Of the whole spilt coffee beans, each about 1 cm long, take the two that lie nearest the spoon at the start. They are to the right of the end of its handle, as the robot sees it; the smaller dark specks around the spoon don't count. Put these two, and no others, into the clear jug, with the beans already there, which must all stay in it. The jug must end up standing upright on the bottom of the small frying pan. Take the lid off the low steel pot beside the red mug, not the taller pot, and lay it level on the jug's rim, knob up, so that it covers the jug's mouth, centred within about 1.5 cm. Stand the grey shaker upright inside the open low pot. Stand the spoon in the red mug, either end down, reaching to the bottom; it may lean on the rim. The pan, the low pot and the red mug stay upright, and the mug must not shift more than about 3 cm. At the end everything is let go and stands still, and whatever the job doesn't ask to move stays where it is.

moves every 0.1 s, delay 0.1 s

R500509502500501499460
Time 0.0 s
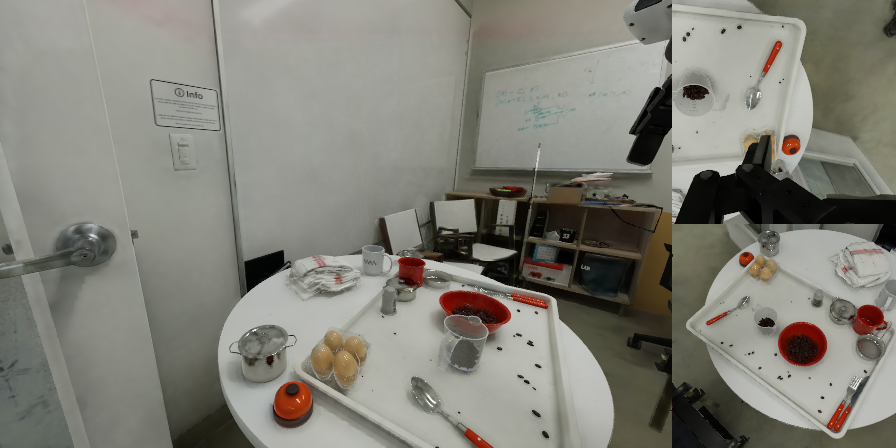C515 R587504323463592486461471413085e720420289

R499517503500502499460
R498536507500504497460
R497552510500506496460
R496569512500510493460
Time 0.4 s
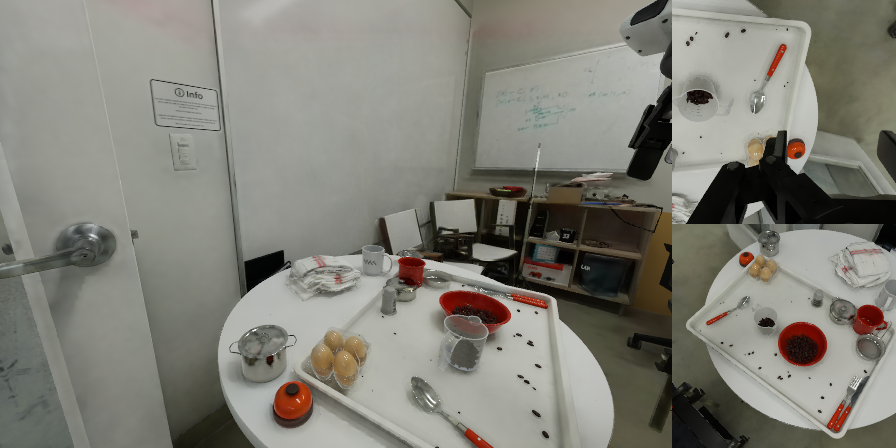C515 R587511325465593487458472413055e715418290

R495580513500513491468
R494587514500516489477
R493590515500518487485
R492591517500519486494
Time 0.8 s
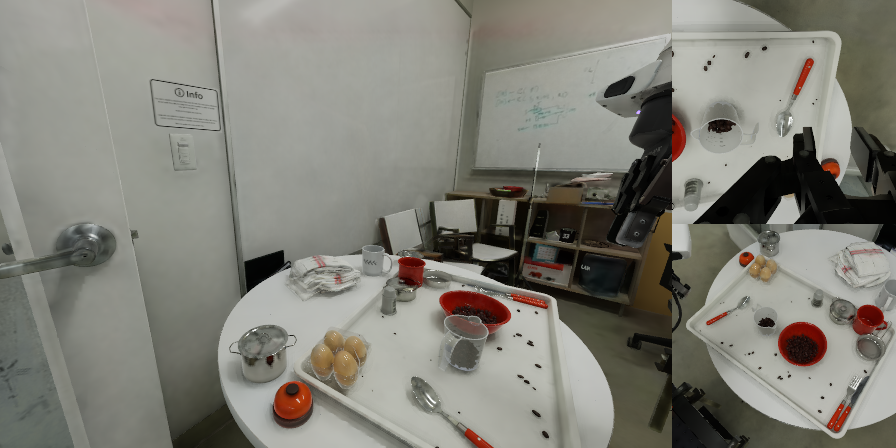C515 R588531328471595492447477418026e701413295

R491592518500520485500
R490592518500520486500
R487593518500519486500
R486594517499519487500
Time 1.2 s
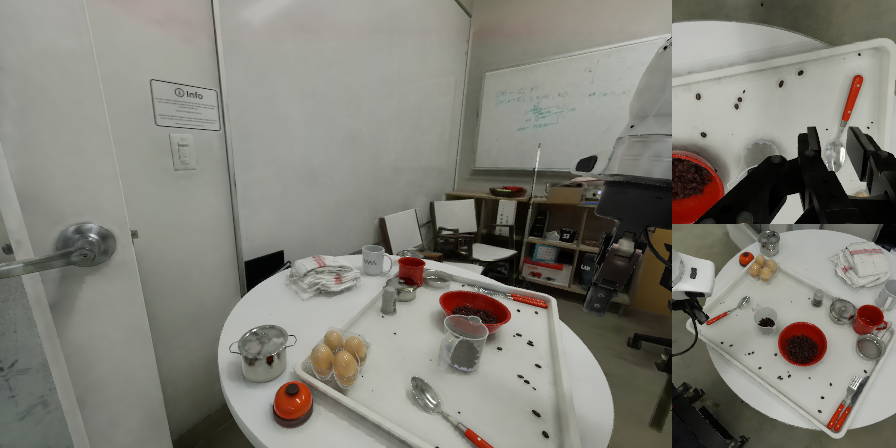C515 R589560333485599499429488431023e669413307

R486596517499518488500
R487591518499516490500
R487587517500514491500
R487571513501510494500
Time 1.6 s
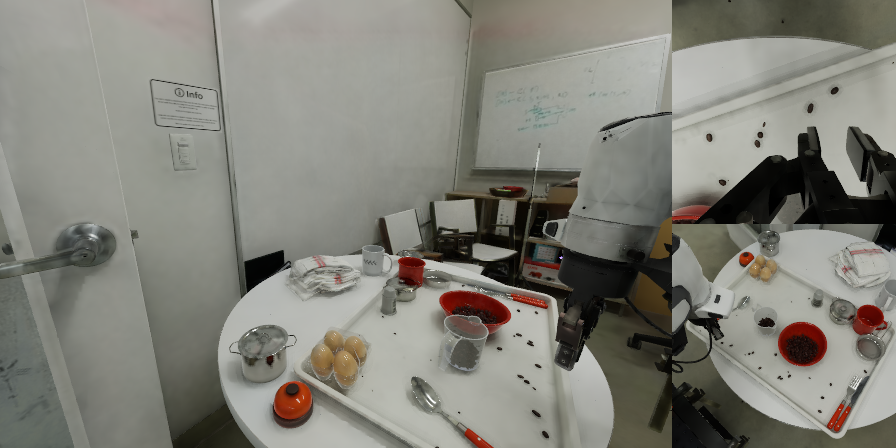C515 R588585337496600499418496443023e643423319

R488557510501507496500
R489535507501505498500
R491519506501503499500
R492507505
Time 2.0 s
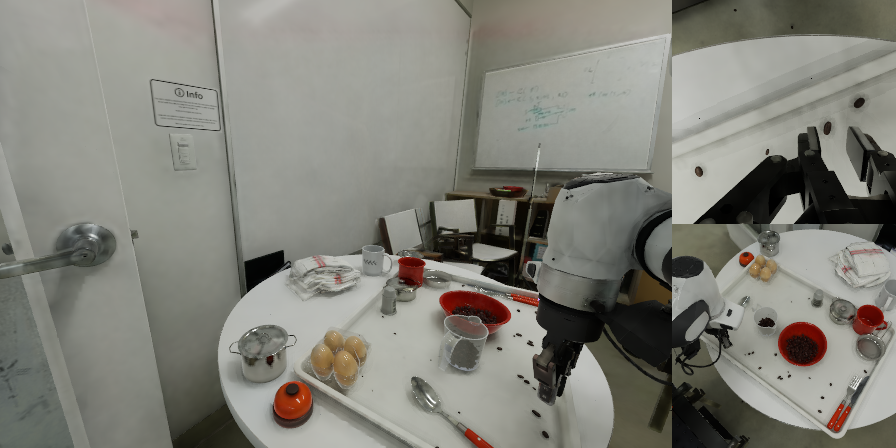C515 R587599339501600499415500447023e630433323

R493501504
R494499503
R496499503
R497500502
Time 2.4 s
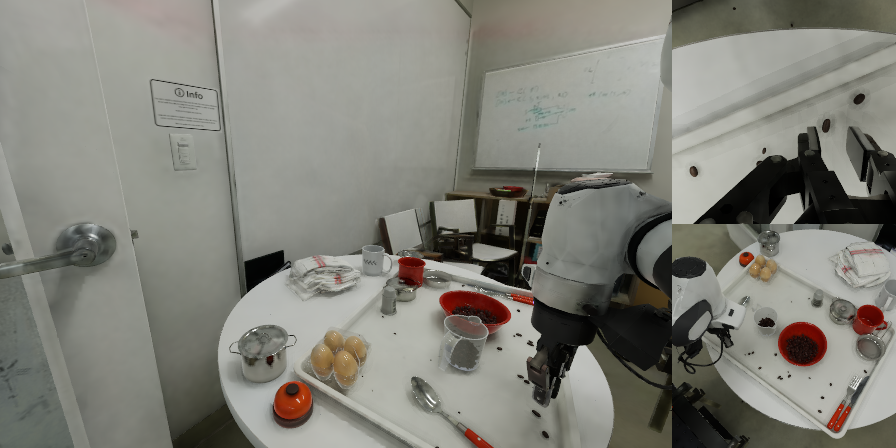C515 R586599339500600500415500448023e628434323

R499500501
hold
hold
hold
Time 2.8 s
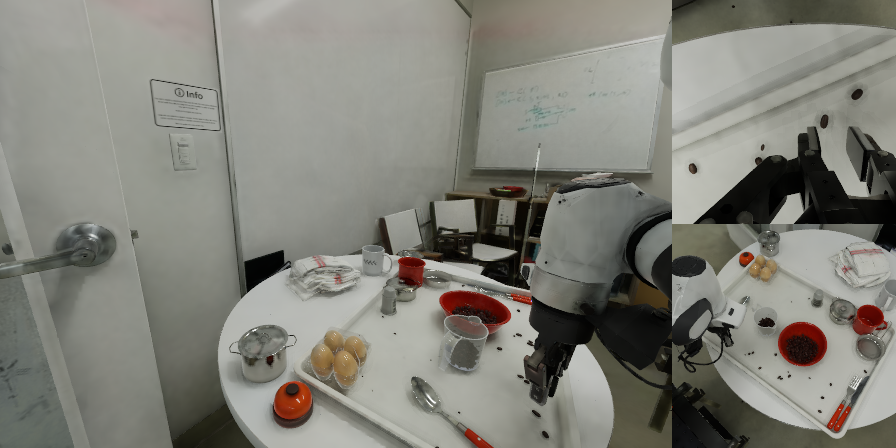C515 R585599340500600500414500448023e628435323

R500510500
R499518500
R499524500
R498526500
R498523500
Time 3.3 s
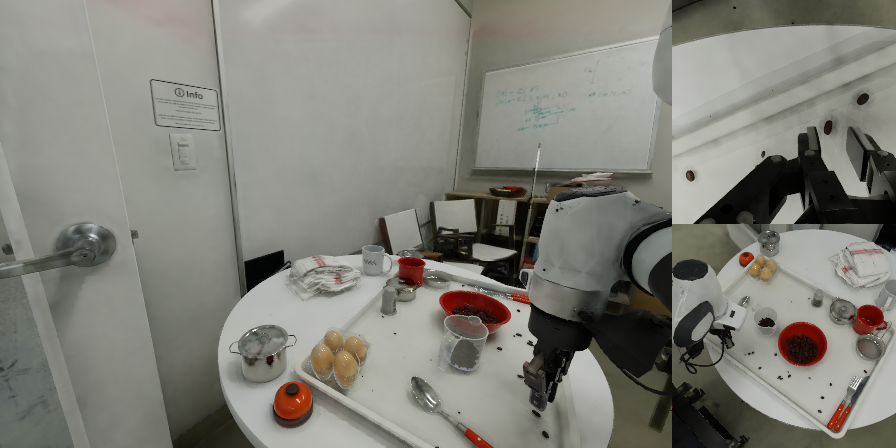C515 R586603340501600500414501448023e625438324

R497519500
R497514500
R497511500
R497508499
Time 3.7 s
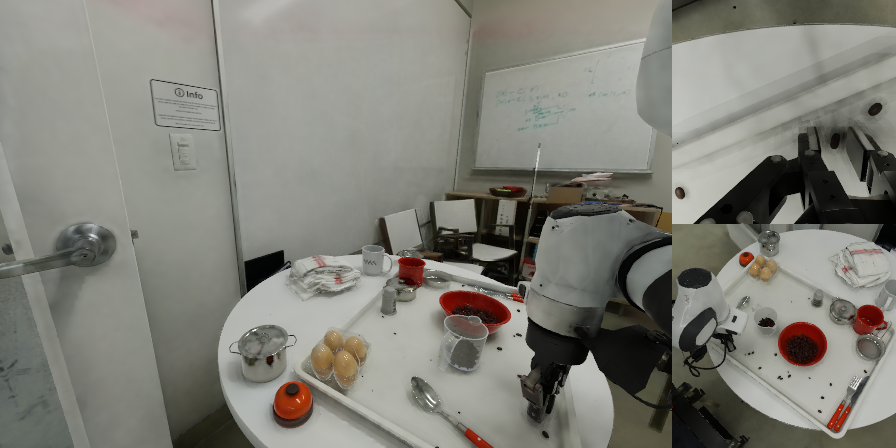C515 R586608340501600500414501448023e622442325

R497506499
R500500500500500500500
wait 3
R499501499500500501477
R497502498499500501477
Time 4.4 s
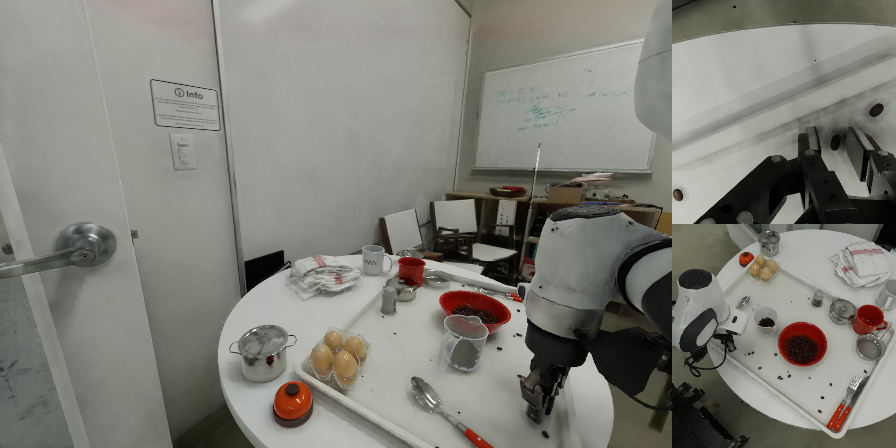C515 R586608340501600500414501448021e622442325

R498502498499501501481
R499502498499501501490
R499502498499501501495
R499502498499500501495
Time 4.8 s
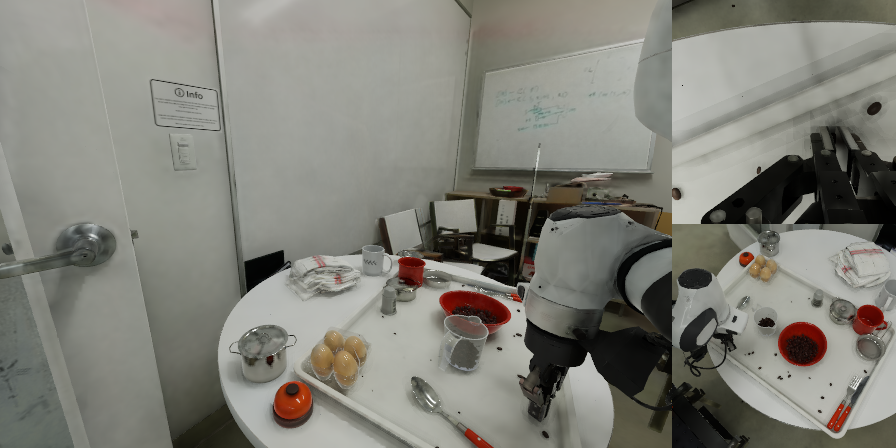C515 R585608340501600500414501448006e622442325

R499496498499500501495
R499490498
R498472500
R497454502
R493436512
R493424520
R489425535
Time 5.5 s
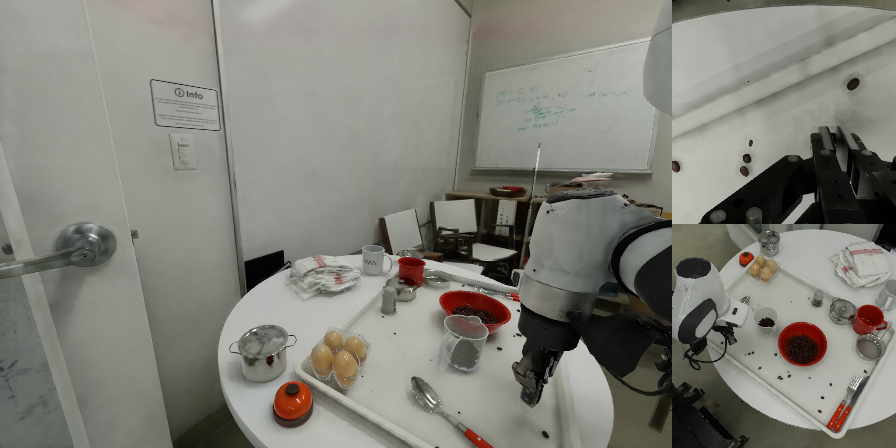C515 R580598343499600501414500449006e628435324

R486432547
R481448556
R476463561499497498495
R477482554499497498495
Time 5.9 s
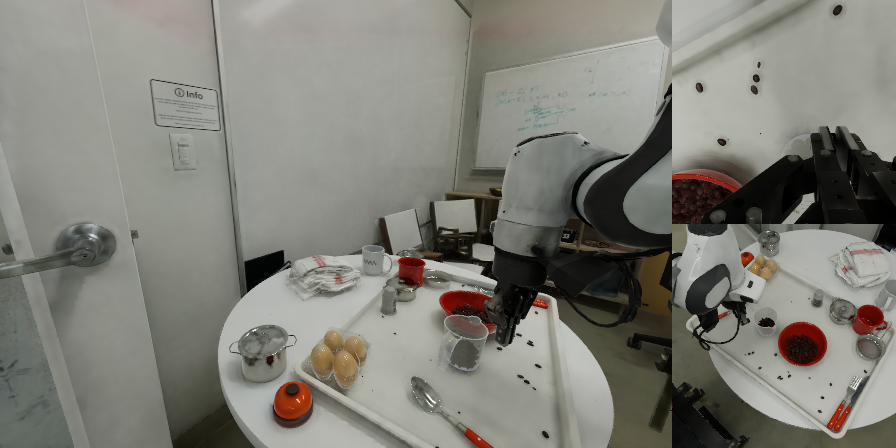C515 R574582356498600501413499451006e637427324

R479497545498497498495
R485513529498497498495
R490524517498497498495
R495521507498497498495
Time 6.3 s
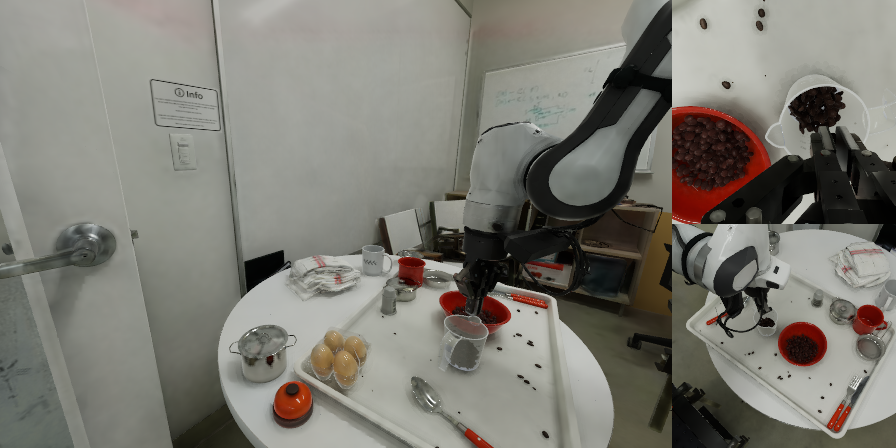C515 R568580370499600502413500451006e636430328

R497514502498497498495
R497505502498497499495
R497500501498497500495
R498498500498497500495
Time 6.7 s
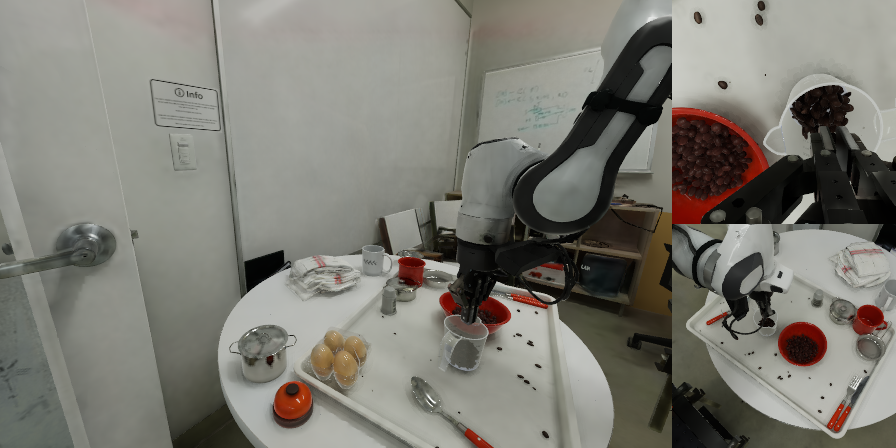C515 R567584371500600501413501451006e633433330

R499498500498497500495
R500498499498498500495
R501499498
R500499497
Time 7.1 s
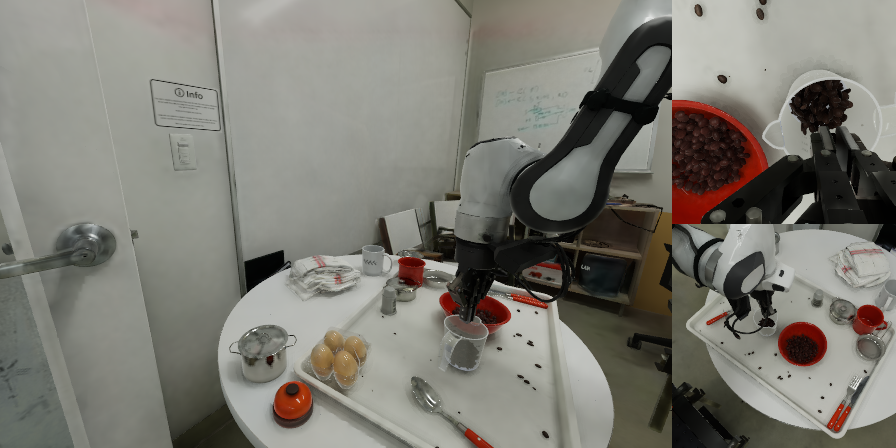C515 R567584371500600501414501449006e633433330

R500499497
R500499498
hold
hold
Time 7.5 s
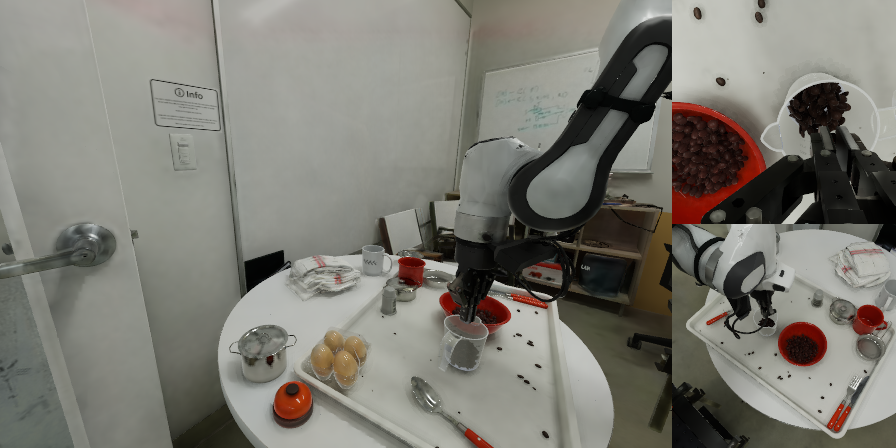C515 R567584371500600500414500449006e633433330

hold
R499509500
R498519500
R498528501
R496534502
R495532504
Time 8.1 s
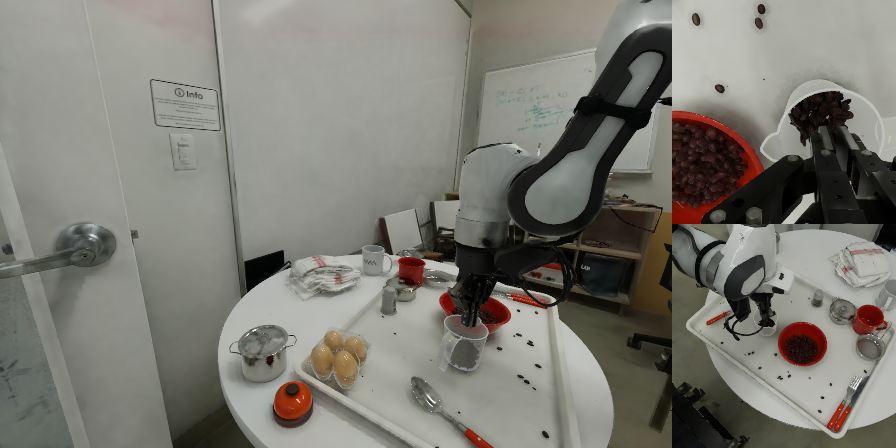C515 R568588370502600498414501449006e631435331

R493528505
R493519505502499502514
R493511505502499502510
R494506505502500503509
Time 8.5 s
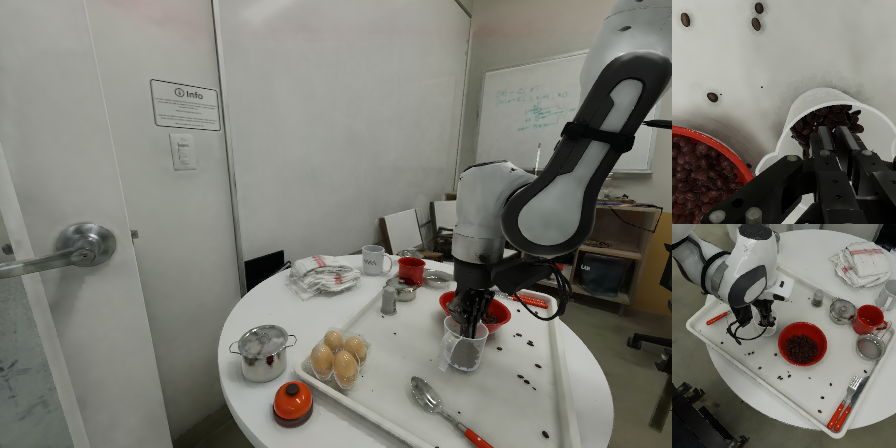C515 R568594370503600498414501449015e628439333

R494504504502500503500
R497497503502500503500
R499489501502500502500
R501473500502499502510
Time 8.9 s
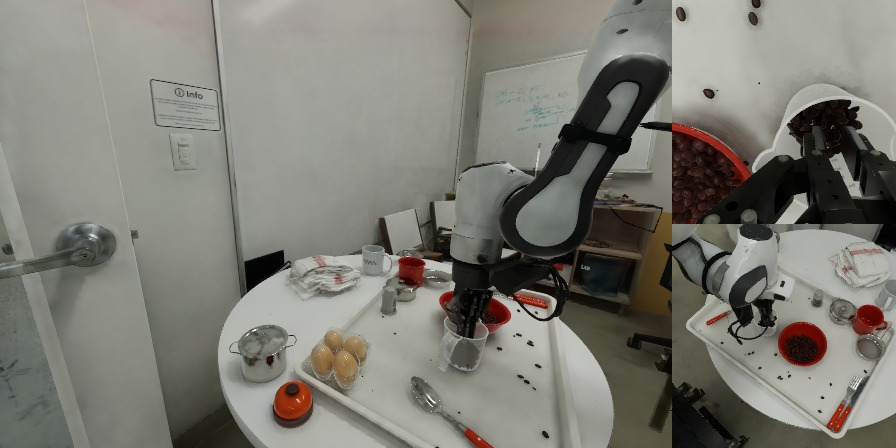C515 R567594370502600498414501449015e628439333

R503457498502499502510
R507452492501498501507
R513453484
R519469472500497499500
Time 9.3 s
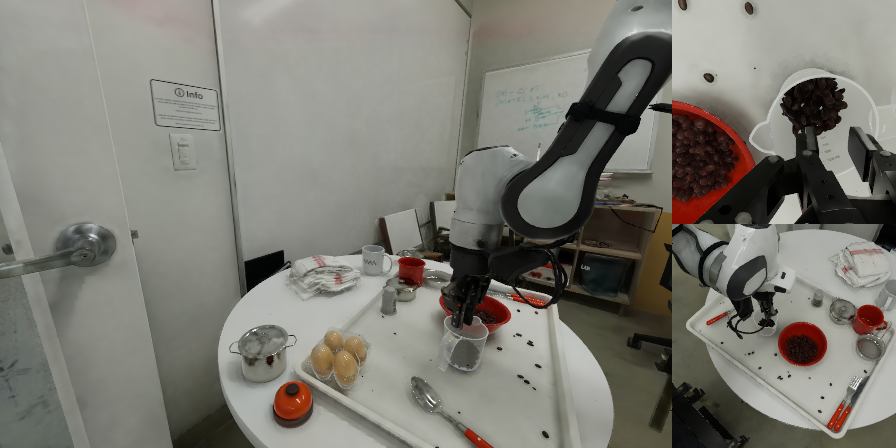C515 R565584371499600499415498448026e632434331

R523486462501496498500
R529504447501494498500
R531515438501493499500
R533522432502492500500
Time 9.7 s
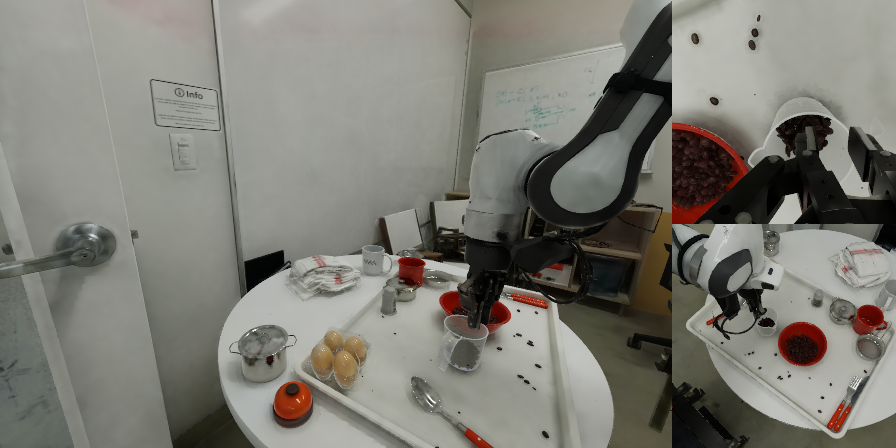C515 R569582361500600498417499444026e635430326

R534525429502492501500
R531526435503494501500
R527528442503495501500
R520529459502497501500
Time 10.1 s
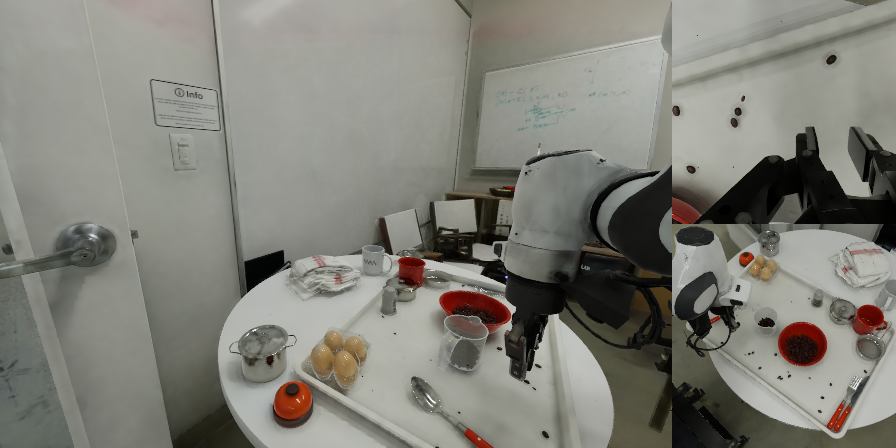C515 R578591338501600498424500435026e632430321

R514529473
R508520488
R504512497
R501505499502502502500
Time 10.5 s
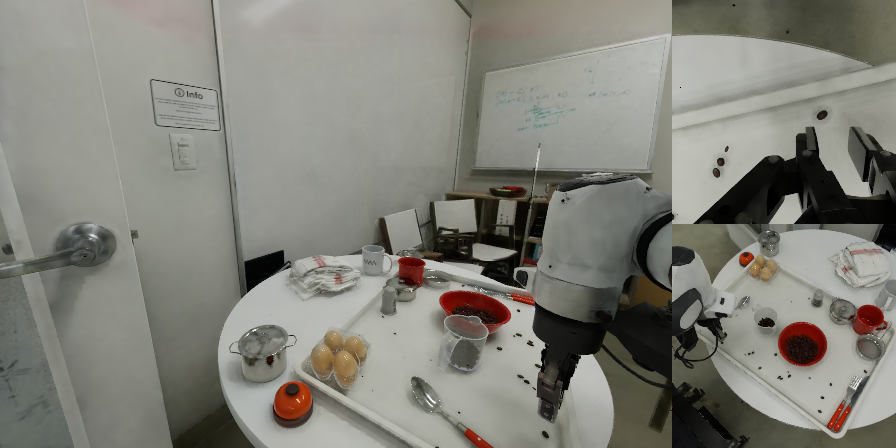C515 R582598331502600498426500433025e628433319

R499501500502502502500
R499500500502502502500
hold
hold
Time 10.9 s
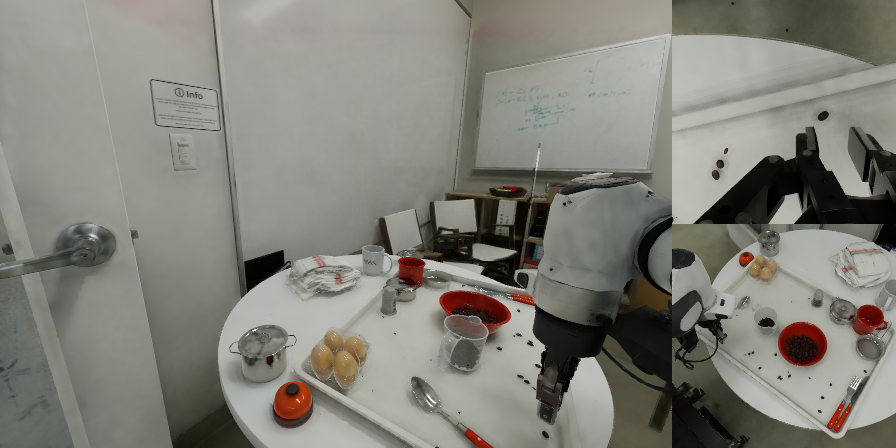C515 R581598332500600499425499434026e627434319

R503501499
R503501500
R502500501
hold
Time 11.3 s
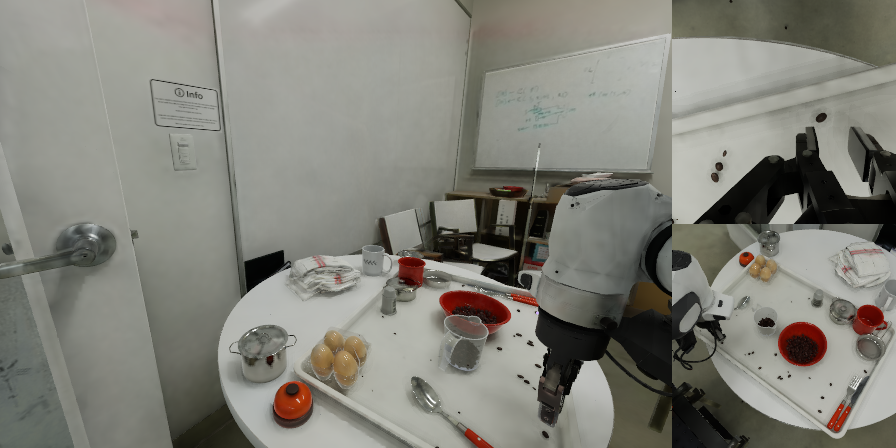C515 R582599331500600500424500435026e627434319

hold
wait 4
R500507500
R500515500
R500521500
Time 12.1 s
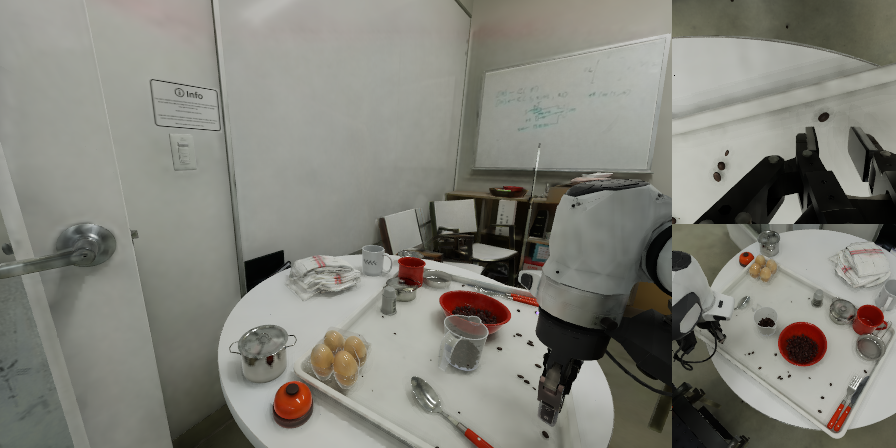C515 R582599331500600500424500435025e626435319

R500525500
R498525500
R495522500
R494518501
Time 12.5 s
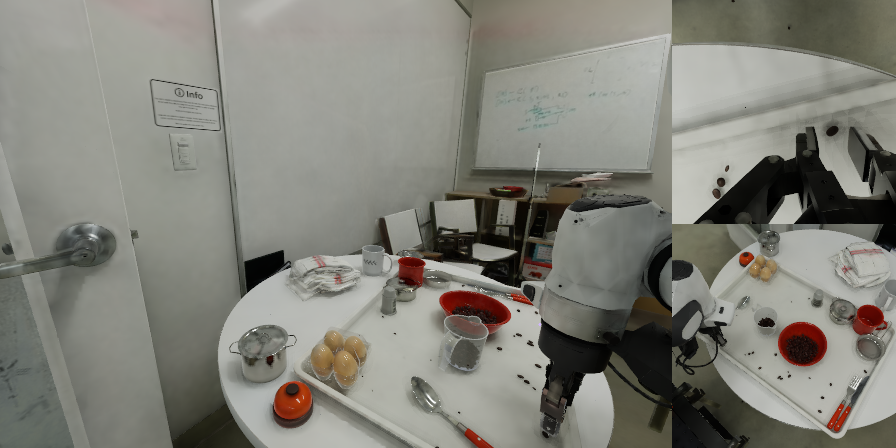C515 R584604331500600500424500435025e623438320

R494515501
R494512500
R494511500
R494509500
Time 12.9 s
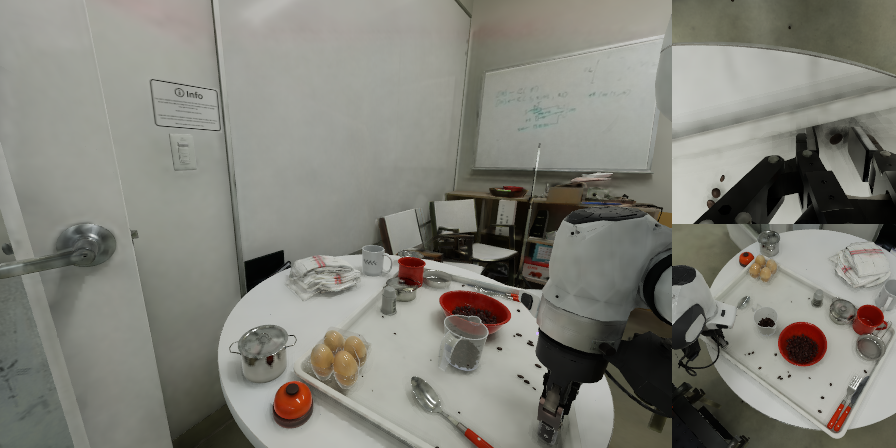C515 R583607331500600501424500435025e621441320

R495508500
R495506500
R495505500
R495505500
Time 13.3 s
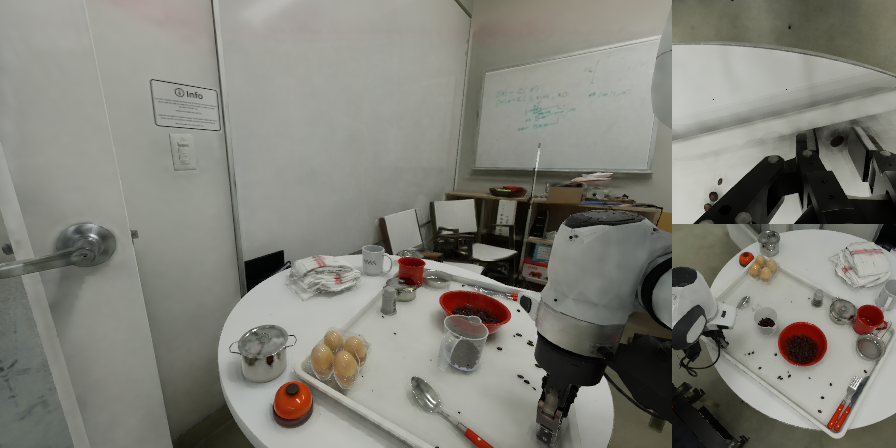C515 R583609331500600501424500435025e620442320

R495505500
R496505499499500500475
R497505499499500500475
R499505500499500499478
R501502500499500499487
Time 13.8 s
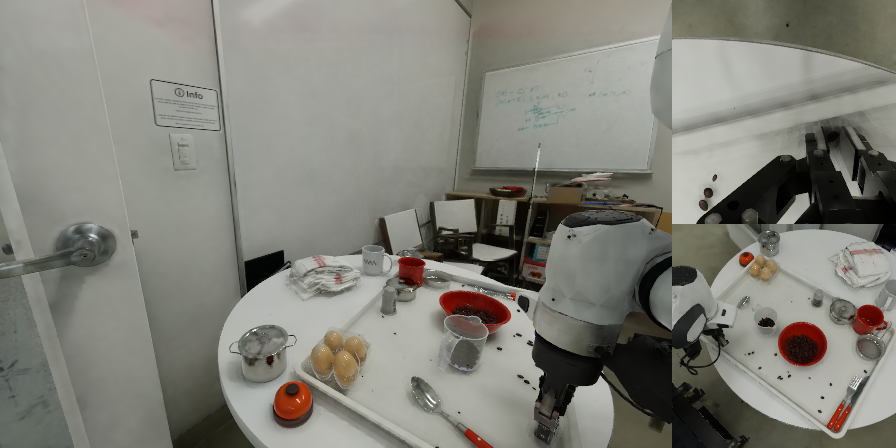C515 R582608331499600501424500435008e620442320

R501502500499500499493
R501502500499500499493
R501494500499500499493
R501486500
R500467502499495499493
R500449505499490499493
R498434517499480498493
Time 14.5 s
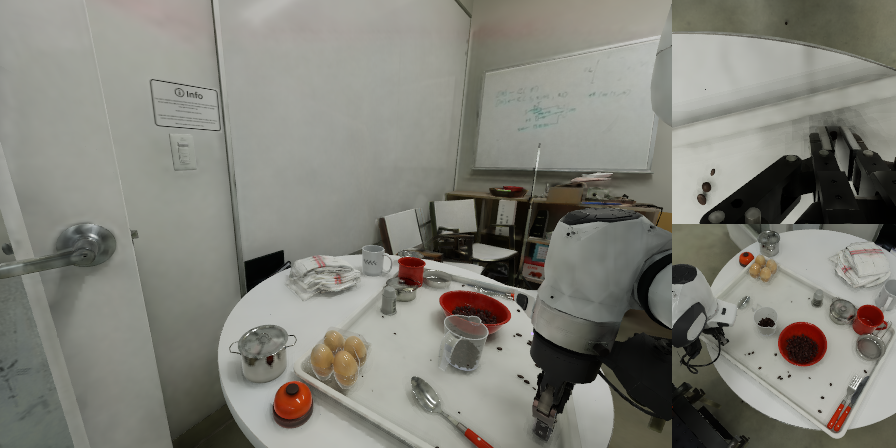C515 R580606332499600501425499433008e622441320

R499425529499474498493
R497430546499468498493
R495439556499464498493
R491454564500461497493
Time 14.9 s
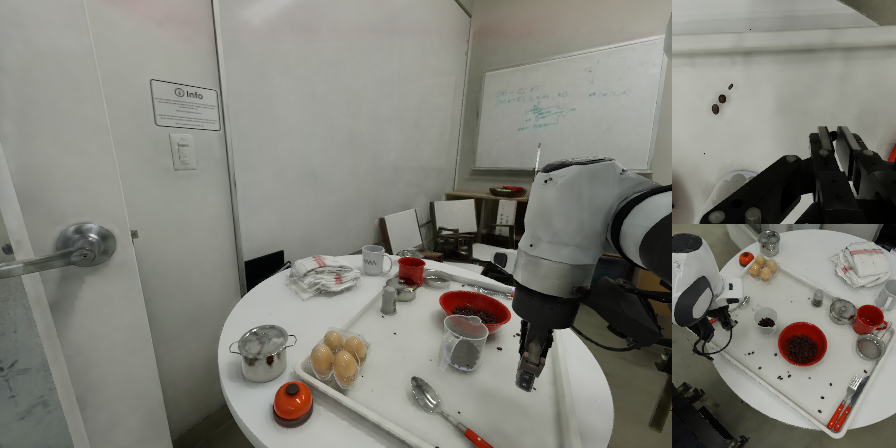C515 R575587343498600501448499415008e634430324

R485467568500460497493
R483481562499465497493
R482491555498471497493
R485505538498479497493
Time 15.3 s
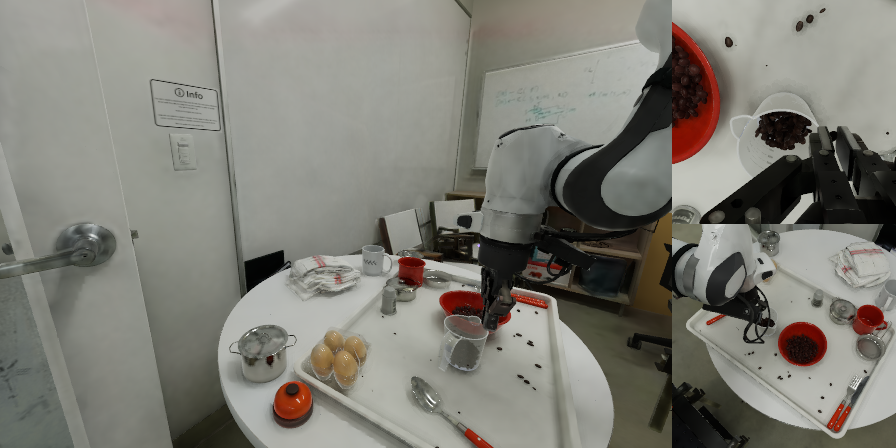C515 R570579364498600502480501402008e639428331

R489515525498484497493
R493515510498489497493
R497510502498493498493
R498503499498495498493
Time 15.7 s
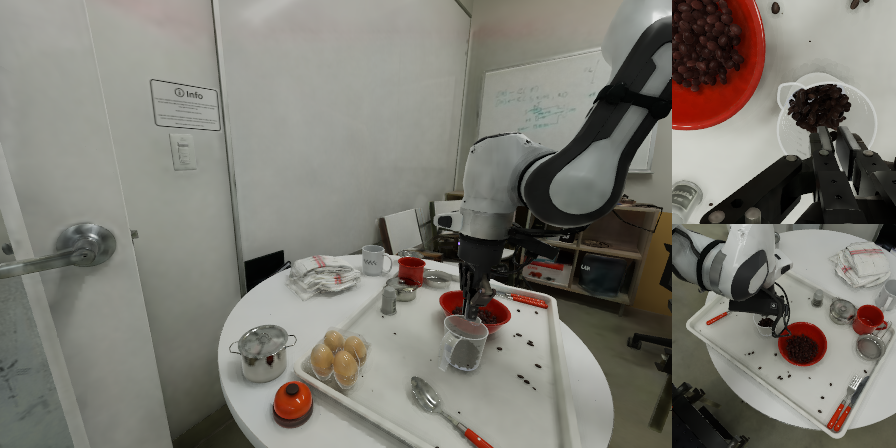C515 R567583370499600501490501400008e637432336

R500497499499496498493
R501495500499497499493
R502495499499497498493
R503496499
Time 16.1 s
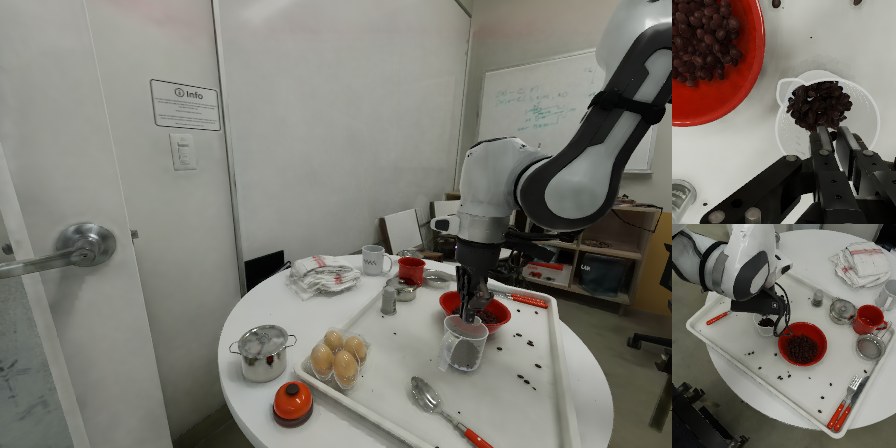C515 R566584370499600501492501400008e637433336

R502496499
R502497500
R502497499
R502497499
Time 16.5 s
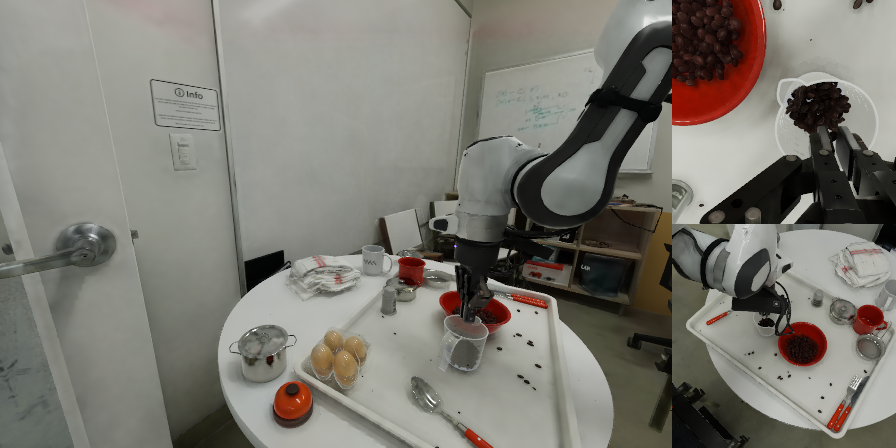C515 R567583370501600500494500400008e637433336

R501498499
R501498499
hold
hold
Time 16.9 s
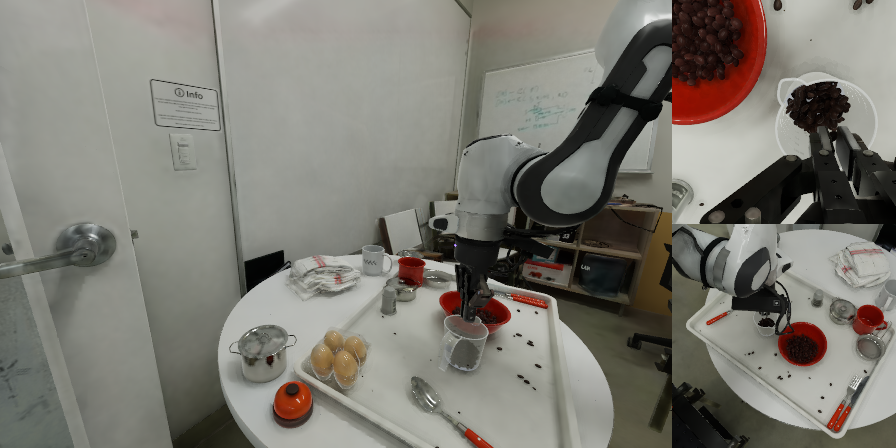C515 R567583370501600500494500400008e637433336

hold
R502500499
R502500499
hold
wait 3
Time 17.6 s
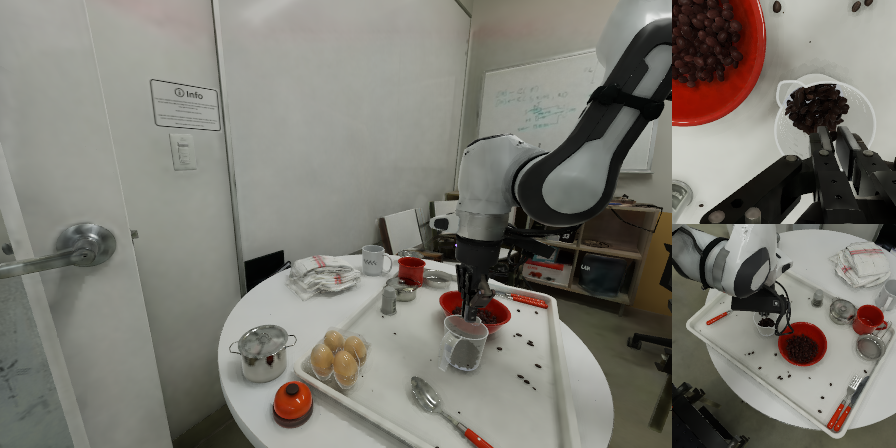C515 R567583370501600500494500400008e637433336

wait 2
R498511502
R497522504
R496531504
R495539505
R492537506
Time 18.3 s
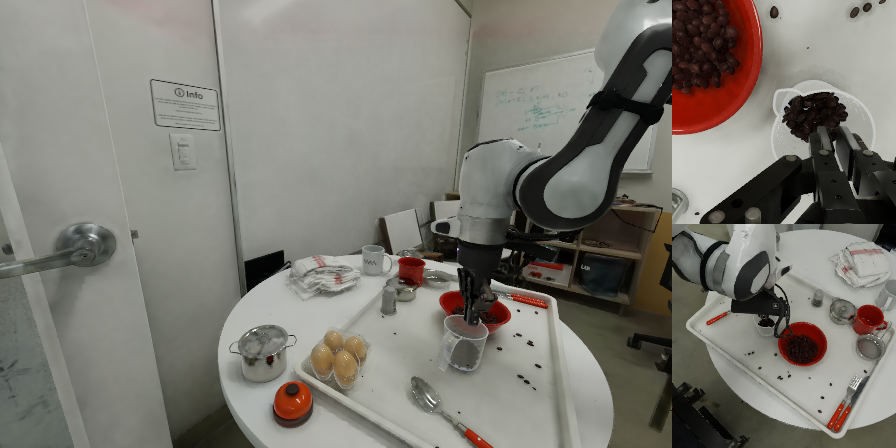C515 R569587369502600499494499400008e636434337

R490533507
R488524508501501502514
R488517508501501502509
R488512507502501502508
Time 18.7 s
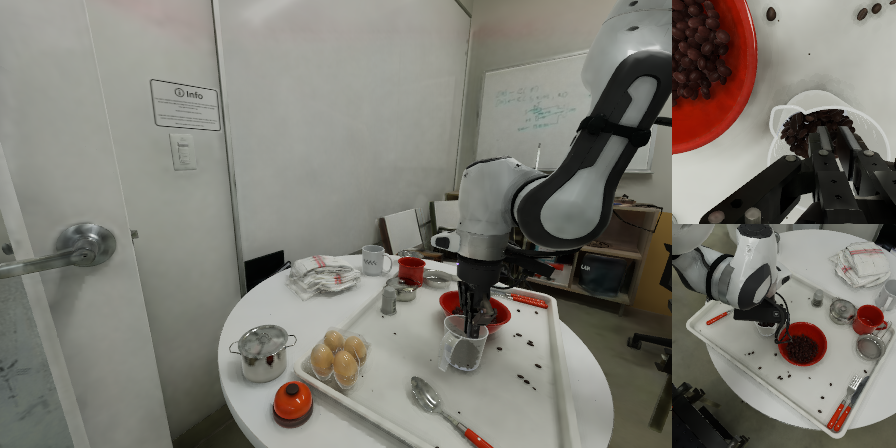C515 R569593369502600498494498400017e633438339

R489510507
R492502506
R494496504
R496482503
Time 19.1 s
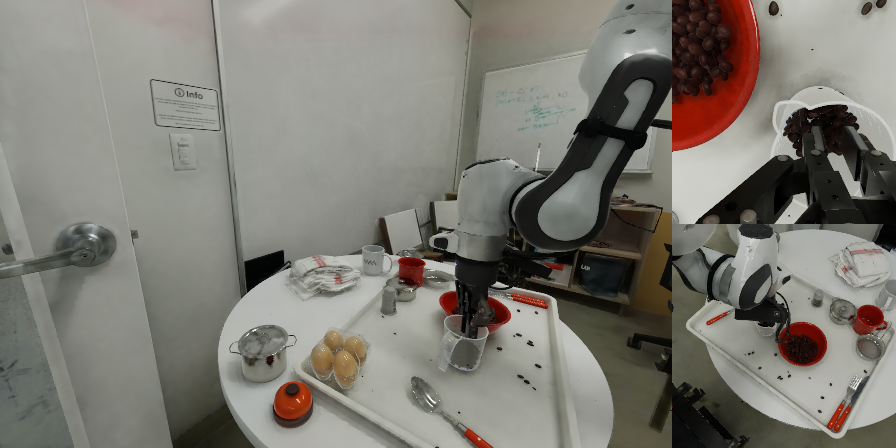C515 R568592370501600499494499400016e633438339

R498468501
R499463497502501501512
R502463491502501499512
R503474477504501498509
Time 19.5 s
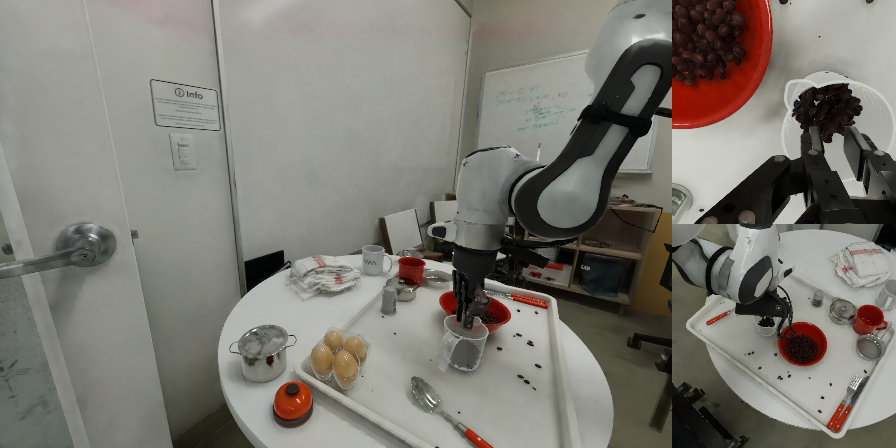C515 R566585372499600501494501400028e635435337

R503486466507501498500
R505499466508501498500
R504508472507502499500
R503508485505502500500
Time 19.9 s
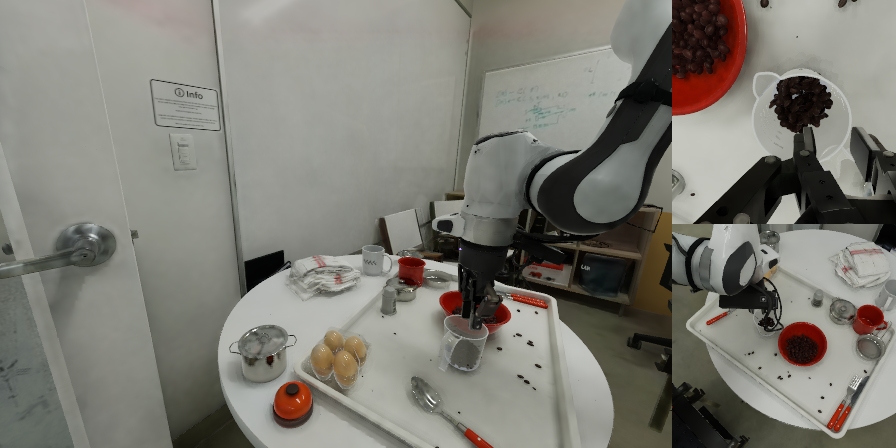C515 R566583362501600507495507400029e635431330

R503505496503502501500
R502502502502502501500
R501501503
R500501502
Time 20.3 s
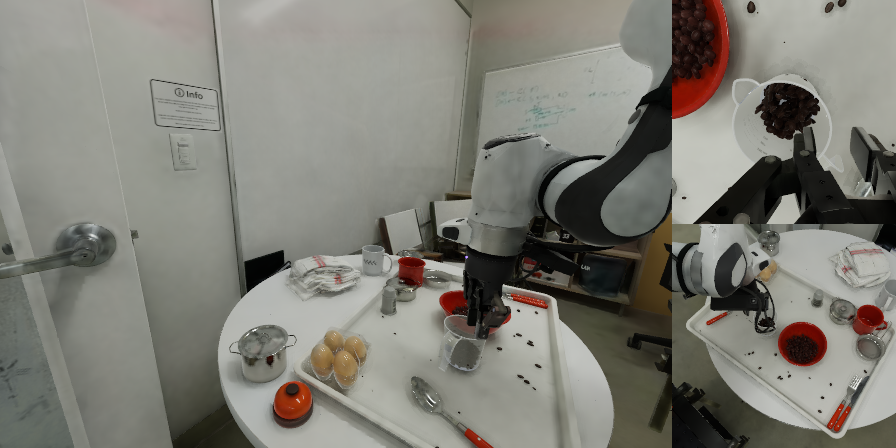C515 R567583361502600509495509401029e634431328

hold
hold
hold
hold
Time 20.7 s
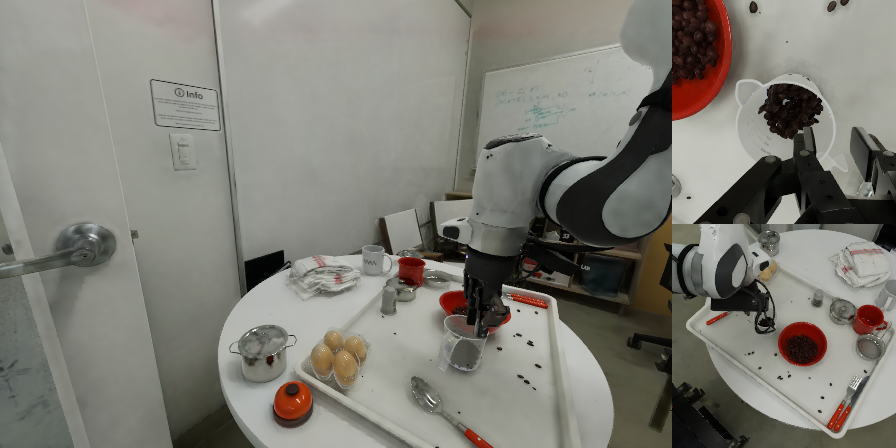C515 R567583361501599510494510401029e634431328

hold
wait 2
R499510500
R497520500
R497528500
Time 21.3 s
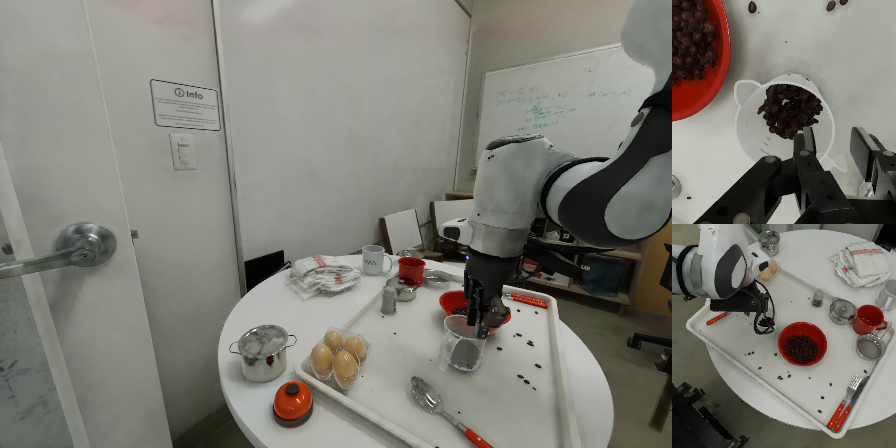C515 R567585361501599510493510401029e633432328

R496532501
R495529502
R493524504
R492516504
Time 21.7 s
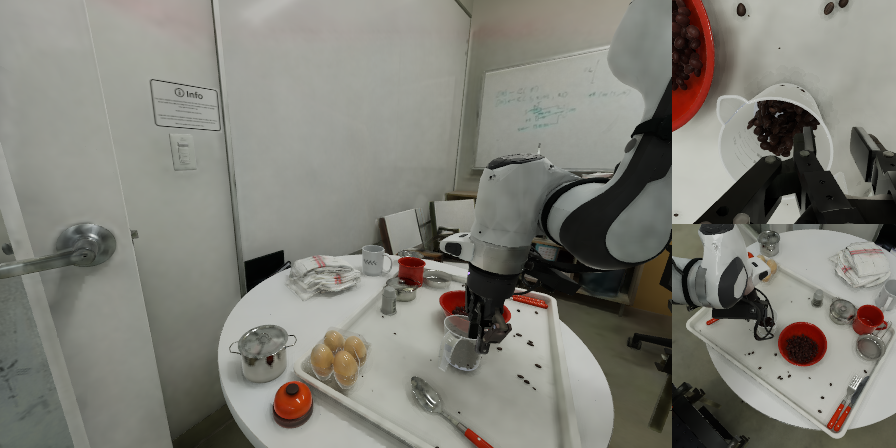C515 R568592360501600510493510401029e629435329

R492509504
R492505504500500500472
R493502504500500500472
R494502503500500500475
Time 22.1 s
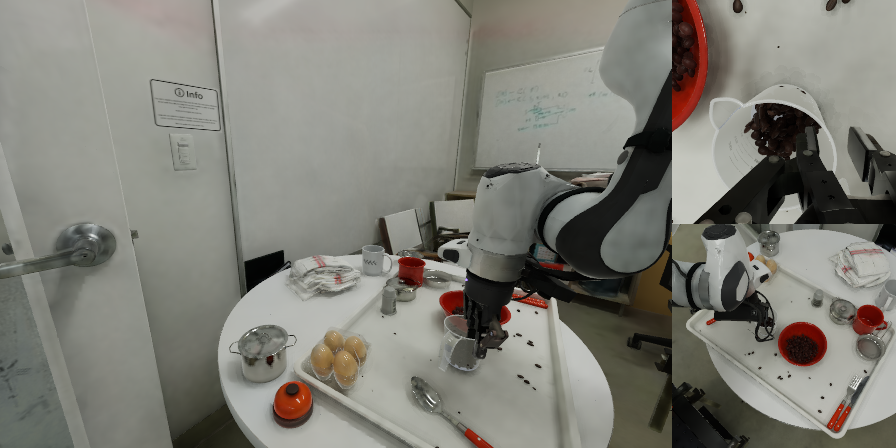C515 R567594361501600510493510401021e628437330

R495503503500500500484
R496503502500500500493
R498503501
R501494500
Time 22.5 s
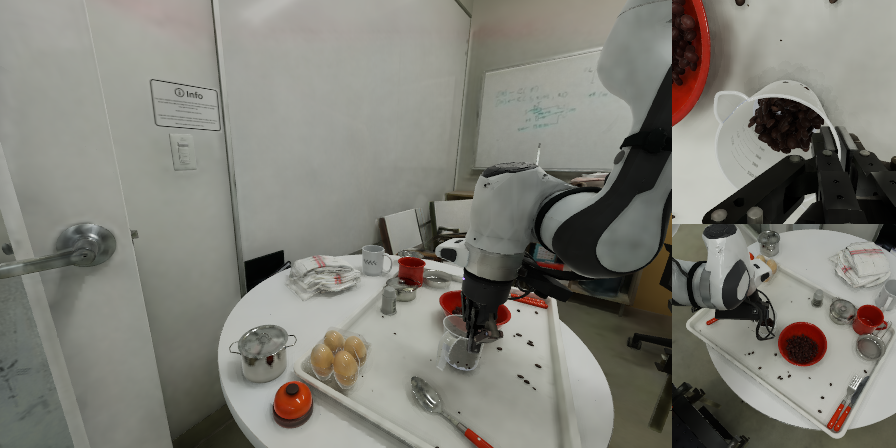C515 R566594361500599510493510401004e628438330

R504486499
R505466501500498499497
R507447504500496499497
R511430515500493499497
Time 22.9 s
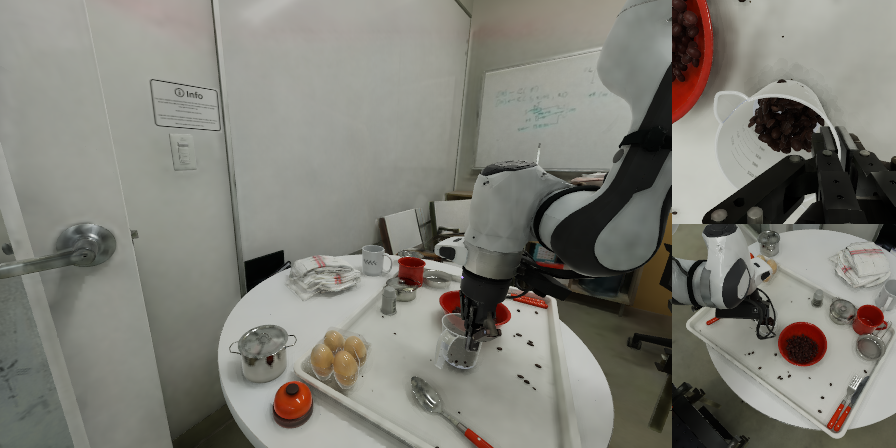C515 R565591362500599511494511401004e630435329

R517420524499491499497
R527426538498489499497
R533436548498488499497
R538455558498487498497
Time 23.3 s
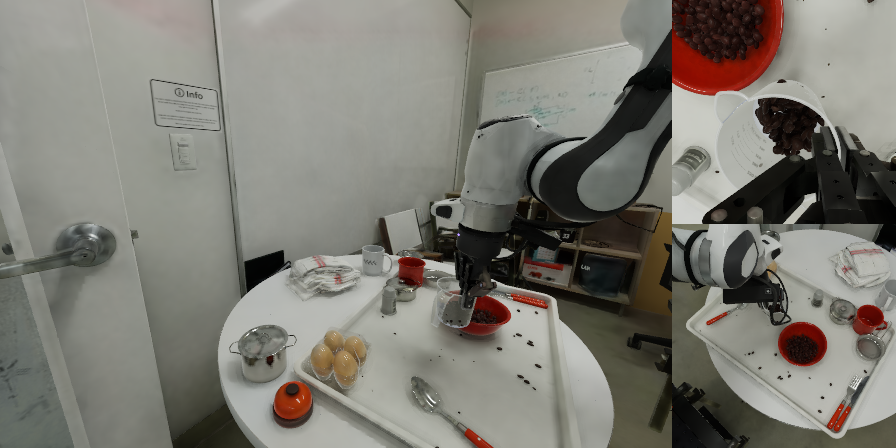C515 R566571375499599513502513401004e640427330

R538471563497486498497
R535487566497485498497
R530496569497484499497
R526505570497483499497
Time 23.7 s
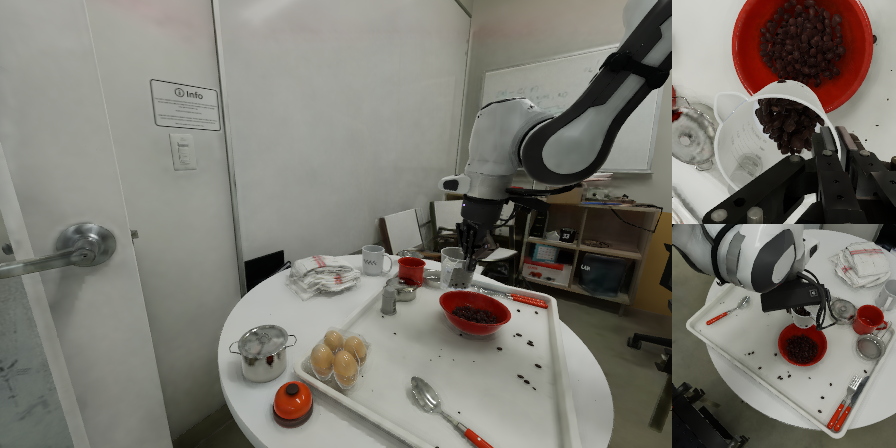C515 R576565395499599513512513402004e647425334

R523513572496483500497
R520518572496484500497
R518521574496484500497
R515522575496485500497
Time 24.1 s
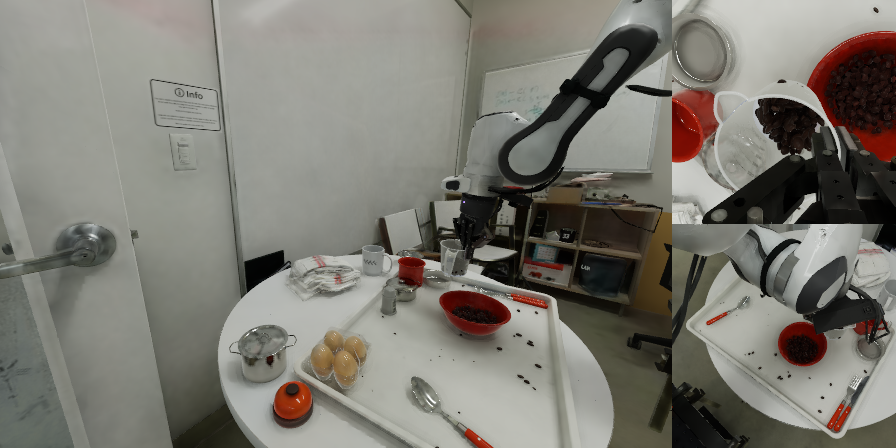C515 R587569421498599513528513405004e649432346

R512523575496486501497
R507525570496488501497
R503526564497489502497
R495525547497491502497
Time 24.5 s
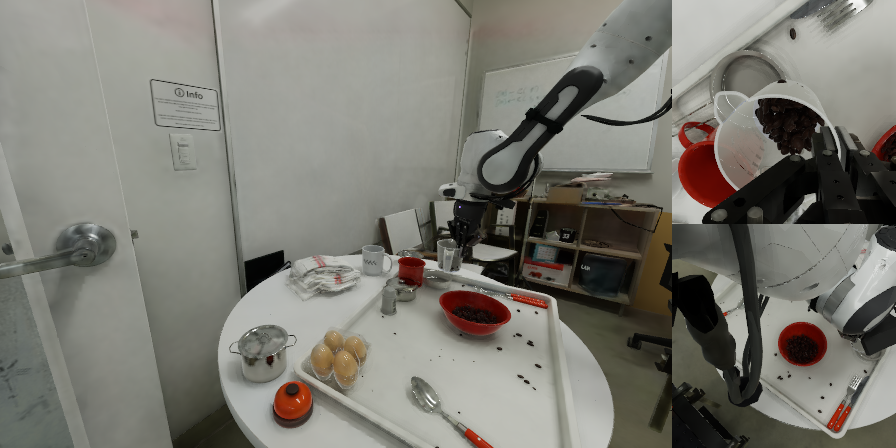C515 R594577443498599512539512409004e649442358

R489523533497493502497
R487514517496495502497
R487505507496496502497
R490497502497497502497
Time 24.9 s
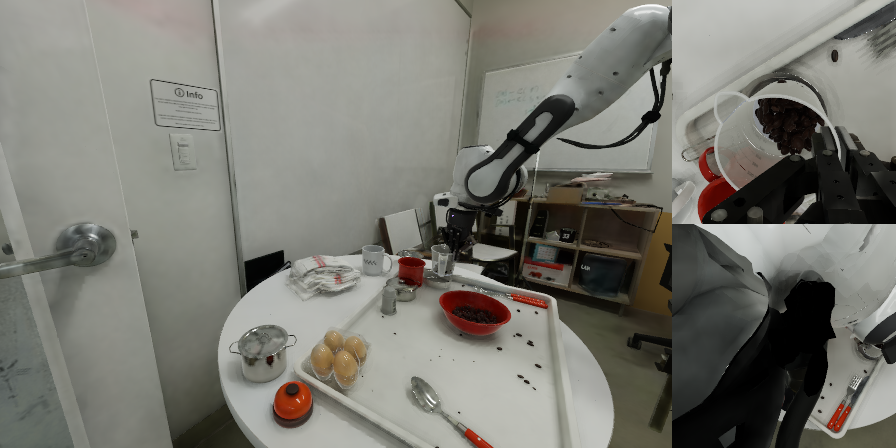C515 R593585452498599512542512410004e648451365

R493493500497498502497
R495492499497498502497
R497494498497498502497
R499496498
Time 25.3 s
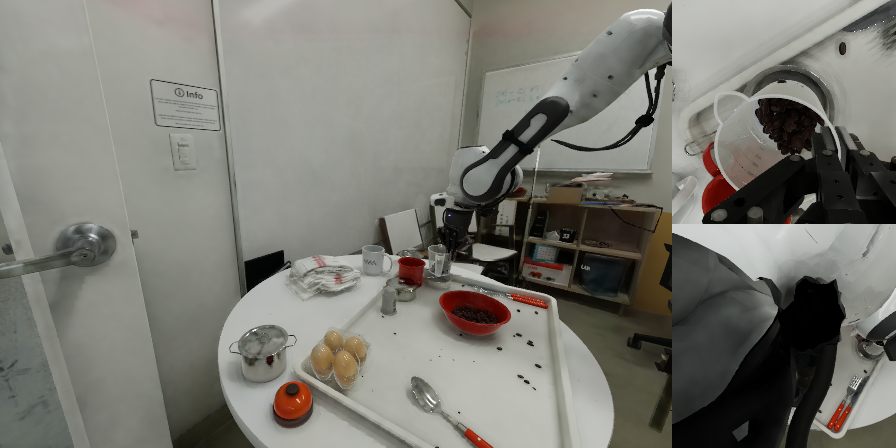C515 R591583452496599510543511410004e648453366

R501498498
R501499498
R501499498
R500499498
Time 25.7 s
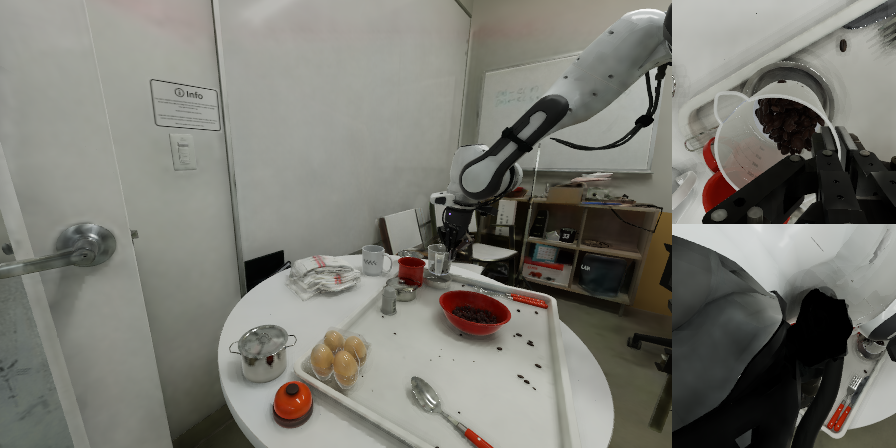C515 R591583452495600509544510411004e648453366

R501499498
R501499498
R501499499
R501499499
R501499499
R501499499
R500507502
R498516505
R497523506
R497529507
R496529509
R495526511
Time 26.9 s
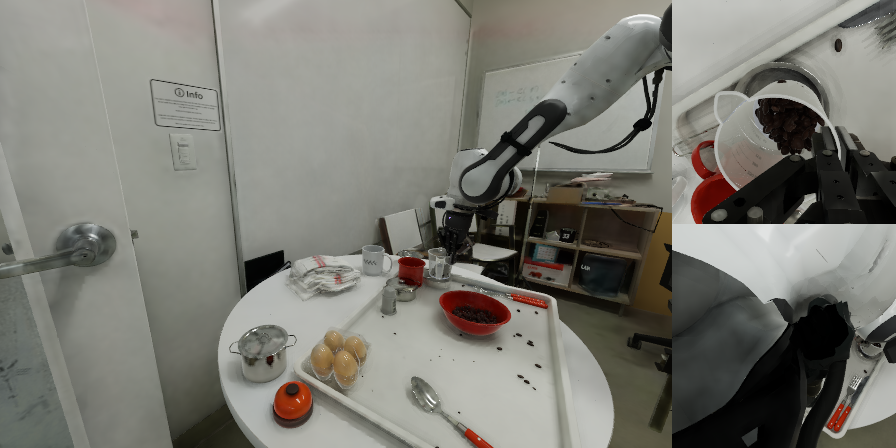C515 R591588451496600507544508411004e648455367

R494521513
R494517513503500501497
R494513513504500501497
R494510513504500501497
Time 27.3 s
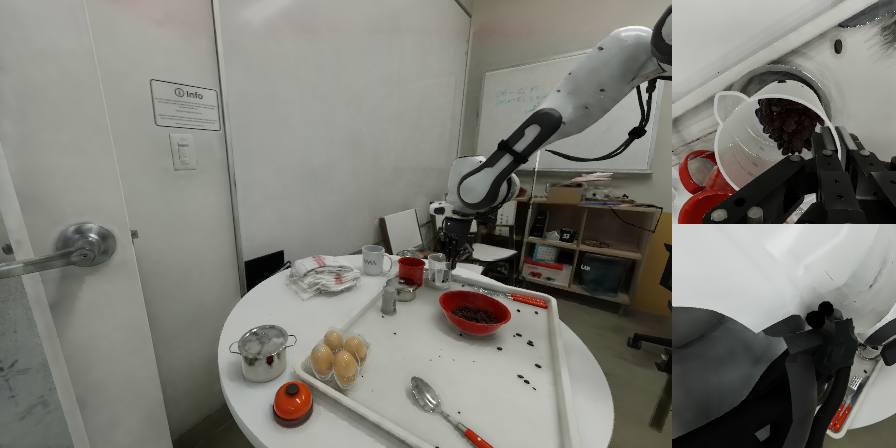C515 R591591451497600506544507410004e647457368

R494509512504500501525
R494508512504500501525
R495509512504500501522
R496509510503500500514
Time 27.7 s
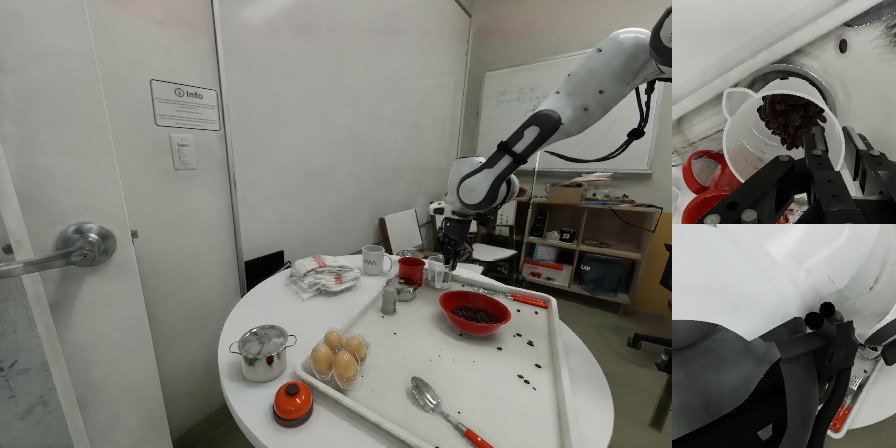C515 R590592452496600507544509411023e647458369

R499500503502500500505
R502489498
R502470495500505500500
R503455493500510500500
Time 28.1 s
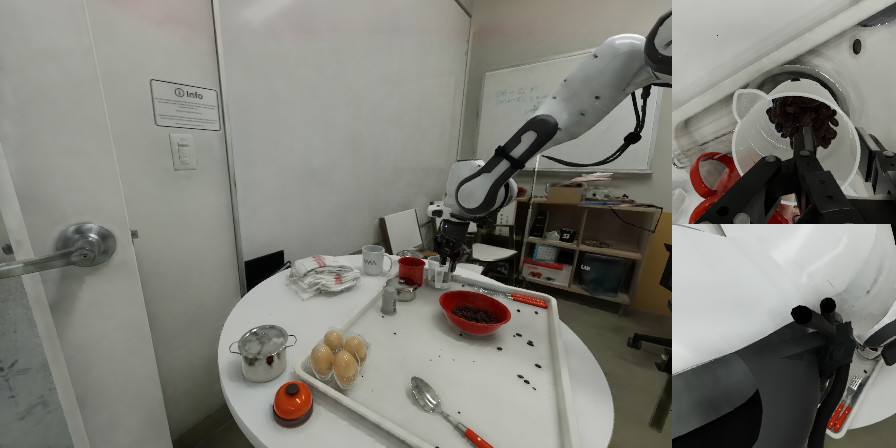C515 R590593454495599509544510411029e646459369

R496445490499521501500
R490442483497530502500
R482453476496536502500
R476467471495539502500
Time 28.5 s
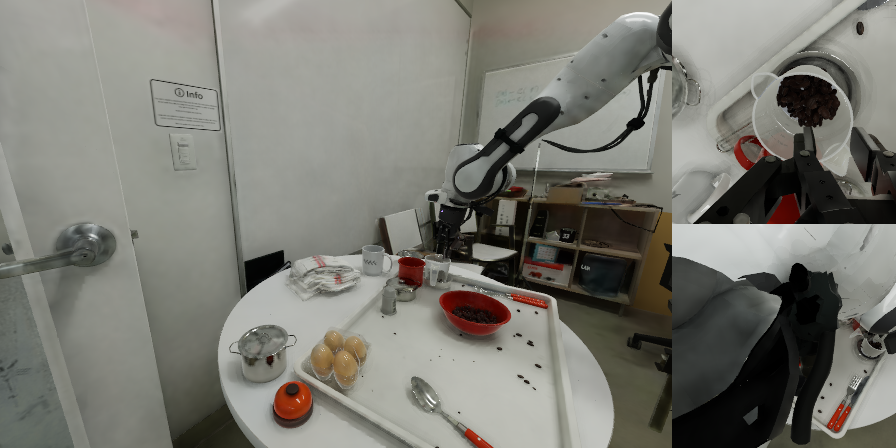C515 R585580456493599512526514404029e645454365

R474482470495541502500
R474493471495542502500
R475498475495543502500
R475499479495543502500
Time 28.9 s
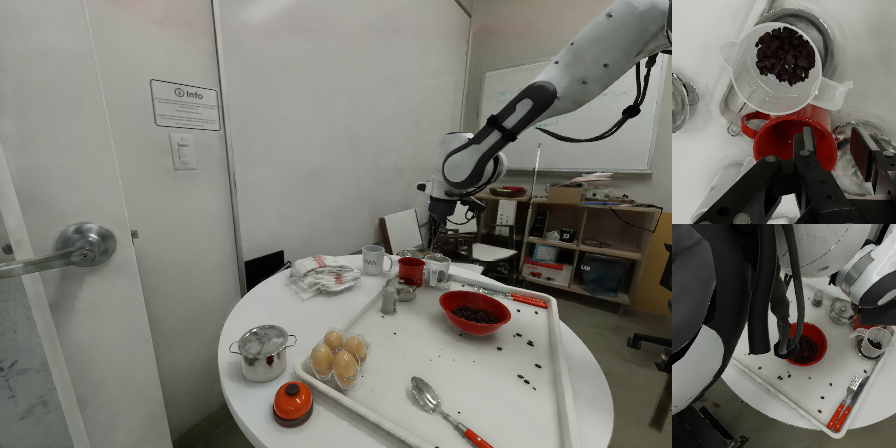C515 R573575449493599513482512402029e638452359

R474501483495543502500
R473502485495543502500
R471506486495543502500
R470508487495543502500
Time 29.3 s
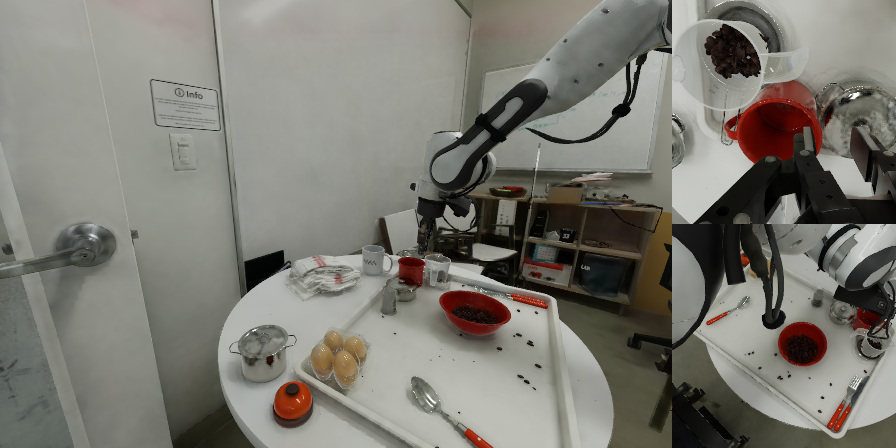C515 R564575445494599513448508415029e632454355

R472517488496543502500
R474525490496543502500
R482535492496540502500
R488541495496538502500
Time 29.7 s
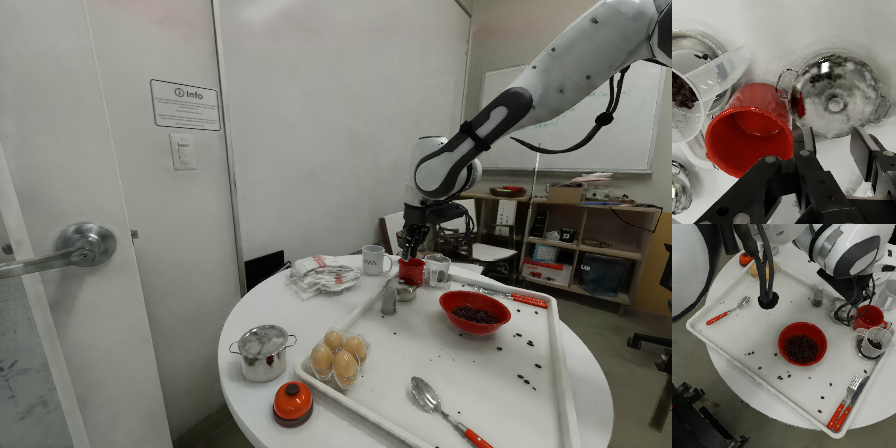C515 R553581440495599513415502447029e625461352

R495540499497531501500
R500535502497526501500
R502522504498517500500
R502511505499511500500
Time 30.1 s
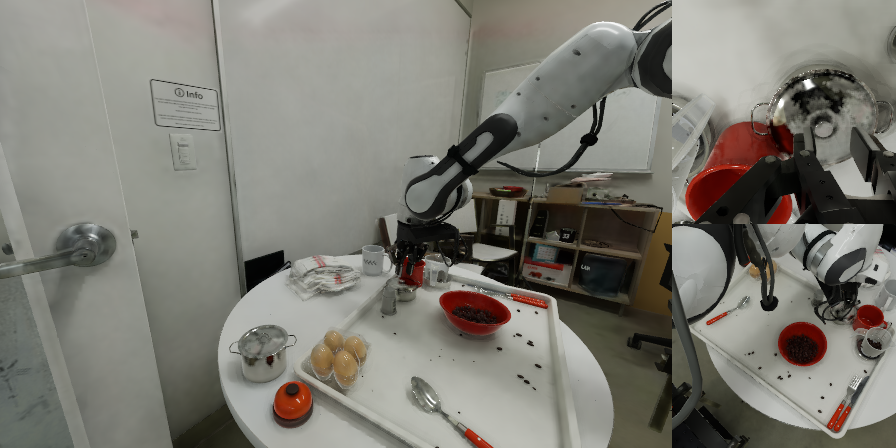C515 R551591438497599512405500468029e621469351

R502502504499507500500
R503499502499505500500
R504498501498505500500
R505499500498504500500
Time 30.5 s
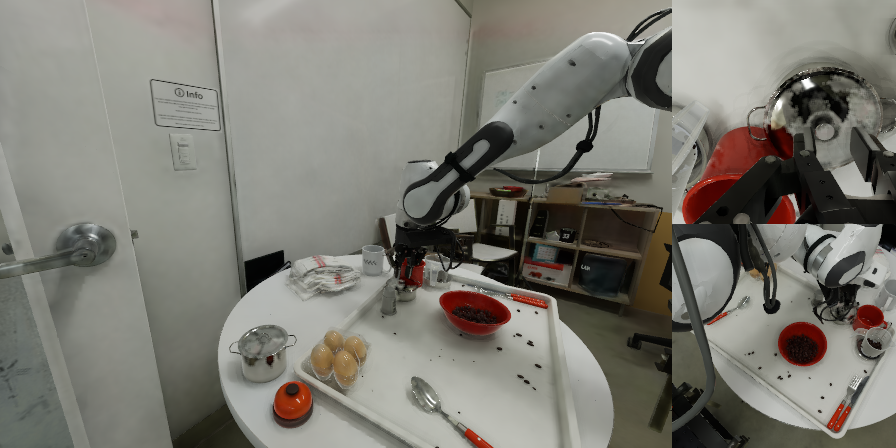C515 R551593440496599512404500473029e620472352

R505500500498503499500
R505500499
R504500498
R502500498
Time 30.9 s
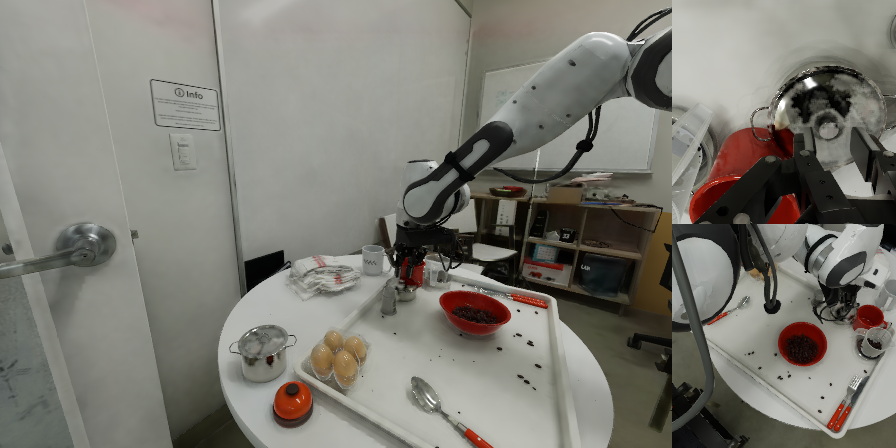C515 R552593440497599512403500475029e620471352

hold
hold
hold
hold
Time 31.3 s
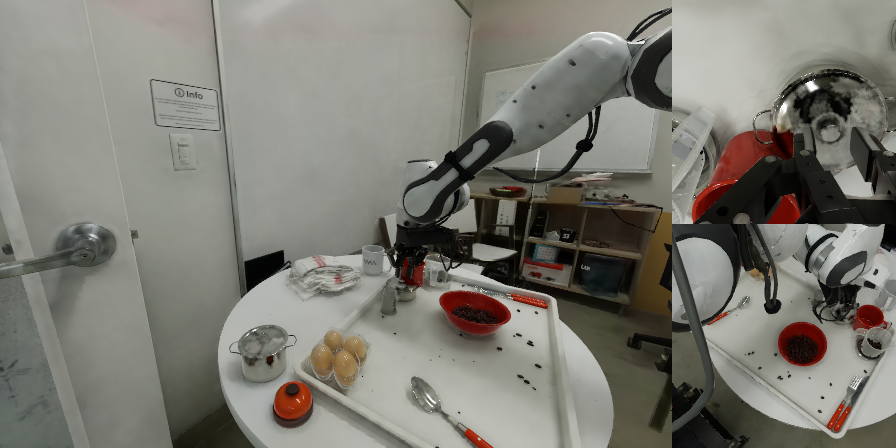C515 R552593439498599511403501475029e620472352

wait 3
R498504501
R496509502
R496512503
R496514503
R496513503
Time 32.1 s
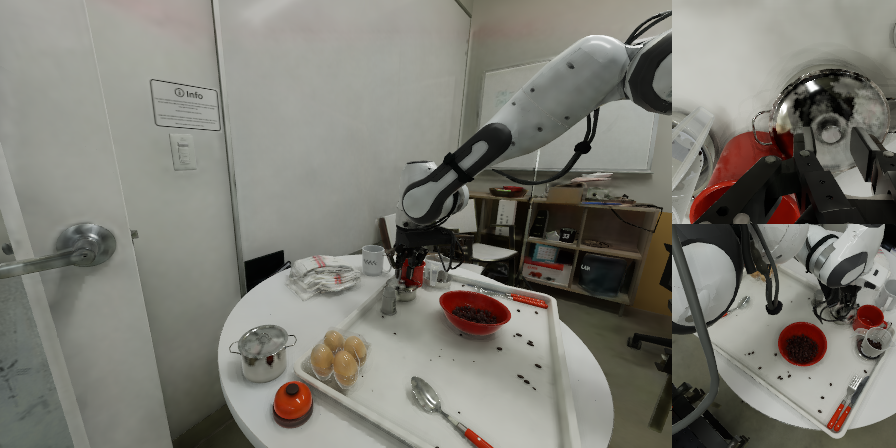C515 R552595440498599511403501475029e620473352

R496511502
R496507502
R497504501
R497502501
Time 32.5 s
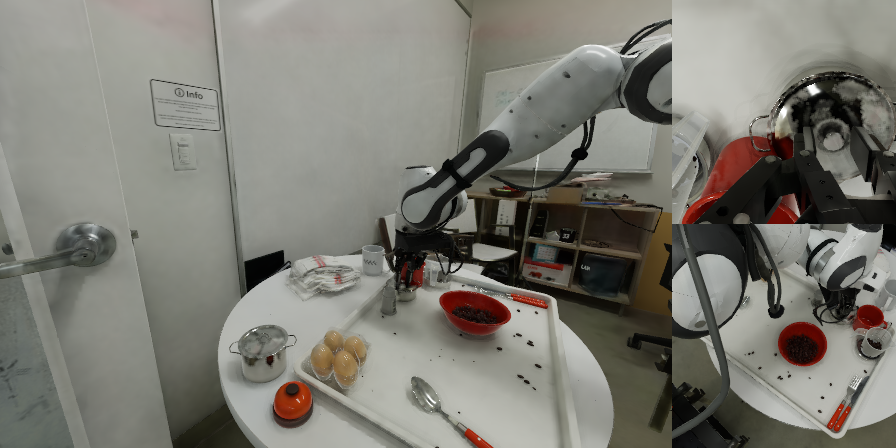C515 R551597440498599511403501475029e620476353

R497501501
R498502501500501501472
R498502500500501501472
R499502500500501501475
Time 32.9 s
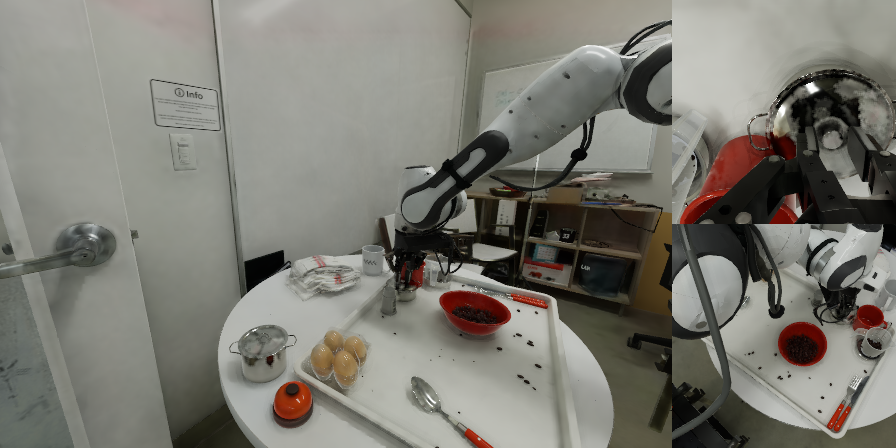C515 R551597440498599511403500475016e620476353

R499502500500500501484
R499502500500500500485
R499502500500500500485
R500495496501500500485
R500487493
R497477488
R495467483
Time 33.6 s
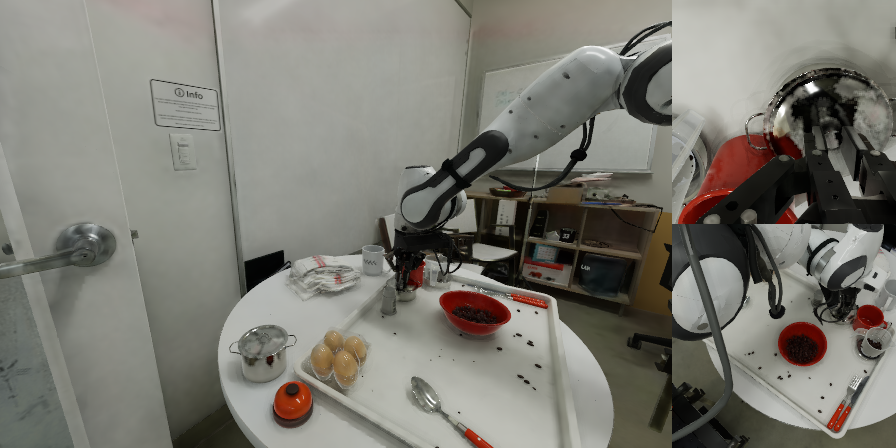C515 R550596440497599511403500476015e620475353

R498454484
R503446487
R520449498
R536454508
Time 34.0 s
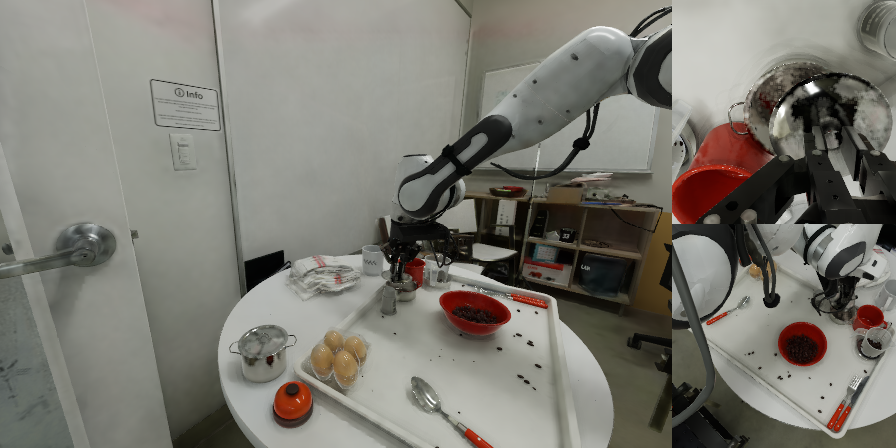C515 R546586439495599512403498476015e621469351

R557465521499500497490
R570473529499499497490
R580480536499497497490
R583484538499497498490
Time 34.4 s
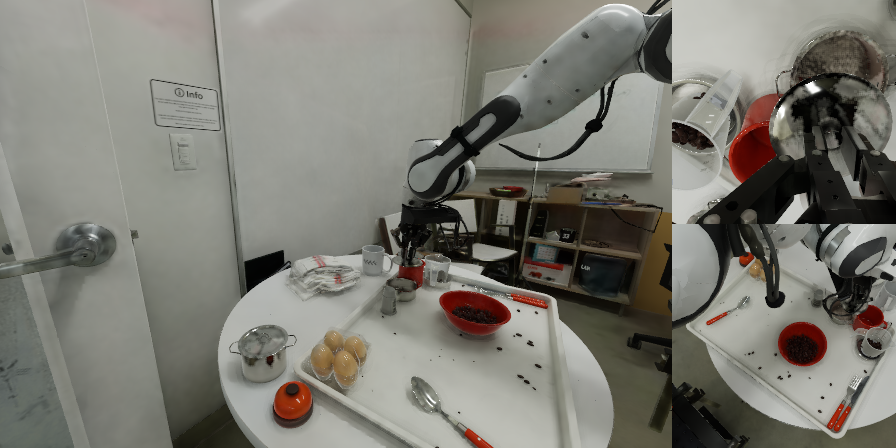C515 R558579447496599512402499478015e625463353

R576491534499497499490
R567496529499497499490
R547503517499496500490
R529508508500496501490
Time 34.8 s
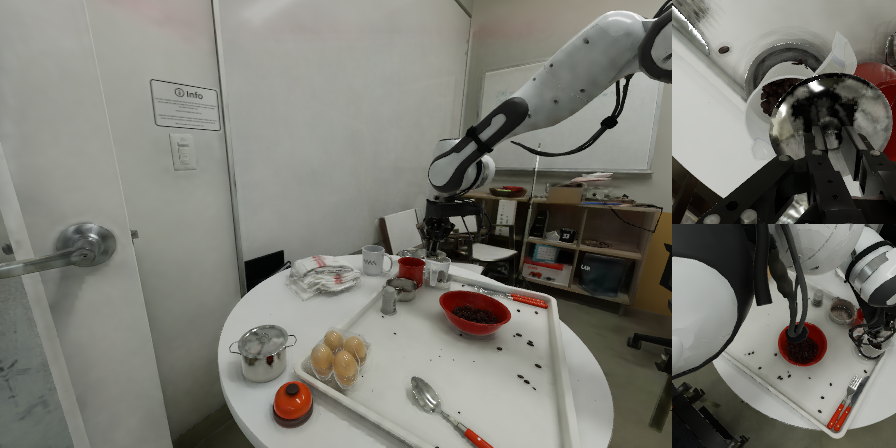C515 R583579462499599511402501479015e632461360

R512506499500496501490
R503503497501497501490
R499500496502497501490
R499497498502497501490
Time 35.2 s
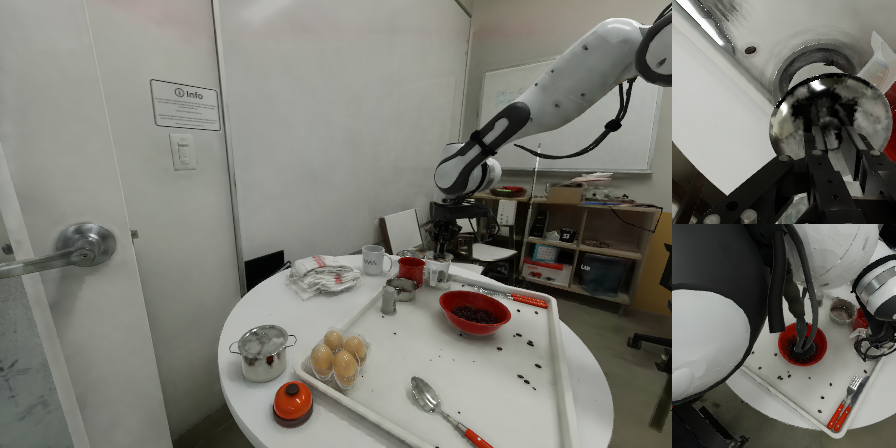C515 R586582462499600509402501478015e634462362

R500496499502497501490
R501496499502497501490
R502496498
R502496497
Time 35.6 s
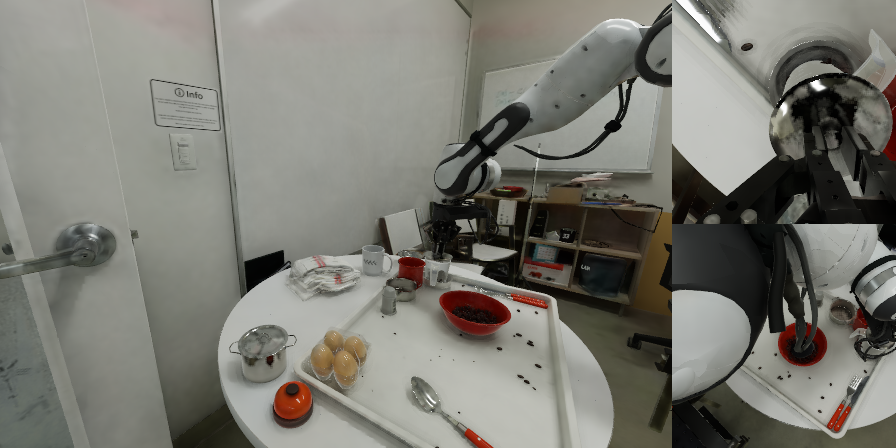C515 R586582463497599511403500476015e634461362

R502495496
R502495497
R502495498
R502497499
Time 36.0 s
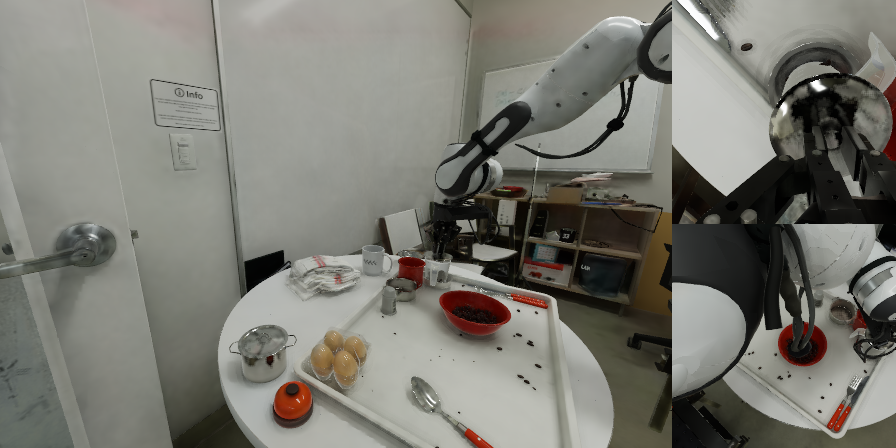C515 R586581462497599511403500475015e634460361

R502499500
hold
hold
hold
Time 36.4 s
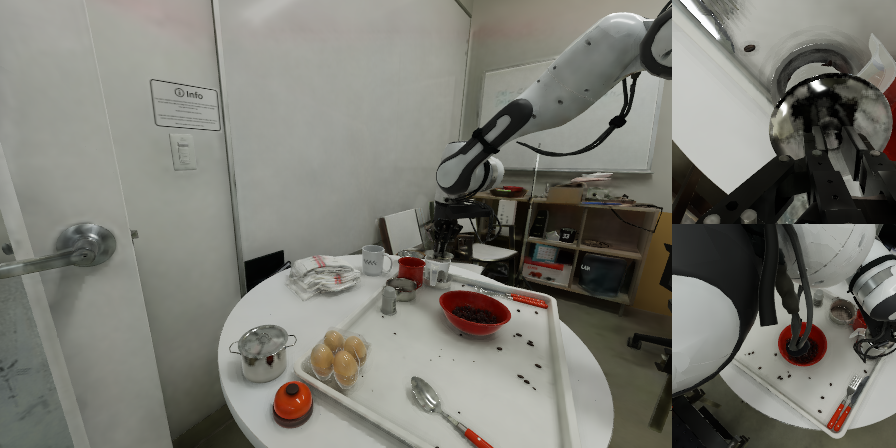C515 R586581462497599511403500475015e634460361

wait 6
R499505504
R498509507
R498512508
R497514509
R497513509
R496512510
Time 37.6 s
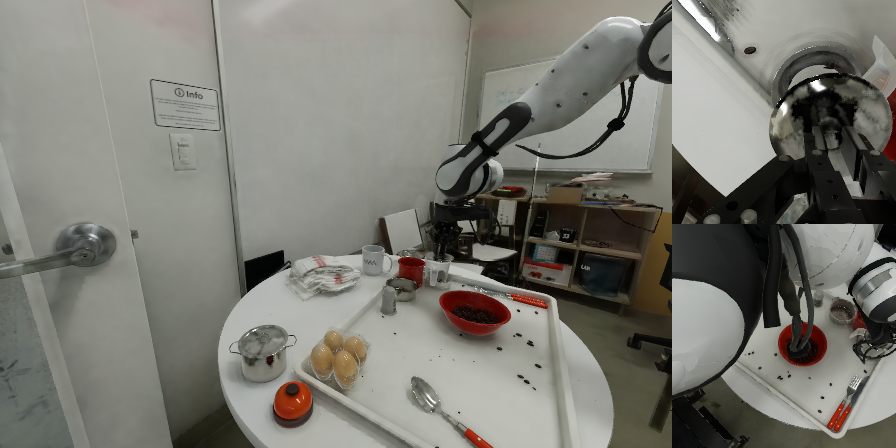C515 R586583462498599511403500475015e634461361

R497508509
R497506509
R497504508500501501515
R497503508500501501515
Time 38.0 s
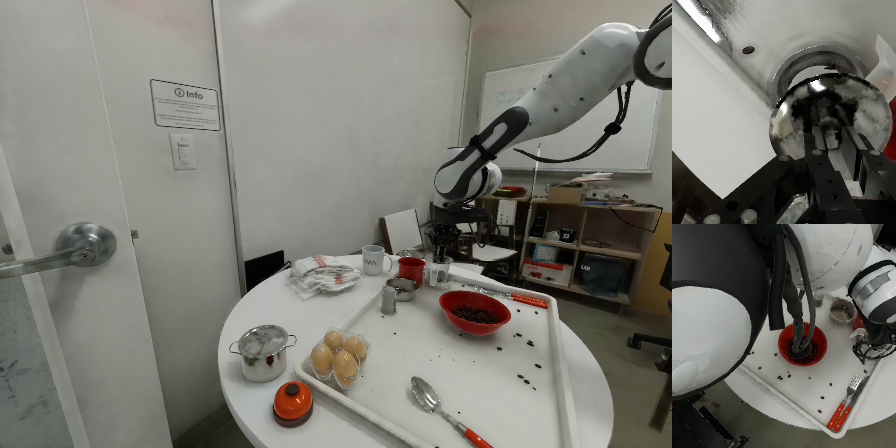C515 R586584462498599511403501475015e633463362

R498503508500500501515
R498503507500500501508
R500496503
R501489498
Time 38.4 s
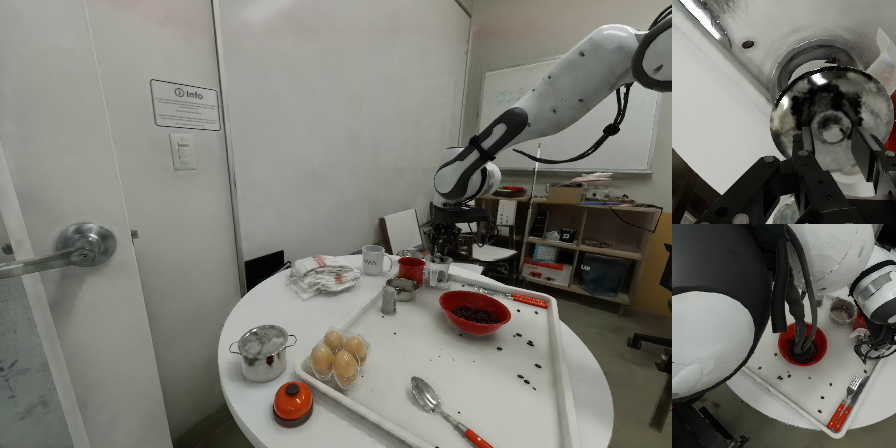C515 R586584464497599511403500476030e634463362

R494482489499500500526
R487478480499500500526
R472479466499501500523
R460482452499501499514
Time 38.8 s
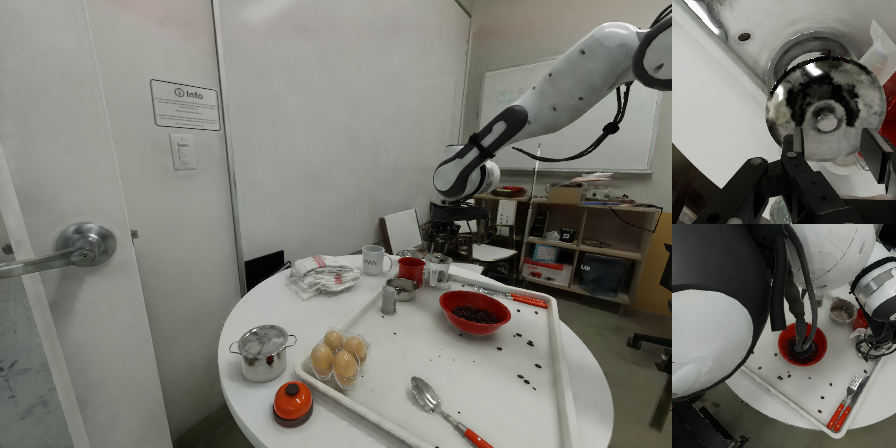C515 R582581463496599513403499474051e632462360

R451489439499503499506
R447494432499503498500
R448498432500504498500
R450501435501504498500
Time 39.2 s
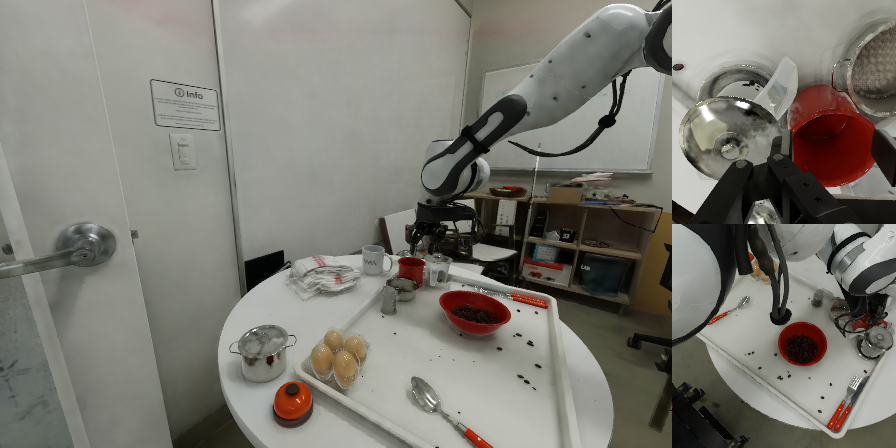C515 R563580446495599511403498475057e626460353

R452503438502504498500
R452506441503504498500
R457510448503504498500
R460515455503504498500
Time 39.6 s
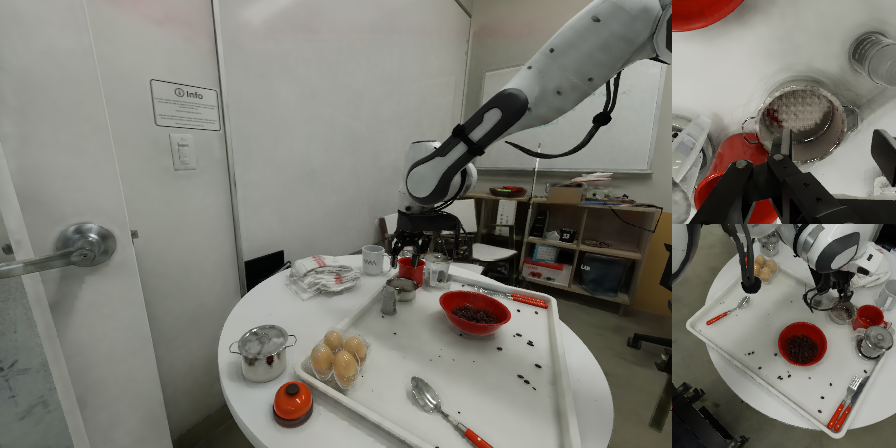C515 R545582427495599510403498476057e619461345

R473520470504504498500
R482522483504503498500
R492516496504503498500
R498508503504502498500
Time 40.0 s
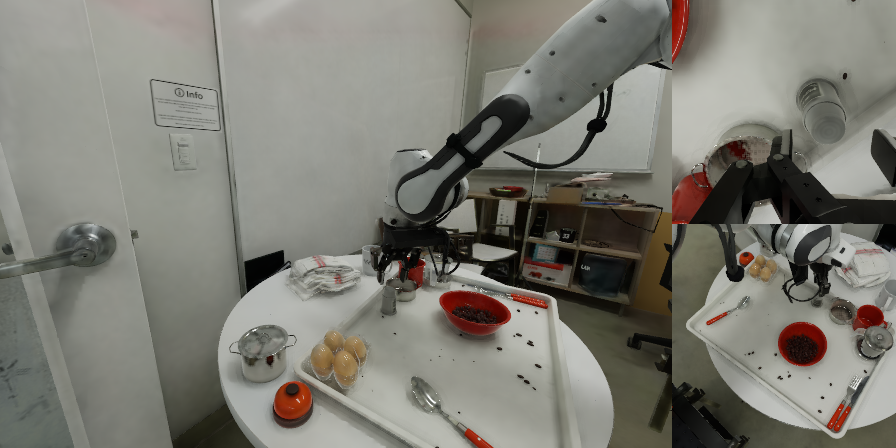C515 R537588417496599510403498477057e615464340

R500502506503502499500
R500498505503502499500
R500497503503502499500
R501498503503502499500
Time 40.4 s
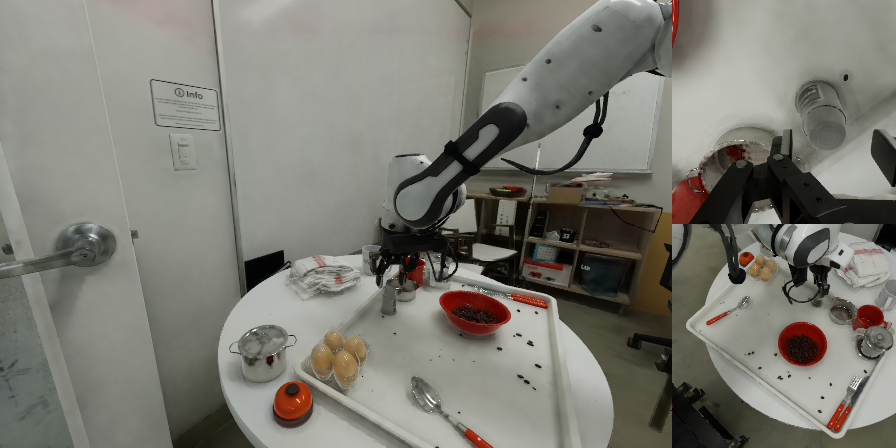C515 R537589418496599512402499478057e614465340

R501499501
hold
hold
hold
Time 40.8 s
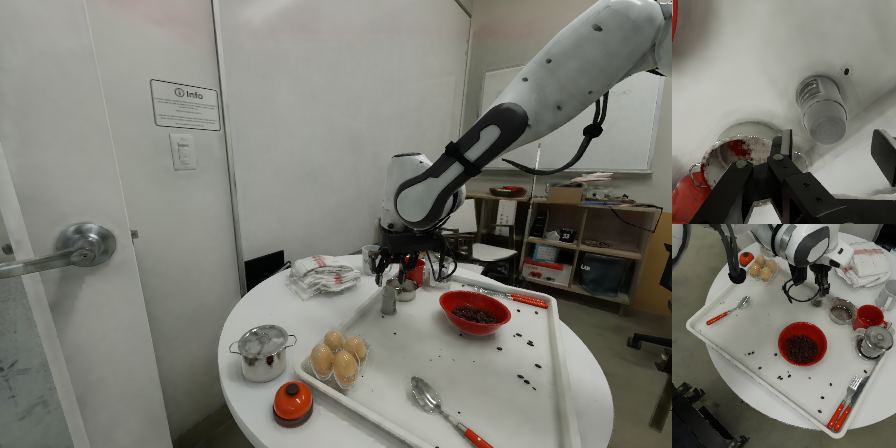C515 R537589418497599514402500479057e614465340

R502501499
R502501499
R502500500
R502500499
hold
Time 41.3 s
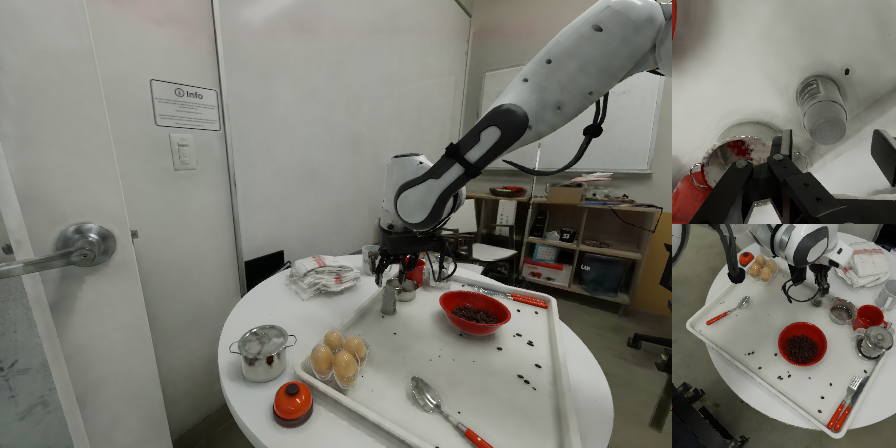C515 R537589418497599514402500479057e614466339

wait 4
R498506502
R496514504
R495521505
R493527506
R492526506
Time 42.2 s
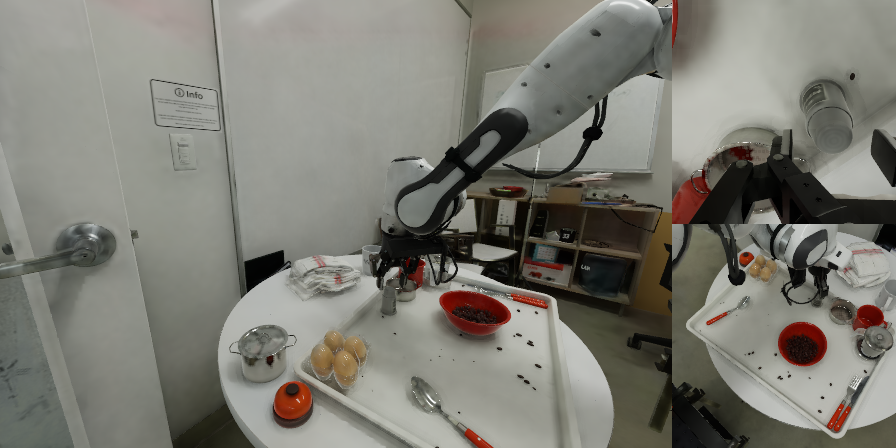C515 R538592418498599514402501479057e614468340

R491523507
R491515507499500502460
R491509507499501502460
R491505506499501502460
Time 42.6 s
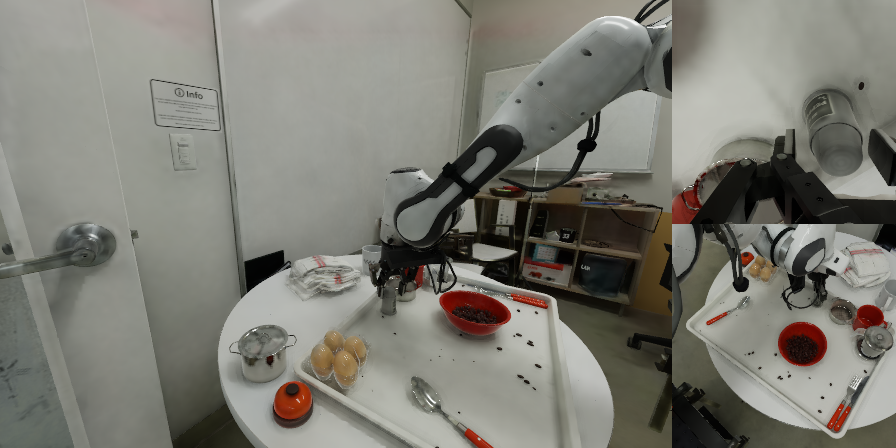C515 R538597418499599515402502479044e613471340

R491503505498501502460
R492503504498501502463
R493504504498501502464
R497496500498501501464
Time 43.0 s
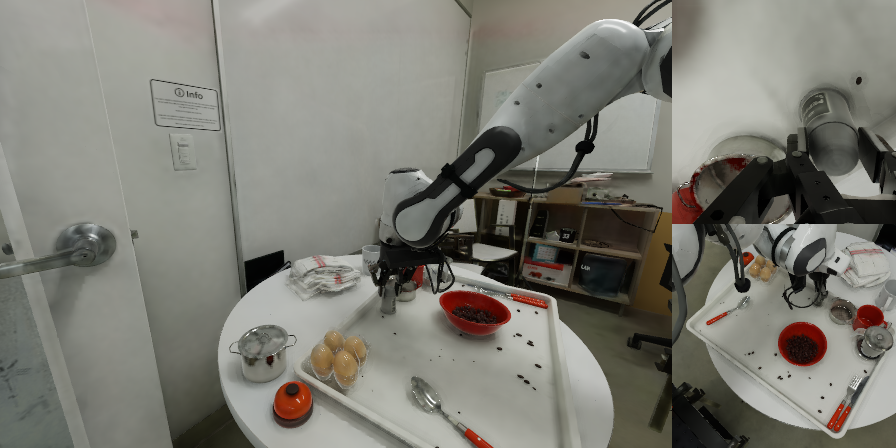C515 R537597420498599515402501479037e613472341

R502488496
R505473493
R507459492
R513448500
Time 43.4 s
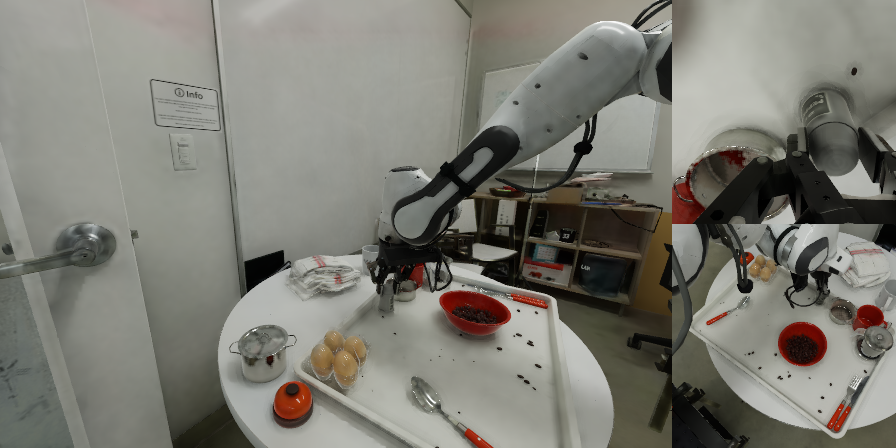C515 R535594421496599516402499479037e614470341

R521442506
R533452521497499498490
R543464532497498497490
R548484539497498497490
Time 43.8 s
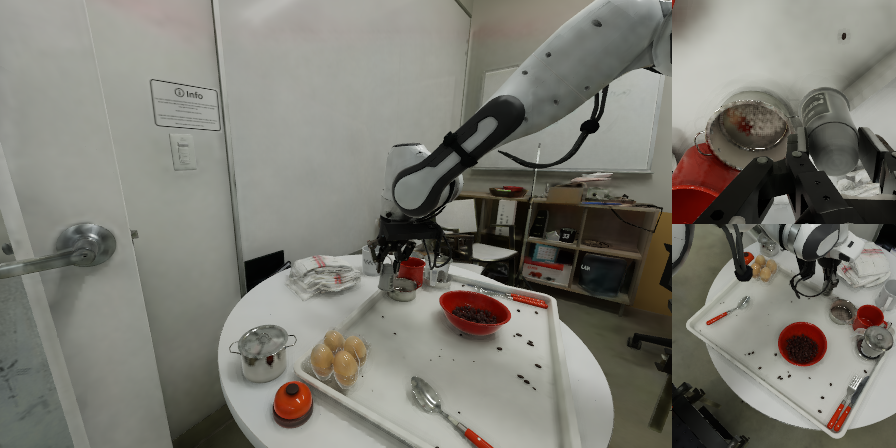C515 R538580428495599515402498481037e617464343

R548498541498497497490
R536510528498497498490
R523517515498496498490
R508515502498496499490
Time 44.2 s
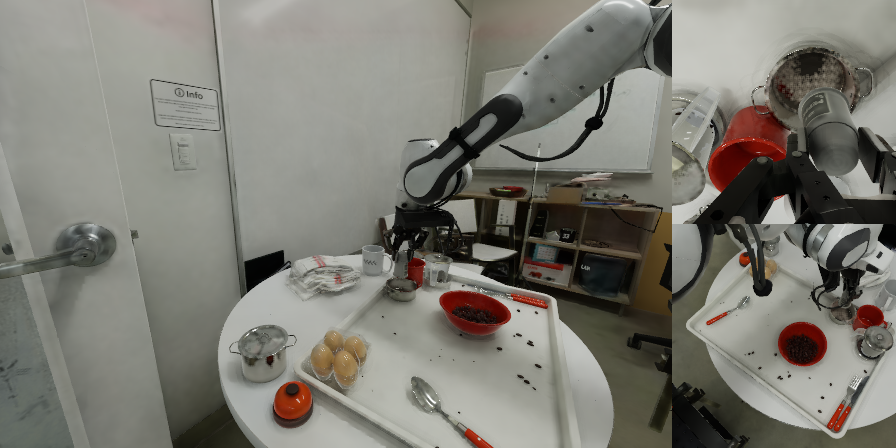C515 R552581441497599515402500483037e621464348

R499510496498496499490
R495504496499496500490
R496500497499497500490
R498498498499497500490
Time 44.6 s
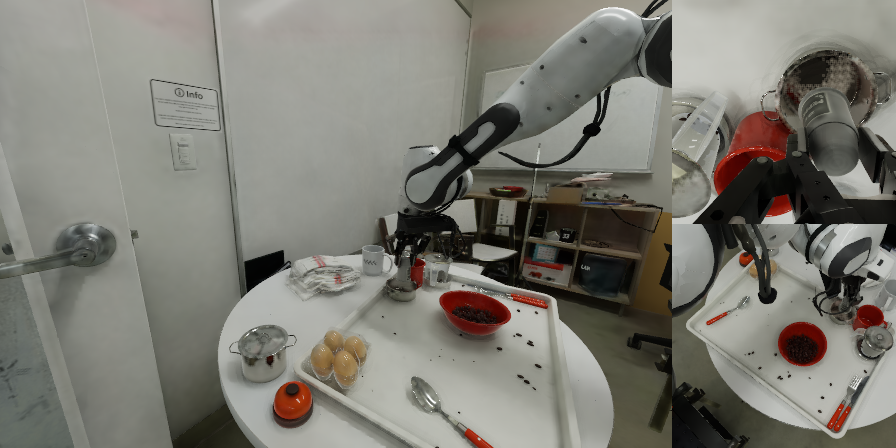C515 R552584441498599514402500482037e621465350

R499498497499497500490
R500499497
R500500497
R500500497
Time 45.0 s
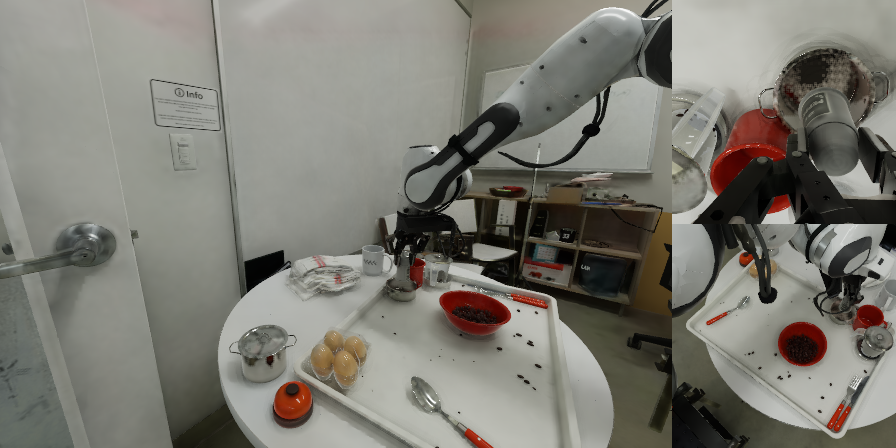C515 R552583441497599514402500479037e621465350

R500499497
R501499498
R501499498
hold
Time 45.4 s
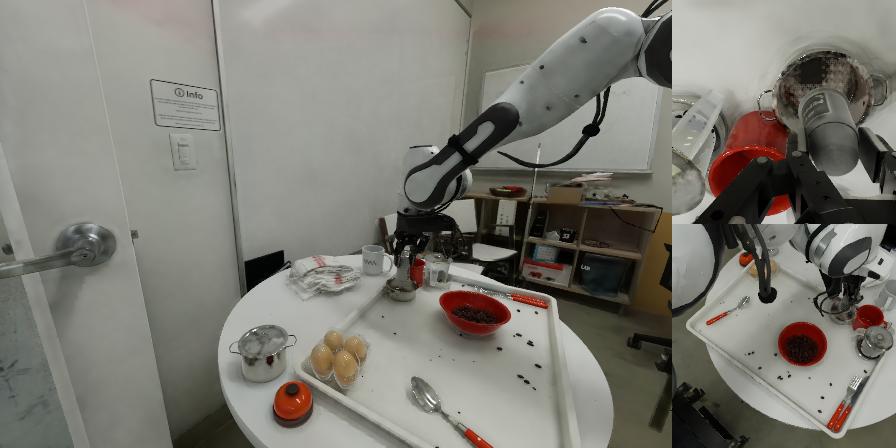C515 R552584440497599513402500479037e621466350

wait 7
R498507500
R496516501
R496524502
R496532504
R495532506
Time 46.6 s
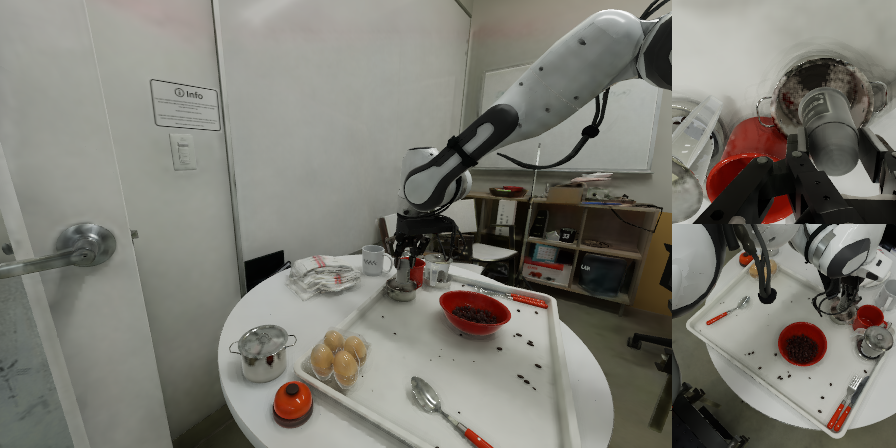C515 R552587439498599512402501479037e620467350

R495530508
R494525510
R494520511502501502490
R494516511502501502490
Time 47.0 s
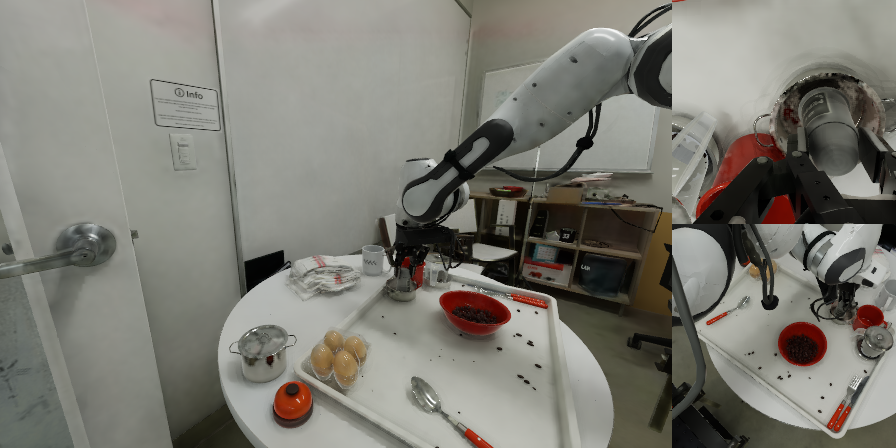C515 R552592438499599511402502478037e619471351

R494514510502501502490
R494512509502501502490
R495510508502501502490
R495509508502501502520
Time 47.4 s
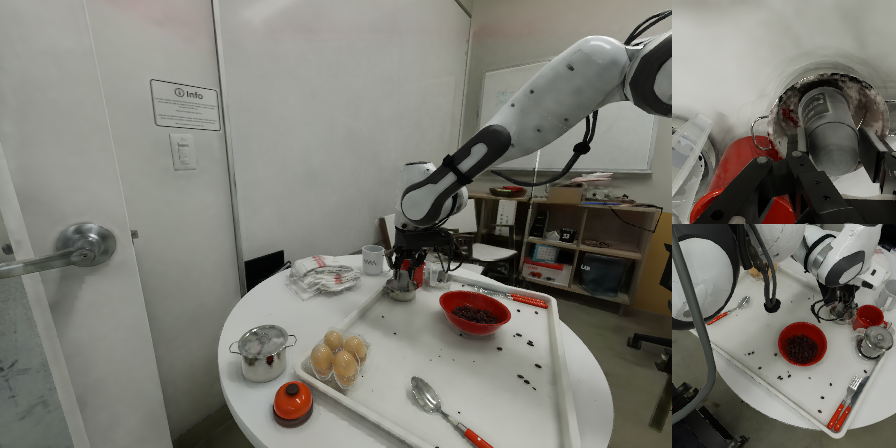C515 R551594439499599511402502478037e619473351

R496508508502501502520
R496507508502501502520
R496508508502501502513
R499499505502501502505
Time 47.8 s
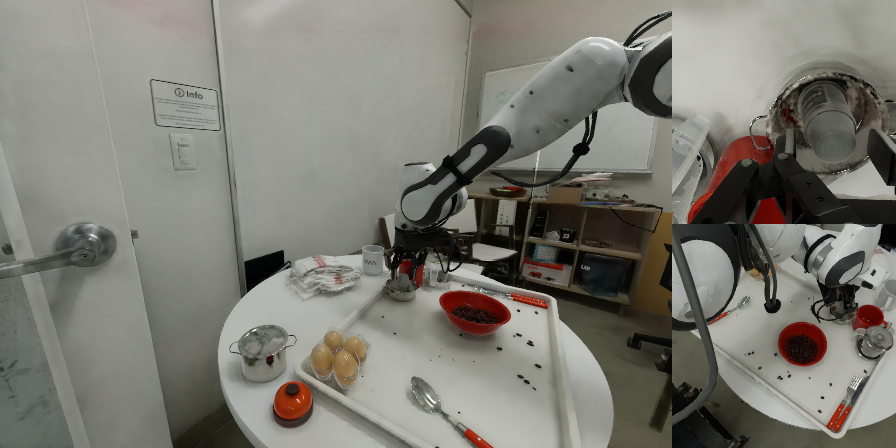C515 R551595440499599511402501478057e619474351

R502489501502501502500
R503474496
R504462491
R506459474501499500500
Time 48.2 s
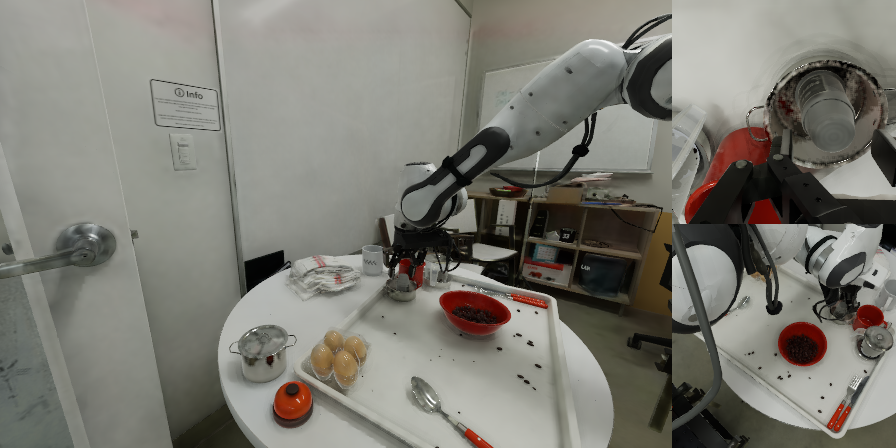C515 R550592442496599514402499479057e619472351

R508461457501498500500
R511472432501495499470
R515482414502493498470
R520491402502492498473
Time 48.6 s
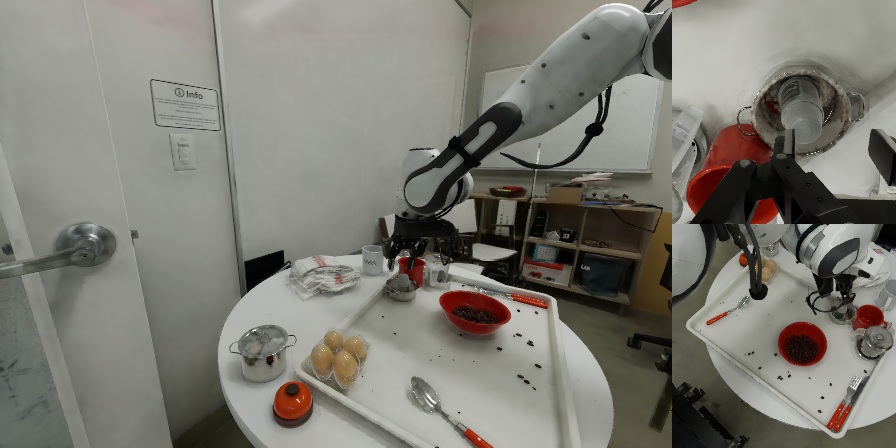C515 R547584430494599514403497475044e619461344

R524496398503491498483
R528498398504491499491
R529499400504491499500
R529499401504490499500
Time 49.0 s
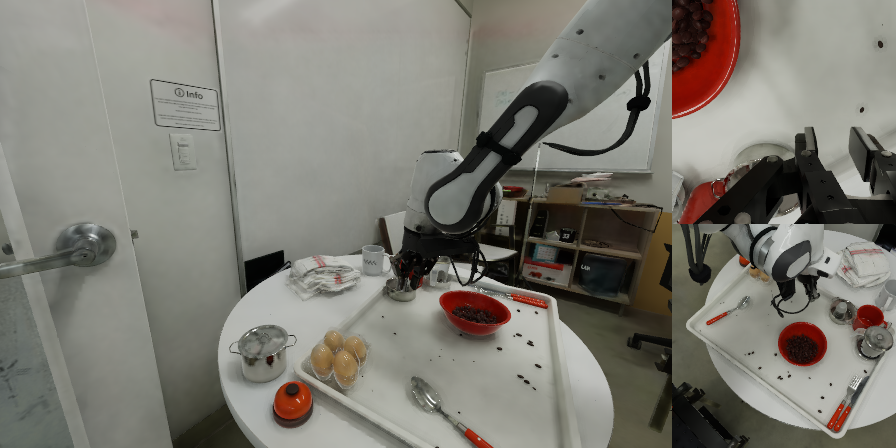C515 R547587402492598516406498465027e618451332

R528499402504490500500
R527499404504490500500
R527499405504490500500
R526500407504490500500
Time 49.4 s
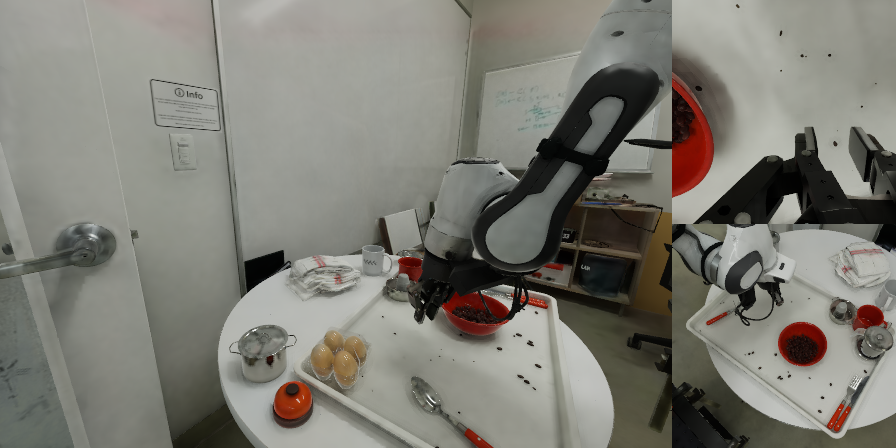C515 R549591373489598518411498455027e618445318

R525501409504491500500
R524503411504491501500
R523504413504492501500
R522507420503493501500
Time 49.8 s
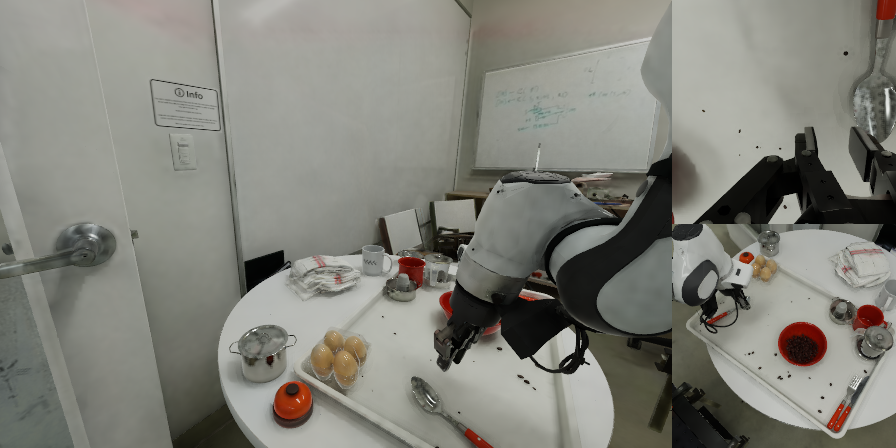C515 R551595345486597520416499445027e618443303

R521509427503495501500
R518512449503497501500
R516515467503498501500
R513511488503500500500
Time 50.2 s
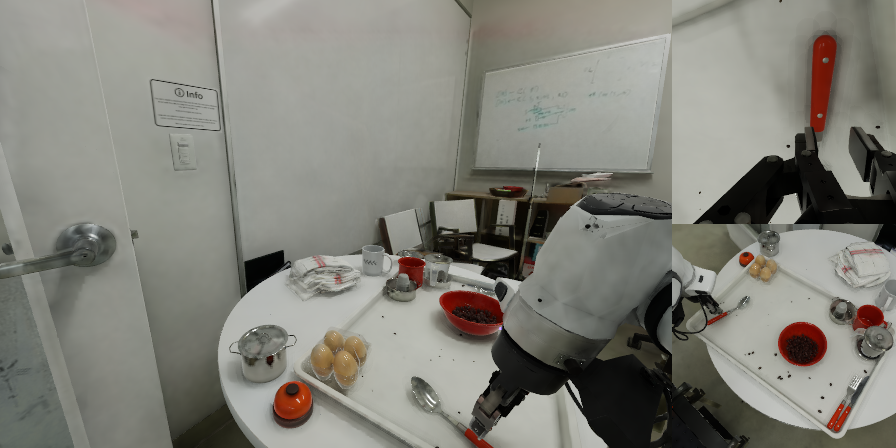C515 R554599323484597520420499440027e618444291

R511505500
R509500505
R506496506
R505495504
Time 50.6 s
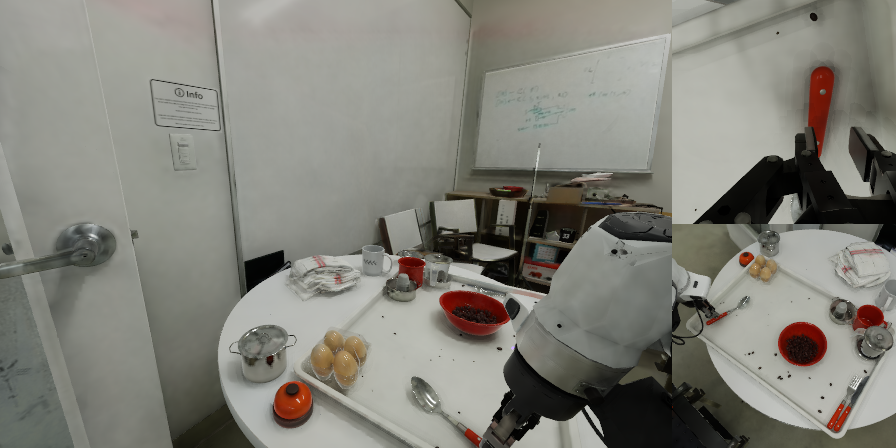C515 R555601323485597521420500440027e617446288

R506496503
R506496502
R507497500
R506498499
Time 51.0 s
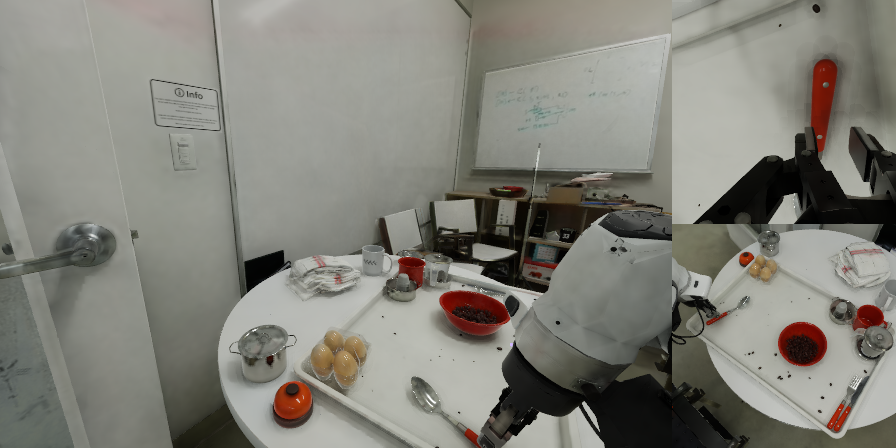C515 R555601324484596522419500441027e617446288

R505498499
R502498500
R501497500
R500497500
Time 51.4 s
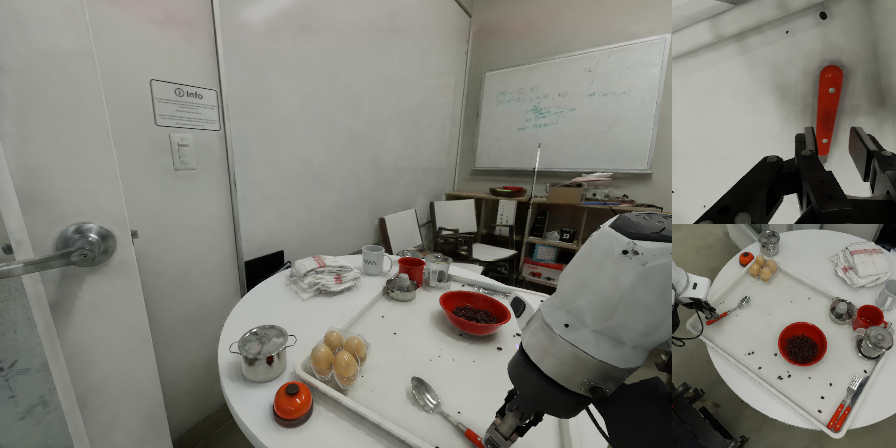C515 R557601323484596523419501441027e617446287

R500497499
R500498499
hold
hold
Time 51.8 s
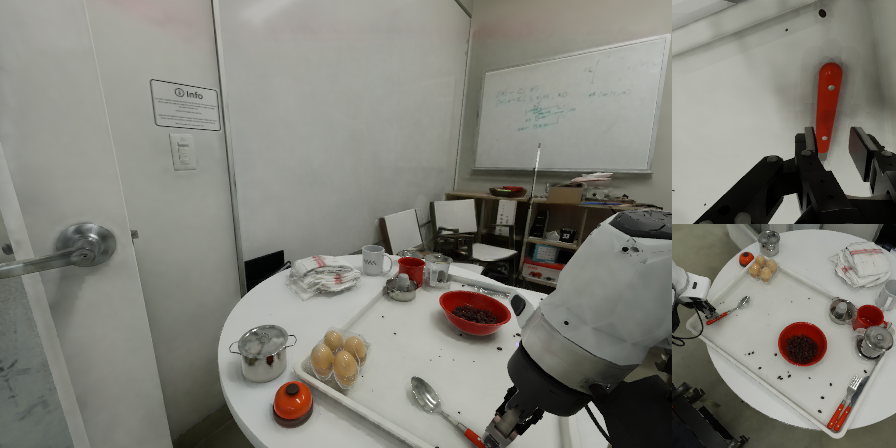C515 R557600323484596522419500441027e617445287

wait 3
R501507499
R501513499500499500500
R501517499
R500521500
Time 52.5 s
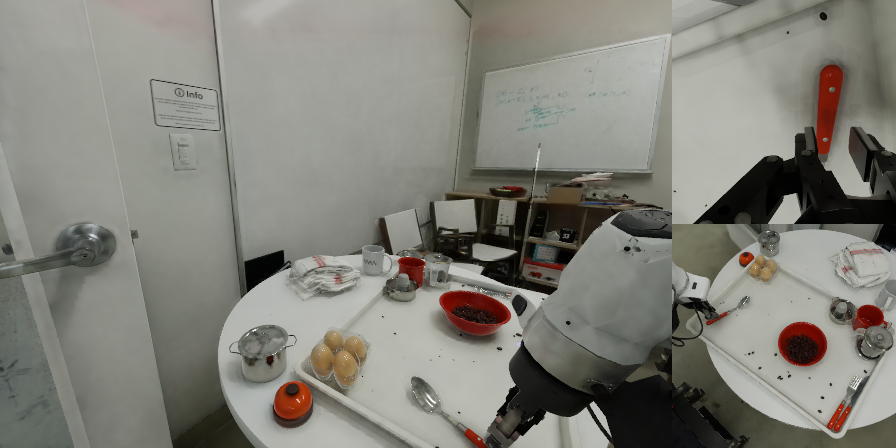C515 R558601323484596522419500441027e617446287

R498521501
R496521502
R494519502
R492517501
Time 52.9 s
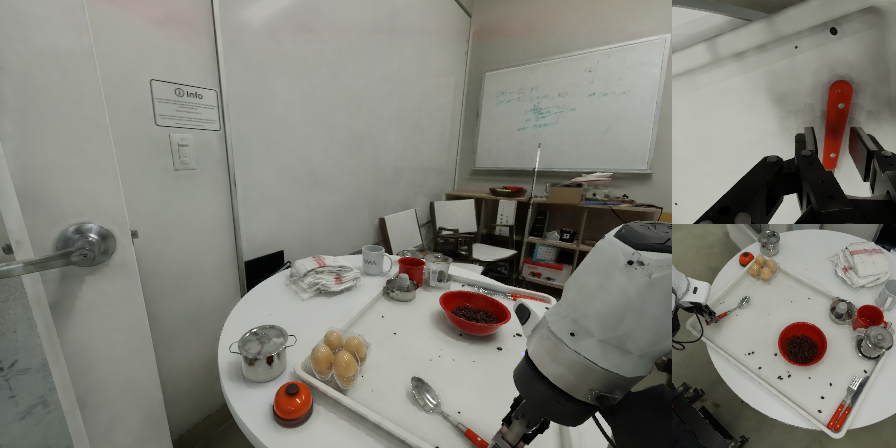C515 R559604323485596522419501441027e616448288

R491515501
R491514501
R492513501
R492511501
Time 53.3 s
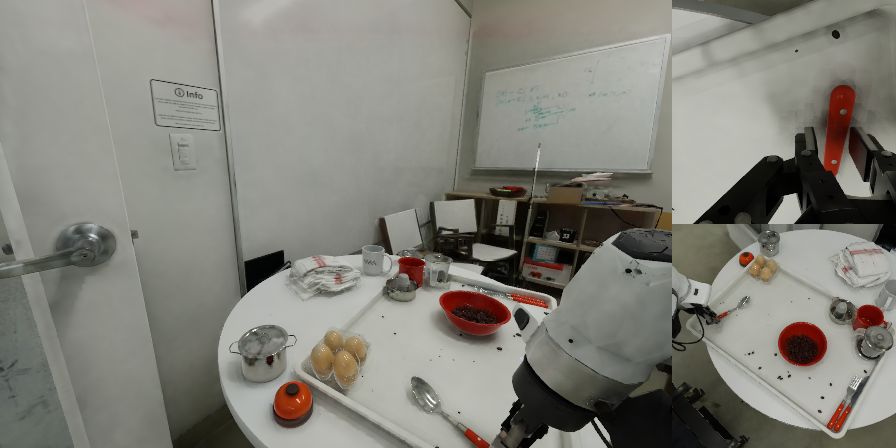C515 R559605323485596522420501441027e615449288

R492511501
R492510501
R493510501500499501473
R494509502500499501474
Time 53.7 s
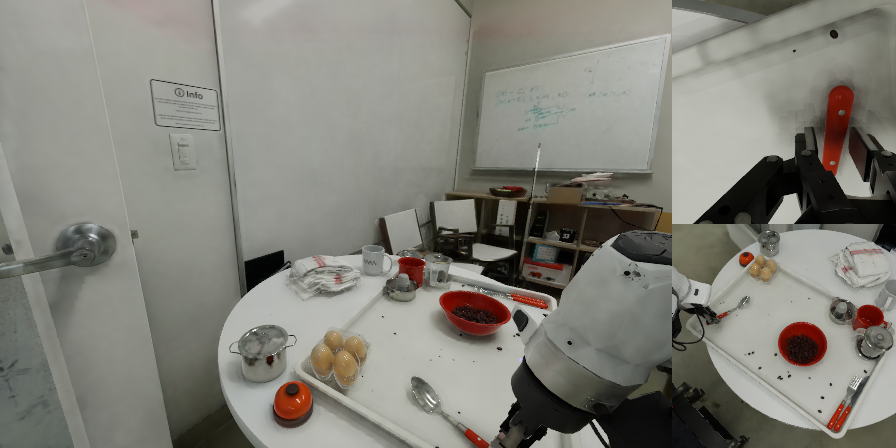C515 R558606323484596522420500441024e614450288

R496507502500499501477
R497504501500499500486
R500504500500499499486
R501504500500499499486
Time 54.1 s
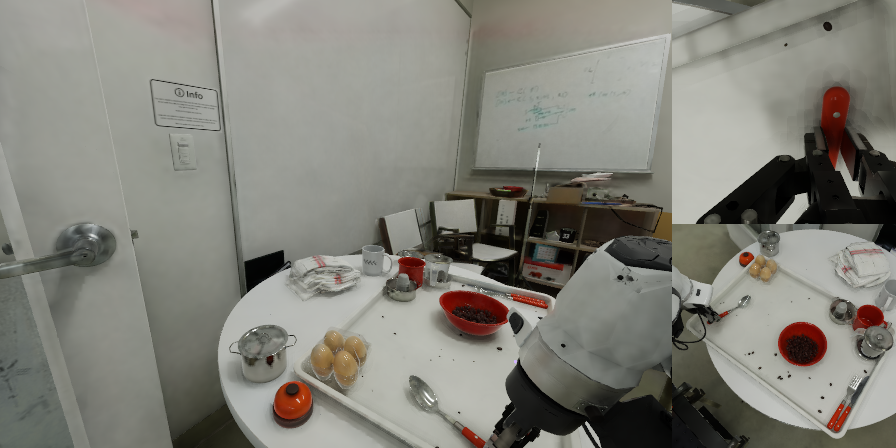C515 R556607323483596522419499441014e613451289

R502496499
R503487499
R503471507501496496490
R504455514501493493490
R507441533501487489490
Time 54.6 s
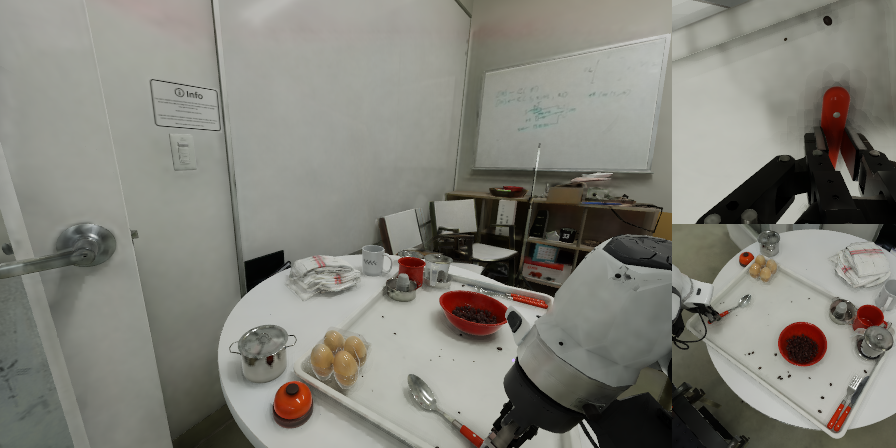C515 R556605325483596523421501439014e615448290

R511433547500483485490
R516434561500479481490
R520438569500477479490
R520446574500474477490
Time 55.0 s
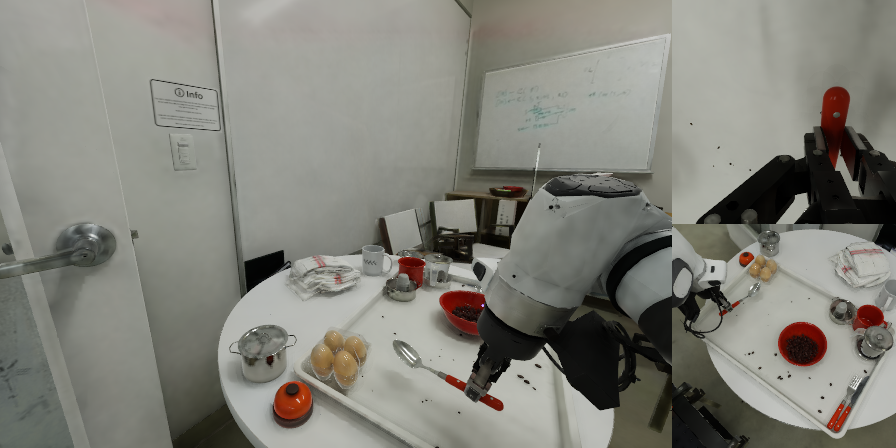C515 R555592340492597524432512427014e620440295

R519452575500472475490
R517458574500471474490
R514461574501470473490
R513464573502469473490
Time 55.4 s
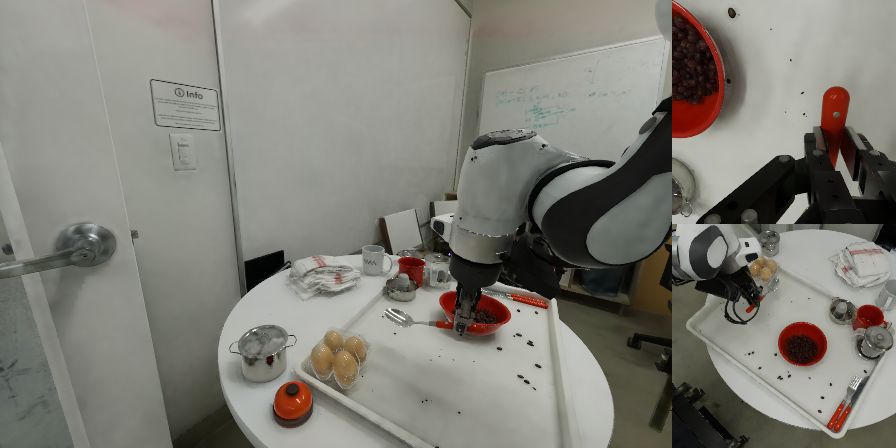C515 R560579367510596525463527411014e624435308

R511465574502468472490
R510468574503468472490
R509470576503469472490
R509471577504469471490
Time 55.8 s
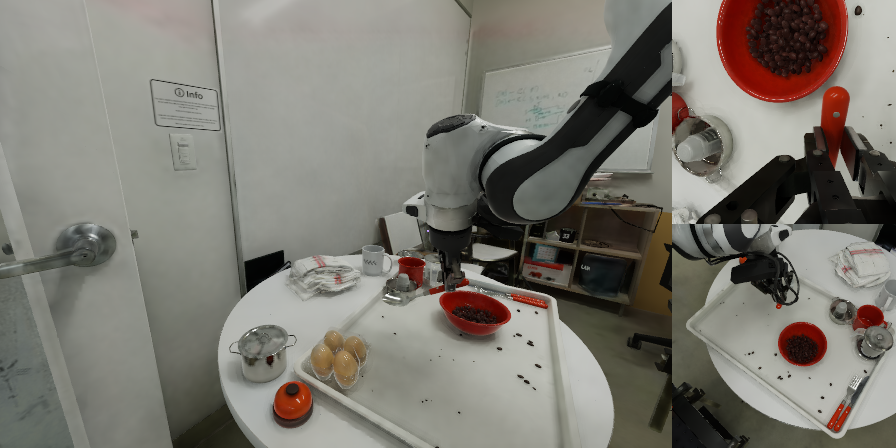C515 R562570389524591533502533406014e623437315

R509471578504469471490
R508469580505469471490
R507468581505469472490
R507465583505469472490
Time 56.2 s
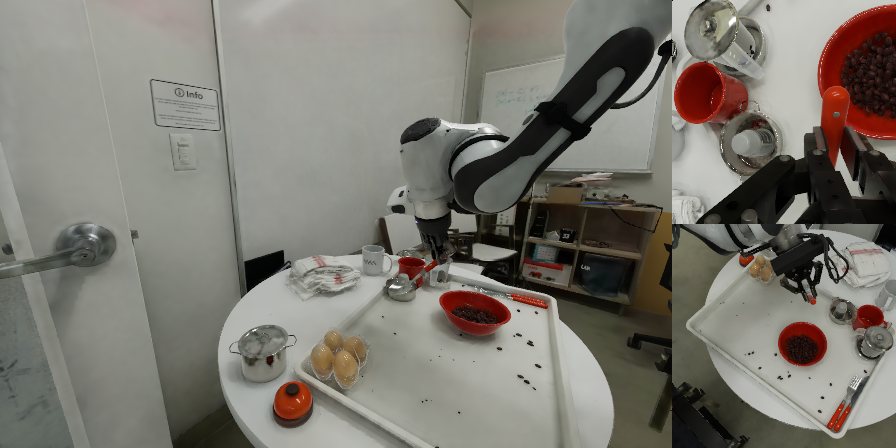C515 R564564413534582546541531414014e620443321

R507464585504470472490
R507463586504472473490
R507463588505473474490
R506465588505475475490
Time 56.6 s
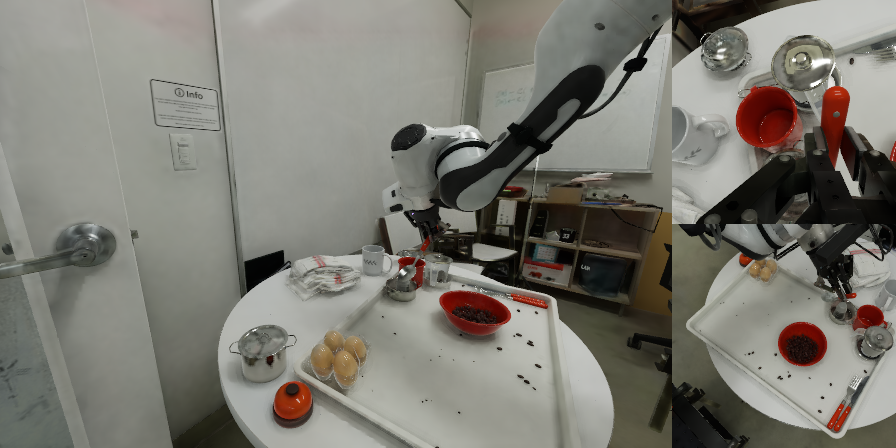C515 R566558434536573558569521430014e618449328

R504468588505476477490
R501476581504479482490
R498483575504482485490
R496493556504487489490
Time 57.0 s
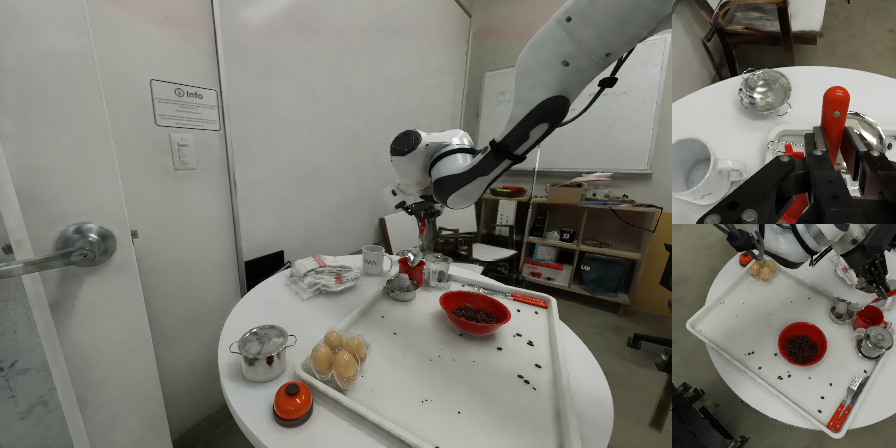C515 R570553459536564567585506448014e617456337

R494500540504490492490
R491498523504493495490
R490493512504495497490
R490486507503497498490
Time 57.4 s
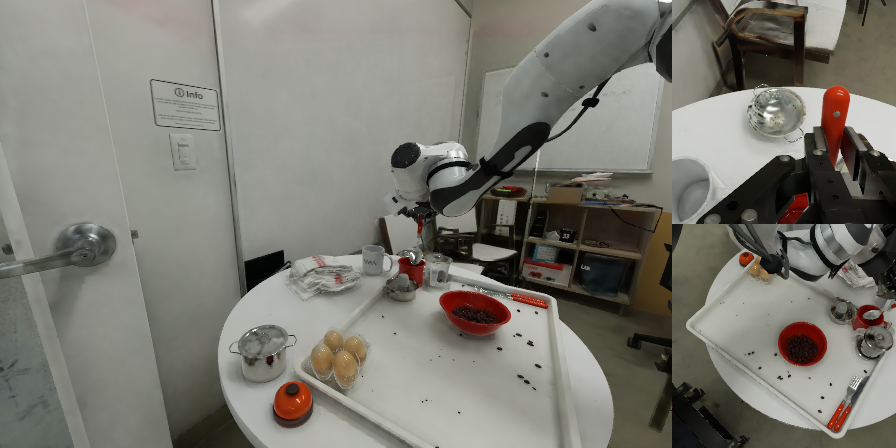C515 R571557470535561571590499456014e617464343

R492482506503498499490
R494481505503498499490
R496482505503499499490
R498485503
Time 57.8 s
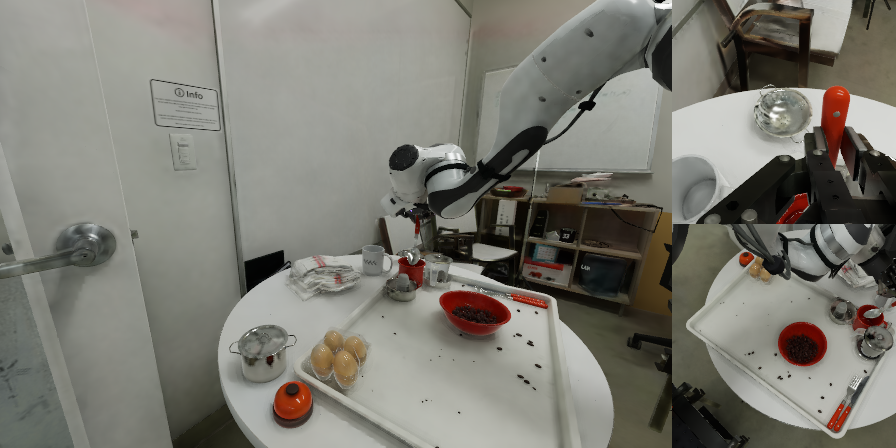C515 R569555471534560572591500458014e617465343

R500489501
R501493498
R501496497
R502498496
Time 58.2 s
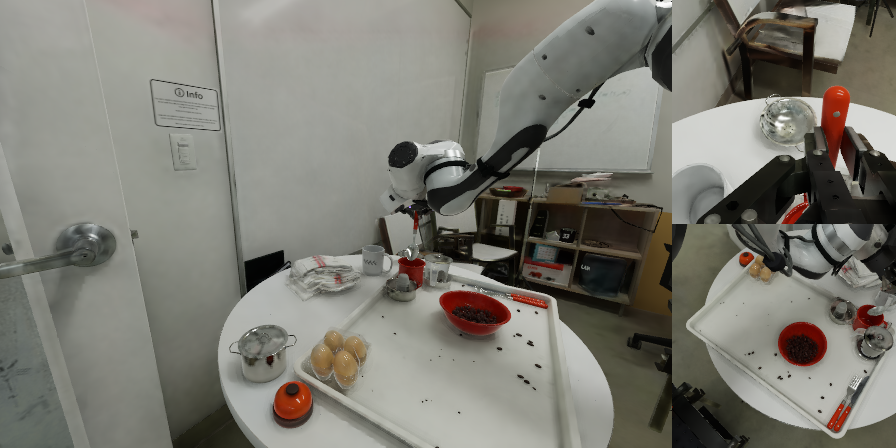C515 R568553472533559574591500459014e617465343

R503499497
R504499497
R504499497
R503500498
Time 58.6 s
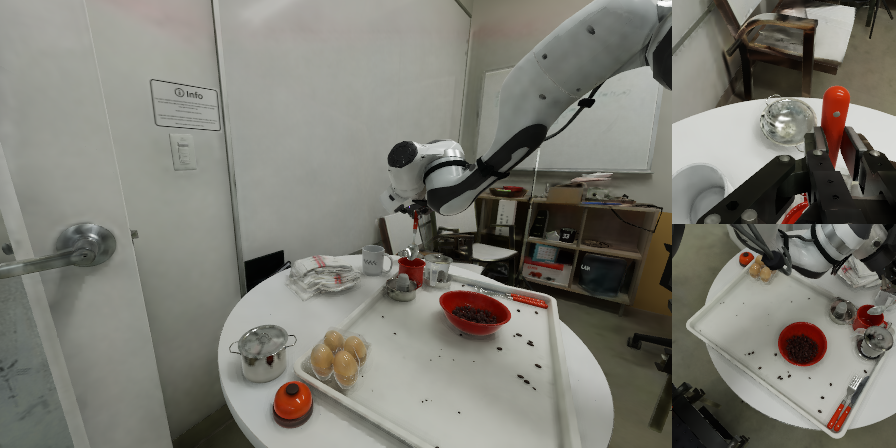C515 R568553472534558574591500458014e616465343

R502500497
R502501498
R501501498
hold
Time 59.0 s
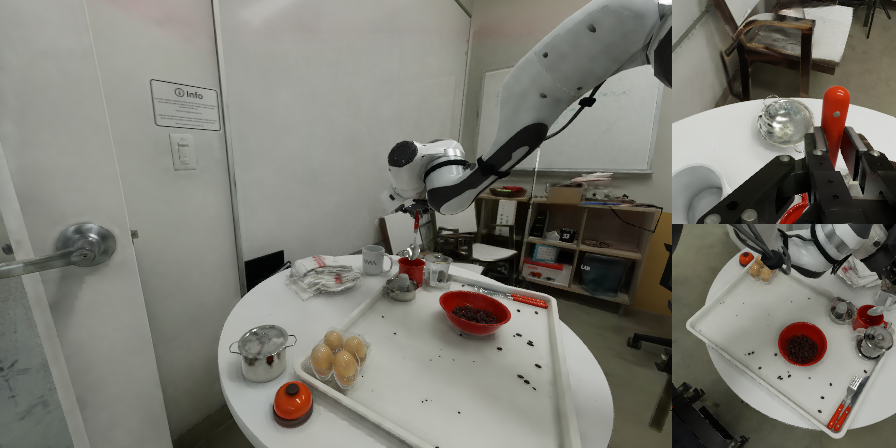C515 R569553471534558573591499458014e617465343

hold
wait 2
R496510501
R493519502
R492537504
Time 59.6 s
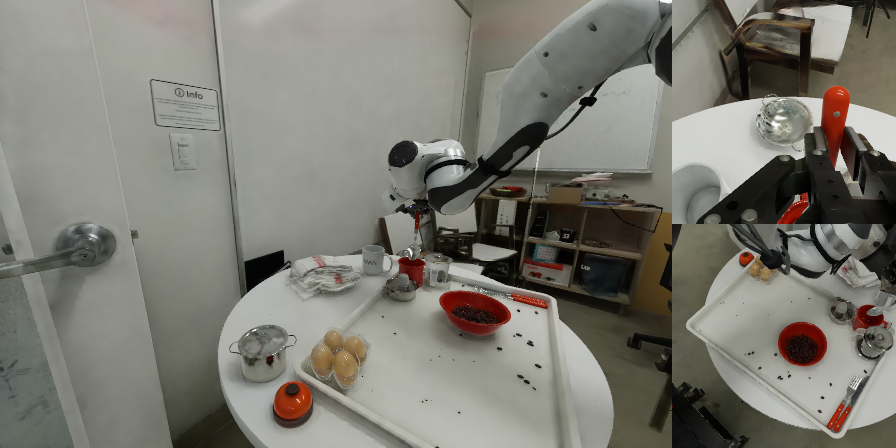C515 R569553471534559573591499458014e616465343

R492552507
R492555510
R492554512
R491544513502500503490
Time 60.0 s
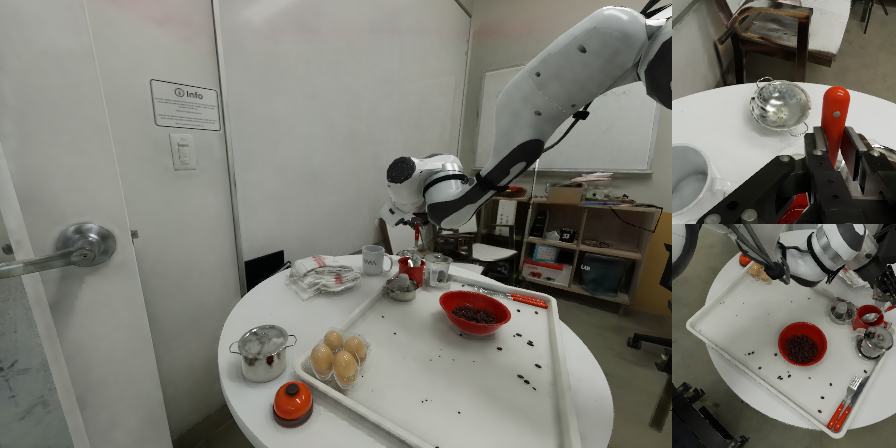C515 R569566470536559572591496458014e615471344

R490535512501500504490
R489527511501500504490
R489522510501500504490
R489519510501500504490
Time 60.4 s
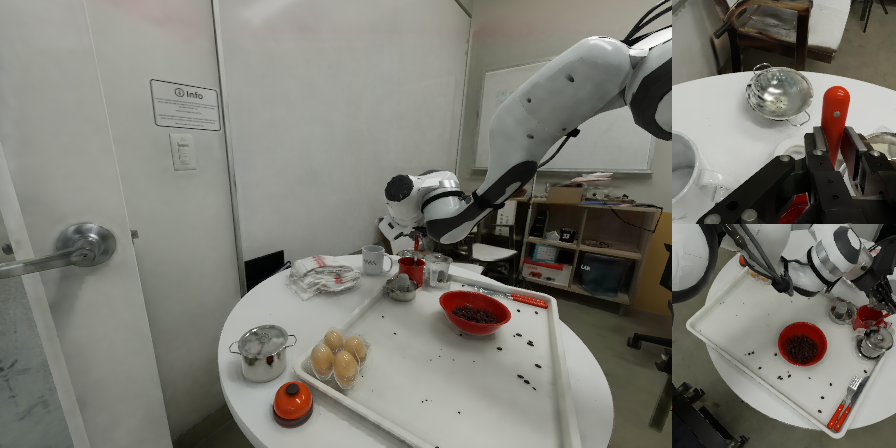C515 R569572470536558573591496458014e614477346

R490518509501500504490
R491516508501500505490
R492514507500501505490
R492512507500501504524
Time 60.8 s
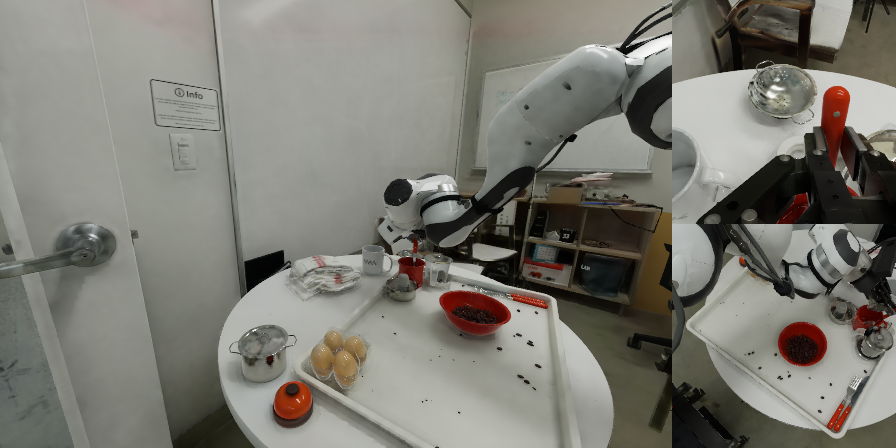C515 R569574471536558573591496458014e614479346

R492511507500500504524
R492511507500500504524
R493512507500500504515
R490506500500500504507
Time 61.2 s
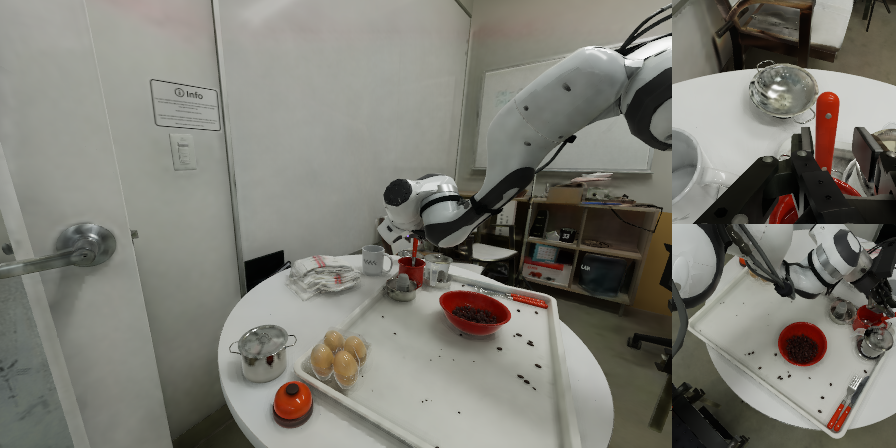C515 R569575471536558573591497458039e614480347

R487497494501500503500
R481481480501499502540
R478467468501499502540
R479451463500500501540
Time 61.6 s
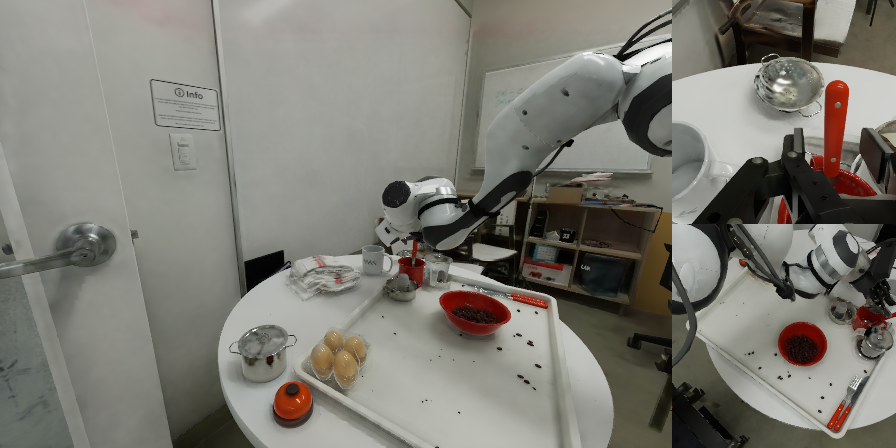C515 R564575469534559574591500459050e614479345

R487439460500501500535
R497441466500502499526
R505448472499502499518
R511466481499501498510
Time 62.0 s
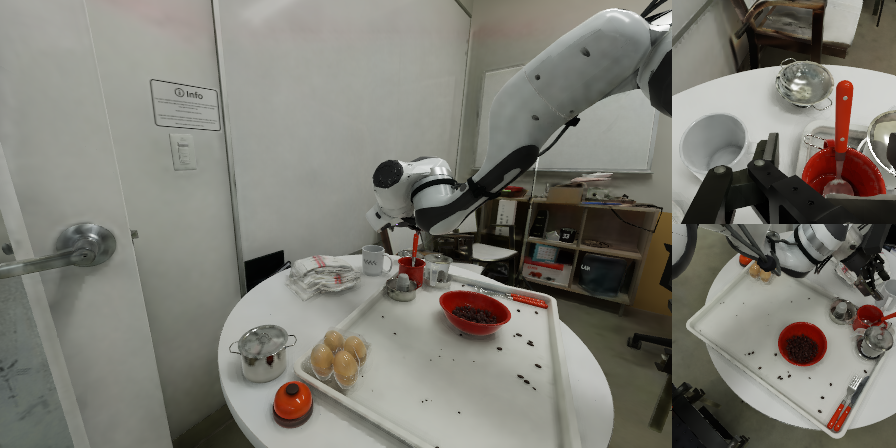C515 R556560461532559574591502458084e613471340

R513480487499501497500
R514489490499500496500
R512492492499500496500
R510492492500499496500
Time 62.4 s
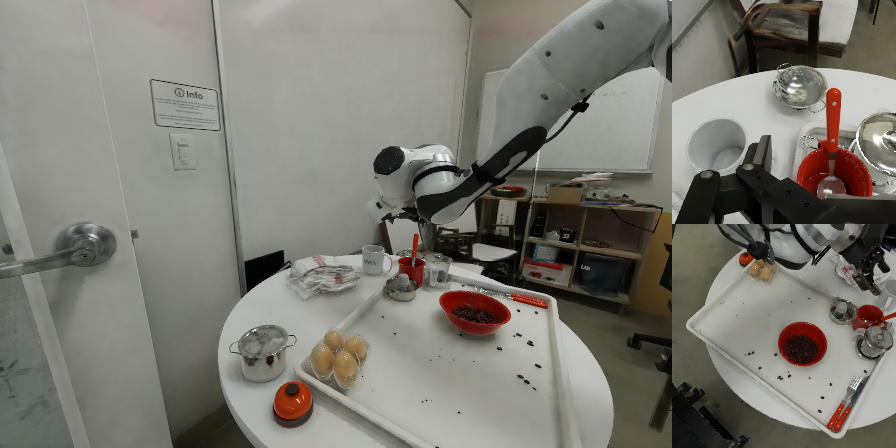C515 R558558460533560573590502457085e613466338

R508490492500499497500
R507490493500499497500
R506493494
R505496496
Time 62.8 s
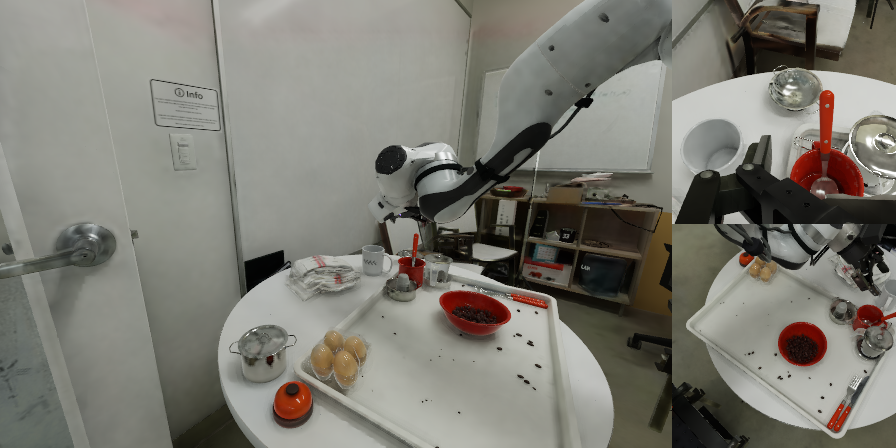C515 R559555458534559574591501458085e613464337

R503499499
R502501501
R500502502
R499501502
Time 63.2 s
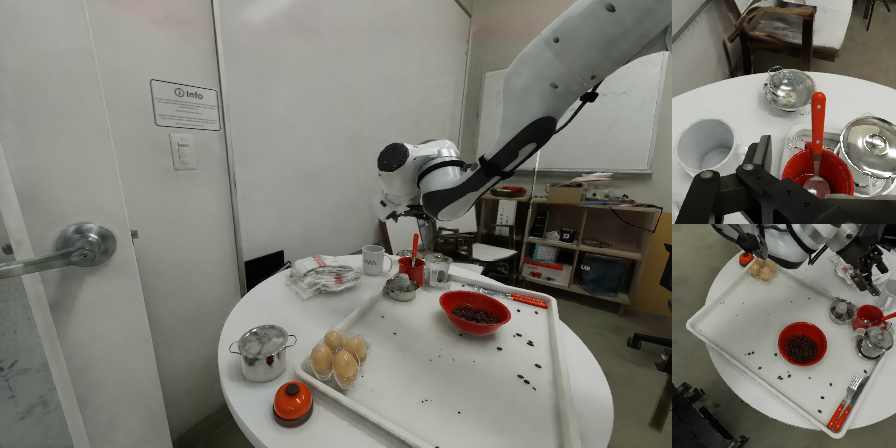C515 R560555457534559573591499458085e614463336

R498501502
R497501502
R497501502
R497501502
R497501502
R497501502
R497501502
R498501502
R498501502
R498502502
R499502502
R500502502
hold
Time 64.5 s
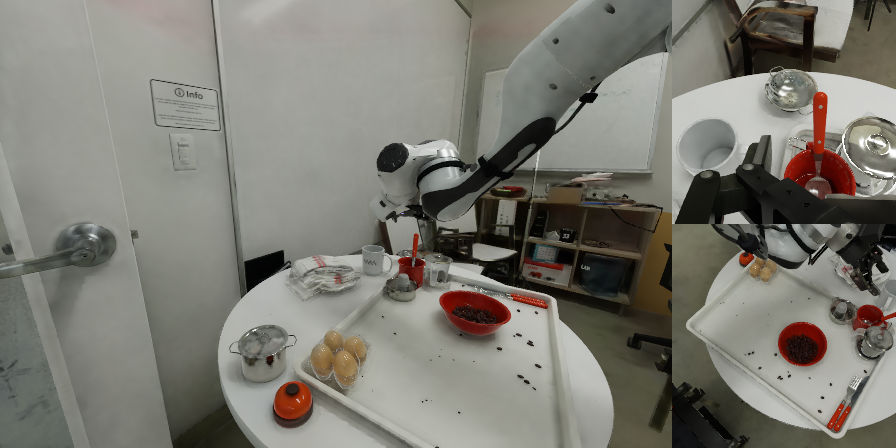C515 R560555458534559573591499458085e614463336

hold
hold
hold
hold
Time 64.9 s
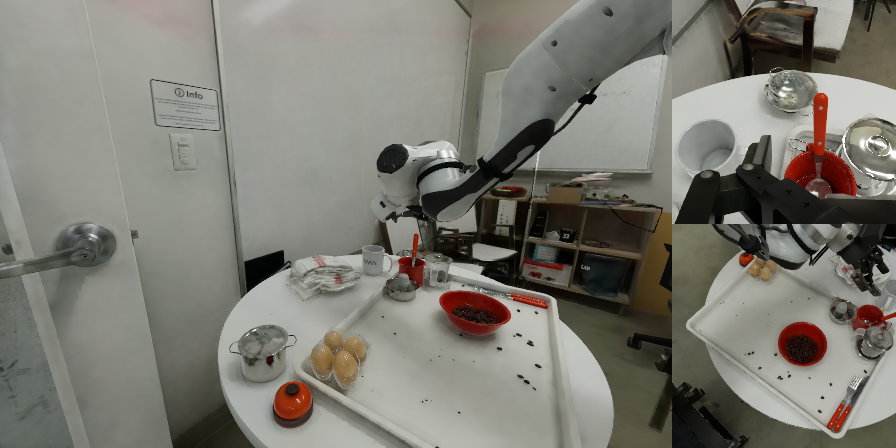C515 R560555458534559574591499458085e614463336

done
